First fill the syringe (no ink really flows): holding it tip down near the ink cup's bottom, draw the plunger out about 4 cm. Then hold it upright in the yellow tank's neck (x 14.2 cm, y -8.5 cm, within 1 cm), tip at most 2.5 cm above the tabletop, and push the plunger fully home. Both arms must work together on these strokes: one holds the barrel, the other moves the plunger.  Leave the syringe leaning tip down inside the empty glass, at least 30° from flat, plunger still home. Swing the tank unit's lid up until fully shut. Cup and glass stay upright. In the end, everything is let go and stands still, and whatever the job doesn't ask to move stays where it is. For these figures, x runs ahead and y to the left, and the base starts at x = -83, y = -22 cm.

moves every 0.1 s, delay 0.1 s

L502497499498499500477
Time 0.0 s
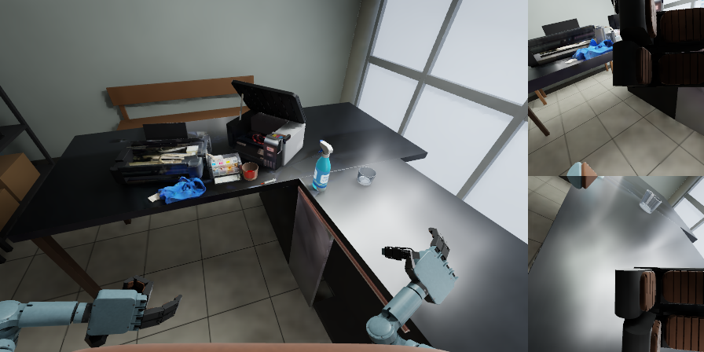C539 R612656353476571566404490475145e604623255 L408674325468547582594509532147e392628244 E500539

R503502499 L504495498495498501477
R503502499 L509489497491496500500
R502501499 L513485496487495500500
R502501499 L514482497486495501500
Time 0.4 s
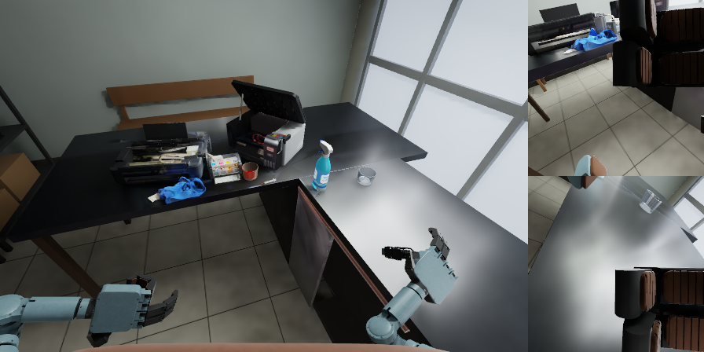C539 R612656353476571566404490475145e604623255 L412672324464558573593512536120e394628245 E500539

R502501499 L515480497485494501500
L515480497485494500500
L516481497485494500500
L516481497485494501500
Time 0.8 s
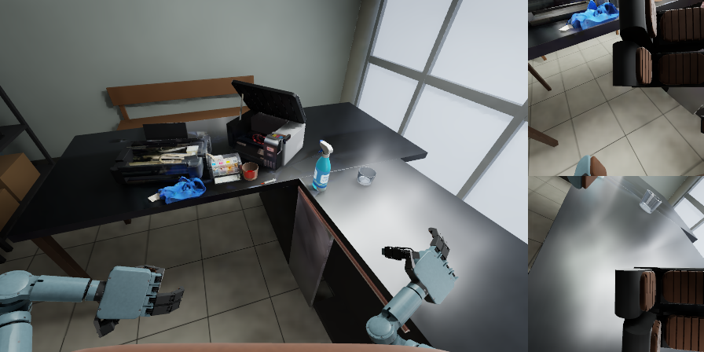C539 R612656353476571566404490475145e604623255 L419663322458574553589521541120e400627252 E500539

L515480498485494501500
L515480498485494500500
L515481497485494500500
L515481497485493500500
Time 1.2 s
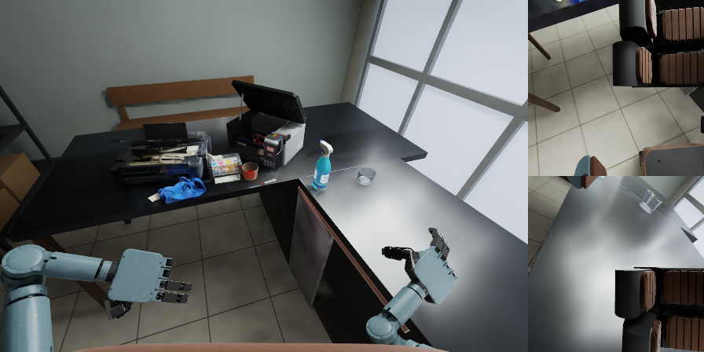C539 R612656353476571566404490475145e604623255 L426655320454584528585532543120e406624261 E500539

L515481498485493500500
L516481497485494500500
L516481497485494500500
L515481497484494501500e503489517
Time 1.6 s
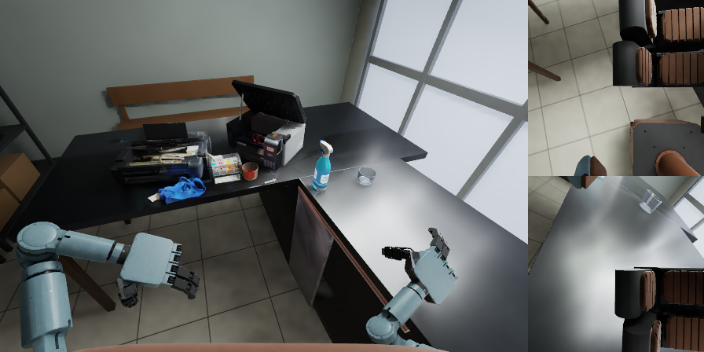C539 R612656353476571566404490475145e604623255 L433647318453588502580542543120e411620270 E500539

L515481497484494501500e501490516
L513482497485493500500
L514482496485493500500
L515482497484494500500
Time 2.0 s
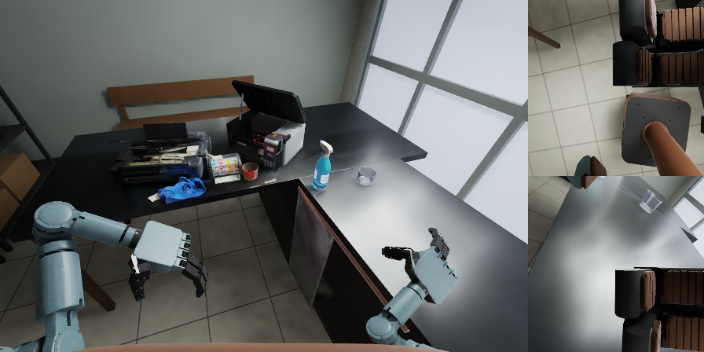C539 R612656353476571566404490475145e604623255 L440638316455585475576552539120e414615277 E500539

L515482497484493500500
L515482496485493500500
L515482496485494500500e503490510
L515482496484494500500e502491509
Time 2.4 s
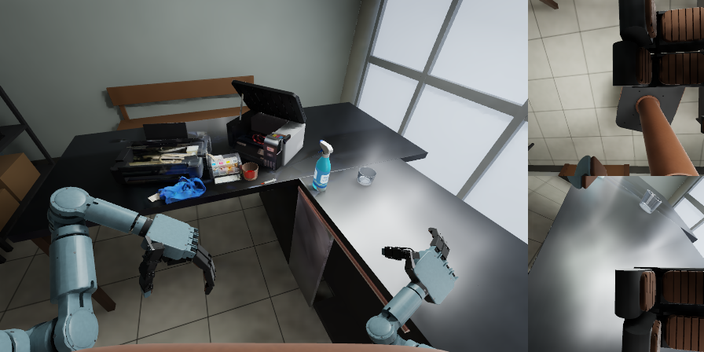C539 R612656353476571566404490475145e604623255 L448630314459576450573560532120e419610283 E500539

L514483497484493501500
L515482497484493500500
L515482496484493500500
L514483496485494500500
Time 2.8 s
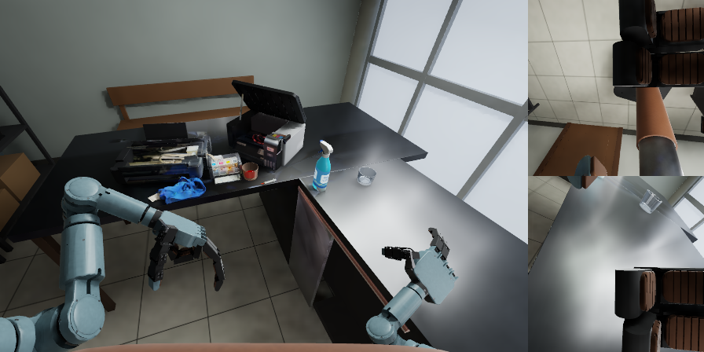C539 R612656353476571566404490475145e604623255 L454622313466560428570568523120e422606286 E500539

L513484496486494500500
L509489498490495500500
L505494499494497500500e496500501
L502498499497499501500e494502500
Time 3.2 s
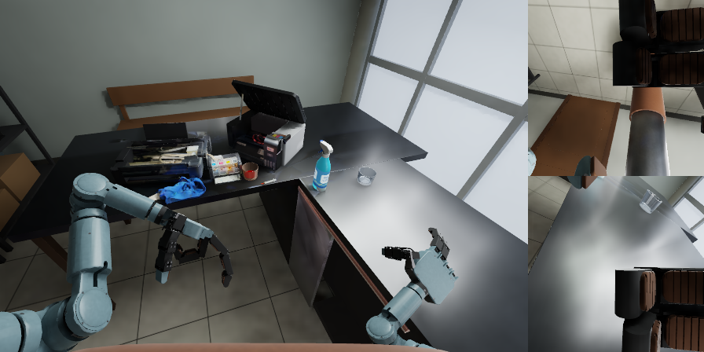C539 R612656353476571566404490475145e604623255 L460616311472546416569571516120e425603288 E500539

L498502500
L498501500
hold
hold
L499502500
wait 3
R497497499500498499460
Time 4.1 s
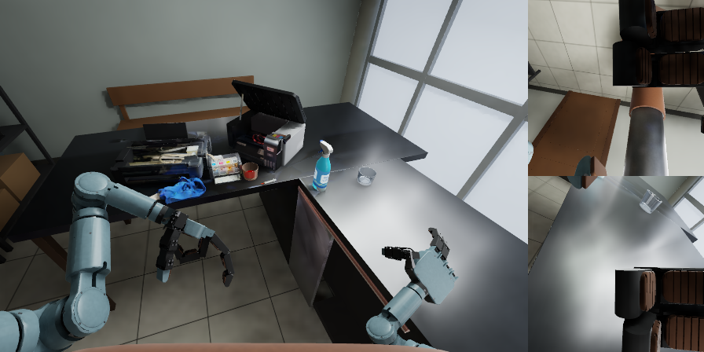C539 R612656353476571566404490475145e605623255 L460615311472545415568571515120e424603288 E500539

R494493497500496498460
R488487493499492496460
R483482491499489494460
R480479489500487494460
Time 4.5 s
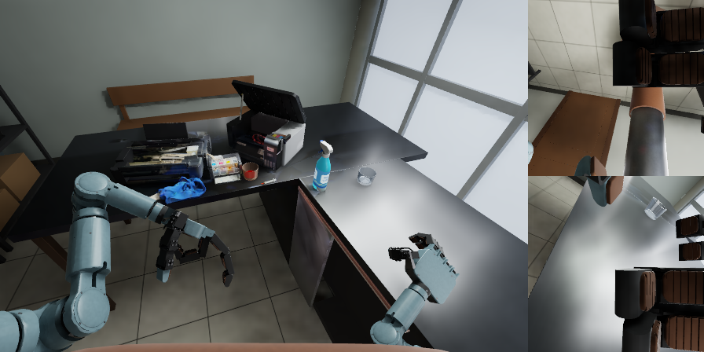C539 R608652351474573563406494467067e609623252 L460615311472545415568571515120e424603288 E500539

R478478488499486493470
R478477487499485493493
R478477488499485493500
R478477488499485493500
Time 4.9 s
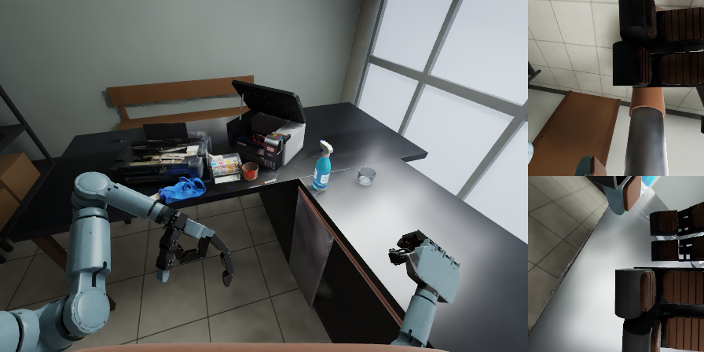C539 R599642346469577556415503448027e620622247 L460615311472545415568571515120e424603288 E500539

R478476488499485493500
R480478489499487494500
R481480490499488494500
R486486493500491496500
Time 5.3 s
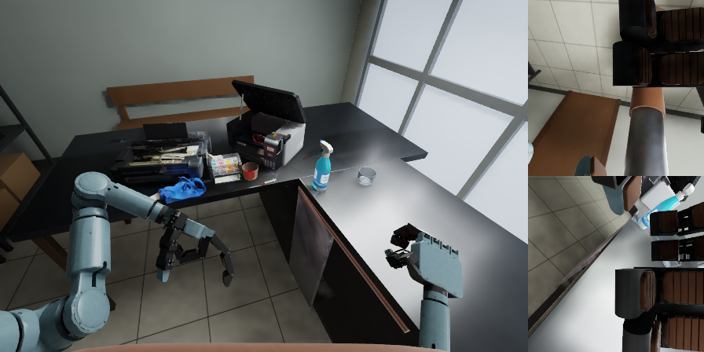C539 R589633341467582547428510432027e630618244 L460615311472545415568571515120e424603288 E500539

R492491495500494498500
R497496498
hold
hold
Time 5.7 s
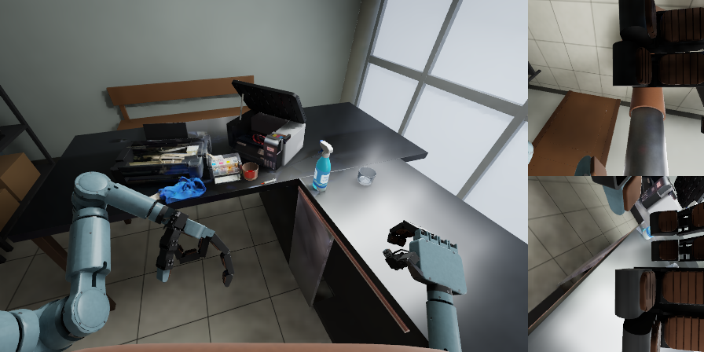C539 R586629339466583545434512426027e634616243 L460615311472545415568571515120e424603288 E500539

hold
R497500500e499500501
R489499502499496499500e500500502
R479498504498491498500e502498504
R471497504498487497500e503497507
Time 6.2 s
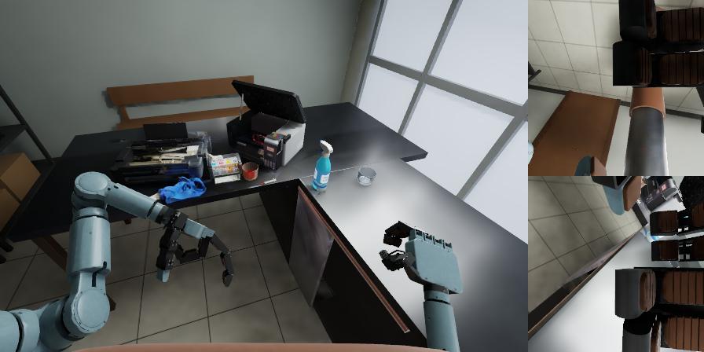C539 R582630340465584541437512423027e634616244 L460615311472545415568571515120e424603288 E500539

R462497503498484495500e504496509
R456497500498481493500e504496510
R452496496498479493500e505495511
R451496491498477491500e505494512
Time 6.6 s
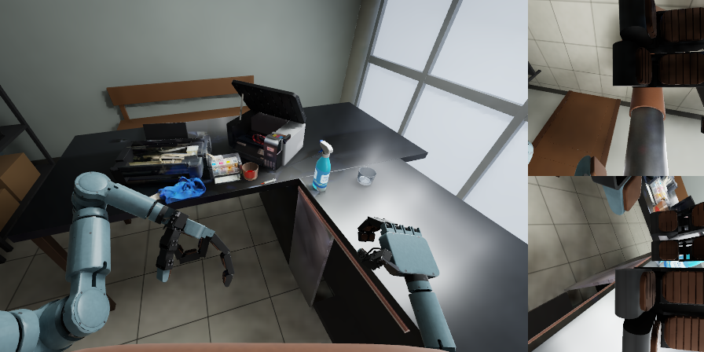C539 R565629340463588529461513409027e635615248 L460615311472545415568571515120e424603288 E500539

R450497485498476490500e506493512
R453498479499475489500e505493513
R456499474500475488500e506492512
R462501471500476488500e505493512
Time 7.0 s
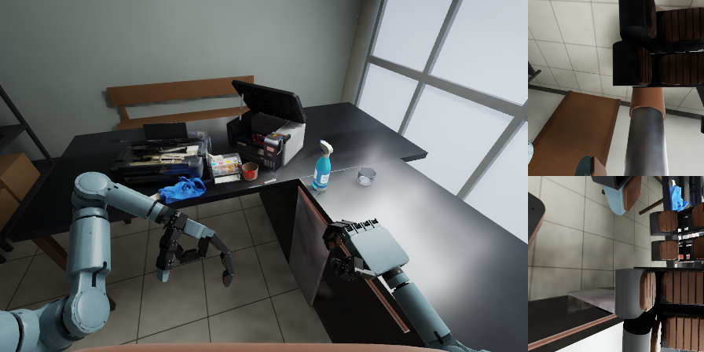C539 R544628332470594513499514401027e637612253 L460615311472545415568571515120e424603288 E500539

R467503469501477488500e504493511
R474504469502479488500e504493511
R480505470501481489500e504493510
R486505473501483490500e504494508
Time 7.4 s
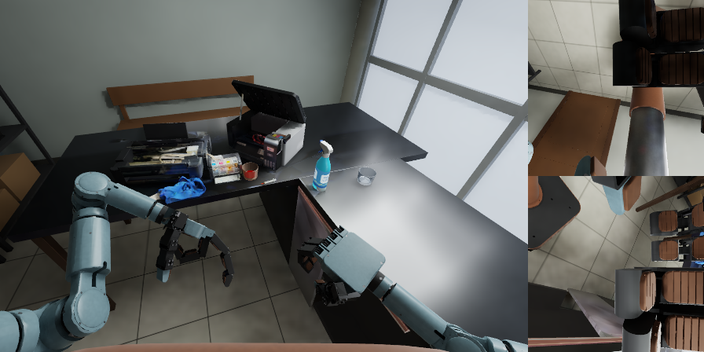C539 R530630319485599507535512407027e639609257 L460615311472545415568571515120e424603288 E500539

R490504477502487492500e503495506
R494503483502491494500e502496504
R497502490500494497500e501498502
R499501497e501499501
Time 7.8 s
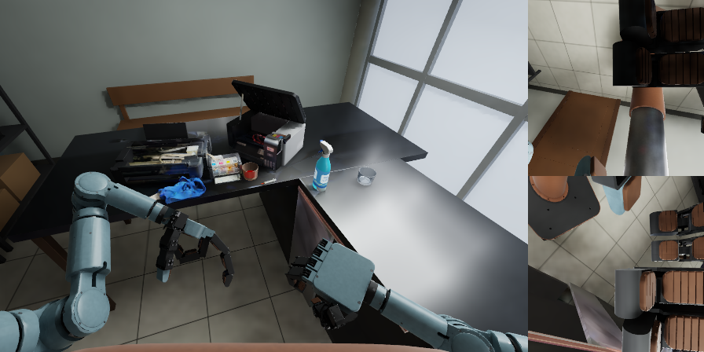C539 R526632309495600507552509415027e640607260 L460615311472545415568571515120e424603288 E500539

hold
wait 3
B505502498
B509504497
B514506496
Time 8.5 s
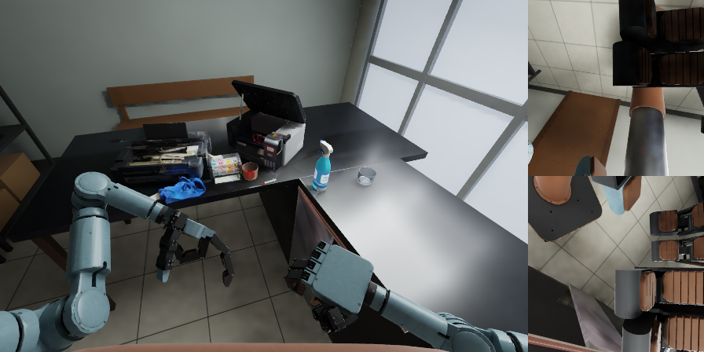C539 R526632309495600506554508416027e640607260 L460615311472545415568571515120e424603288 E500539

B517508496
B517508495
B517508495
B517508495
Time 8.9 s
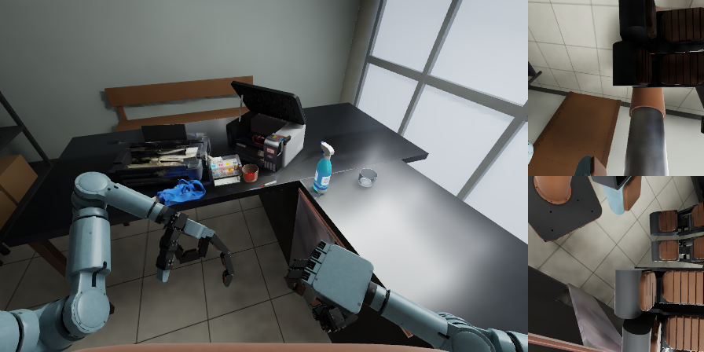C540 R522639309495600506554508416027e637614261 L457622311473545415568571515120e420610288 E500539

B517508494
B517508494
B517508494
B517508494
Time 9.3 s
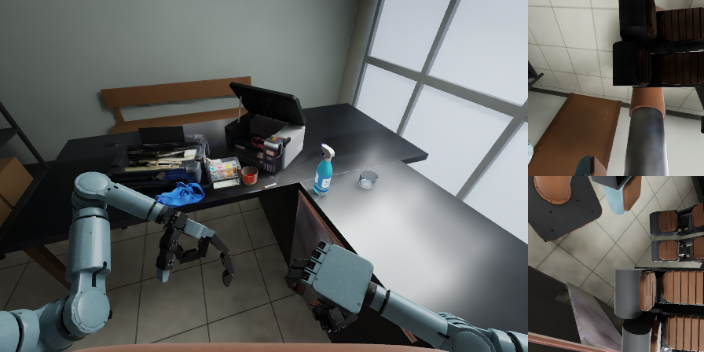C539 R525636308495600506554508416027e640611260 L459619311472545415568571515120e423607287 E500539

B517509495
B517509495
B517509494
B517508494
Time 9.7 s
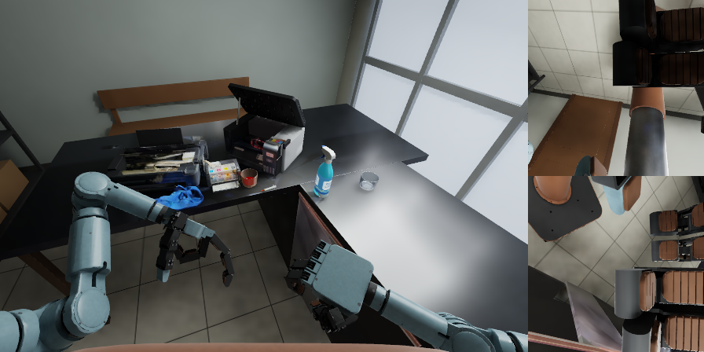C539 R524638312495600506554508416027e639612263 L458621314473545415568571515120e422609291 E500539

B517508495
B517508495
B517508494
B517508494
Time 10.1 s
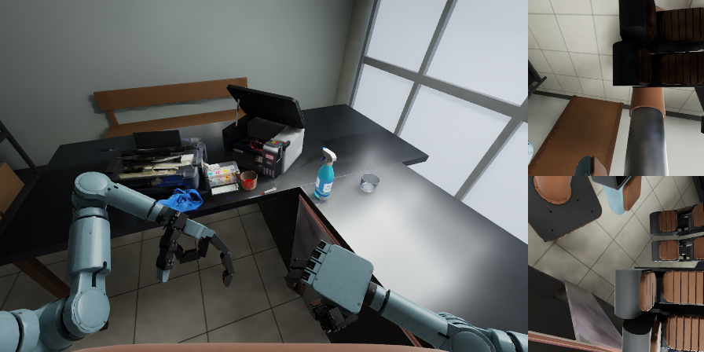C539 R523634311495600506554508416027e638609263 L458618313473545415568571516120e421605290 E500539

B517508494
B517508494
B517508495
B517508495
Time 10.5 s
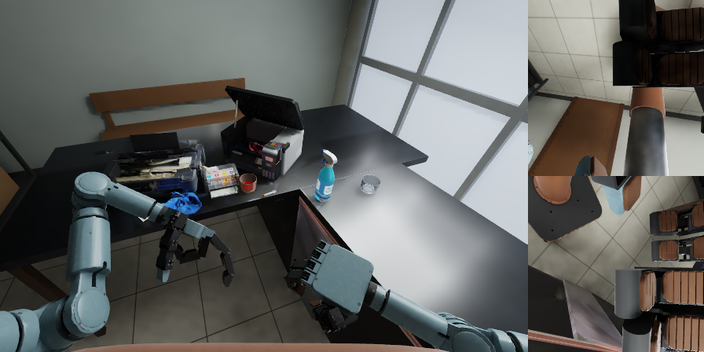C539 R524633309495600506553508416027e638608260 L458616312472545415568571515120e422604289 E500539

B517508495
B517508494
B517508494
B517508495
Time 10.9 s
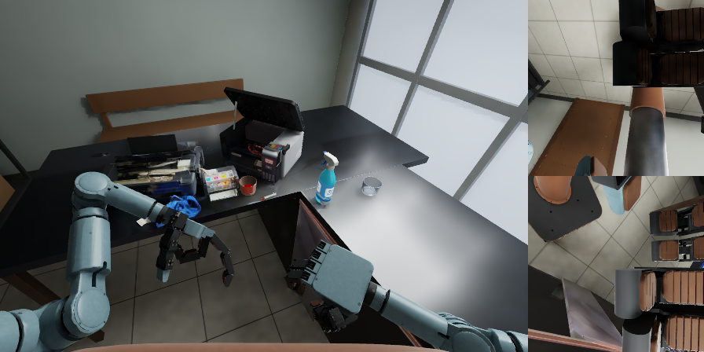C538 R528639312495600506553508416027e642613262 L462622315472545415568571515120e426610291 E500539

B517508494
B517508494
B517508495
B517509495
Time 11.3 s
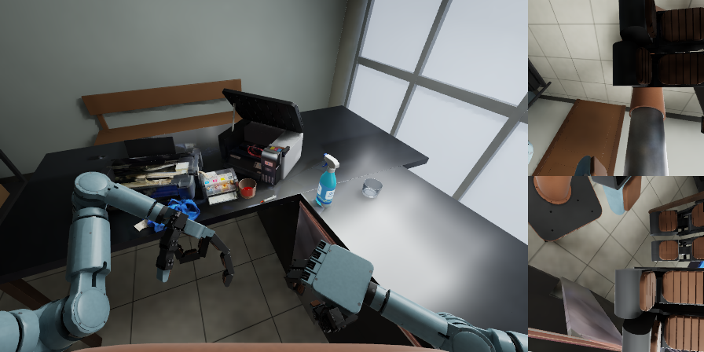C540 R524636309495600506554508416027e639611261 L459619311473545415568571516120e422607287 E500539

B517509495
B517509494
B517508494
B517508494
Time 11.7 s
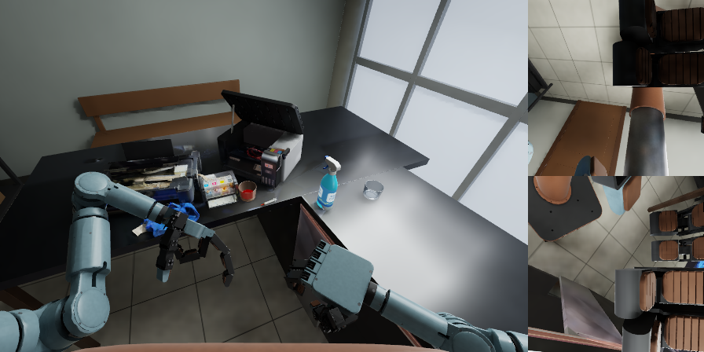C539 R525636309495600506554508416027e640610261 L459619311473545415568571516120e423607288 E500539

B517508494
B517508494
B517508495
B517508495
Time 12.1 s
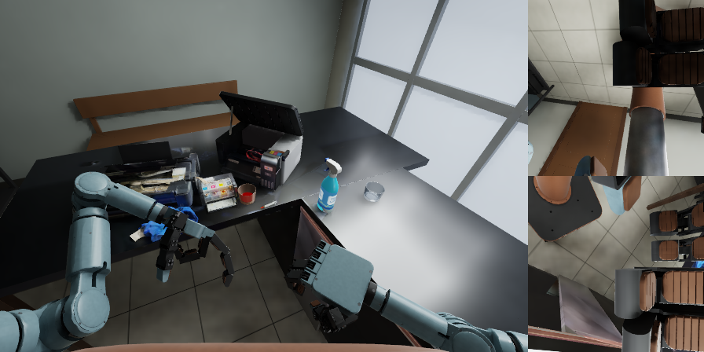C539 R525640309495600506554508416027e640615261 L460623311473545415568571515120e423611288 E500539

B517508495
B517508495
B517508494
B517508494
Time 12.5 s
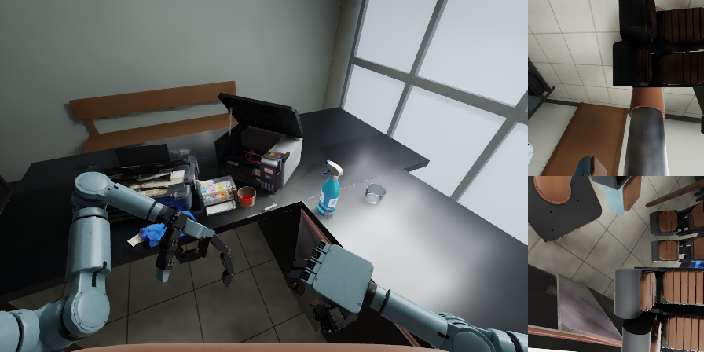C539 R523633311495600506553508416027e638607262 L457616314472545415568571515120e421604291 E500539

B517508494
B517508494
B517508495
B517508495
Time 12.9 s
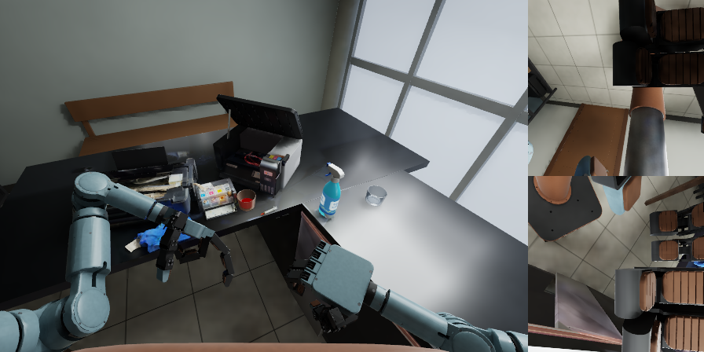C539 R526635310495600506554508416027e641610261 L461618312473545415568571515120e424606289 E500539

B517509494
B517509494
B517509494
B517508494
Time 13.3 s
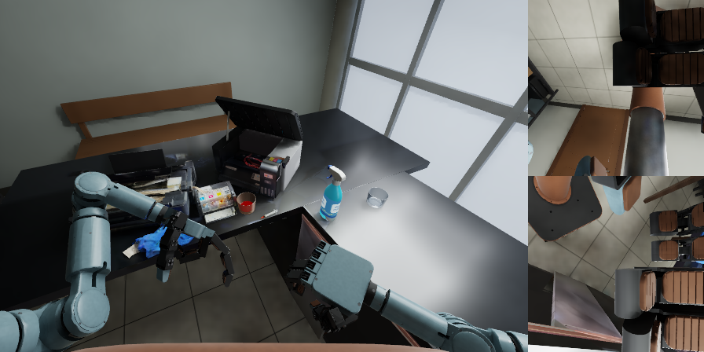C540 R527640305495600506553508416027e642615256 L461623307472545415568571515120e425611284 E500539

B517508495
B517508495
B517508495
B517508494
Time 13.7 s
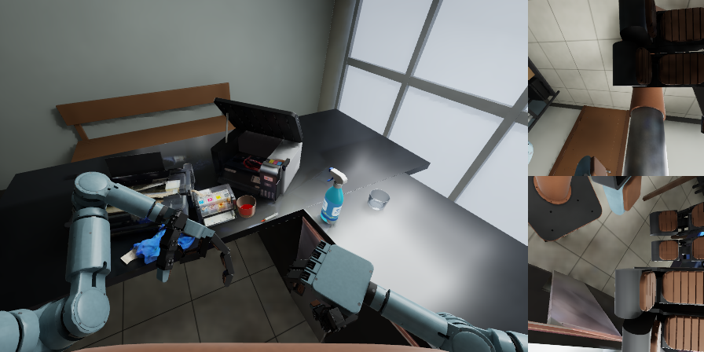C540 R525635309495600506553508416027e639609260 L459618312472545415568571515120e423606289 E500539

B517508494
B517508494
B517508494
B517508495
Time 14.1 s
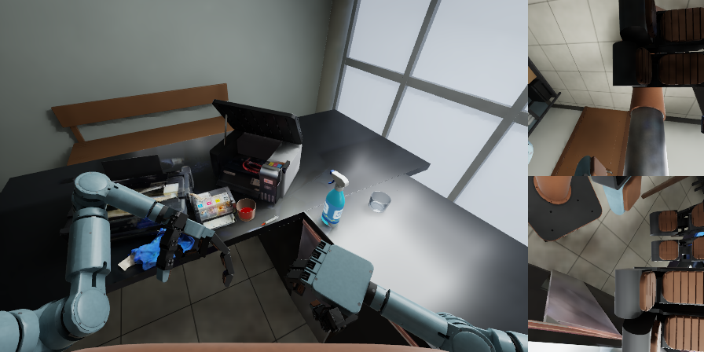C538 R525630309495600506553508416027e640604260 L460613312472545415568571515120e423601289 E500539

B517508495
B517508495
B517509494
B517509494
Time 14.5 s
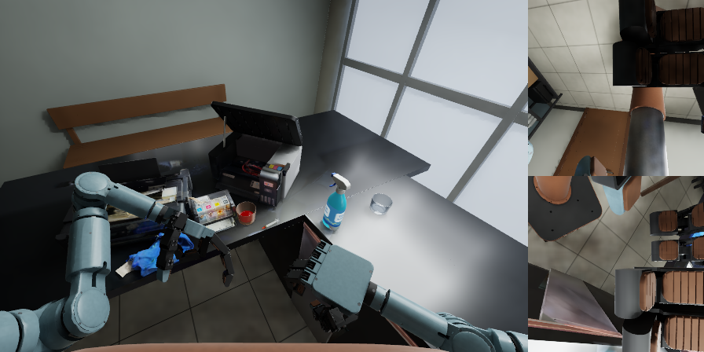C540 R524636308495600506553508416027e639610259 L459619311472545415568571515120e422607288 E500539

B517509494
B517508495
B517508495
B517508494
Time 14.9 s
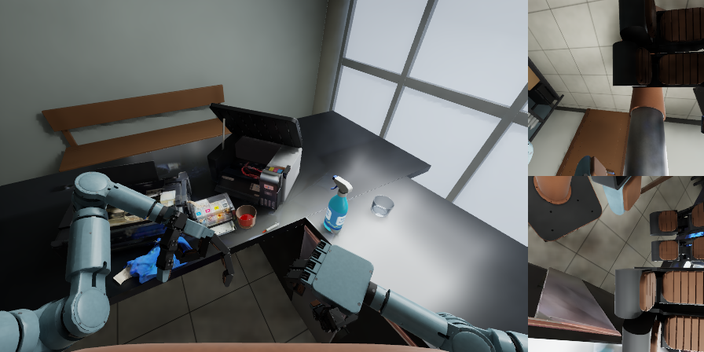C539 R522635309495600506554508416027e637610261 L457618312472545415568571515120e420606289 E500539

B517508494
B517508494
B517508495
B517508495
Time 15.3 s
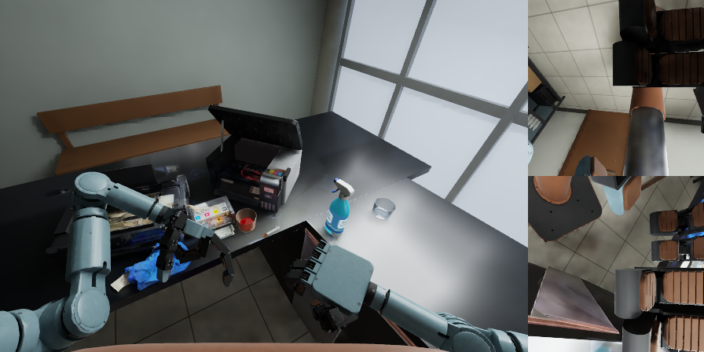C540 R524636310495600506554508416027e639611262 L458619313473545415568571515120e422607289 E500539

B517508495
B517508494
B517508494
B517508494
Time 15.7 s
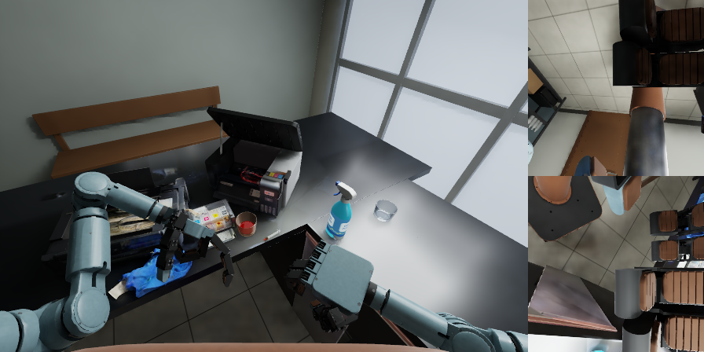C539 R525637309495600506552508415027e638611258 L459620312471545415569571514120e422608290 E500539

B517509494
B517509495
B517509495
B517508495
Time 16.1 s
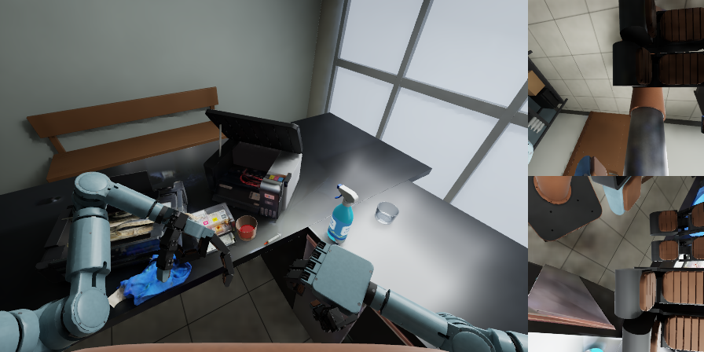C539 R528635309495600506555508417027e644609263 L463618310474545414568571516120e427606286 E500539

B517508495
B517508494
B517508494
B517508494
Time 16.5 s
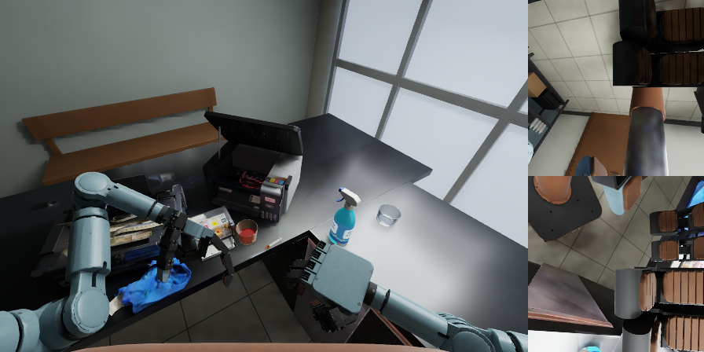C540 R525636309495600506554508416027e641610261 L460619311473545415568571516120e424607287 E500539

B517508494
B517508495
B517508495
B517508495
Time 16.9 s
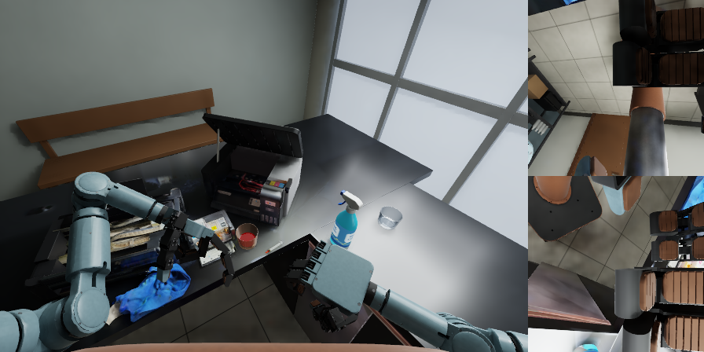C539 R526634309495600506554508416027e640608261 L460617312473545415568571515120e424605288 E500539

B517508494
B517509494
B517509494
B517509494
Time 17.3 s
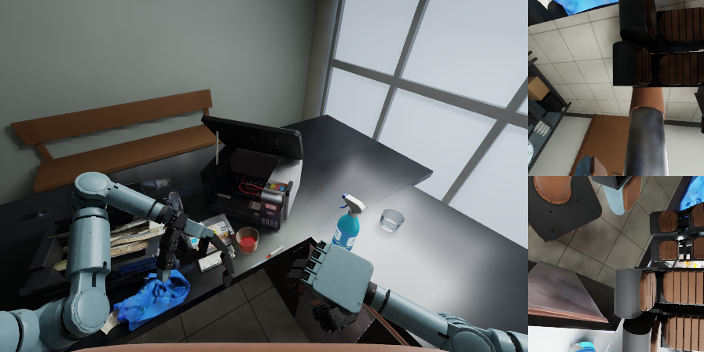C538 R526634311495600506553508416027e641609262 L461617314472545415568571515120e424605291 E500539

B517508495
B517508495
B517508494
B517508495
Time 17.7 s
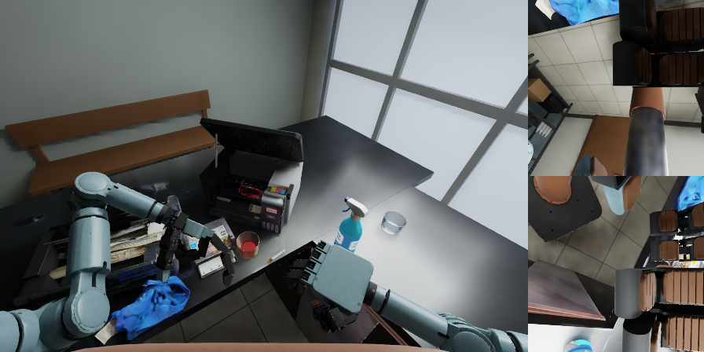C539 R527635315495600506553508416027e641609266 L461618317472545415568571515120e425606294 E500539

B517508494
B517508494
B516508495
B516508494
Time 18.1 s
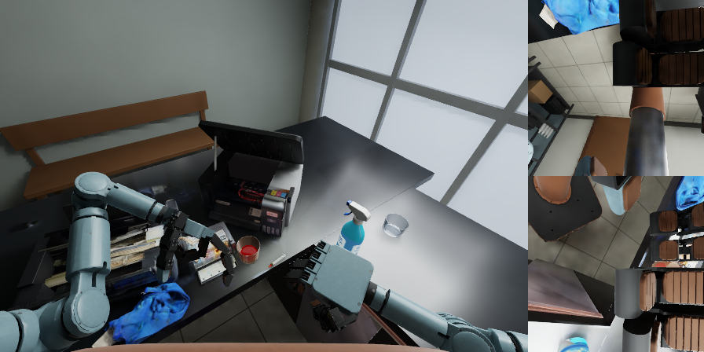C539 R524636307495600506553508416027e639610259 L459619310472545415568571515120e422607287 E500539

B516508494
B517508495
B517509495
B517509494
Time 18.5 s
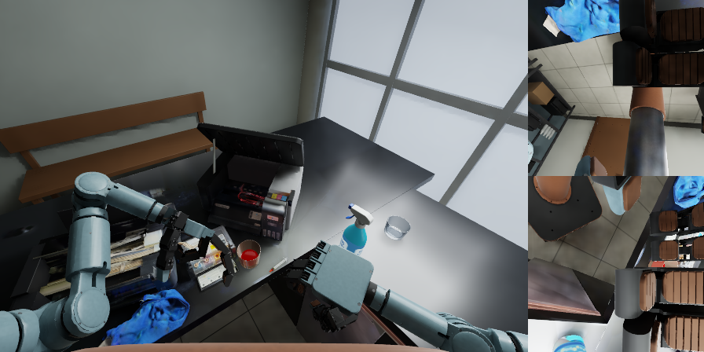C539 R524632309495600506553508416027e639606260 L458615311472545415568571515120e422603288 E500539

B517509494
B517508495
B517508494
B517508494
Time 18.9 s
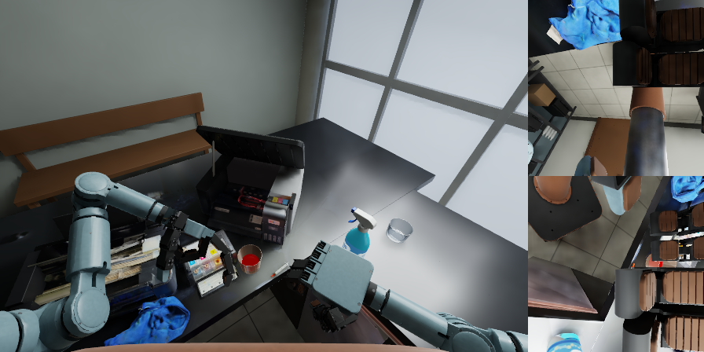C539 R523636309495600506553508416027e638610261 L458619312472545415568571515120e421607289 E500539

B517508494
B517508494
B517508495
B517508495
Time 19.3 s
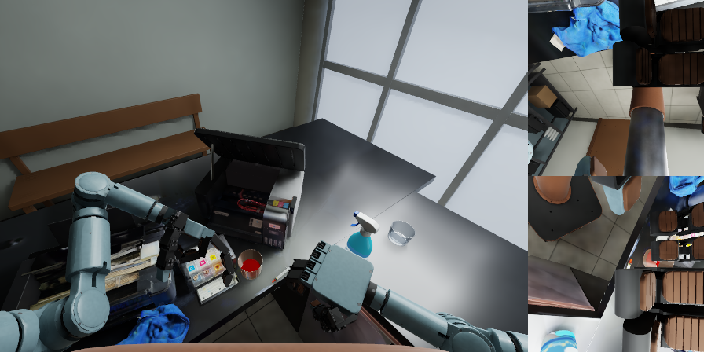C539 R524635308495600506553508416027e638610259 L458618311472545415568571515120e422606287 E500539

B517508495
B517509494
B517509494
B517509494
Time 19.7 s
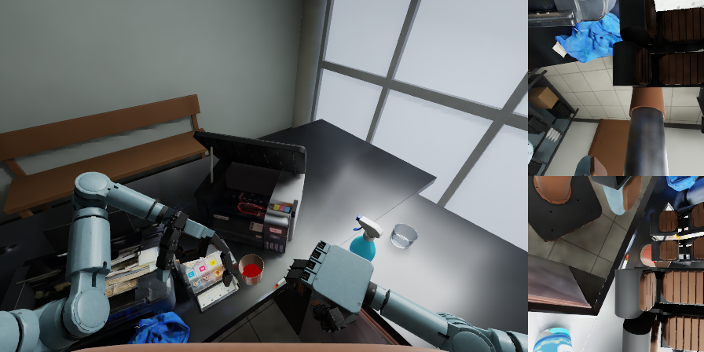C539 R523636309495600506553508415027e637610259 L457619312472545415569571515120e420607289 E500539

B517508494
B517508495
B517508495
B517508495
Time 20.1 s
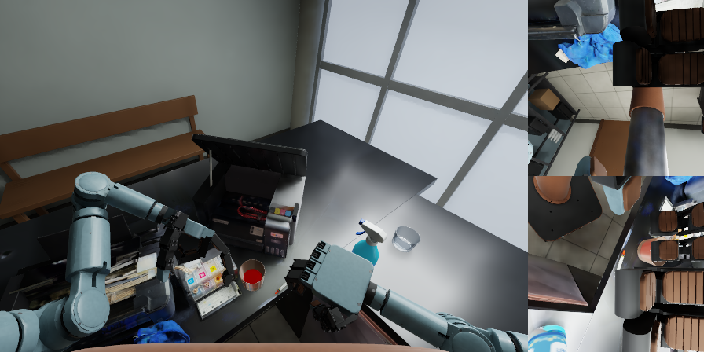C539 R524636310495600506553508416027e638610261 L458619312472545415568571515121e421607289 E500539

B517508494
B516508494
B516508494
B516508494
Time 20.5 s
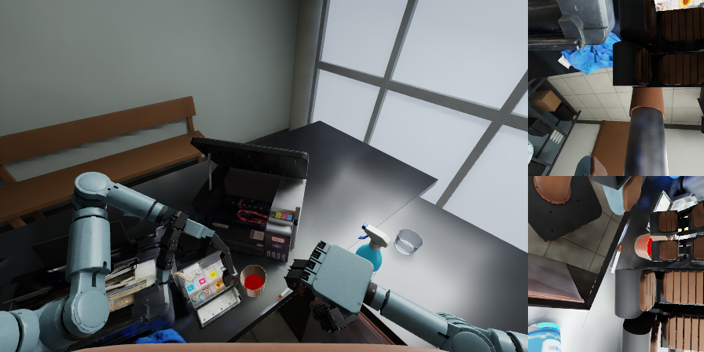C540 R527637309495600506554508416027e642612261 L461620311473545415568571515121e425608288 E500539

B517508495
B517509495
B517509494
B517509494
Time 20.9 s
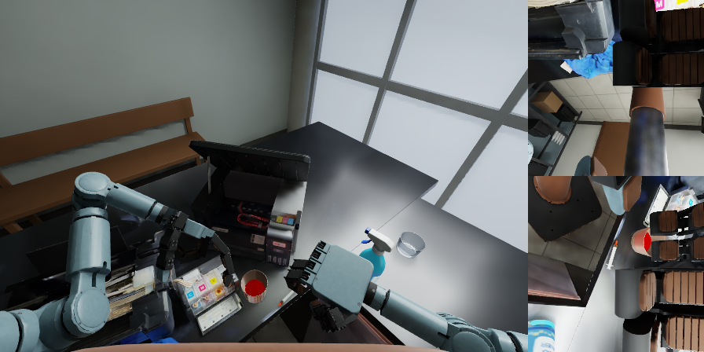C539 R524635308495600506555508417027e640610261 L459619310473545415568571516121e423606286 E500539

B517508494
B517508495
B517508495
B517508495
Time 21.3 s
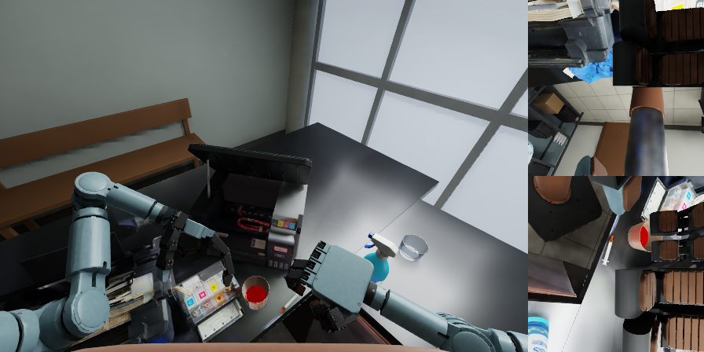C539 R522633311495600506553508416027e636608262 L456617314472545415568571515121e420604290 E500539

B517508494
B517508494
B517508494
B512507496
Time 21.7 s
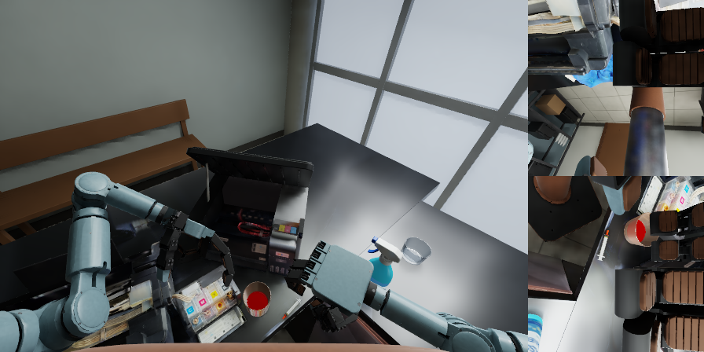C539 R526634312495600506553508415027e640608262 L460617315472545415569571514121e423605292 E500539

B507505498
hold
hold
hold
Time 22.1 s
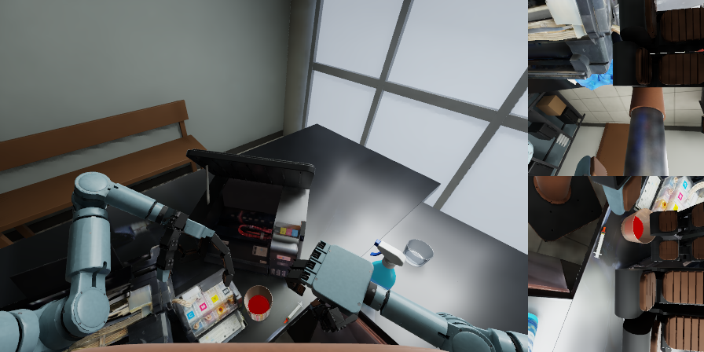C539 R525634308495600506554508416027e640608260 L460617311473545415568571515121e423605288 E500539

hold
R499504501e499500502
R497517504498502500500e495500507
R495532508496504499500e490501514
R493543510495504499500e486500520
R493549512496504499500e482499524
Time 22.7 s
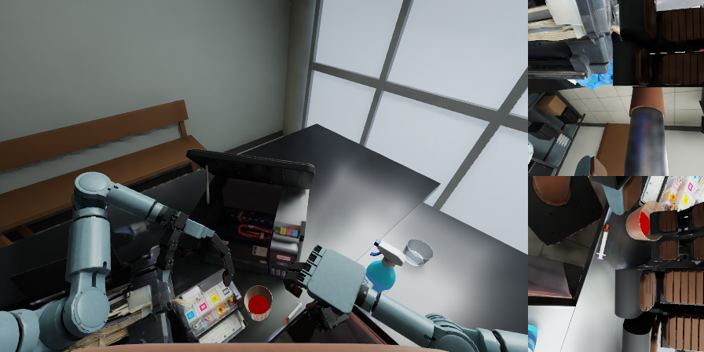C539 R524644311495600502550504413027e637608264 L460617311473545415568571515121e423605288 E500539

R496550513e480498526
R499547513502500499500e479496526
R502541513504498499500e479495525
R504533511505496499500e480494522
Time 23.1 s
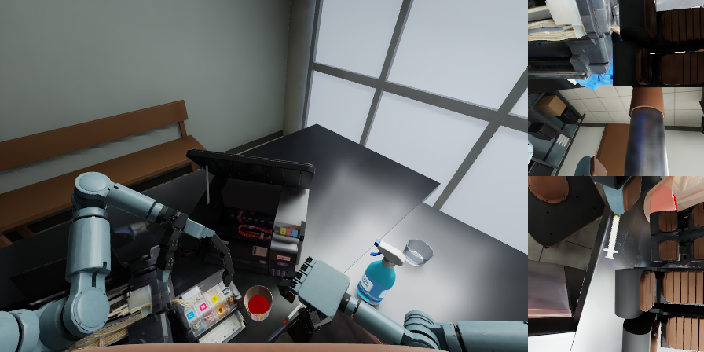C539 R523664316495600500548502412027e629607274 L460617311473545415568571515121e423605288 E500539

R505524510506495499500e483494518
R505516508505495500500e487495514
R503508505503496500500e492497508
R501503502e498498503
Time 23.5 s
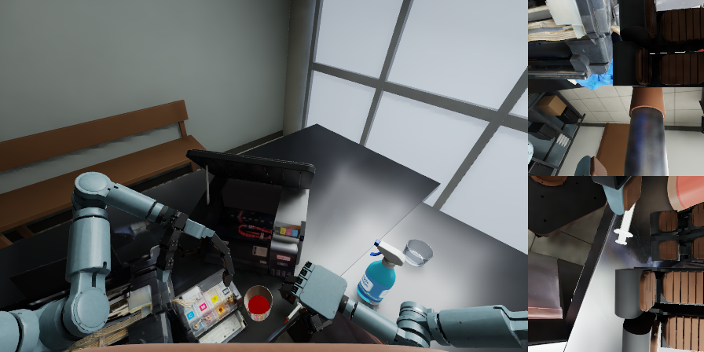C539 R525673320495600506553508416027e623605281 L460617311473545415568571515121e423605288 E500539

hold
hold
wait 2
R500501500
R500502501
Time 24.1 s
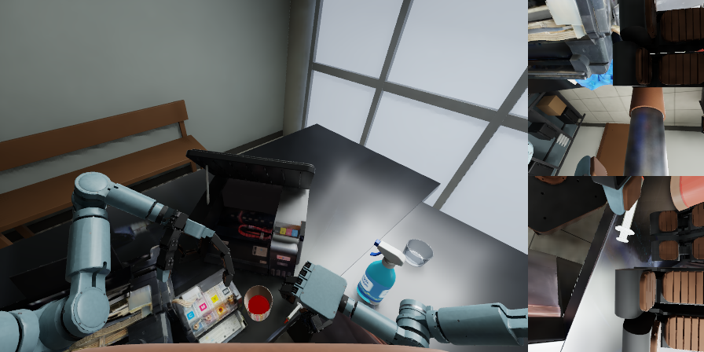C539 R525674320495600507554508416027e622605282 L460617311473545415568571515121e423605288 E500539

R499502501
R499502501
R499502500
R500502501
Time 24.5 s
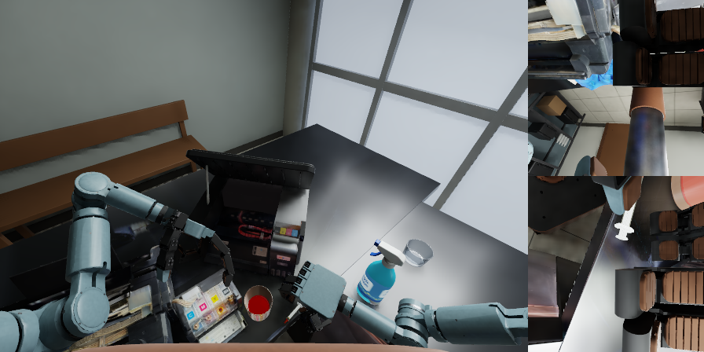C539 R524674321495600507554509416027e621605282 L460617311473545415568571515121e423605288 E500539

R499502500
R499502500
R500502500
R500503500
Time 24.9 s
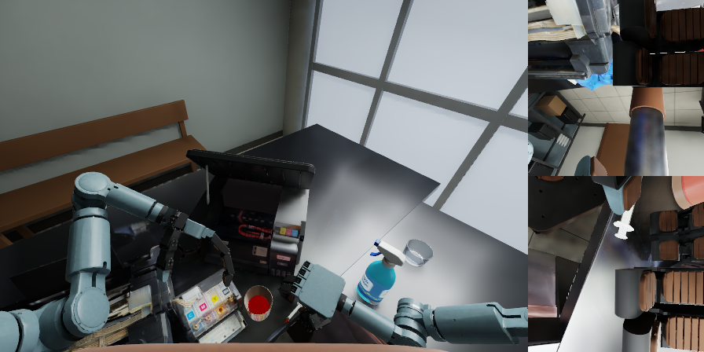C539 R524675321495600507554509416027e621605282 L460617311473545415568571515121e423605288 E500539

R500503500
R500502500
R500502500
R500503500
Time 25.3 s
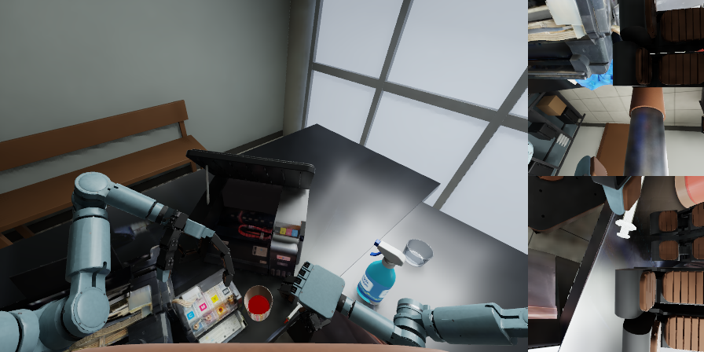C539 R524676321495600507554509416027e620606282 L460617311473545415568571515121e423605288 E500539

hold
R500502500
R500502499
R500502499
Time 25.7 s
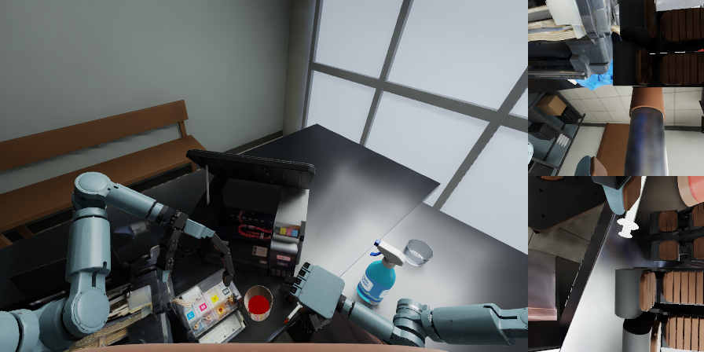C539 R524677321495600507554509416027e620606282 L460617311473545415568571515121e423605288 E500539

R500503500
R500503500
R500502500
R500502500
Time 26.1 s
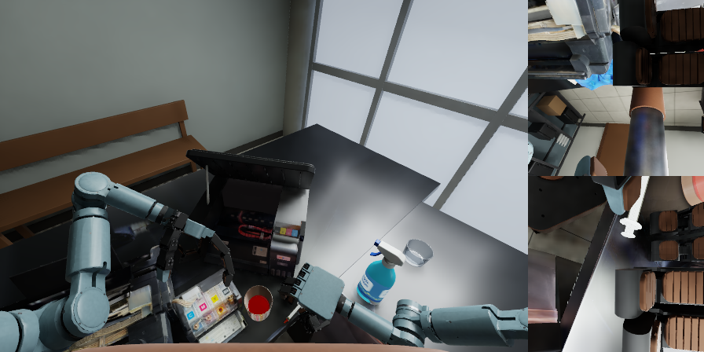C539 R524678321495600507554509416027e619607282 L460617311473545415568571515121e423605288 E500539

R500503499
R500502499
R500502500
R500502500
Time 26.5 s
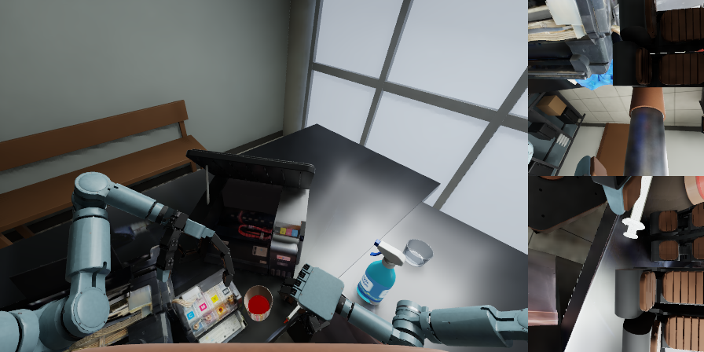C539 R524679321495600507554509416027e618607282 L460617311473545415568571515121e423605288 E500539

R500502500
hold
R500502500
R500503500
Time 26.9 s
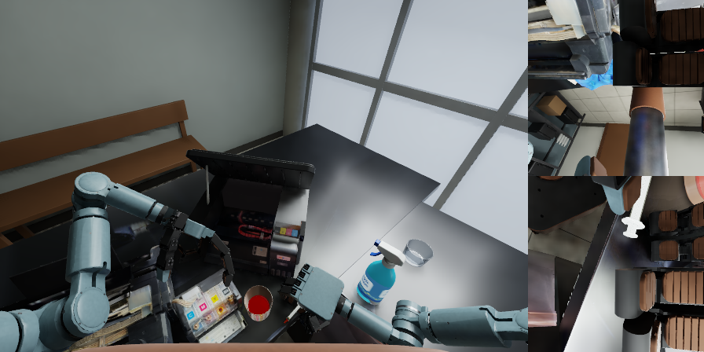C539 R524679321494600507554509416027e618607282 L460617311473545415568571515121e423605288 E500539

R500500500
R500500500
R500500500
R500499500
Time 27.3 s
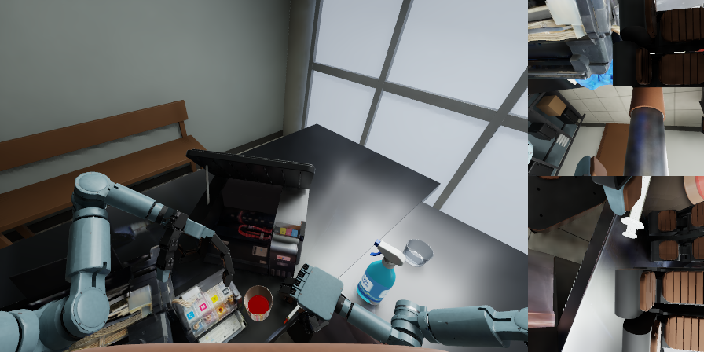C539 R524679321494600507554509416026e617607282 L460617311473545415568571515121e423605288 E500539

R501499500
hold
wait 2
R501501500500500500492
R501503500500500500492
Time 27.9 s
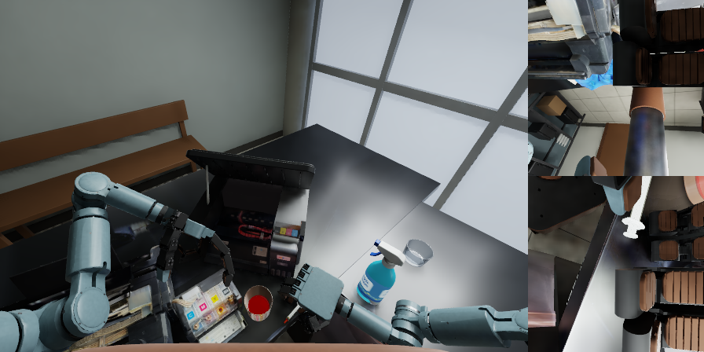C539 R524679321494600507554509416025e618607282 L460617311473545415568571515121e423605288 E500539

R500504500500500500489
R500503501500500500493
R500503500
hold
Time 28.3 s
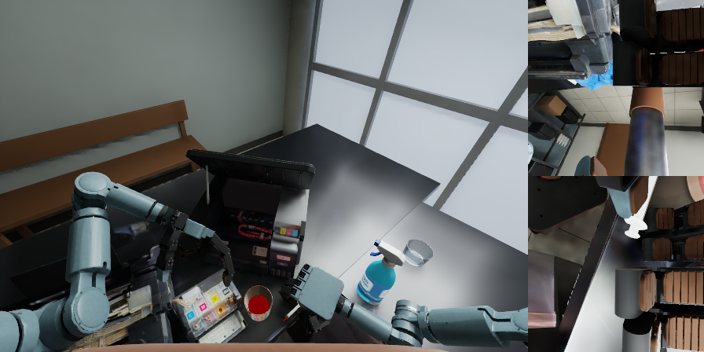C539 R524680322494600507554509416011e617608282 L460617311473545415568571515121e423605288 E500539

hold
hold
R500496500
R501491500
R501489500500500500495
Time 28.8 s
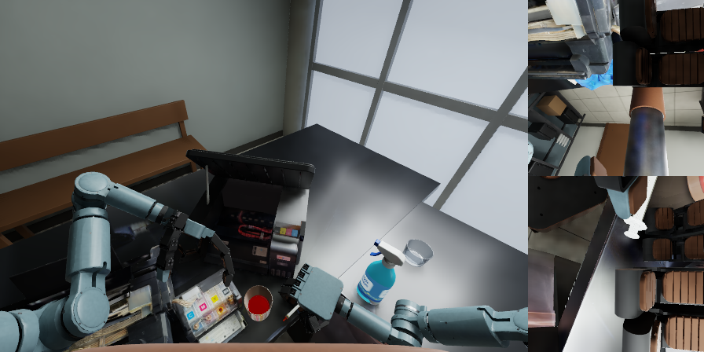C539 R524679321495600507554509416012e618607282 L460617311473545415568571515121e423605288 E500539

R500488500500500500495
R500484500
R500481500
R501488501
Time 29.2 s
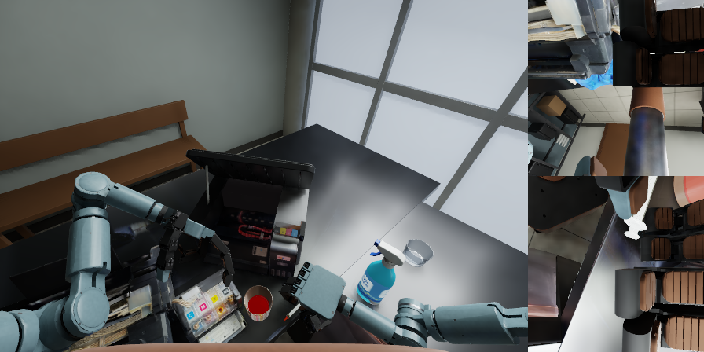C539 R524674320495600507555509417009e621605282 L460617311473545415568571515121e423605288 E500539

R500496501
hold
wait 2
R497497498502500499500
R494493495504499498500
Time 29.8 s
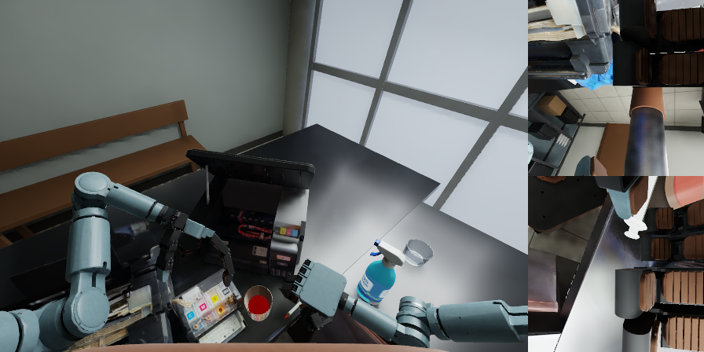C539 R524672321496600508554509417009e623604282 L460617311473545415568571515121e423605288 E500539

R488486489508499496500
R484481485513499493500
R477475485512498493500
R472471490512498493500
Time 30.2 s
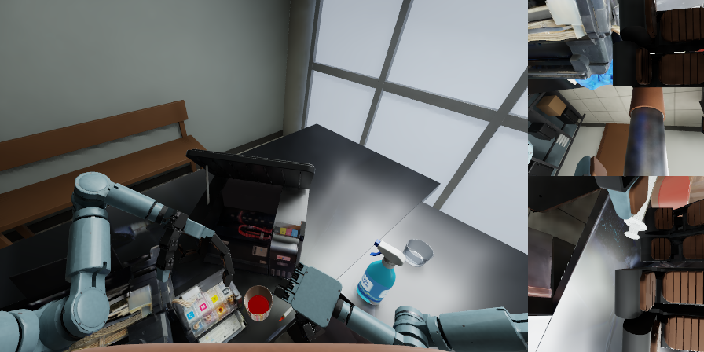C539 R519665317505597525557518420009e623606281 L460617311472545415568571515121e423605288 E500539

R468467497513498494500
R466466501513498494500
R472473503513498493500
R479481501513498493500
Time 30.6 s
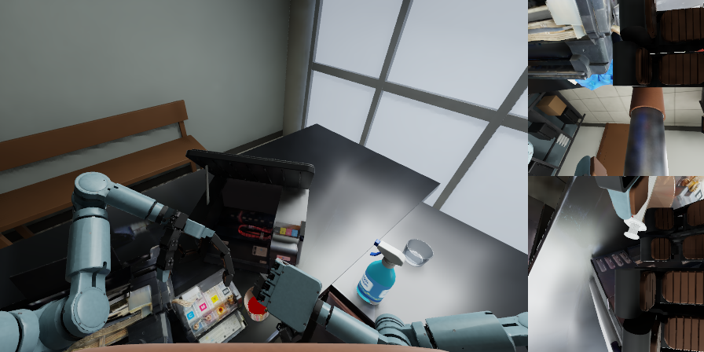C539 R507652317515588545562527426009e617608280 L460617311473545415568571515121e423605288 E500539

R488490499514498492500
R494497498514498492500
R497500498514498492500
R497501497514498492500
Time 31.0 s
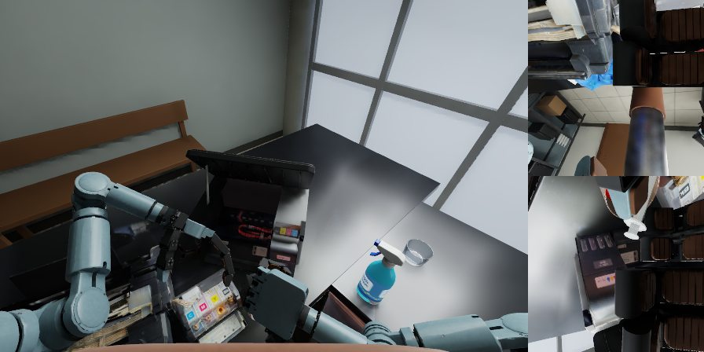C539 R503648317524573564568535435009e612610280 L460617311473545415568571515121e423605288 E500539

R498501498515498492500
R498500498515498491500
R497500498515498491500
R497500498514498492500
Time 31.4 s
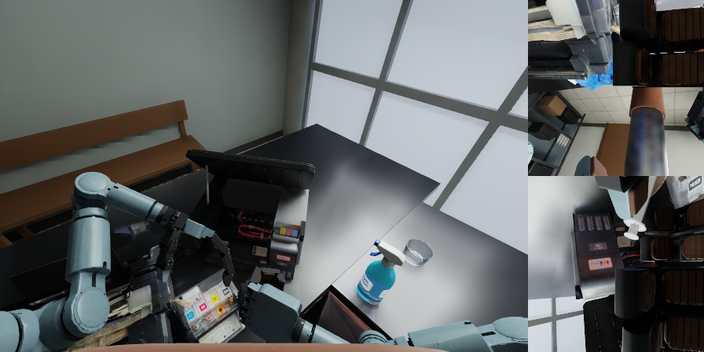C539 R502647317530552580574540446009e609612279 L460617311473545415568571515121e423605288 E500539

R497501498515498492500
R497501498515498491500
R498501498515498491500
R498500498515498492500
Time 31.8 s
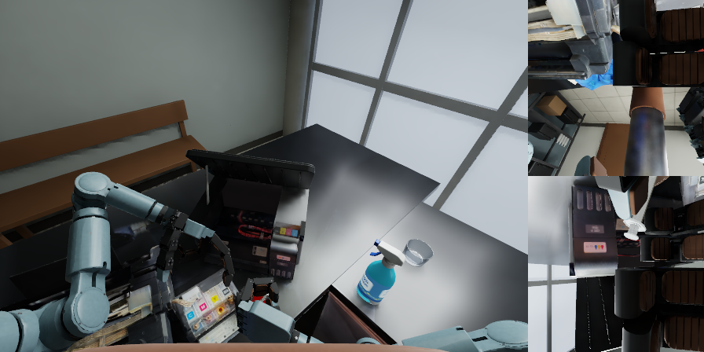C539 R501647316533528590581540458009e606613278 L460617311473545415568571515121e423605288 E500539

R498500499514499492500
R497501499513499492500
R498501499509499495500
R499500499506499497500
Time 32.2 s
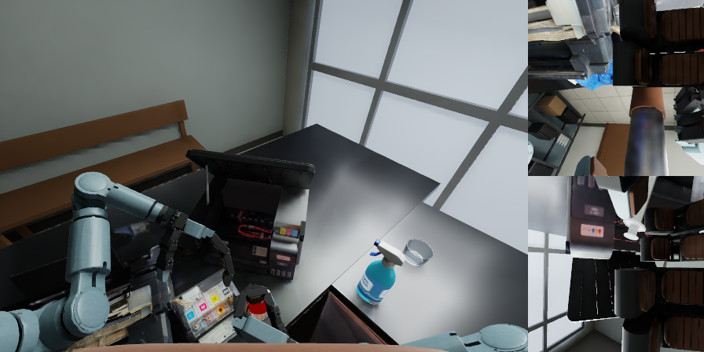C539 R500647316533505594586538468009e603614277 L460617311473545415568571515121e423605288 E500539

R500500500503499498500
hold
hold
hold
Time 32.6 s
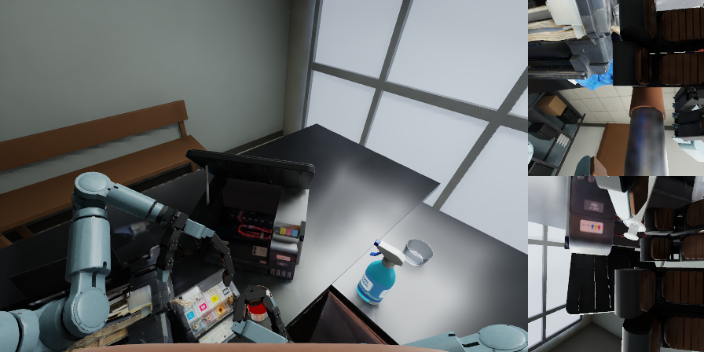C539 R500647316533500595588538470008e603614277 L460617311473545415568571515121e424605288 E500539

L505502503500499499500e502499500
L520507511499498498500e507496501
L537515517498498499500e513492501
L546522517498498500500e516490501
L548524513499499501500e517489501
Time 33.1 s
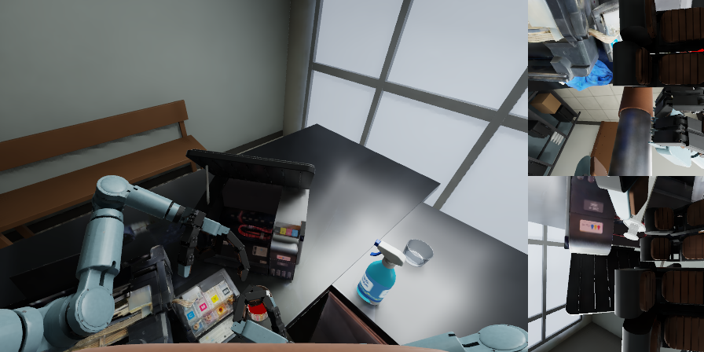C539 R500647316533500595588538470008e603614277 L470623317476544413568571517121e427603288 E500539

L541522507499500502500e515490500
L526514502e510494500
L510505500e504498499
L502500500
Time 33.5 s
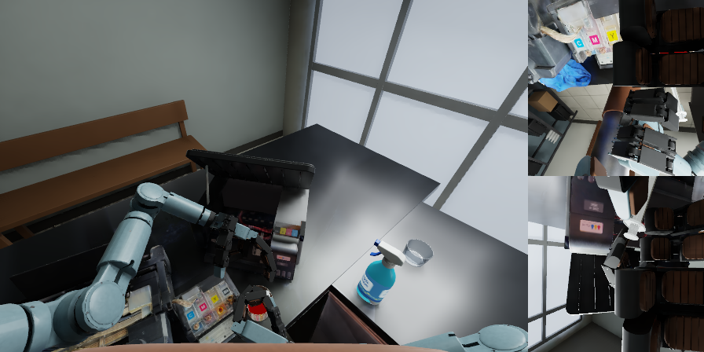C539 R500647316533500595588538470008e603614277 L484630319476542413567572516121e432600288 E500539

hold
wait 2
R500506500 L500504499
R500511500500499500500 L500509498
R500513499 L500511498
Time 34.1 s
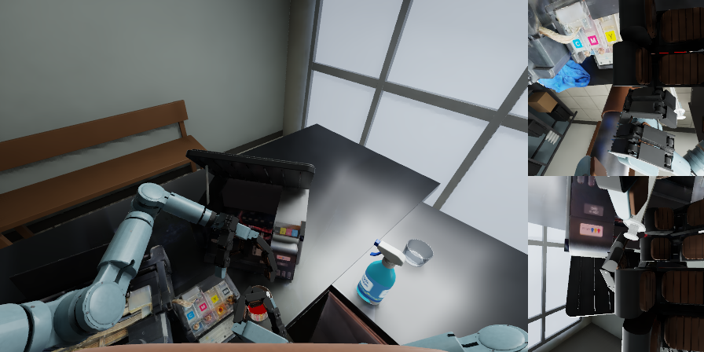C539 R500649316532501595588537470008e602614277 L485631319476543413567572517121e432600288 E500539

R500513499500498500500 L500511498
R499512499 L500510498
R500510500 L500510498
R500507499 L500507498
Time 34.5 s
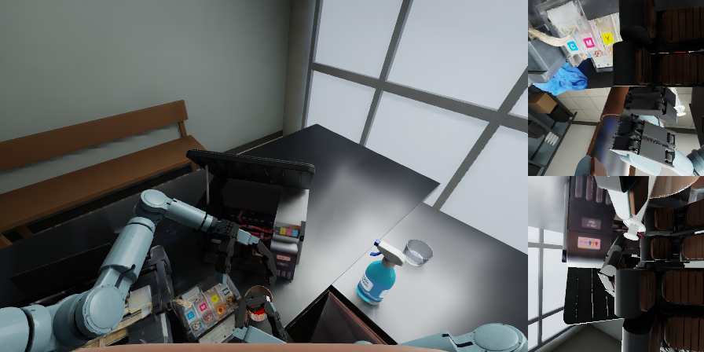C539 R500655315530501595588538472008e601614277 L485636318476543413567572517121e432601287 E500539

R500506499 L499506498
R500507499 L499507497
R500508498 L500507497
R500507498 L500506497
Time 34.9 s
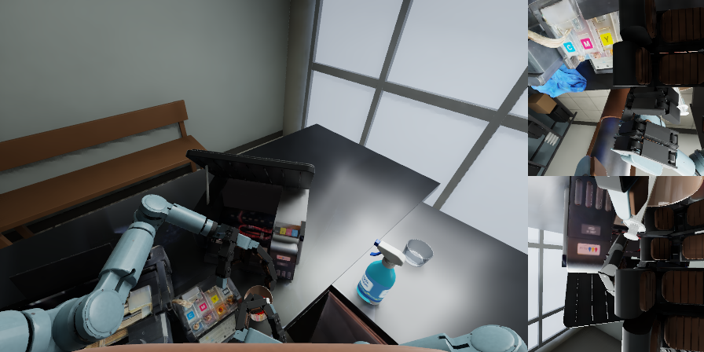C539 R500658315530501595588538472008e599615277 L485639317476543413567572516121e431602286 E500539

R500506498 L500505498
R500505499 L500505498
R500503499 L500503499
R500502499 L500503498
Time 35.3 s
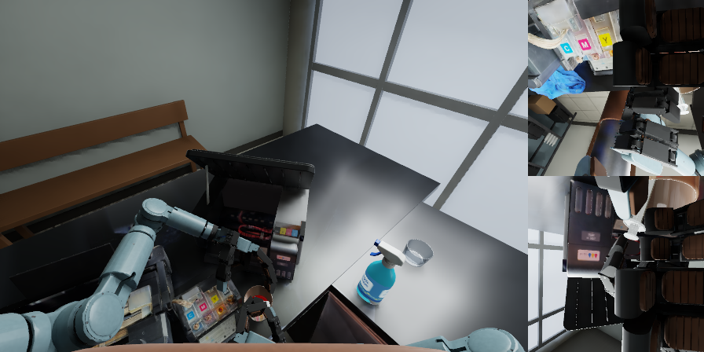C539 R500660315530500595588538472008e598616276 L485641317476543413567572517121e431603285 E500539

R500502499 L500504498
R500502500 L500504498
R500502500 L500503499
L500503499
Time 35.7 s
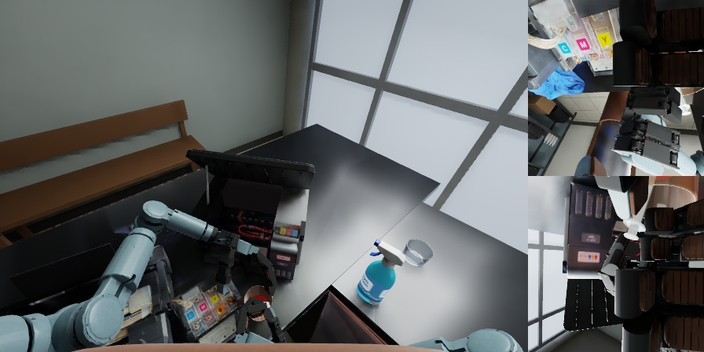C539 R500661314530500595588538472008e597616275 L485642316476543413567572517121e431604284 E500539

R500501500 L500503499
R500501500 L500503499
R500502500 L500502499
L500502499
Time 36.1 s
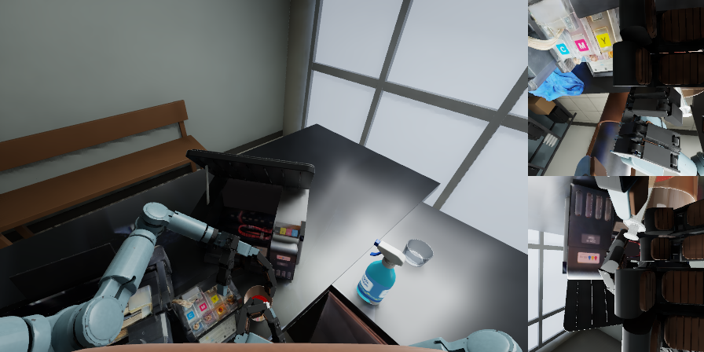C539 R500661314530500595588538472008e597616275 L485643316476543413567572517121e431605284 E500539

R500501500 L500503499
R500501499 L500502499
L500502499
hold
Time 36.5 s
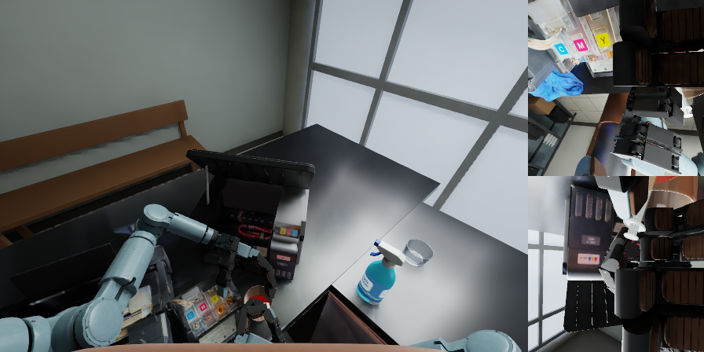C539 R500662314530500595588538472008e597616275 L485644315476543413567572517121e431605284 E500539

L500502500
L500503500
L500502499
L500502499
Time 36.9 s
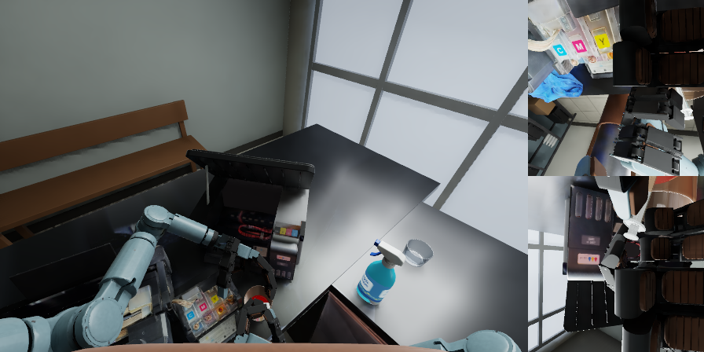C539 R500662314530500595588538472008e597616275 L485645315476543413567572517121e431605284 E500539

hold
hold
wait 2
R500501500 L498503501
R500502500 L497505502
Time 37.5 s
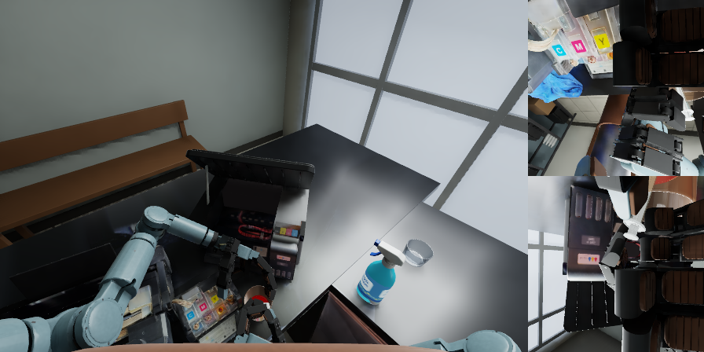C539 R500662314530500595588538472008e597616275 L485646315475543413567572517121e431605283 E500539

L496506503
R500502500 L497506503
L497505502
L498502501
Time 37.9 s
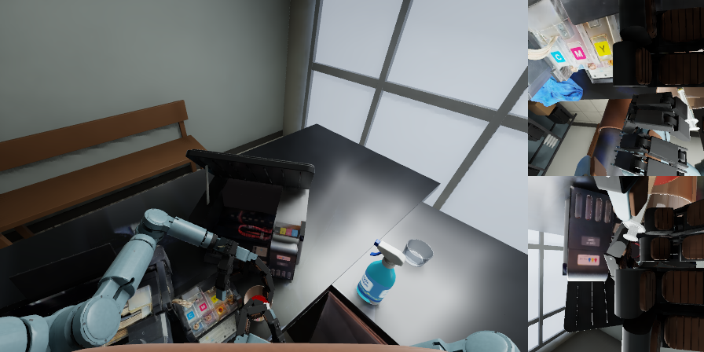C539 R500662314530500595588538472008e596616275 L483649315475542413567572516121e430605284 E500539

L499502500
L499504500
L499504499
L499504499
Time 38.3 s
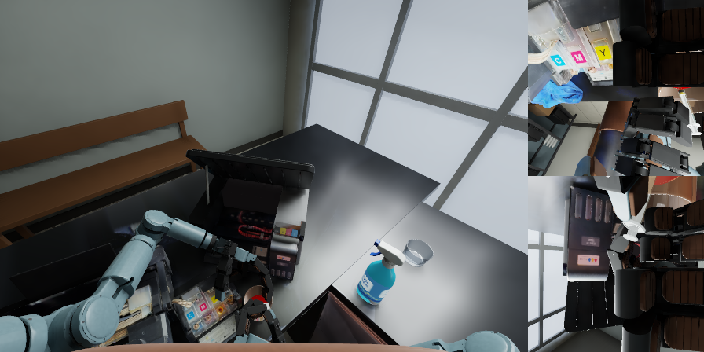C539 R500662314530500595588538472008e596616275 L483650316475542413567572516121e429605285 E500539

L499504500
hold
L499500499
L499500498
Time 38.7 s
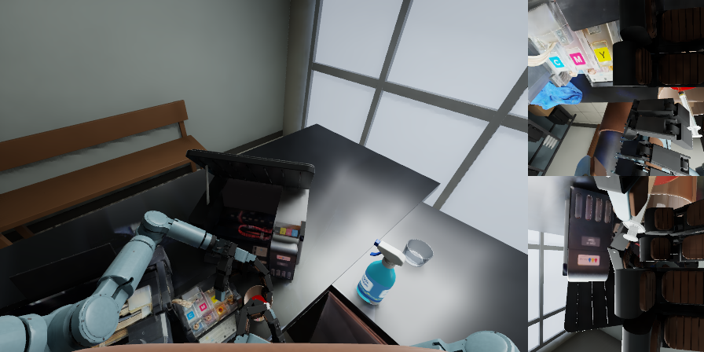C539 R500662314530500595588538472008e596616275 L483651316476543413567572516121e429605285 E500539

L499501497
L499501497
L499500498
L499500498
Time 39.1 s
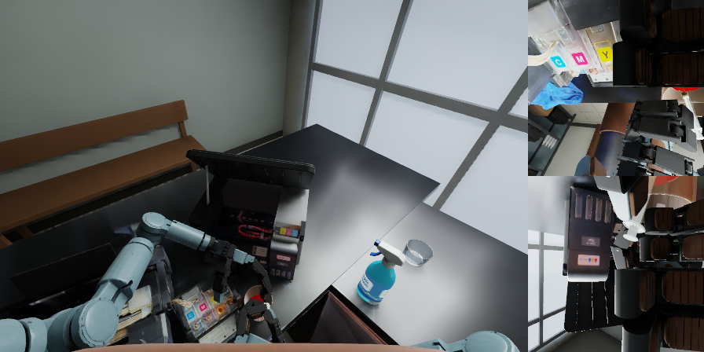C539 R500662314530500595588538472008e596616275 L482651315476543413567572517121e429606284 E500539

L499500498
L500500497
L500501497
L499501497
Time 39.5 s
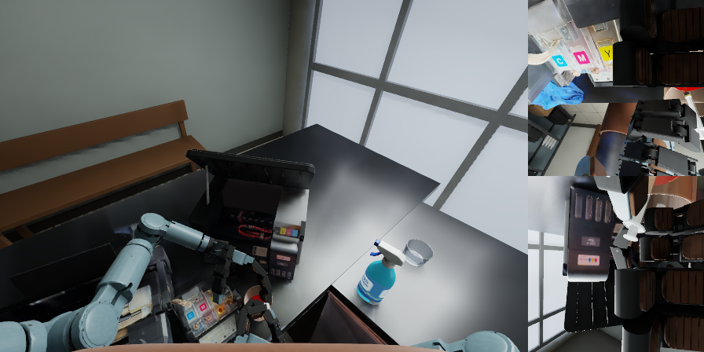C539 R500662314530500595588538472008e596616275 L482651314476543413567572517122e429607283 E500539

L499500498
L499500498
hold
hold
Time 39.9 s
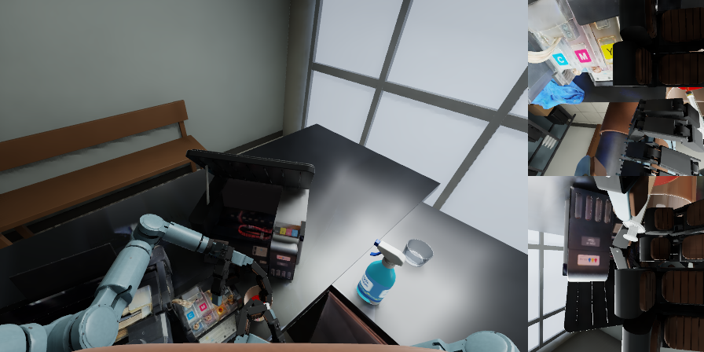C539 R500662314530500595588538472008e596616275 L481651314476543413567572517123e429608282 E500539

hold
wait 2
L500498499
L500496499
L501495499
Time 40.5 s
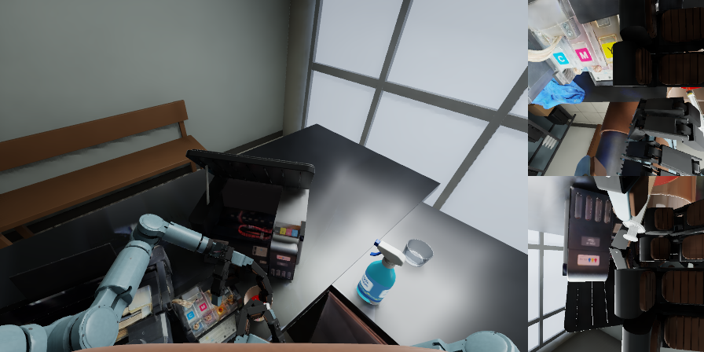C539 R500662314530500595588538472008e596616275 L481651313476543413567572517124e429608281 E500539

R500501500 L501495499
L501496500
L501497500
L501496499
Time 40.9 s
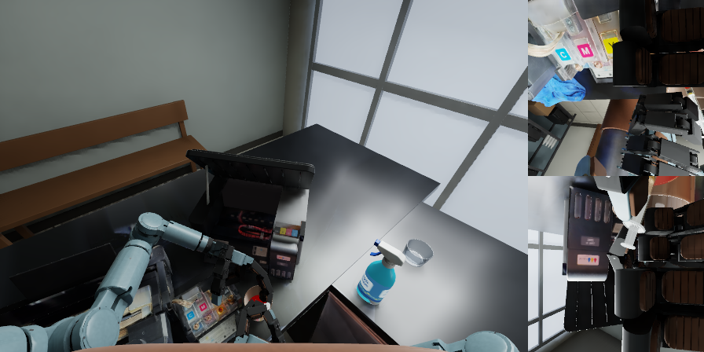C539 R500662314530500595588538472007e596616275 L481649313476543413567572517124e430608281 E500539

R500501500 L501496499
L501497500
L501497500
L501497499
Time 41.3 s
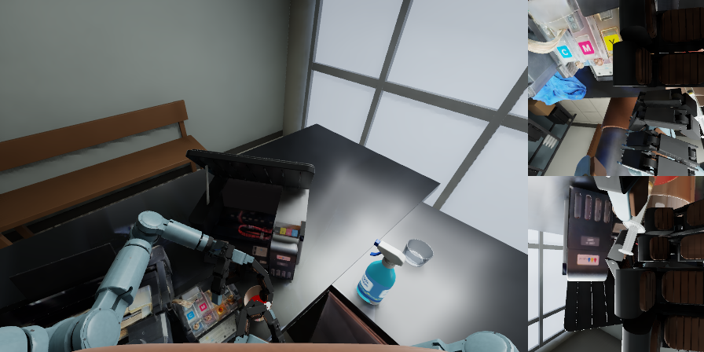C539 R500662314530500595588538472007e596616275 L482648313476543413567572517124e430608281 E500539

R500501500 L501498499
L501498500
L500497500
L500498500
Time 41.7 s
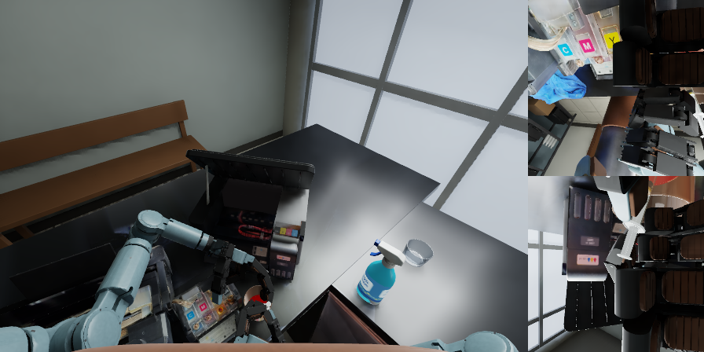C539 R500662314530500595588538472007e596616275 L482647313476543413567572517124e431608281 E500539

L501498500
L501497499
L501497499
L501498500
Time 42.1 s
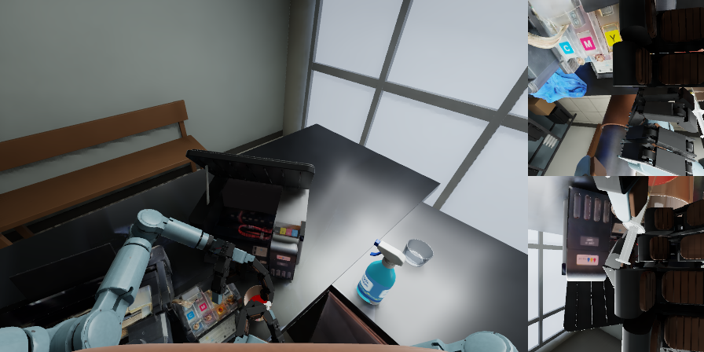C539 R500662314530500595588538472007e596616275 L482646312476543413567572517124e431608280 E500539

L501498500
L501497500
hold
hold
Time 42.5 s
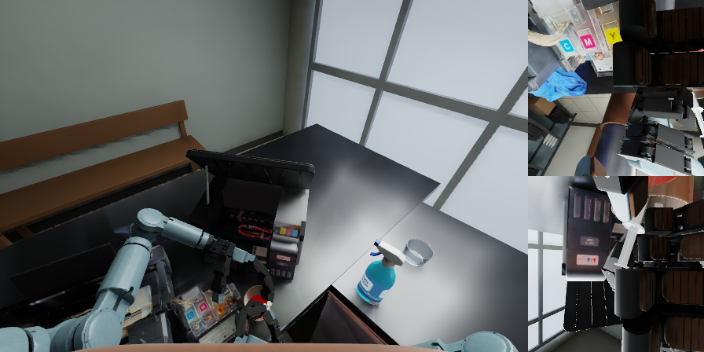C539 R500662314530500595588538472007e596616275 L482645312476543413567572517124e431608280 E500539

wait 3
L501497499
L501495499
L501494499
L502494499
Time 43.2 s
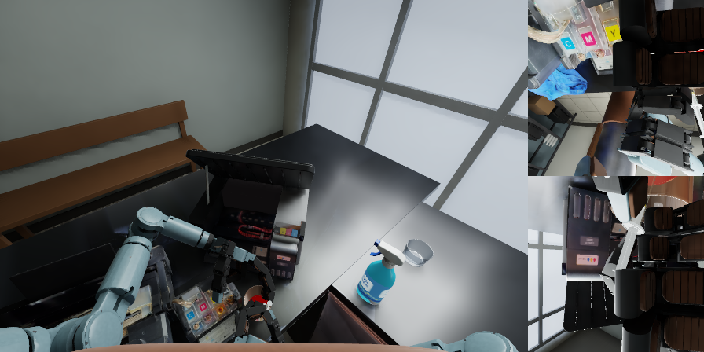C539 R500662314530500595588538473007e596616275 L483643312476543413567572517124e432608280 E500539

L502494499
L502493499
L501496500
hold
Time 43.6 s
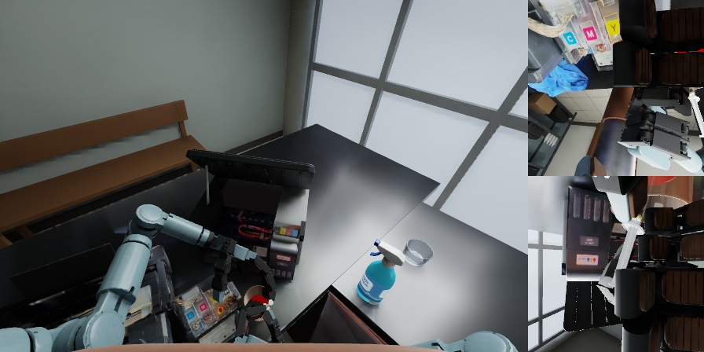C539 R499662314530500595588538472007e596616275 L483641312476543413567572517123e433608280 E500539

hold
hold
L500501503
R500499500 L500502505
R500498500 L500500509
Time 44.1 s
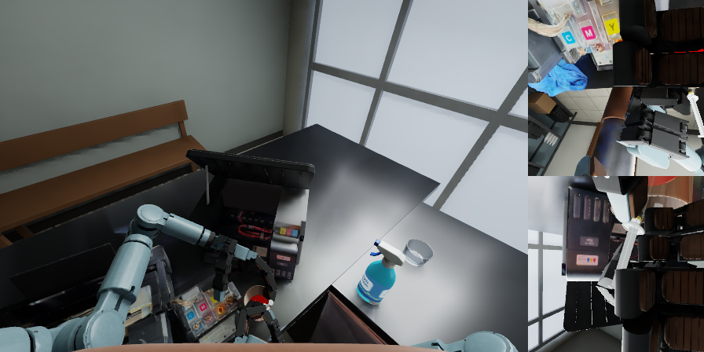C539 R499662314530500595588538473007e596616275 L484641312475543413567572516123e433607280 E500539

L501498512
R499496500 L500492507504501500500
R498493501 L498487502508503500500
R497483501 L497478500508504499500
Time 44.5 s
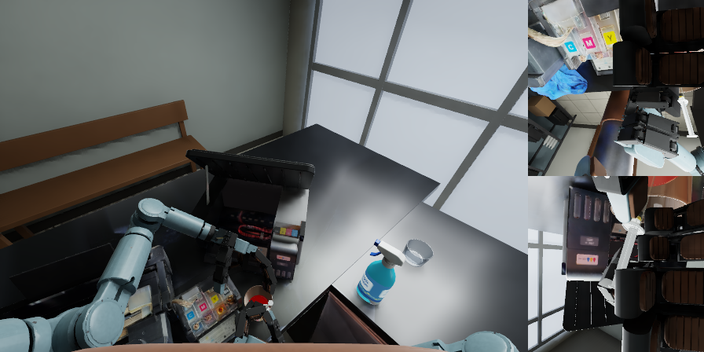C539 R499662314530500595588538472007e596616275 L484639315475546415567572519123e432605283 E500539

R496473501 L495471500508504499500
R493472502500498500500 L492471502508504500500
R490475502499496499500 L490473503508504499500
R489484502499495498500 L488482504507503499500
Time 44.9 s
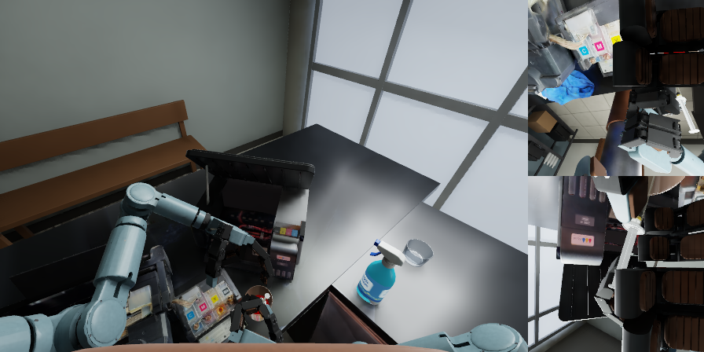C539 R497652314528500596589537474007e599614278 L481627315470556422570568522123e433604284 E500539

R489492502499494497500 L487492504505502500500
R489495502499494497500 L487495503504502500500
R488495502499494497500 L487495503504501500500
R492497501500496498500 L493497503
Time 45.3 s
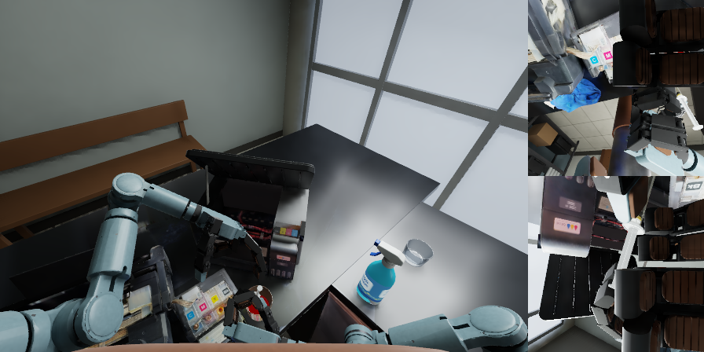C539 R493649316520501598593532480007e600609283 L476623316468561428571566525123e431603285 E500539

R493497501499496499500 L492499503502501500500
R490499501498494498500 L488498503503502499500
R488497503500493497500 L486498503504502499500
R487496503500493497500 L486498504504501500500
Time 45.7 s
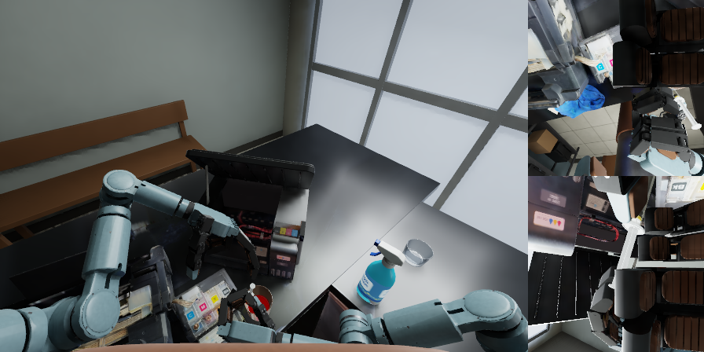C539 R489649315512504599595529487007e597605288 L472622317467565431572564526123e429603287 E500539

R489497502500495497500 L489498503
R490498501500495497500 L489498503503501500500
R489499501499493497500 L487498503504502500500
R487497502500493497500 L487498504503502500500
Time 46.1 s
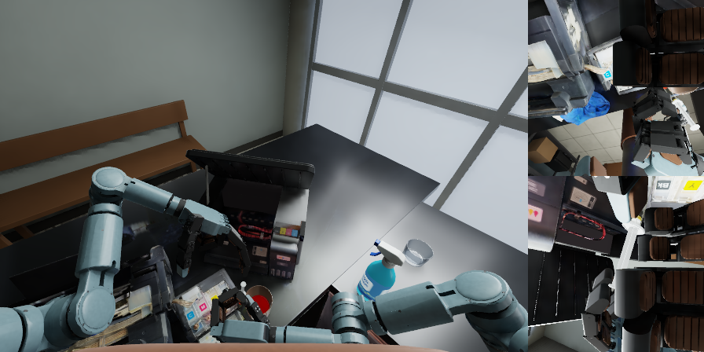C539 R484648316504506600597525495007e593598293 L466621318465568435573563528123e426603288 E500539

R487496502500493497500e488484509 L487498504503502500500
R489497501500494497500e492488506 L489498503503501500500
R489498502501495498500 L488500502503501499500
R488500501499494498500 L487501501503502499500
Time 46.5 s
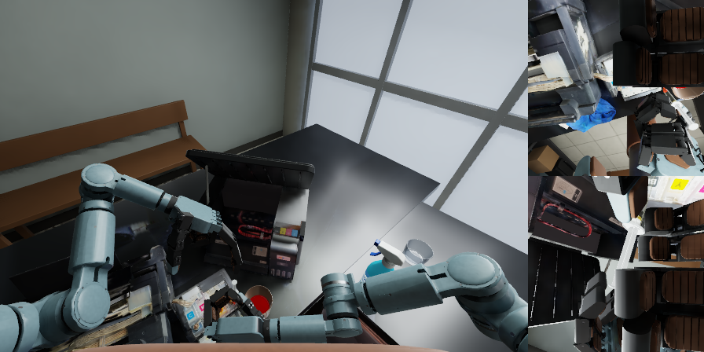C539 R479649316495508600598520504007e588591297 L461621320464571440574561529123e423603289 E500539

R489499500500494497500 L488501501503501500500
R489498501501495498500e490492502 L489501501503501500500
R491500500500496498500e493497500 L490501501503501500500
R493501499 L493503500503501500500
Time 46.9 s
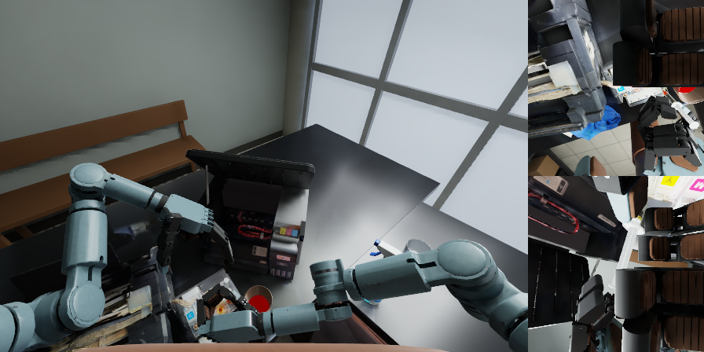C539 R475649316488510599598516511007e582586298 L456621320463574444575559530123e420604290 E500539

R493503499500498500500 L494504498503501500500
R494504499 L494504498503501500500e491506497
R495503498e498506496 L495504498502501500500e490506497
R496503498500499499500e500507496 L495505498502501500500
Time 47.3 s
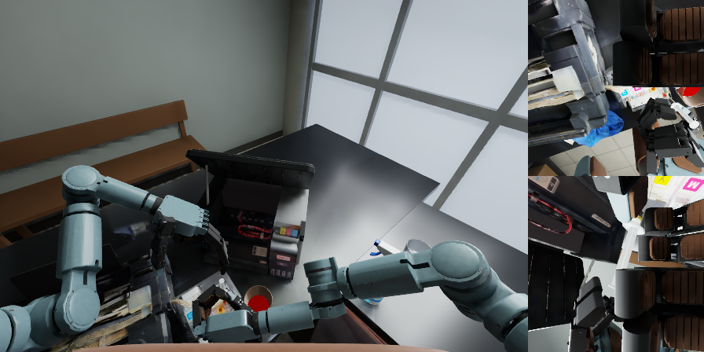C539 R472650316486510598598516513007e579586298 L454622320463577448575558531123e418605289 E500539

R496502498 L496504499502501500500
R496501499 L497503499
R497502499 L498503499502501499500
R498503499 L498504499
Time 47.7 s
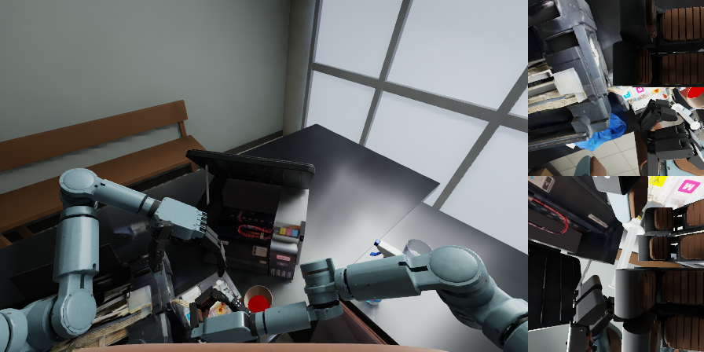C539 R471651316485510598598515513007e579587297 L452623319462578450576557532123e417607288 E500539

R499503499 L499503499502501500500
R499503499e503508496 L499503499
R499503499e504509496 L499503500501501500500
L499503500502501500500
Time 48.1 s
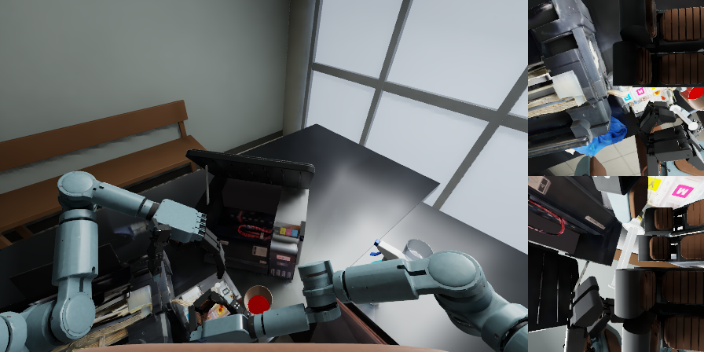C539 R470653315484510598598515514007e578589296 L452625319462580453577555532123e416608287 E500539

R499501500 L499502499
R499502500 L500502499
R499502500 L500502500501501500500e493503498
R500502499 L499502499e492503498
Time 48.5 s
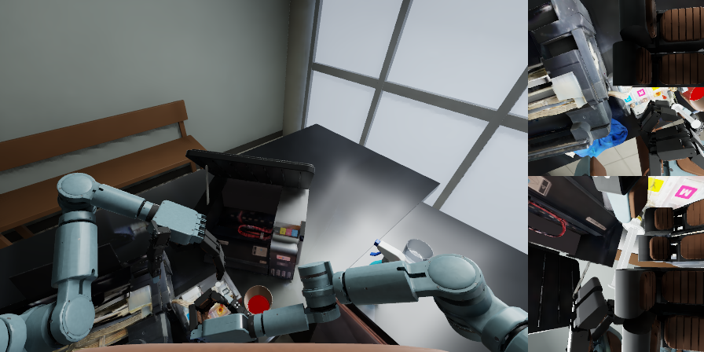C539 R470653316485510598598515513007e578590295 L452626319462581455577555533123e416609286 E500539

L498503499501500500500
R499501500 L500502500503501500500
R499501500e503507497 L500502500503502500500
R500502499e504508496 L500502499503501499500
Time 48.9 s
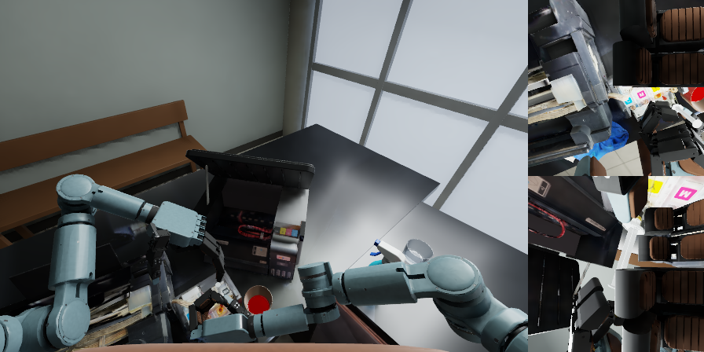C539 R470654316485510598598515514007e578591294 L452626318461582458578554533123e414610285 E500539

L500502499503501499500
R500501500 L500502499503501500500
hold
hold
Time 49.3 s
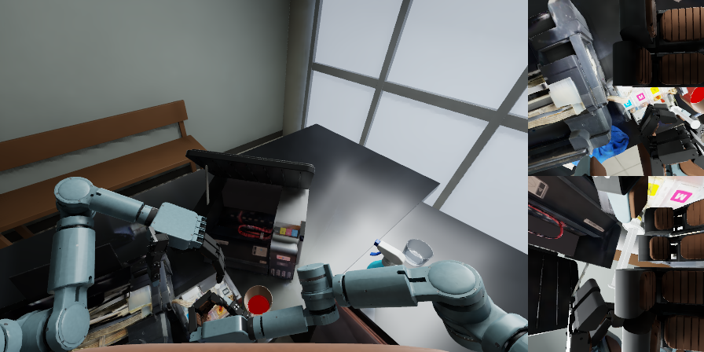C539 R470655315485510598598515514007e579593293 L452627318461584462579552534123e414611284 E500539

hold
hold
R499501499 L499501500
R499502499 L499502500
R499502500 L499503500
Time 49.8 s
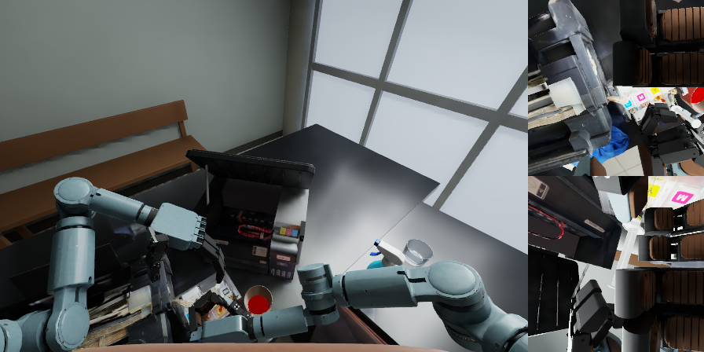C539 R470655316485510598598515513007e579593293 L451627318461584462579552534123e414611284 E500539

R498502500 L498502500
R498502500 L498502500
R499502499 L499502500
R499501500 L499502499
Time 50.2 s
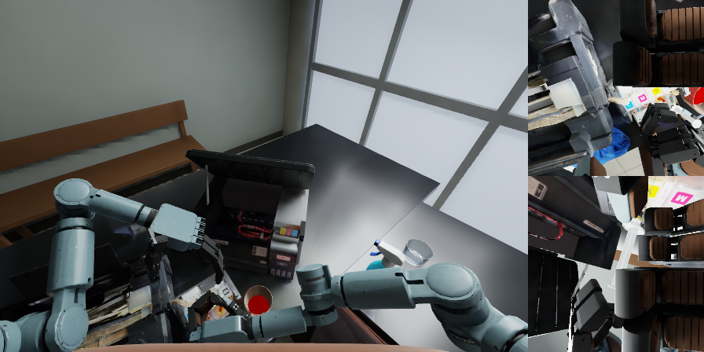C539 R469656316485510598598515513007e578594293 L451628318461584462578552534123e414611284 E500539

R499501500 L499502499
R499502500 L499502500
R499502499 L499502500
R500502500 L500503500
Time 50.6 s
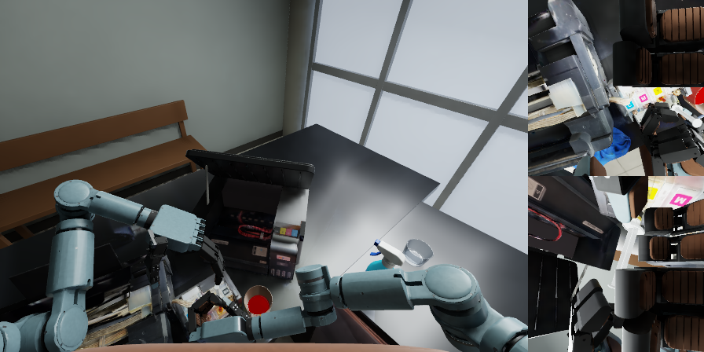C539 R469657316485510598598515513007e577594292 L451629318461584462578552534123e413612283 E500539

R500502500 L500503500
R500503500 L500502500
R500502500 L500502500
R500502500 L500503500
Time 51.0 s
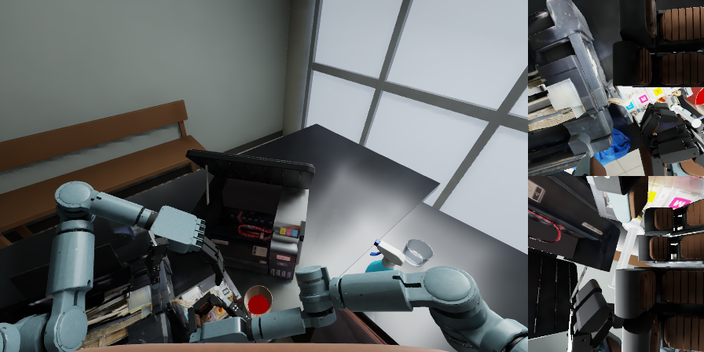C539 R469658316485510598598515513007e577595292 L451630318461584463579552534123e413612283 E500539

R500502500 L500503500
R500502500 L499502500
R500502500 L499501500
R500502499 L500502500
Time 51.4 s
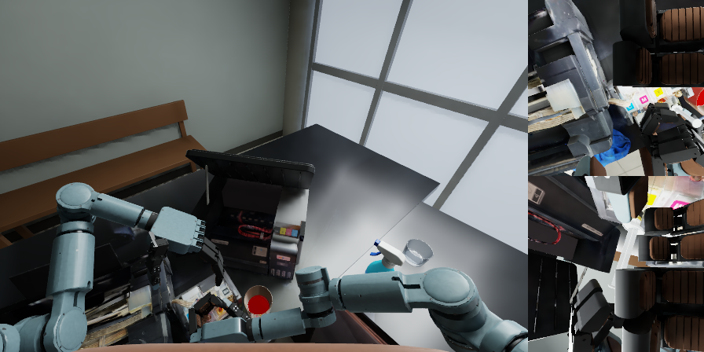C539 R469659316485510598598515513007e576595291 L451631318461584462579552534123e413612283 E500539

R500502499 L500503500
R499502500 L500503500
R499502500 L500502500
R500502500 L500502500
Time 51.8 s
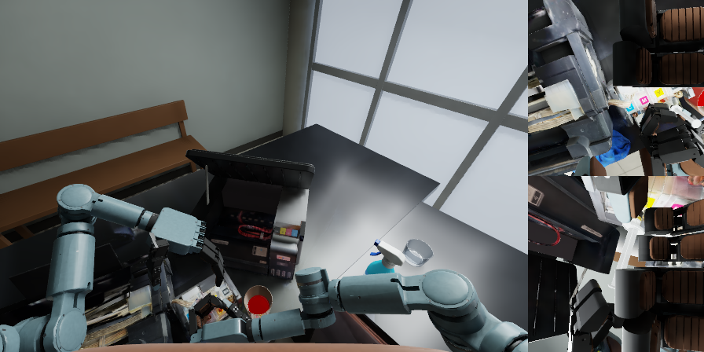C539 R469659316485510598598515513007e576596291 L451632318461584462579551534123e413613282 E500539

R500502500 L500503500
R500502500 L500503499
R500500500 L500500500
R500500500 L500500500
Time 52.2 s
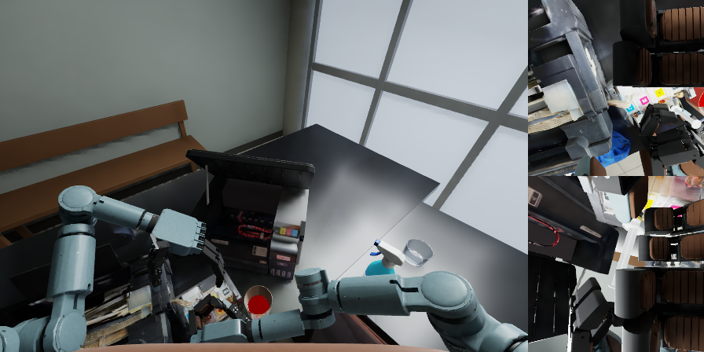C539 R469660316485510598598516514007e576596290 L451633318461584462579552534123e413613282 E500539

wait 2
R500500499
R500499499
R500500500
R500502500
R500502499
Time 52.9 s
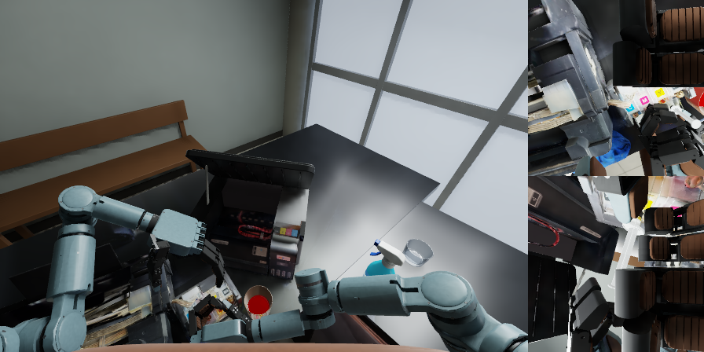C539 R469660316485510598598515513006e576596290 L451633318461584462579552534123e413613282 E500539

R500502500
R500502500
R500502500
R500503500
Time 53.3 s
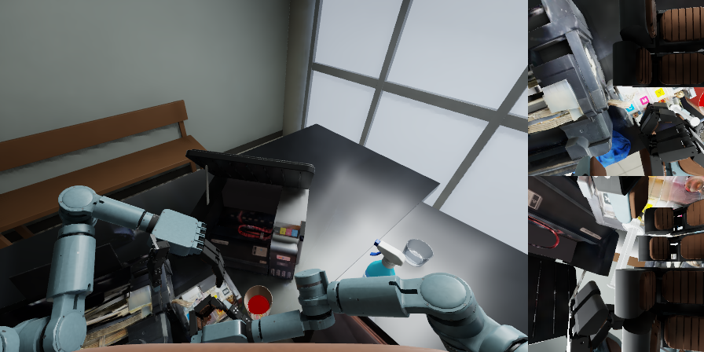C539 R469661316485510598598515513006e575597290 L451633318461584462579552534123e413613282 E500539

R500503499
R500500500
R500500500
hold
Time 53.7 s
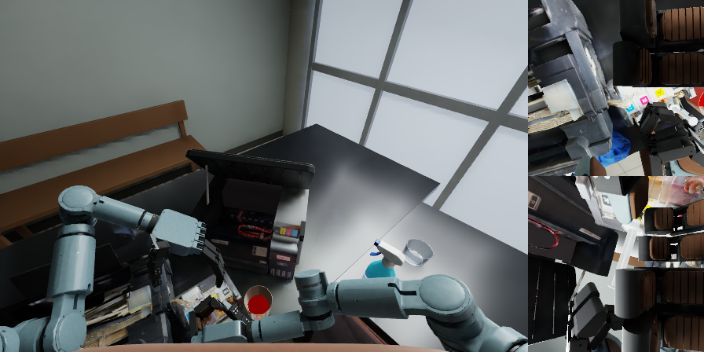C539 R469661316485510598598516514006e575597289 L451633318461584462579552534123e413613282 E500539

hold
L498502500
R501499500 L496505500
L496508500
L497509499
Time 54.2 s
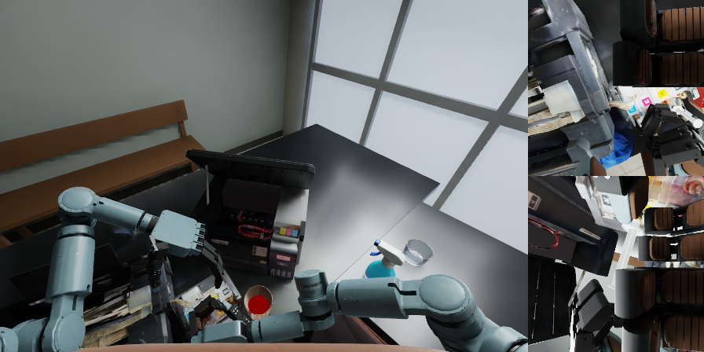C539 R469661316485510598598516514006e575597289 L450634318461584463578552534123e412614281 E500539

L498508499
L499506500
L500505500
L500505500
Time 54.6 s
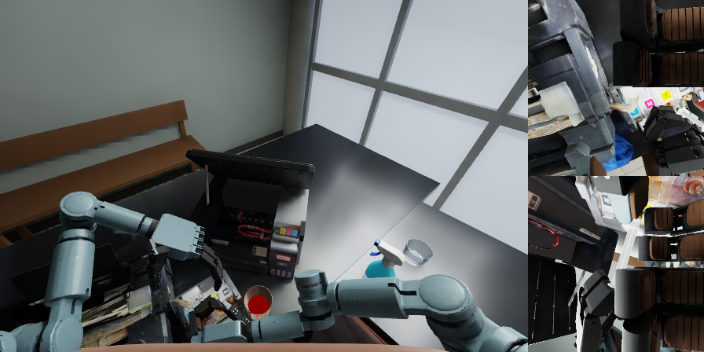C539 R469661316485510598598516514006e575597289 L449637318461584463579552534123e412615280 E500539

L500505500
L500505499
L499505499
L499505500
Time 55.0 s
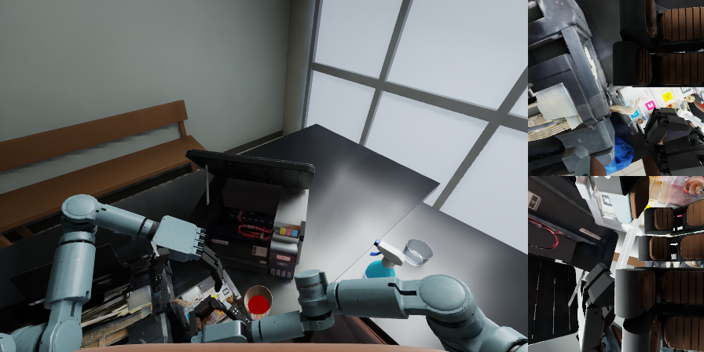C539 R469661316485510598598516514006e575597289 L449639318461584463579551534123e412615280 E500539

L500505500
L500505500
L500505499
L500505499
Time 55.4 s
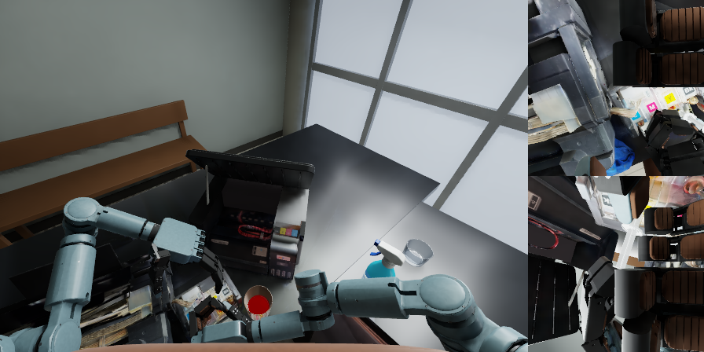C539 R469661316485510598598516513006e575597289 L449641318461584462579551534123e411616279 E500539

L499505500
L499505500
L500504500
L500504499
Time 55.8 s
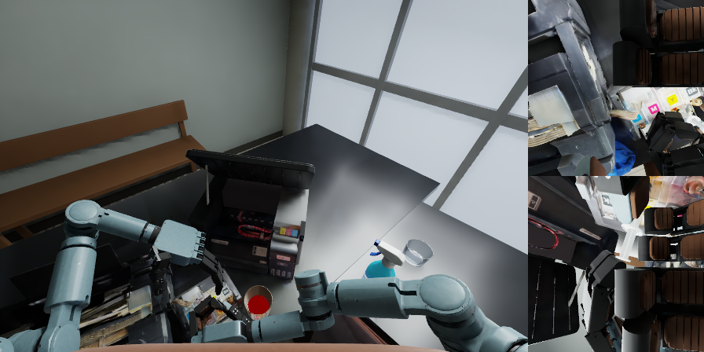C539 R469661316485510598598516514006e575597289 L449643318461584462579551534123e411616278 E500539

L500503499
L500503500
L500503500
L500503500
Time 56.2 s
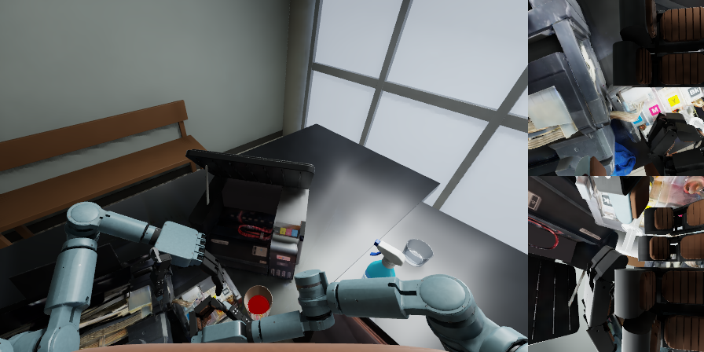C539 R469661316485510598598516513006e575597289 L449644318461584462579551534123e411617278 E500539

hold
L500502500
L499502499
L499502499
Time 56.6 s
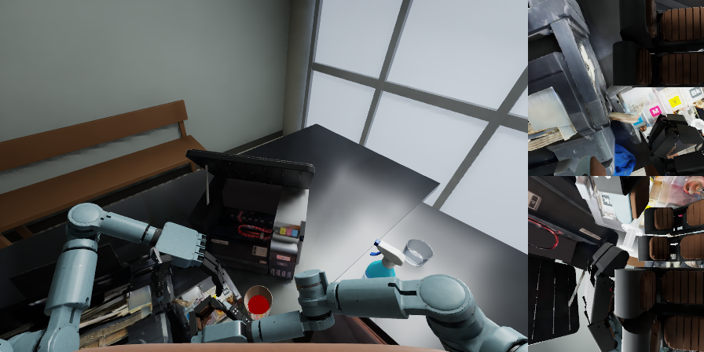C539 R469661316485510598598516513006e575597289 L449645318461584462579551534123e411617278 E500539

L500503500
L500503500
L500502500
L500502500
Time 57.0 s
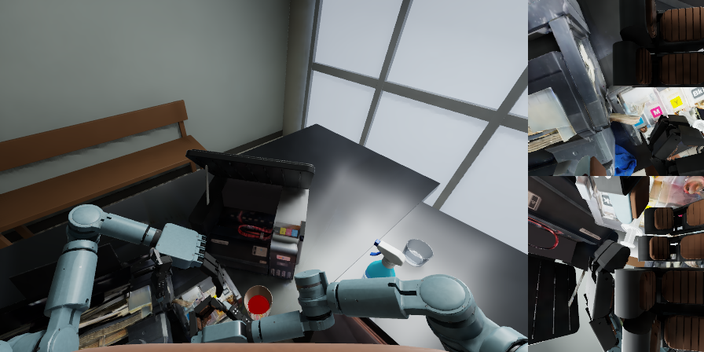C539 R469661316485510598598516513006e575597289 L449646318461584462579551534123e411617277 E500539

L500503499
L500502500
L500502500
L500502499
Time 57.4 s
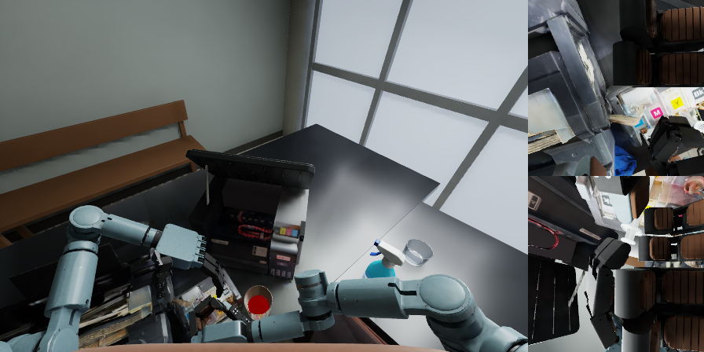C539 R469661315485510598598516513006e575597289 L449647318462584462579551534123e411617277 E500539

L500502500
hold
hold
hold
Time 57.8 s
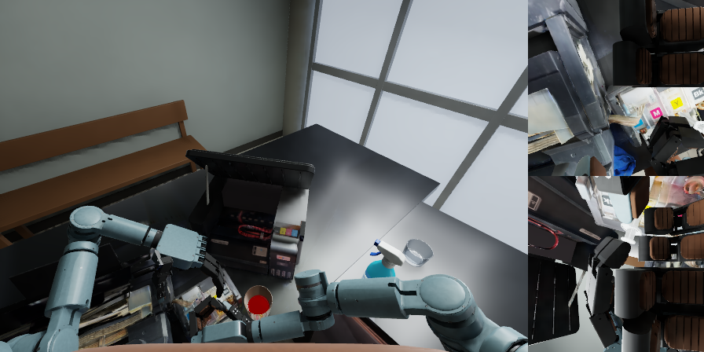C539 R469661315485510598598516513006e575597289 L449647318462584462579551535123e411617277 E500539

hold
L499500499
L499499499
L500499500
R500500500500500500511
R500499500500500500511
R500499501500500500506
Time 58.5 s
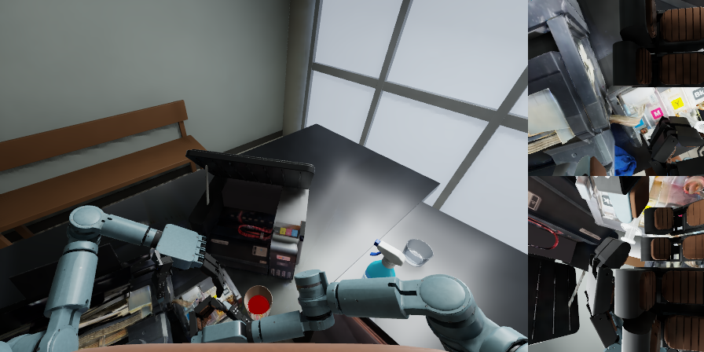C539 R469661315485510598598516514009e575597289 L449647318462584462579551535123e411617277 E500539

R500499502
R499499502
R500499502
hold
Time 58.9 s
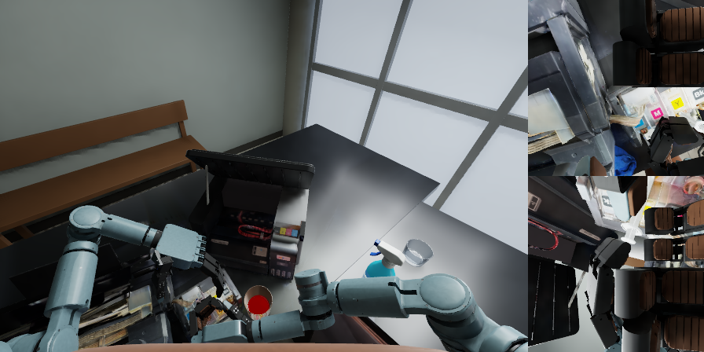C539 R469661315485511598598516513012e575597290 L449647318462584462579551535123e411617277 E500539

hold
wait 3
R501499500
R502499501
hold
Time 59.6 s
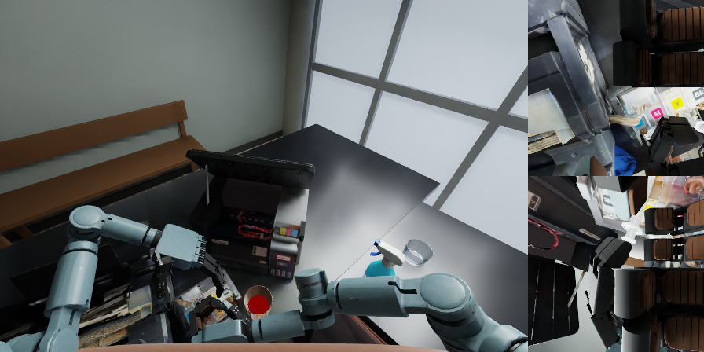C539 R469661316484510598598515514012e575596290 L449647318462584462579551535123e411617277 E500539

hold
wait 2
R500500501
R499500502
hold
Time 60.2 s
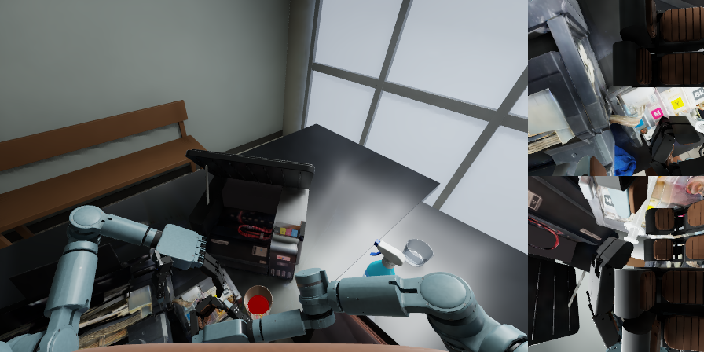C539 R469661316485510598598515514013e575596290 L449647318462584462579551535123e411617277 E500539

R500500501500500500492
R500500499500500500492
hold
hold
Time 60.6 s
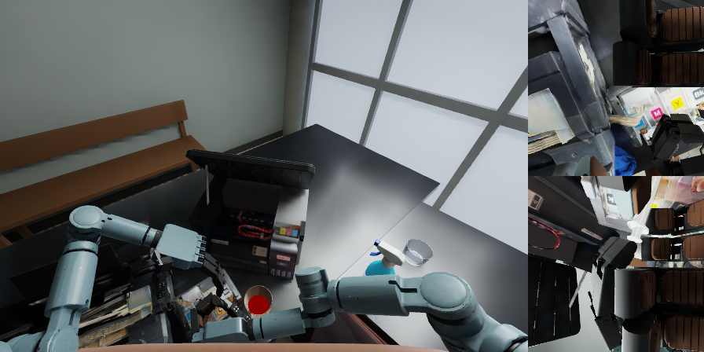C539 R469661317485510598598515513008e575596290 L449647318462584462578551535123e411617277 E500539

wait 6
L500497501
L500494503
R500499500 L500492506
R500499500501500499500 L499490508
L499491507
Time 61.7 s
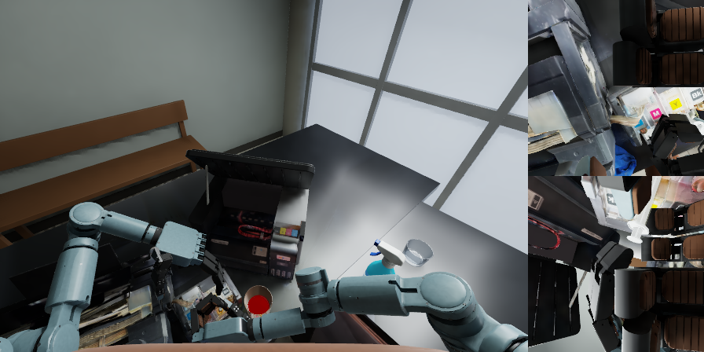C539 R469661317485510598598515513008e575596290 L449645319461584462578552534123e411616279 E500539

R499498500501500497500 L500490506
R498497499502500496500 L501487505
R498496499503499496500 L501489504
R499495499502499497500 L500489504
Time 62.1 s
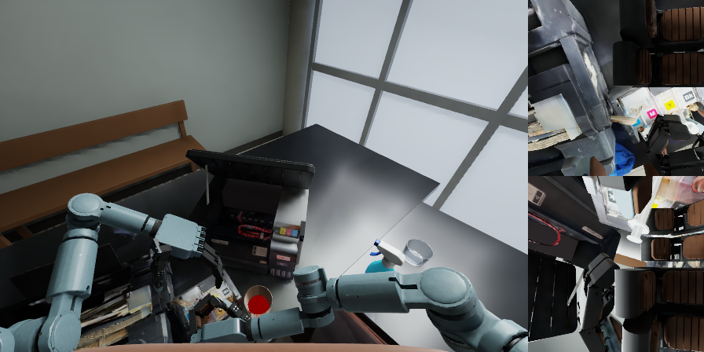C539 R469661317485509599598511514008e575594291 L448641321461584462578552534123e411613282 E500539

R499493500 L499487504
R500493500 L499488504
R500494500 L497489500
R500494500 L495488497
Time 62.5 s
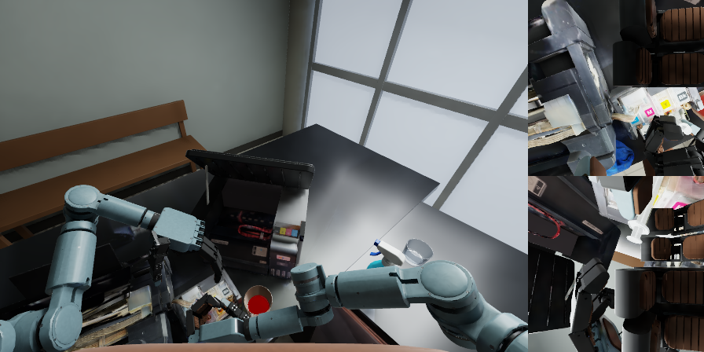C539 R468658316484507599599508515008e575592293 L448636322461584462578552534123e410611284 E500539

R500494500 L494488497
R500495500 L493488497
R500495500 L493488497
R500494500 L494488497
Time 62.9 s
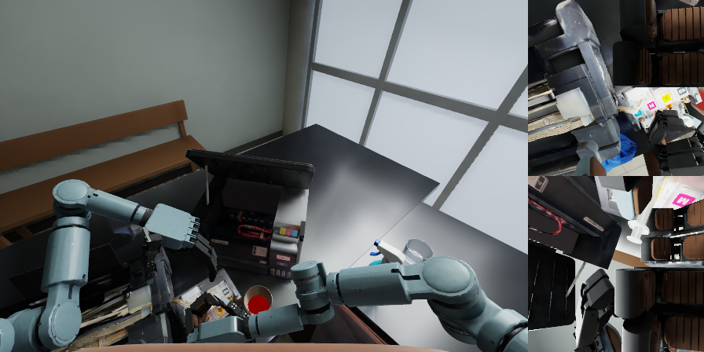C539 R468656316484507599599509515008e576590294 L446631321461584462579552534123e410611285 E500539

R501496500 L496493499
R504485499501502500500 L488480494
R506472497501504500500 L479464487
R514466494499509502500 L480467490
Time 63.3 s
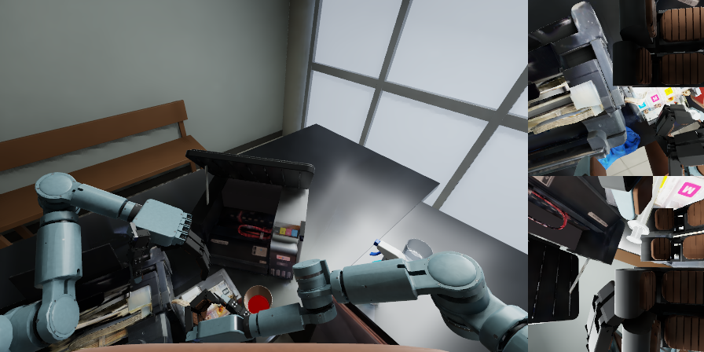C539 R469651316487506599599508513008e579590295 L441623318461584461579552533123e408609287 E500539

R521465492499513503500 L484474493e481493507
R515481492497509502500 L492486496e480497502
R506493496498504501500 L496498500
R502496499
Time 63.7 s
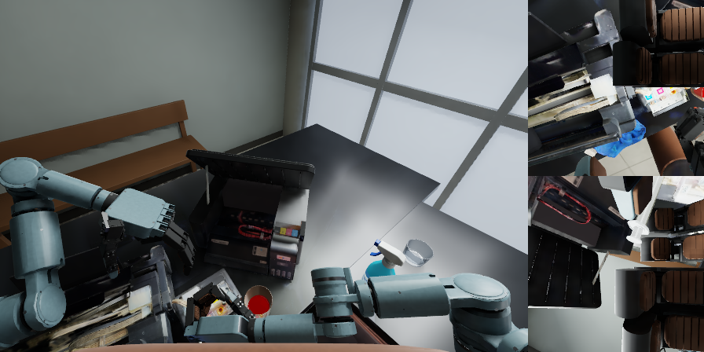C539 R475641313500508600599512500008e591601291 L436615315461584462578552534123e402608289 E500539

R502497498500501501500
R502496498 Le488501498
R502497498500501500500 Le486501497
R502497499
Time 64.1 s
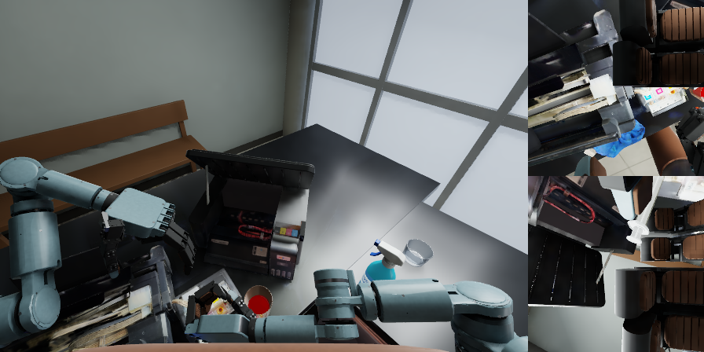C539 R476638314502507600599513497008e592602290 L436614316461584463579551534123e400607289 E500539

R502498499500501500500
R501497499
R501497499
R501497499500501500500 Le487500498
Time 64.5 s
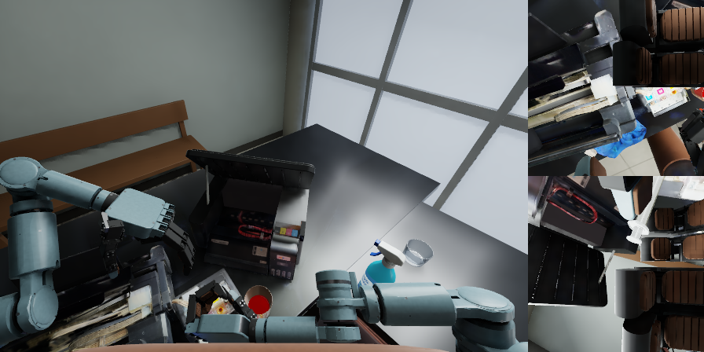C539 R477639313503508600599513496008e593605288 L436615315461584463578552534123e399608289 E500539

R501497499 Le486500498
R501497498
R502497499
R502497499500501500500
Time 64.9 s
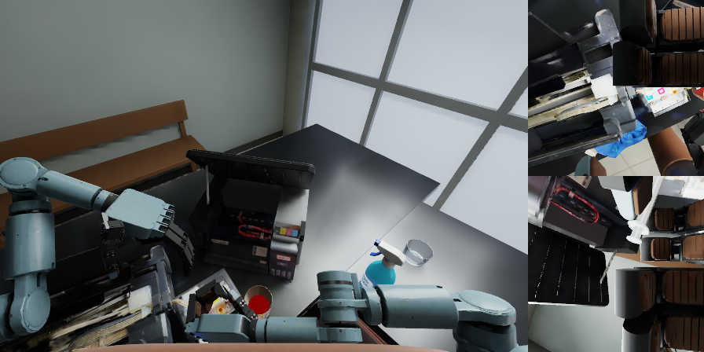C539 R477638312504508600599513495008e593606287 L436615315461584462578552534123e396608288 E500539

R501498499e501507493
R501498499
R501499499 Le491500498
Le492500499
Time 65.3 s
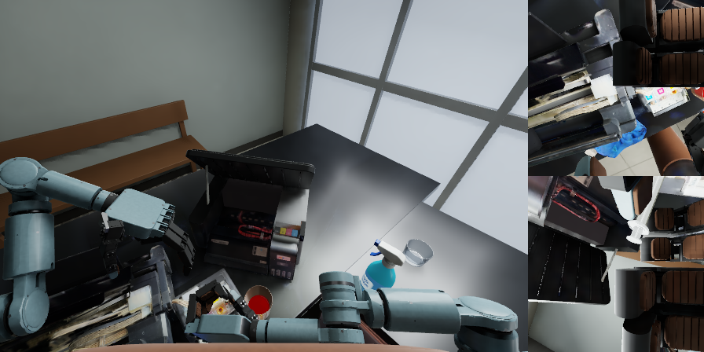C539 R477637312505508600599513494008e594608285 L436615315461584462579552534123e395608288 E500539

hold
hold
hold
hold
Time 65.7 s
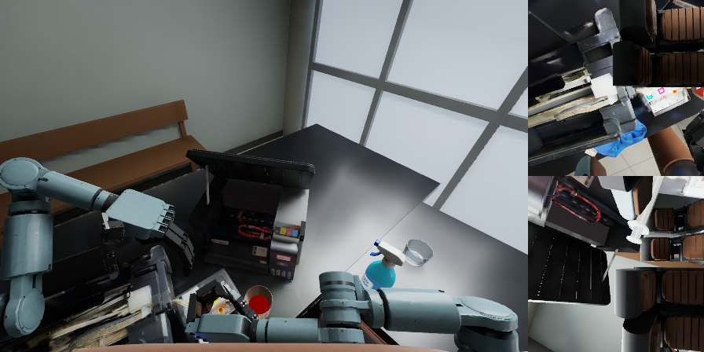C539 R478637312505508600599513494008e594608285 L436616315461584462578552534123e394608288 E500539

hold
hold
hold
R504499503499502500500e503503497
R517499511497505501500e513504496
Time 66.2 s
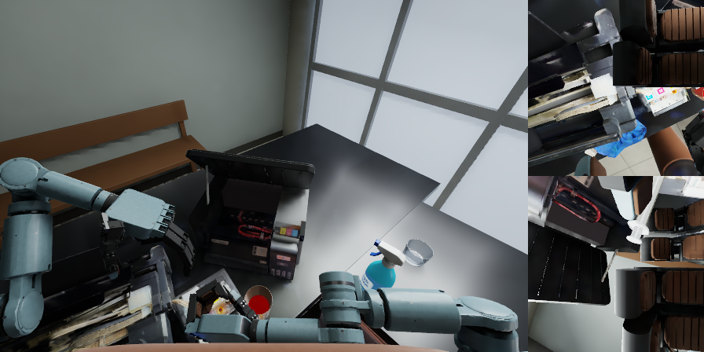C539 R478637312505508600599513494008e595608285 L436616315461584462578552534123e394608288 E500539

R533498521493508502500e526504496
R550496531490512502500e538504494
R565493537489515503500e548503490
R578488538489516504500e556500485
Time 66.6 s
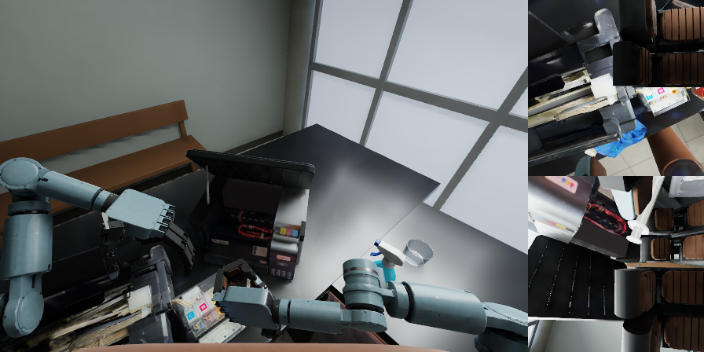C539 R494635323519519596597514478007e607609282 L436616315461584462578552534123e394608288 E500539

R589482536490517505500e562496479
R596475532492518505500e564491473
R599468523494517504500e563486467
R598460513497515503500e560480462
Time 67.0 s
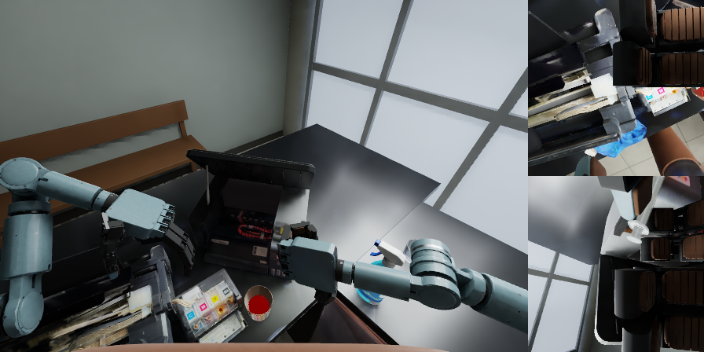C539 R532626337540535585587517453007e632607273 L436616315461584462578552534123e394608288 E500539

R592455503500513502500e556474459
R582453493502510499500e549470458
R569453484503508497500e541468459
R554456479504506496500e532468461
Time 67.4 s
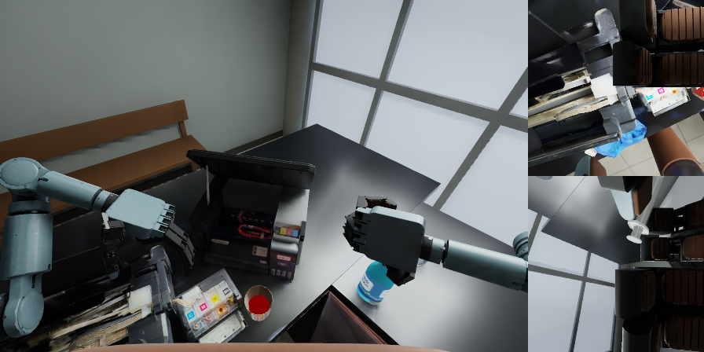C539 R569606337553535577577518439007e654597257 L436616315461584462578552534123e394608288 E500539

R541462478505504495500e525470465
R529469479504502495500e518474471
R519478483502501496500e512480479
R510488489501501497500e506488488
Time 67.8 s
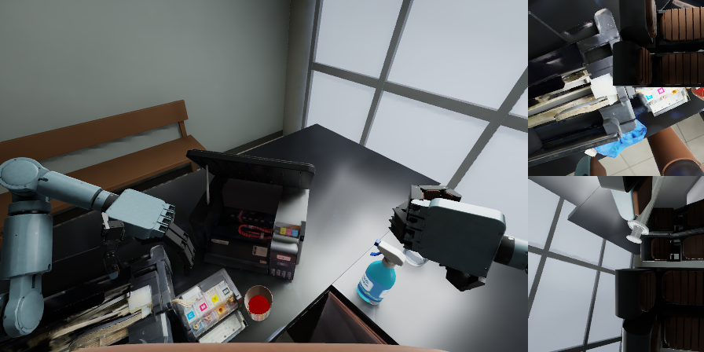C539 R585591328559528576575517436007e664585244 L436616315461584462578552534123e394608288 E500539

R504496496e502495495
hold
hold
hold
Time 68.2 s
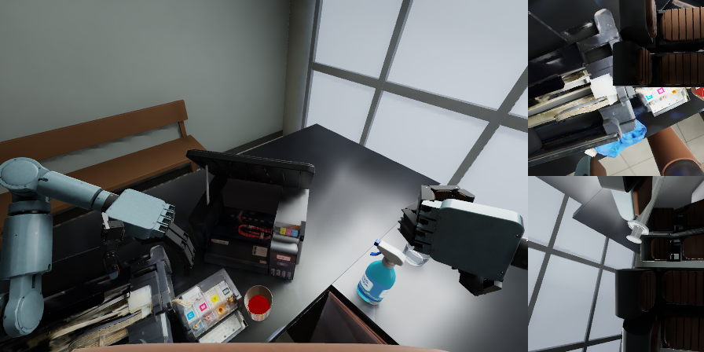C539 R586589326560526576575516435007e665583241 L436616315461584462578552534123e394608288 E500539

hold
R502502504500501501500e500500499
R508507514500505502500e500500501
R517516526499509504500e499499503
R525525537499512504500e499499505
R533536542498515504500e499498508
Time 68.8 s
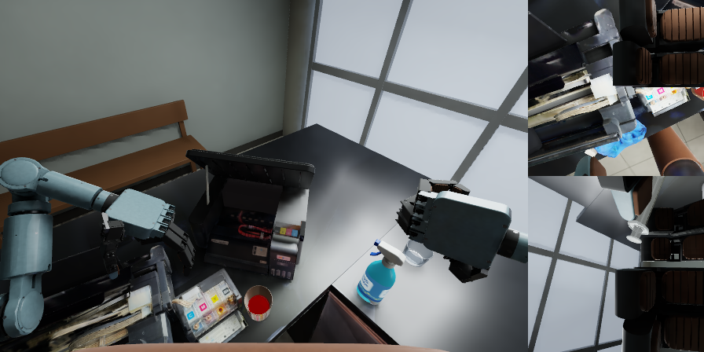C539 R591593334565529570568519429008e665583242 L436616315461584462578552534123e394608288 E500539

R539541544500515503500e498498509
R545548541501514500500e498499509
R548554534501513498500e498499509
R547555526502509496500e498500509
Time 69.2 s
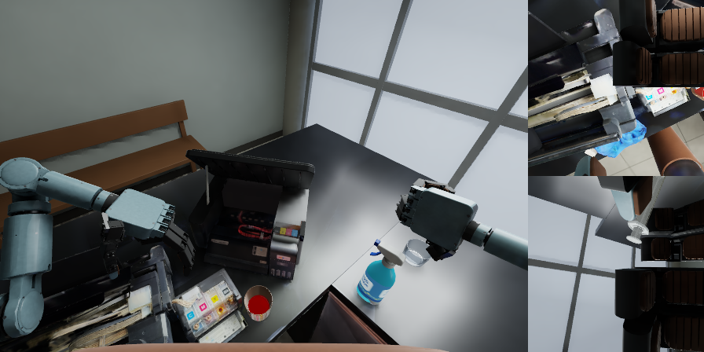C539 R609613352578532554549521416007e664582246 L436616315461584462578552534123e394608288 E500539

R544553518503505494500e498498509
R541552509502502493500e498499508
R536549501501499493500e498501507
R529543495501497493500e498501506
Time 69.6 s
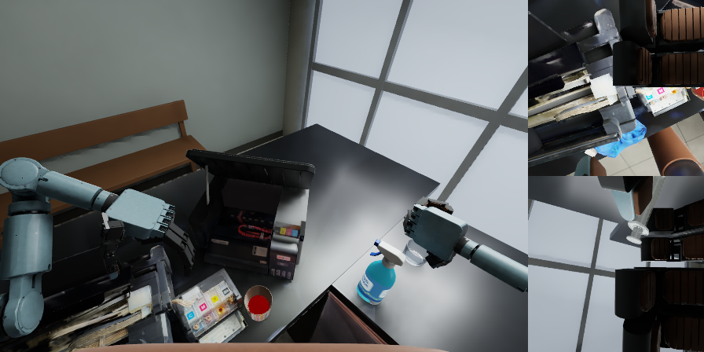C539 R626635358583524550546521414007e663582249 L436616315461584462578552534123e394608288 E500539

R522535492500496494500e498501505
R516526492499496496500e499500504
R510515495499498497500e499500502
R504505498e500500501
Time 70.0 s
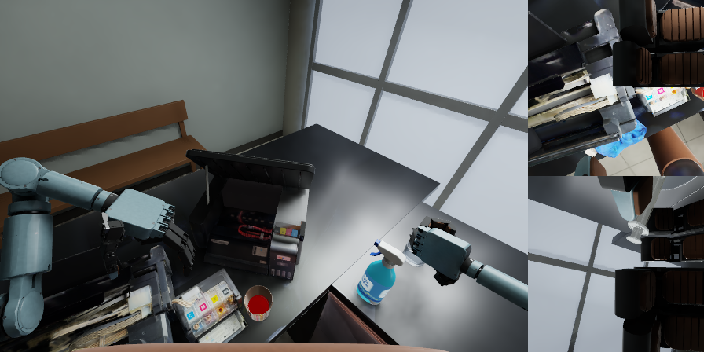C539 R634649355582518554552517416007e663582251 L436616315461584462578552534123e394608288 E500539

hold
hold
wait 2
R502506501499499500500
R503512502498499499500
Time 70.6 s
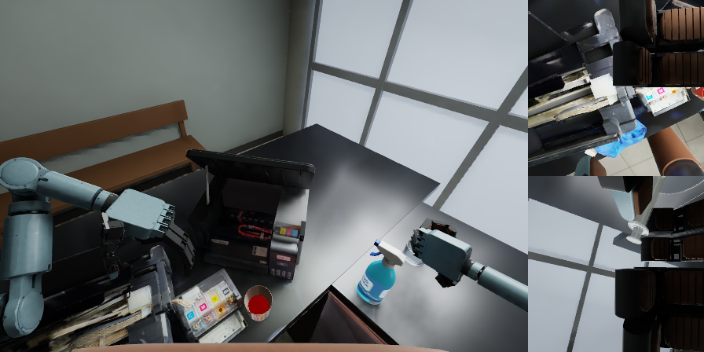C539 R635650355582518554552516416007e663582251 L436616315461584462578552534123e394608288 E500539

R503509503
R500510502499500499500
R500513500
R500514500
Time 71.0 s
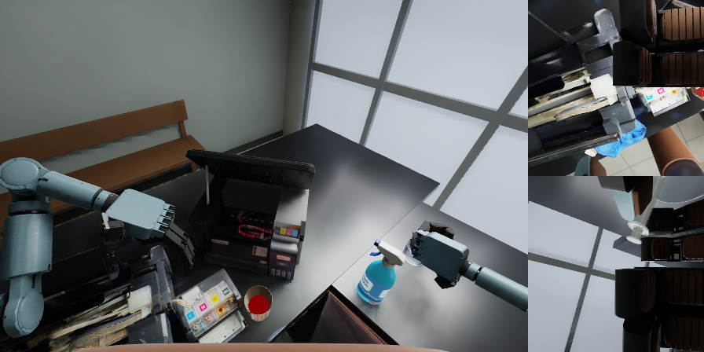C539 R637654356582517554553514416007e662584254 L436616315461584462578552534123e394608288 E500539

R500511500
R500511500
R500513500
R499511500
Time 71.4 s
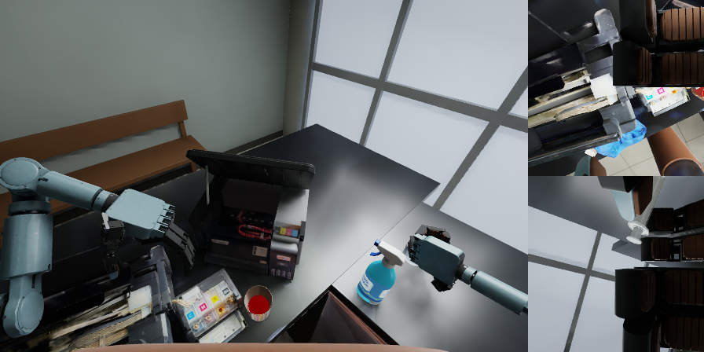C539 R637659357582517555553514416007e660587255 L436616315461584462578552534123e394608288 E500539

R499507500
R500505500
R500503500499500500528
R500501500499500500528
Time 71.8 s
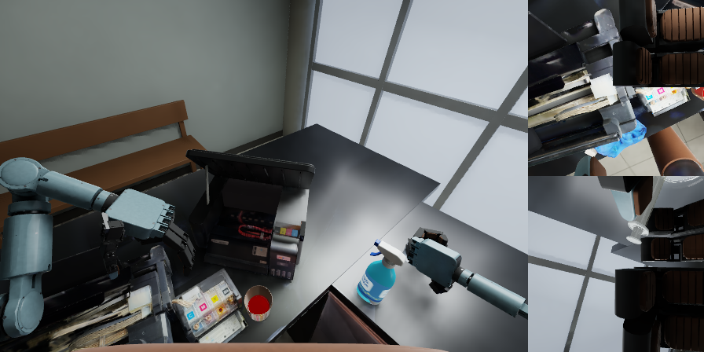C539 R637661356582517555553514416012e659589256 L436616315461584462578552534123e394608288 E500539

R500500500500500500512
hold
hold
hold
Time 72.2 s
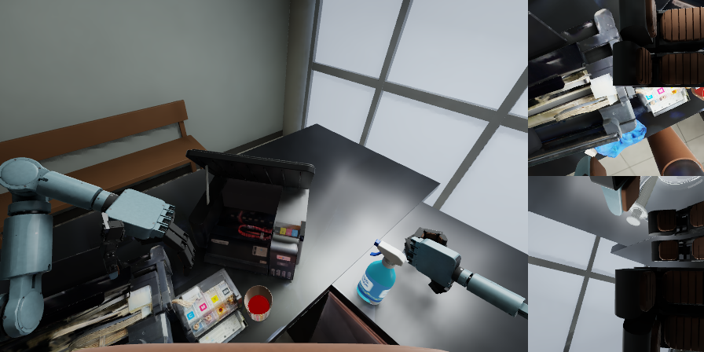C539 R636662357582517554553514416027e659588256 L436616315461584462578552534123e394608288 E500539

hold
hold
R500497500500500500511
R500495500500500500511
R501492500500500500506
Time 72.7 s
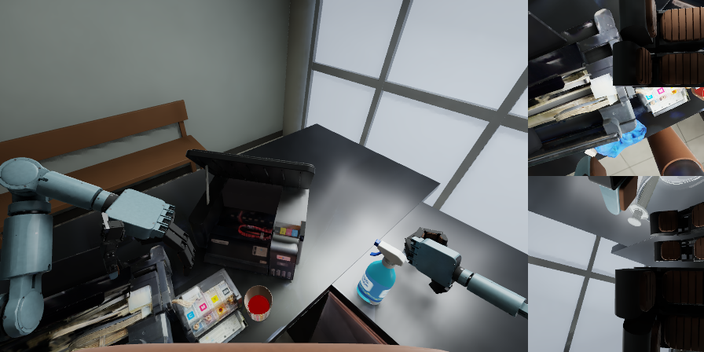C539 R637661356582518554553513416034e659588256 L436616315461584462578552534123e394608288 E500539

R501488500
R508479501
R515472502
R524464503501500499540
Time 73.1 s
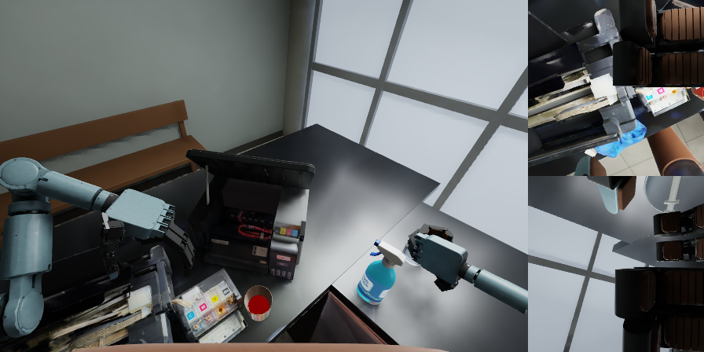C539 R639655356582519554553513416037e662583254 L436616315461584462578552534123e394608288 E500539

R529460503501500499540
R530458504501500499540
R529460504501500499540
R521470504501500499540
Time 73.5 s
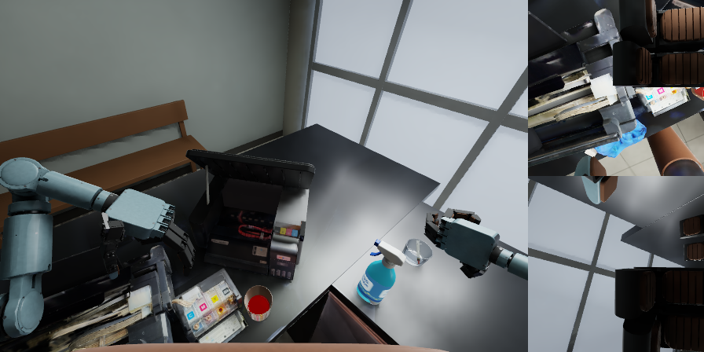C539 R650639358582519554553513416096e666573250 L436616315461584462578552534123e394608288 E500539

R514480503501500499537
R506490501501500499523
R502496500501500499508
hold
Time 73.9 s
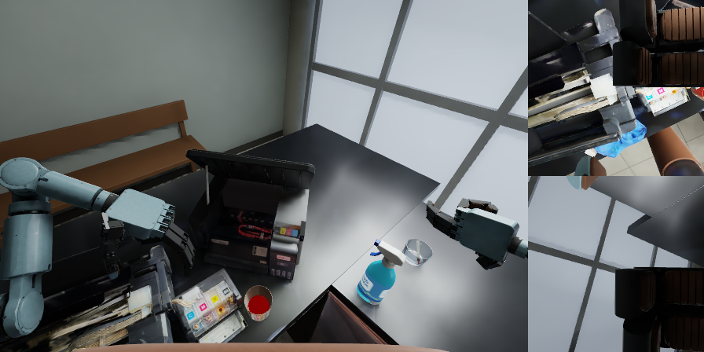C539 R655632359582517554553513416141e667569247 L436616315461584462578552534123e394608287 E500539

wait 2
L502503499e502502499
L508511497499499502500e506507495
L515523494497498504500e511513489
L521534490497497505500e516518482
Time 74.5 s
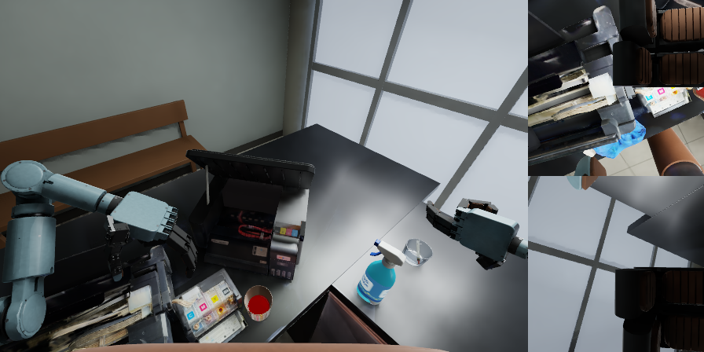C539 R655632359582517554553513416141e667569247 L438619314460583461577554535123e396610286 E500539

L526542485497496507500e521522476
L531547480497496508500e525524470
L534549476497496508500e528524465
L535549472498496508500e531522459
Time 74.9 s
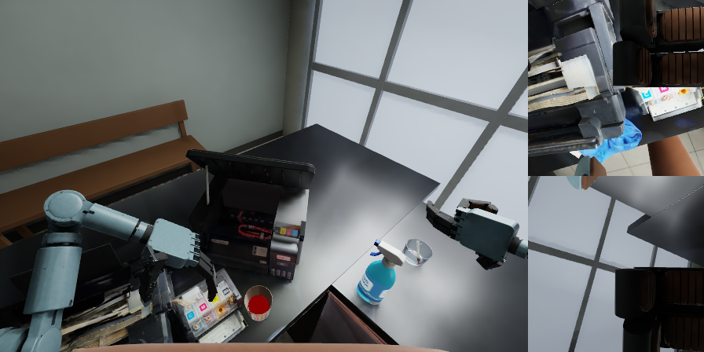C539 R655632359582517554553513416141e667569247 L450637308453576455568564537123e405619275 E500539

L536546468500495508500e533519454
L536540467501494508500e534515450
L533533468502494507500e535509449
L530525470504494507500e534503449
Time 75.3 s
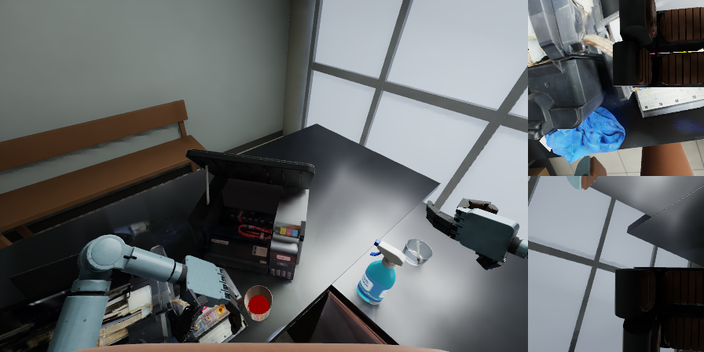C539 R655632358582517554553513416141e667569247 L464656296448570451556571543123e419626255 E500539

L526518472504492506500e533498450
L521510477504491505500e531493452
L515505481504491505500e529488457
L510500486504491505500e526486462
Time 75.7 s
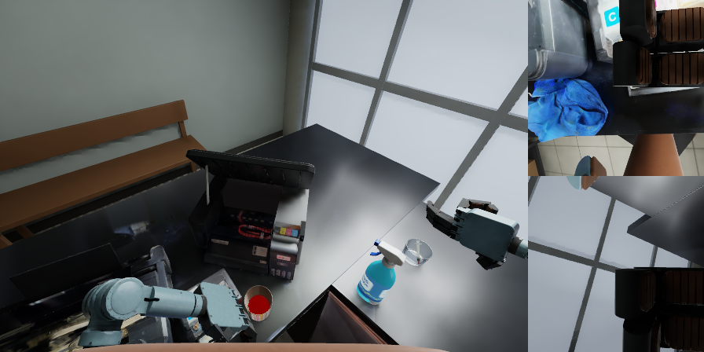C539 R655632358582517554553513416141e667569247 L474663286447568450542573554123e432625235 E500539

L505498489504491505500e523484468
L501496493503492505500e519484473
L499496495502493504500e516486480
L498496497502494502500e511489486
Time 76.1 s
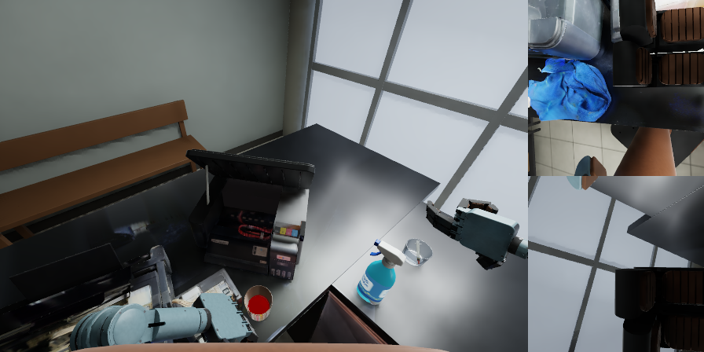C539 R655632358582517554553513416141e667569247 L475663282448567447529572563123e441619223 E500539

L499498498501496501500e506494492
Le502498498
hold
hold
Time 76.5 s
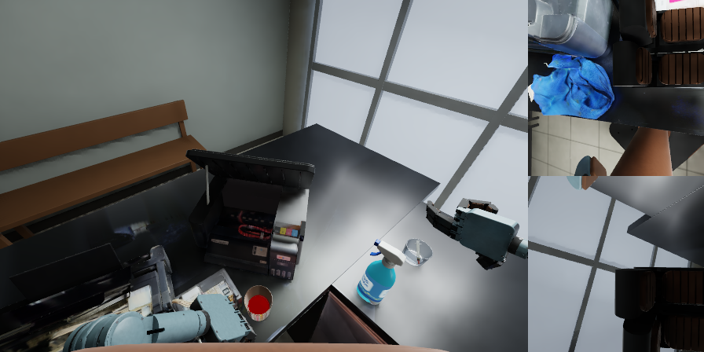C539 R655632358582517554553513416141e667569247 L475662282449567446525572565123e443617219 E500539

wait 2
L499501500
L499502500
L500502500e485511507
L500502500e481514509
L498503502
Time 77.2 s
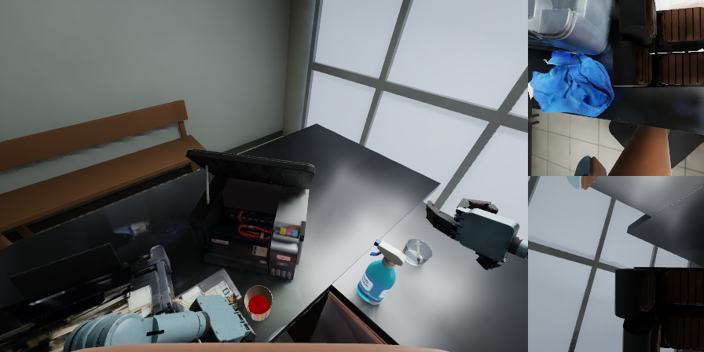C539 R655632358582517554553513416141e667569247 L475662281450567445525572565123e441619220 E500539

L499502501
L499502500
L500502500e489507506
L500503500e487508507
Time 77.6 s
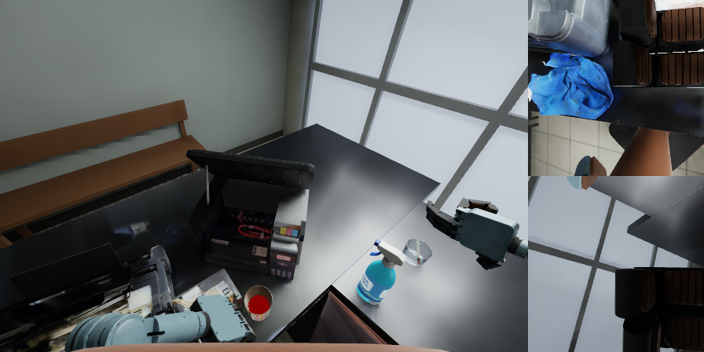C539 R655632358582517554553513416141e667569247 L475663282450567445525572565123e438621221 E500539

L498503501
L499503500
L500502500
L500502500
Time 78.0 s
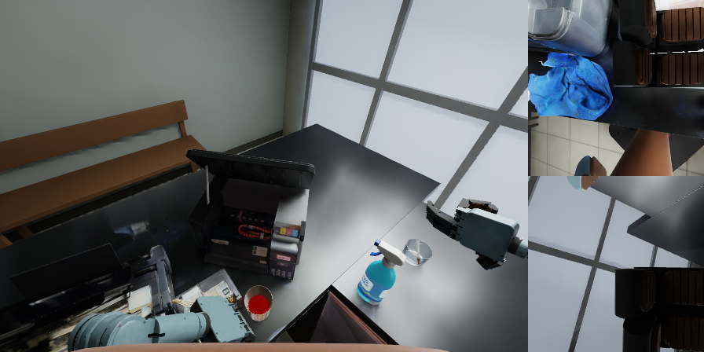C539 R655632358582517554553513416141e667569247 L474664282450567445525572565123e435623222 E500539

L500503500e492504505
L500500500
L500500500
hold
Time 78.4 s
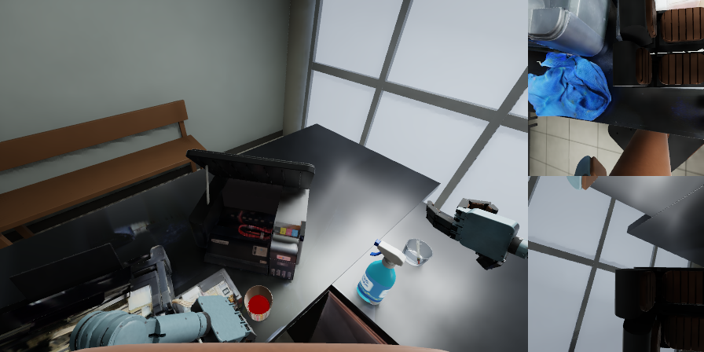C539 R655632358582517554553513416141e667569247 L475664282450567446525571565122e433624223 E500539

hold
L500498500
L500496500
L500498500
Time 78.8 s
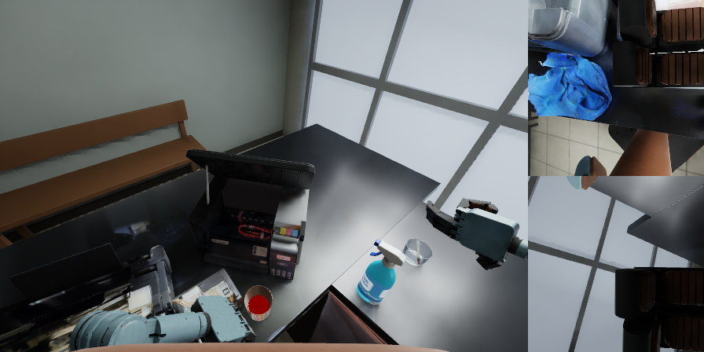C539 R655632358582517554553513416141e667569247 L475664282450567446525572565122e433623223 E500539

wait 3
L499500501
L499500502
L499500501
L498500502
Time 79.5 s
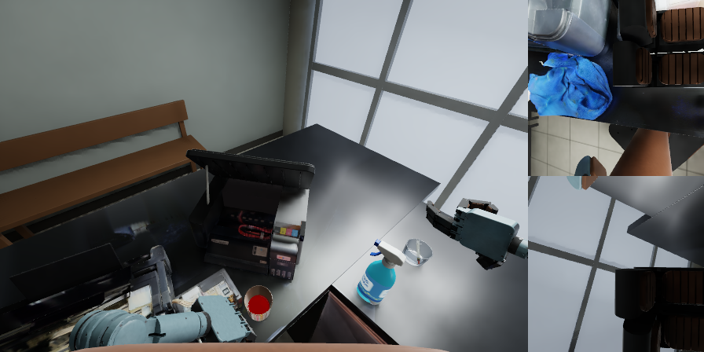C539 R655632358582517554553513416141e667569247 L475664282450567445525572565122e433623224 E500539

L498500502
L498500502e494503506
L498500502e494504506
L498500503
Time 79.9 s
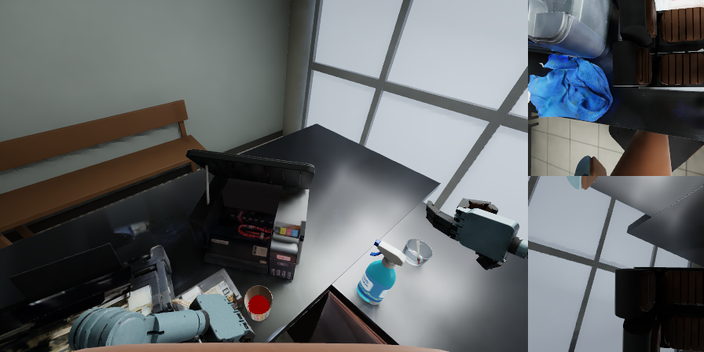C539 R655632358582517554553513416141e667569247 L474664283450567445525572565122e432624225 E500539

L499500502
L498500502
L498500503
L498500503
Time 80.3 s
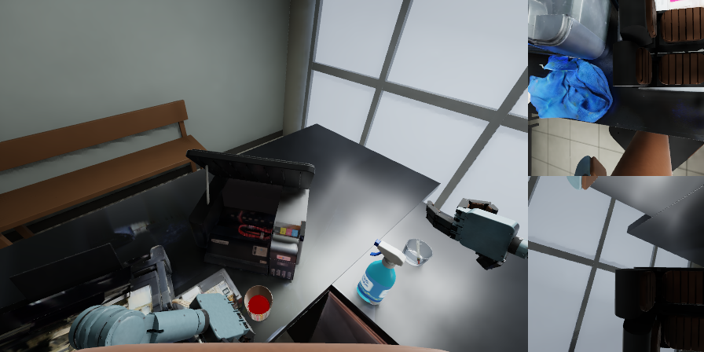C539 R655632358582517554553513416141e667569247 L474664283450567445526572565122e432625226 E500539

L500500500
L500500500
hold
hold
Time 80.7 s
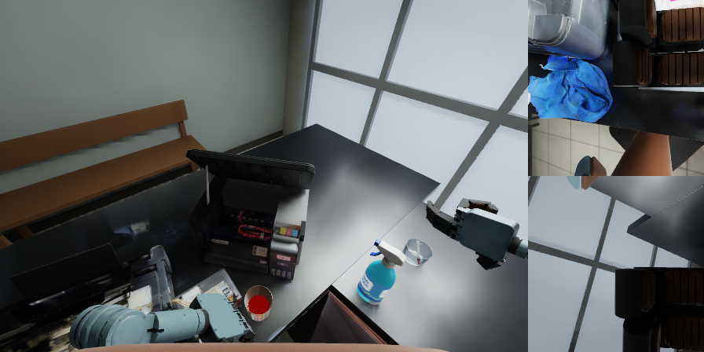C539 R655632358582517554553513416141e667569247 L474664283450567445526572564122e432625226 E500539

L499497501
L499495502
L498493503
L498491503
L497488504
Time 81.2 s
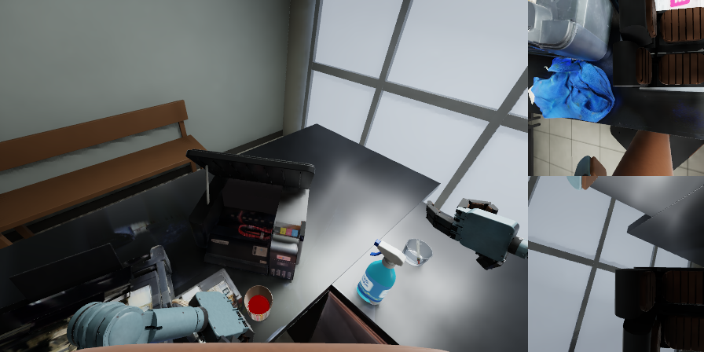C539 R655632358582517554553513416141e667569247 L473661283450567445526572564122e432624227 E500539

L496487505
L495487508e498502515
L494488509e496503518
L492490511
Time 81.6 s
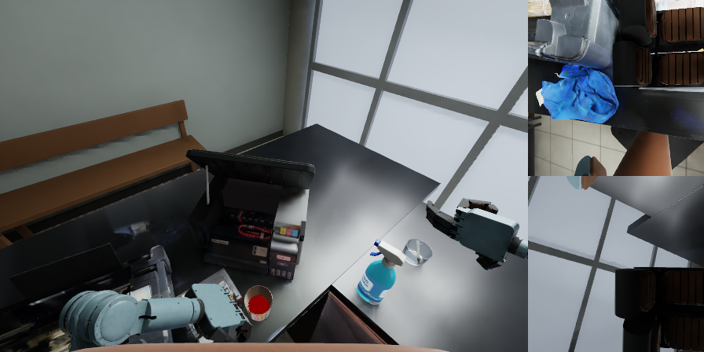C539 R655632358582517554553513416141e667569247 L472656285450567445526572564122e433624232 E500539

L492490512
L493493510
L495497507
L497498505
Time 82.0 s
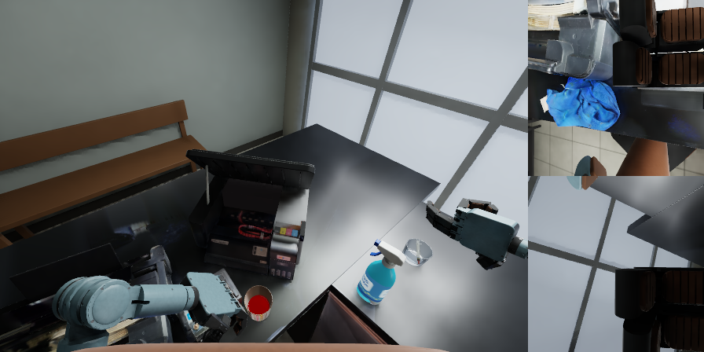C539 R655632358582517554553513416141e667569247 L469652290450568446526571565122e433625238 E500539

L497498505e494502509
L496499504e492503509
L496499504
L498499503
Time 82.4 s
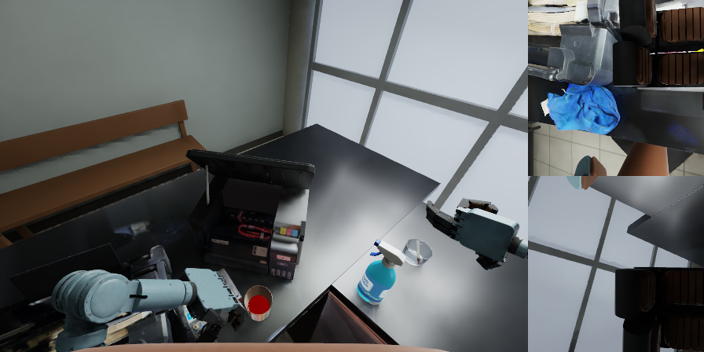C539 R655632359582517554553513416141e667569247 L468651292450568446526571565122e431625240 E500539

L498500502
L498500502
L498500503
L498500502
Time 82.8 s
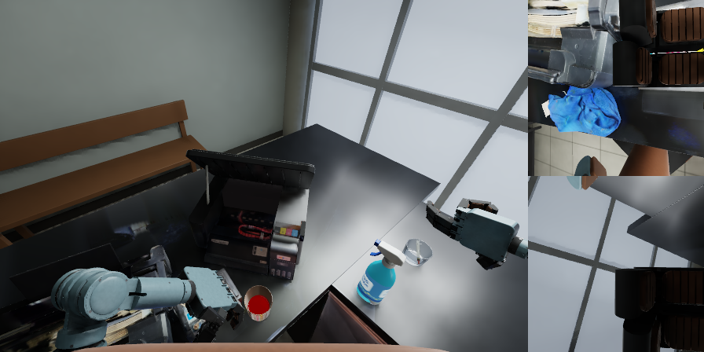C539 R655632359582517554553513416141e667569247 L467652292450567446525572565122e431625241 E500539

L498500502e493502506
L498500502e492502507
L497500503
L498500502
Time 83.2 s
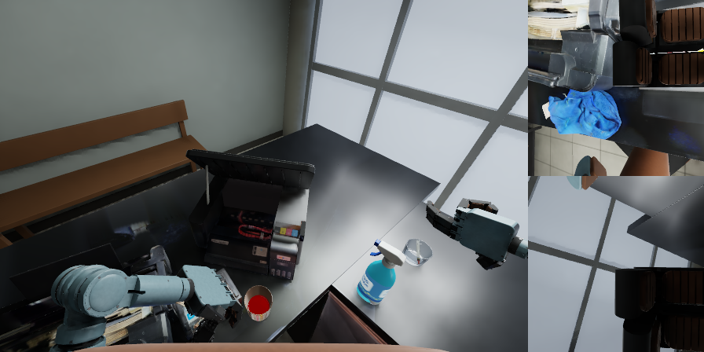C539 R655632359582517554553513416141e667569247 L466652293450567446525572565122e429626243 E500539

L499499502
L499499502
L498500503
L498500503e494502506
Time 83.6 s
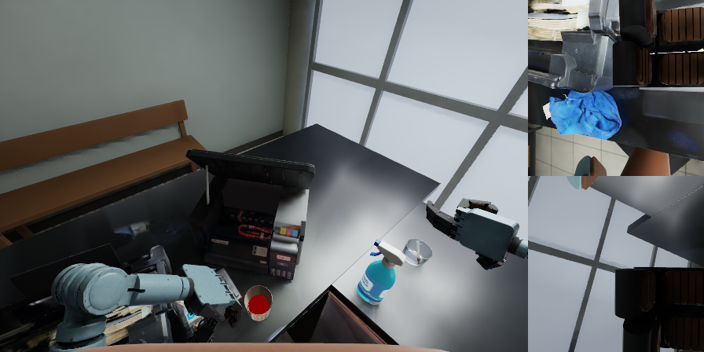C539 R655632359582517554553513416141e667569247 L466651293450567445525572565122e429626244 E500539

L498500502e493502506
L498500502
hold
hold
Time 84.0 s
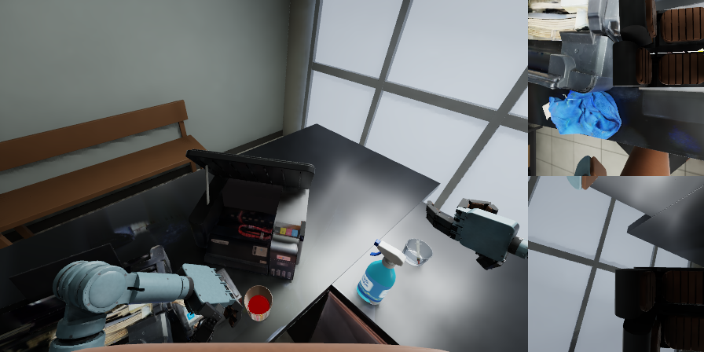C539 R655632359582517554553513416141e667569247 L466651294450567445526572564122e427626245 E500539

hold
L499496501
L499493501
L496486505
L493481508
L486476514500500500521
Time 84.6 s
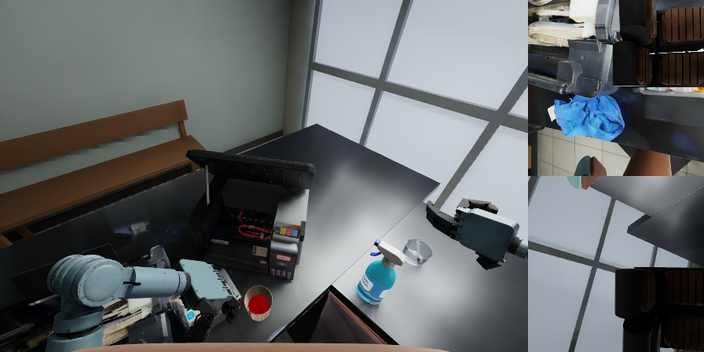C539 R655632359582517554553513416141e667569247 L464647295449567445525572565123e428625250 E500539

L480472521500500500521
L478470524501499500510e491488542
L477470523e488486542
L480476519
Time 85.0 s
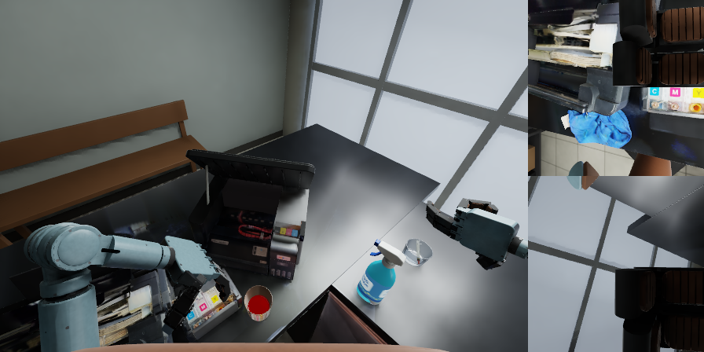C539 R655632359582517554553513416141e667569247 L456636303449567445525572564141e427621263 E500539

L486481515
L493490508
L498497503
hold
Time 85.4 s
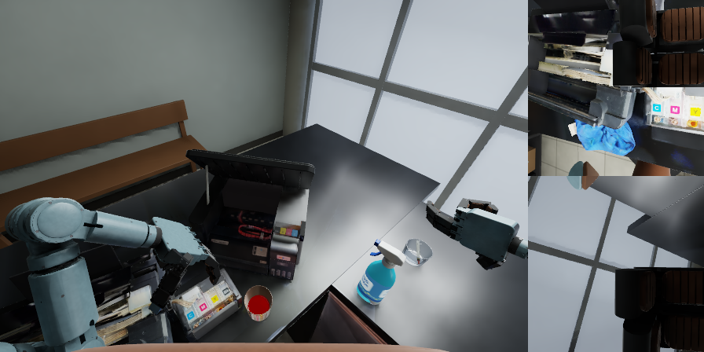C539 R655632359582517554553513416141e667569247 L451629308450567446525571565141e425617273 E500539

hold
hold
hold
hold
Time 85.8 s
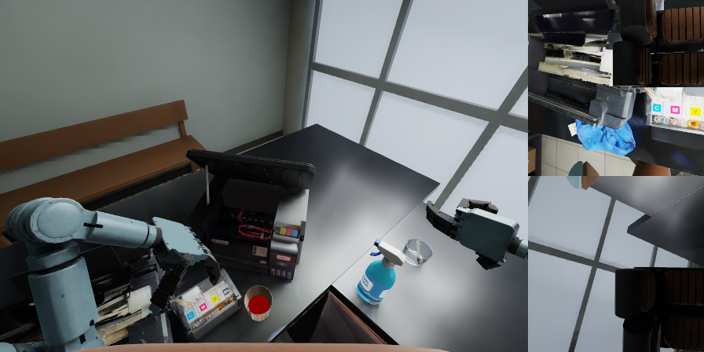C539 R655632359582517554553513416141e667569247 L451629308450567446525571565141e425617273 E500539

hold
hold
hold
hold
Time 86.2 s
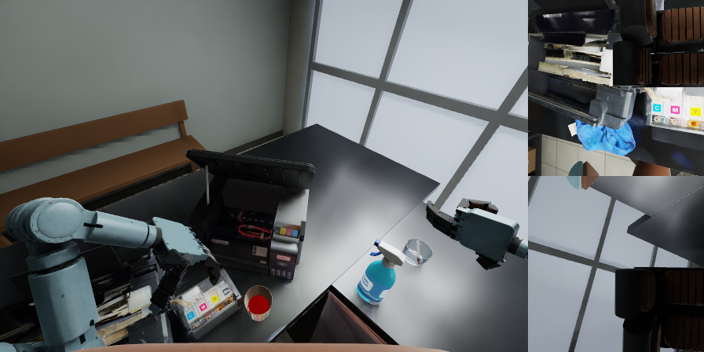C539 R655632359582517554553513416141e667569247 L451629308450567446525571565141e425617273 E500539

hold
hold
hold
hold
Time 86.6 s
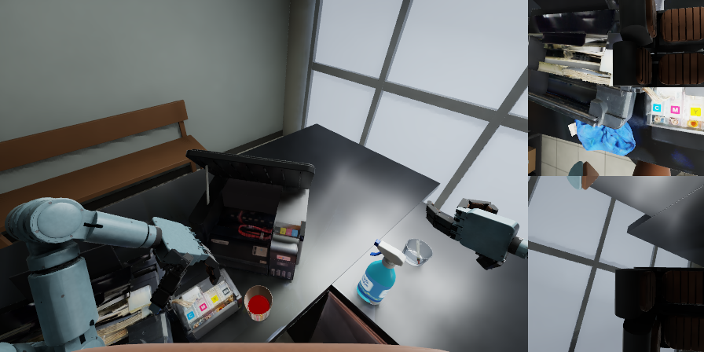C539 R655632359582517554553513416141e667569247 L451629308450567446525571565141e425617273 E500539

done
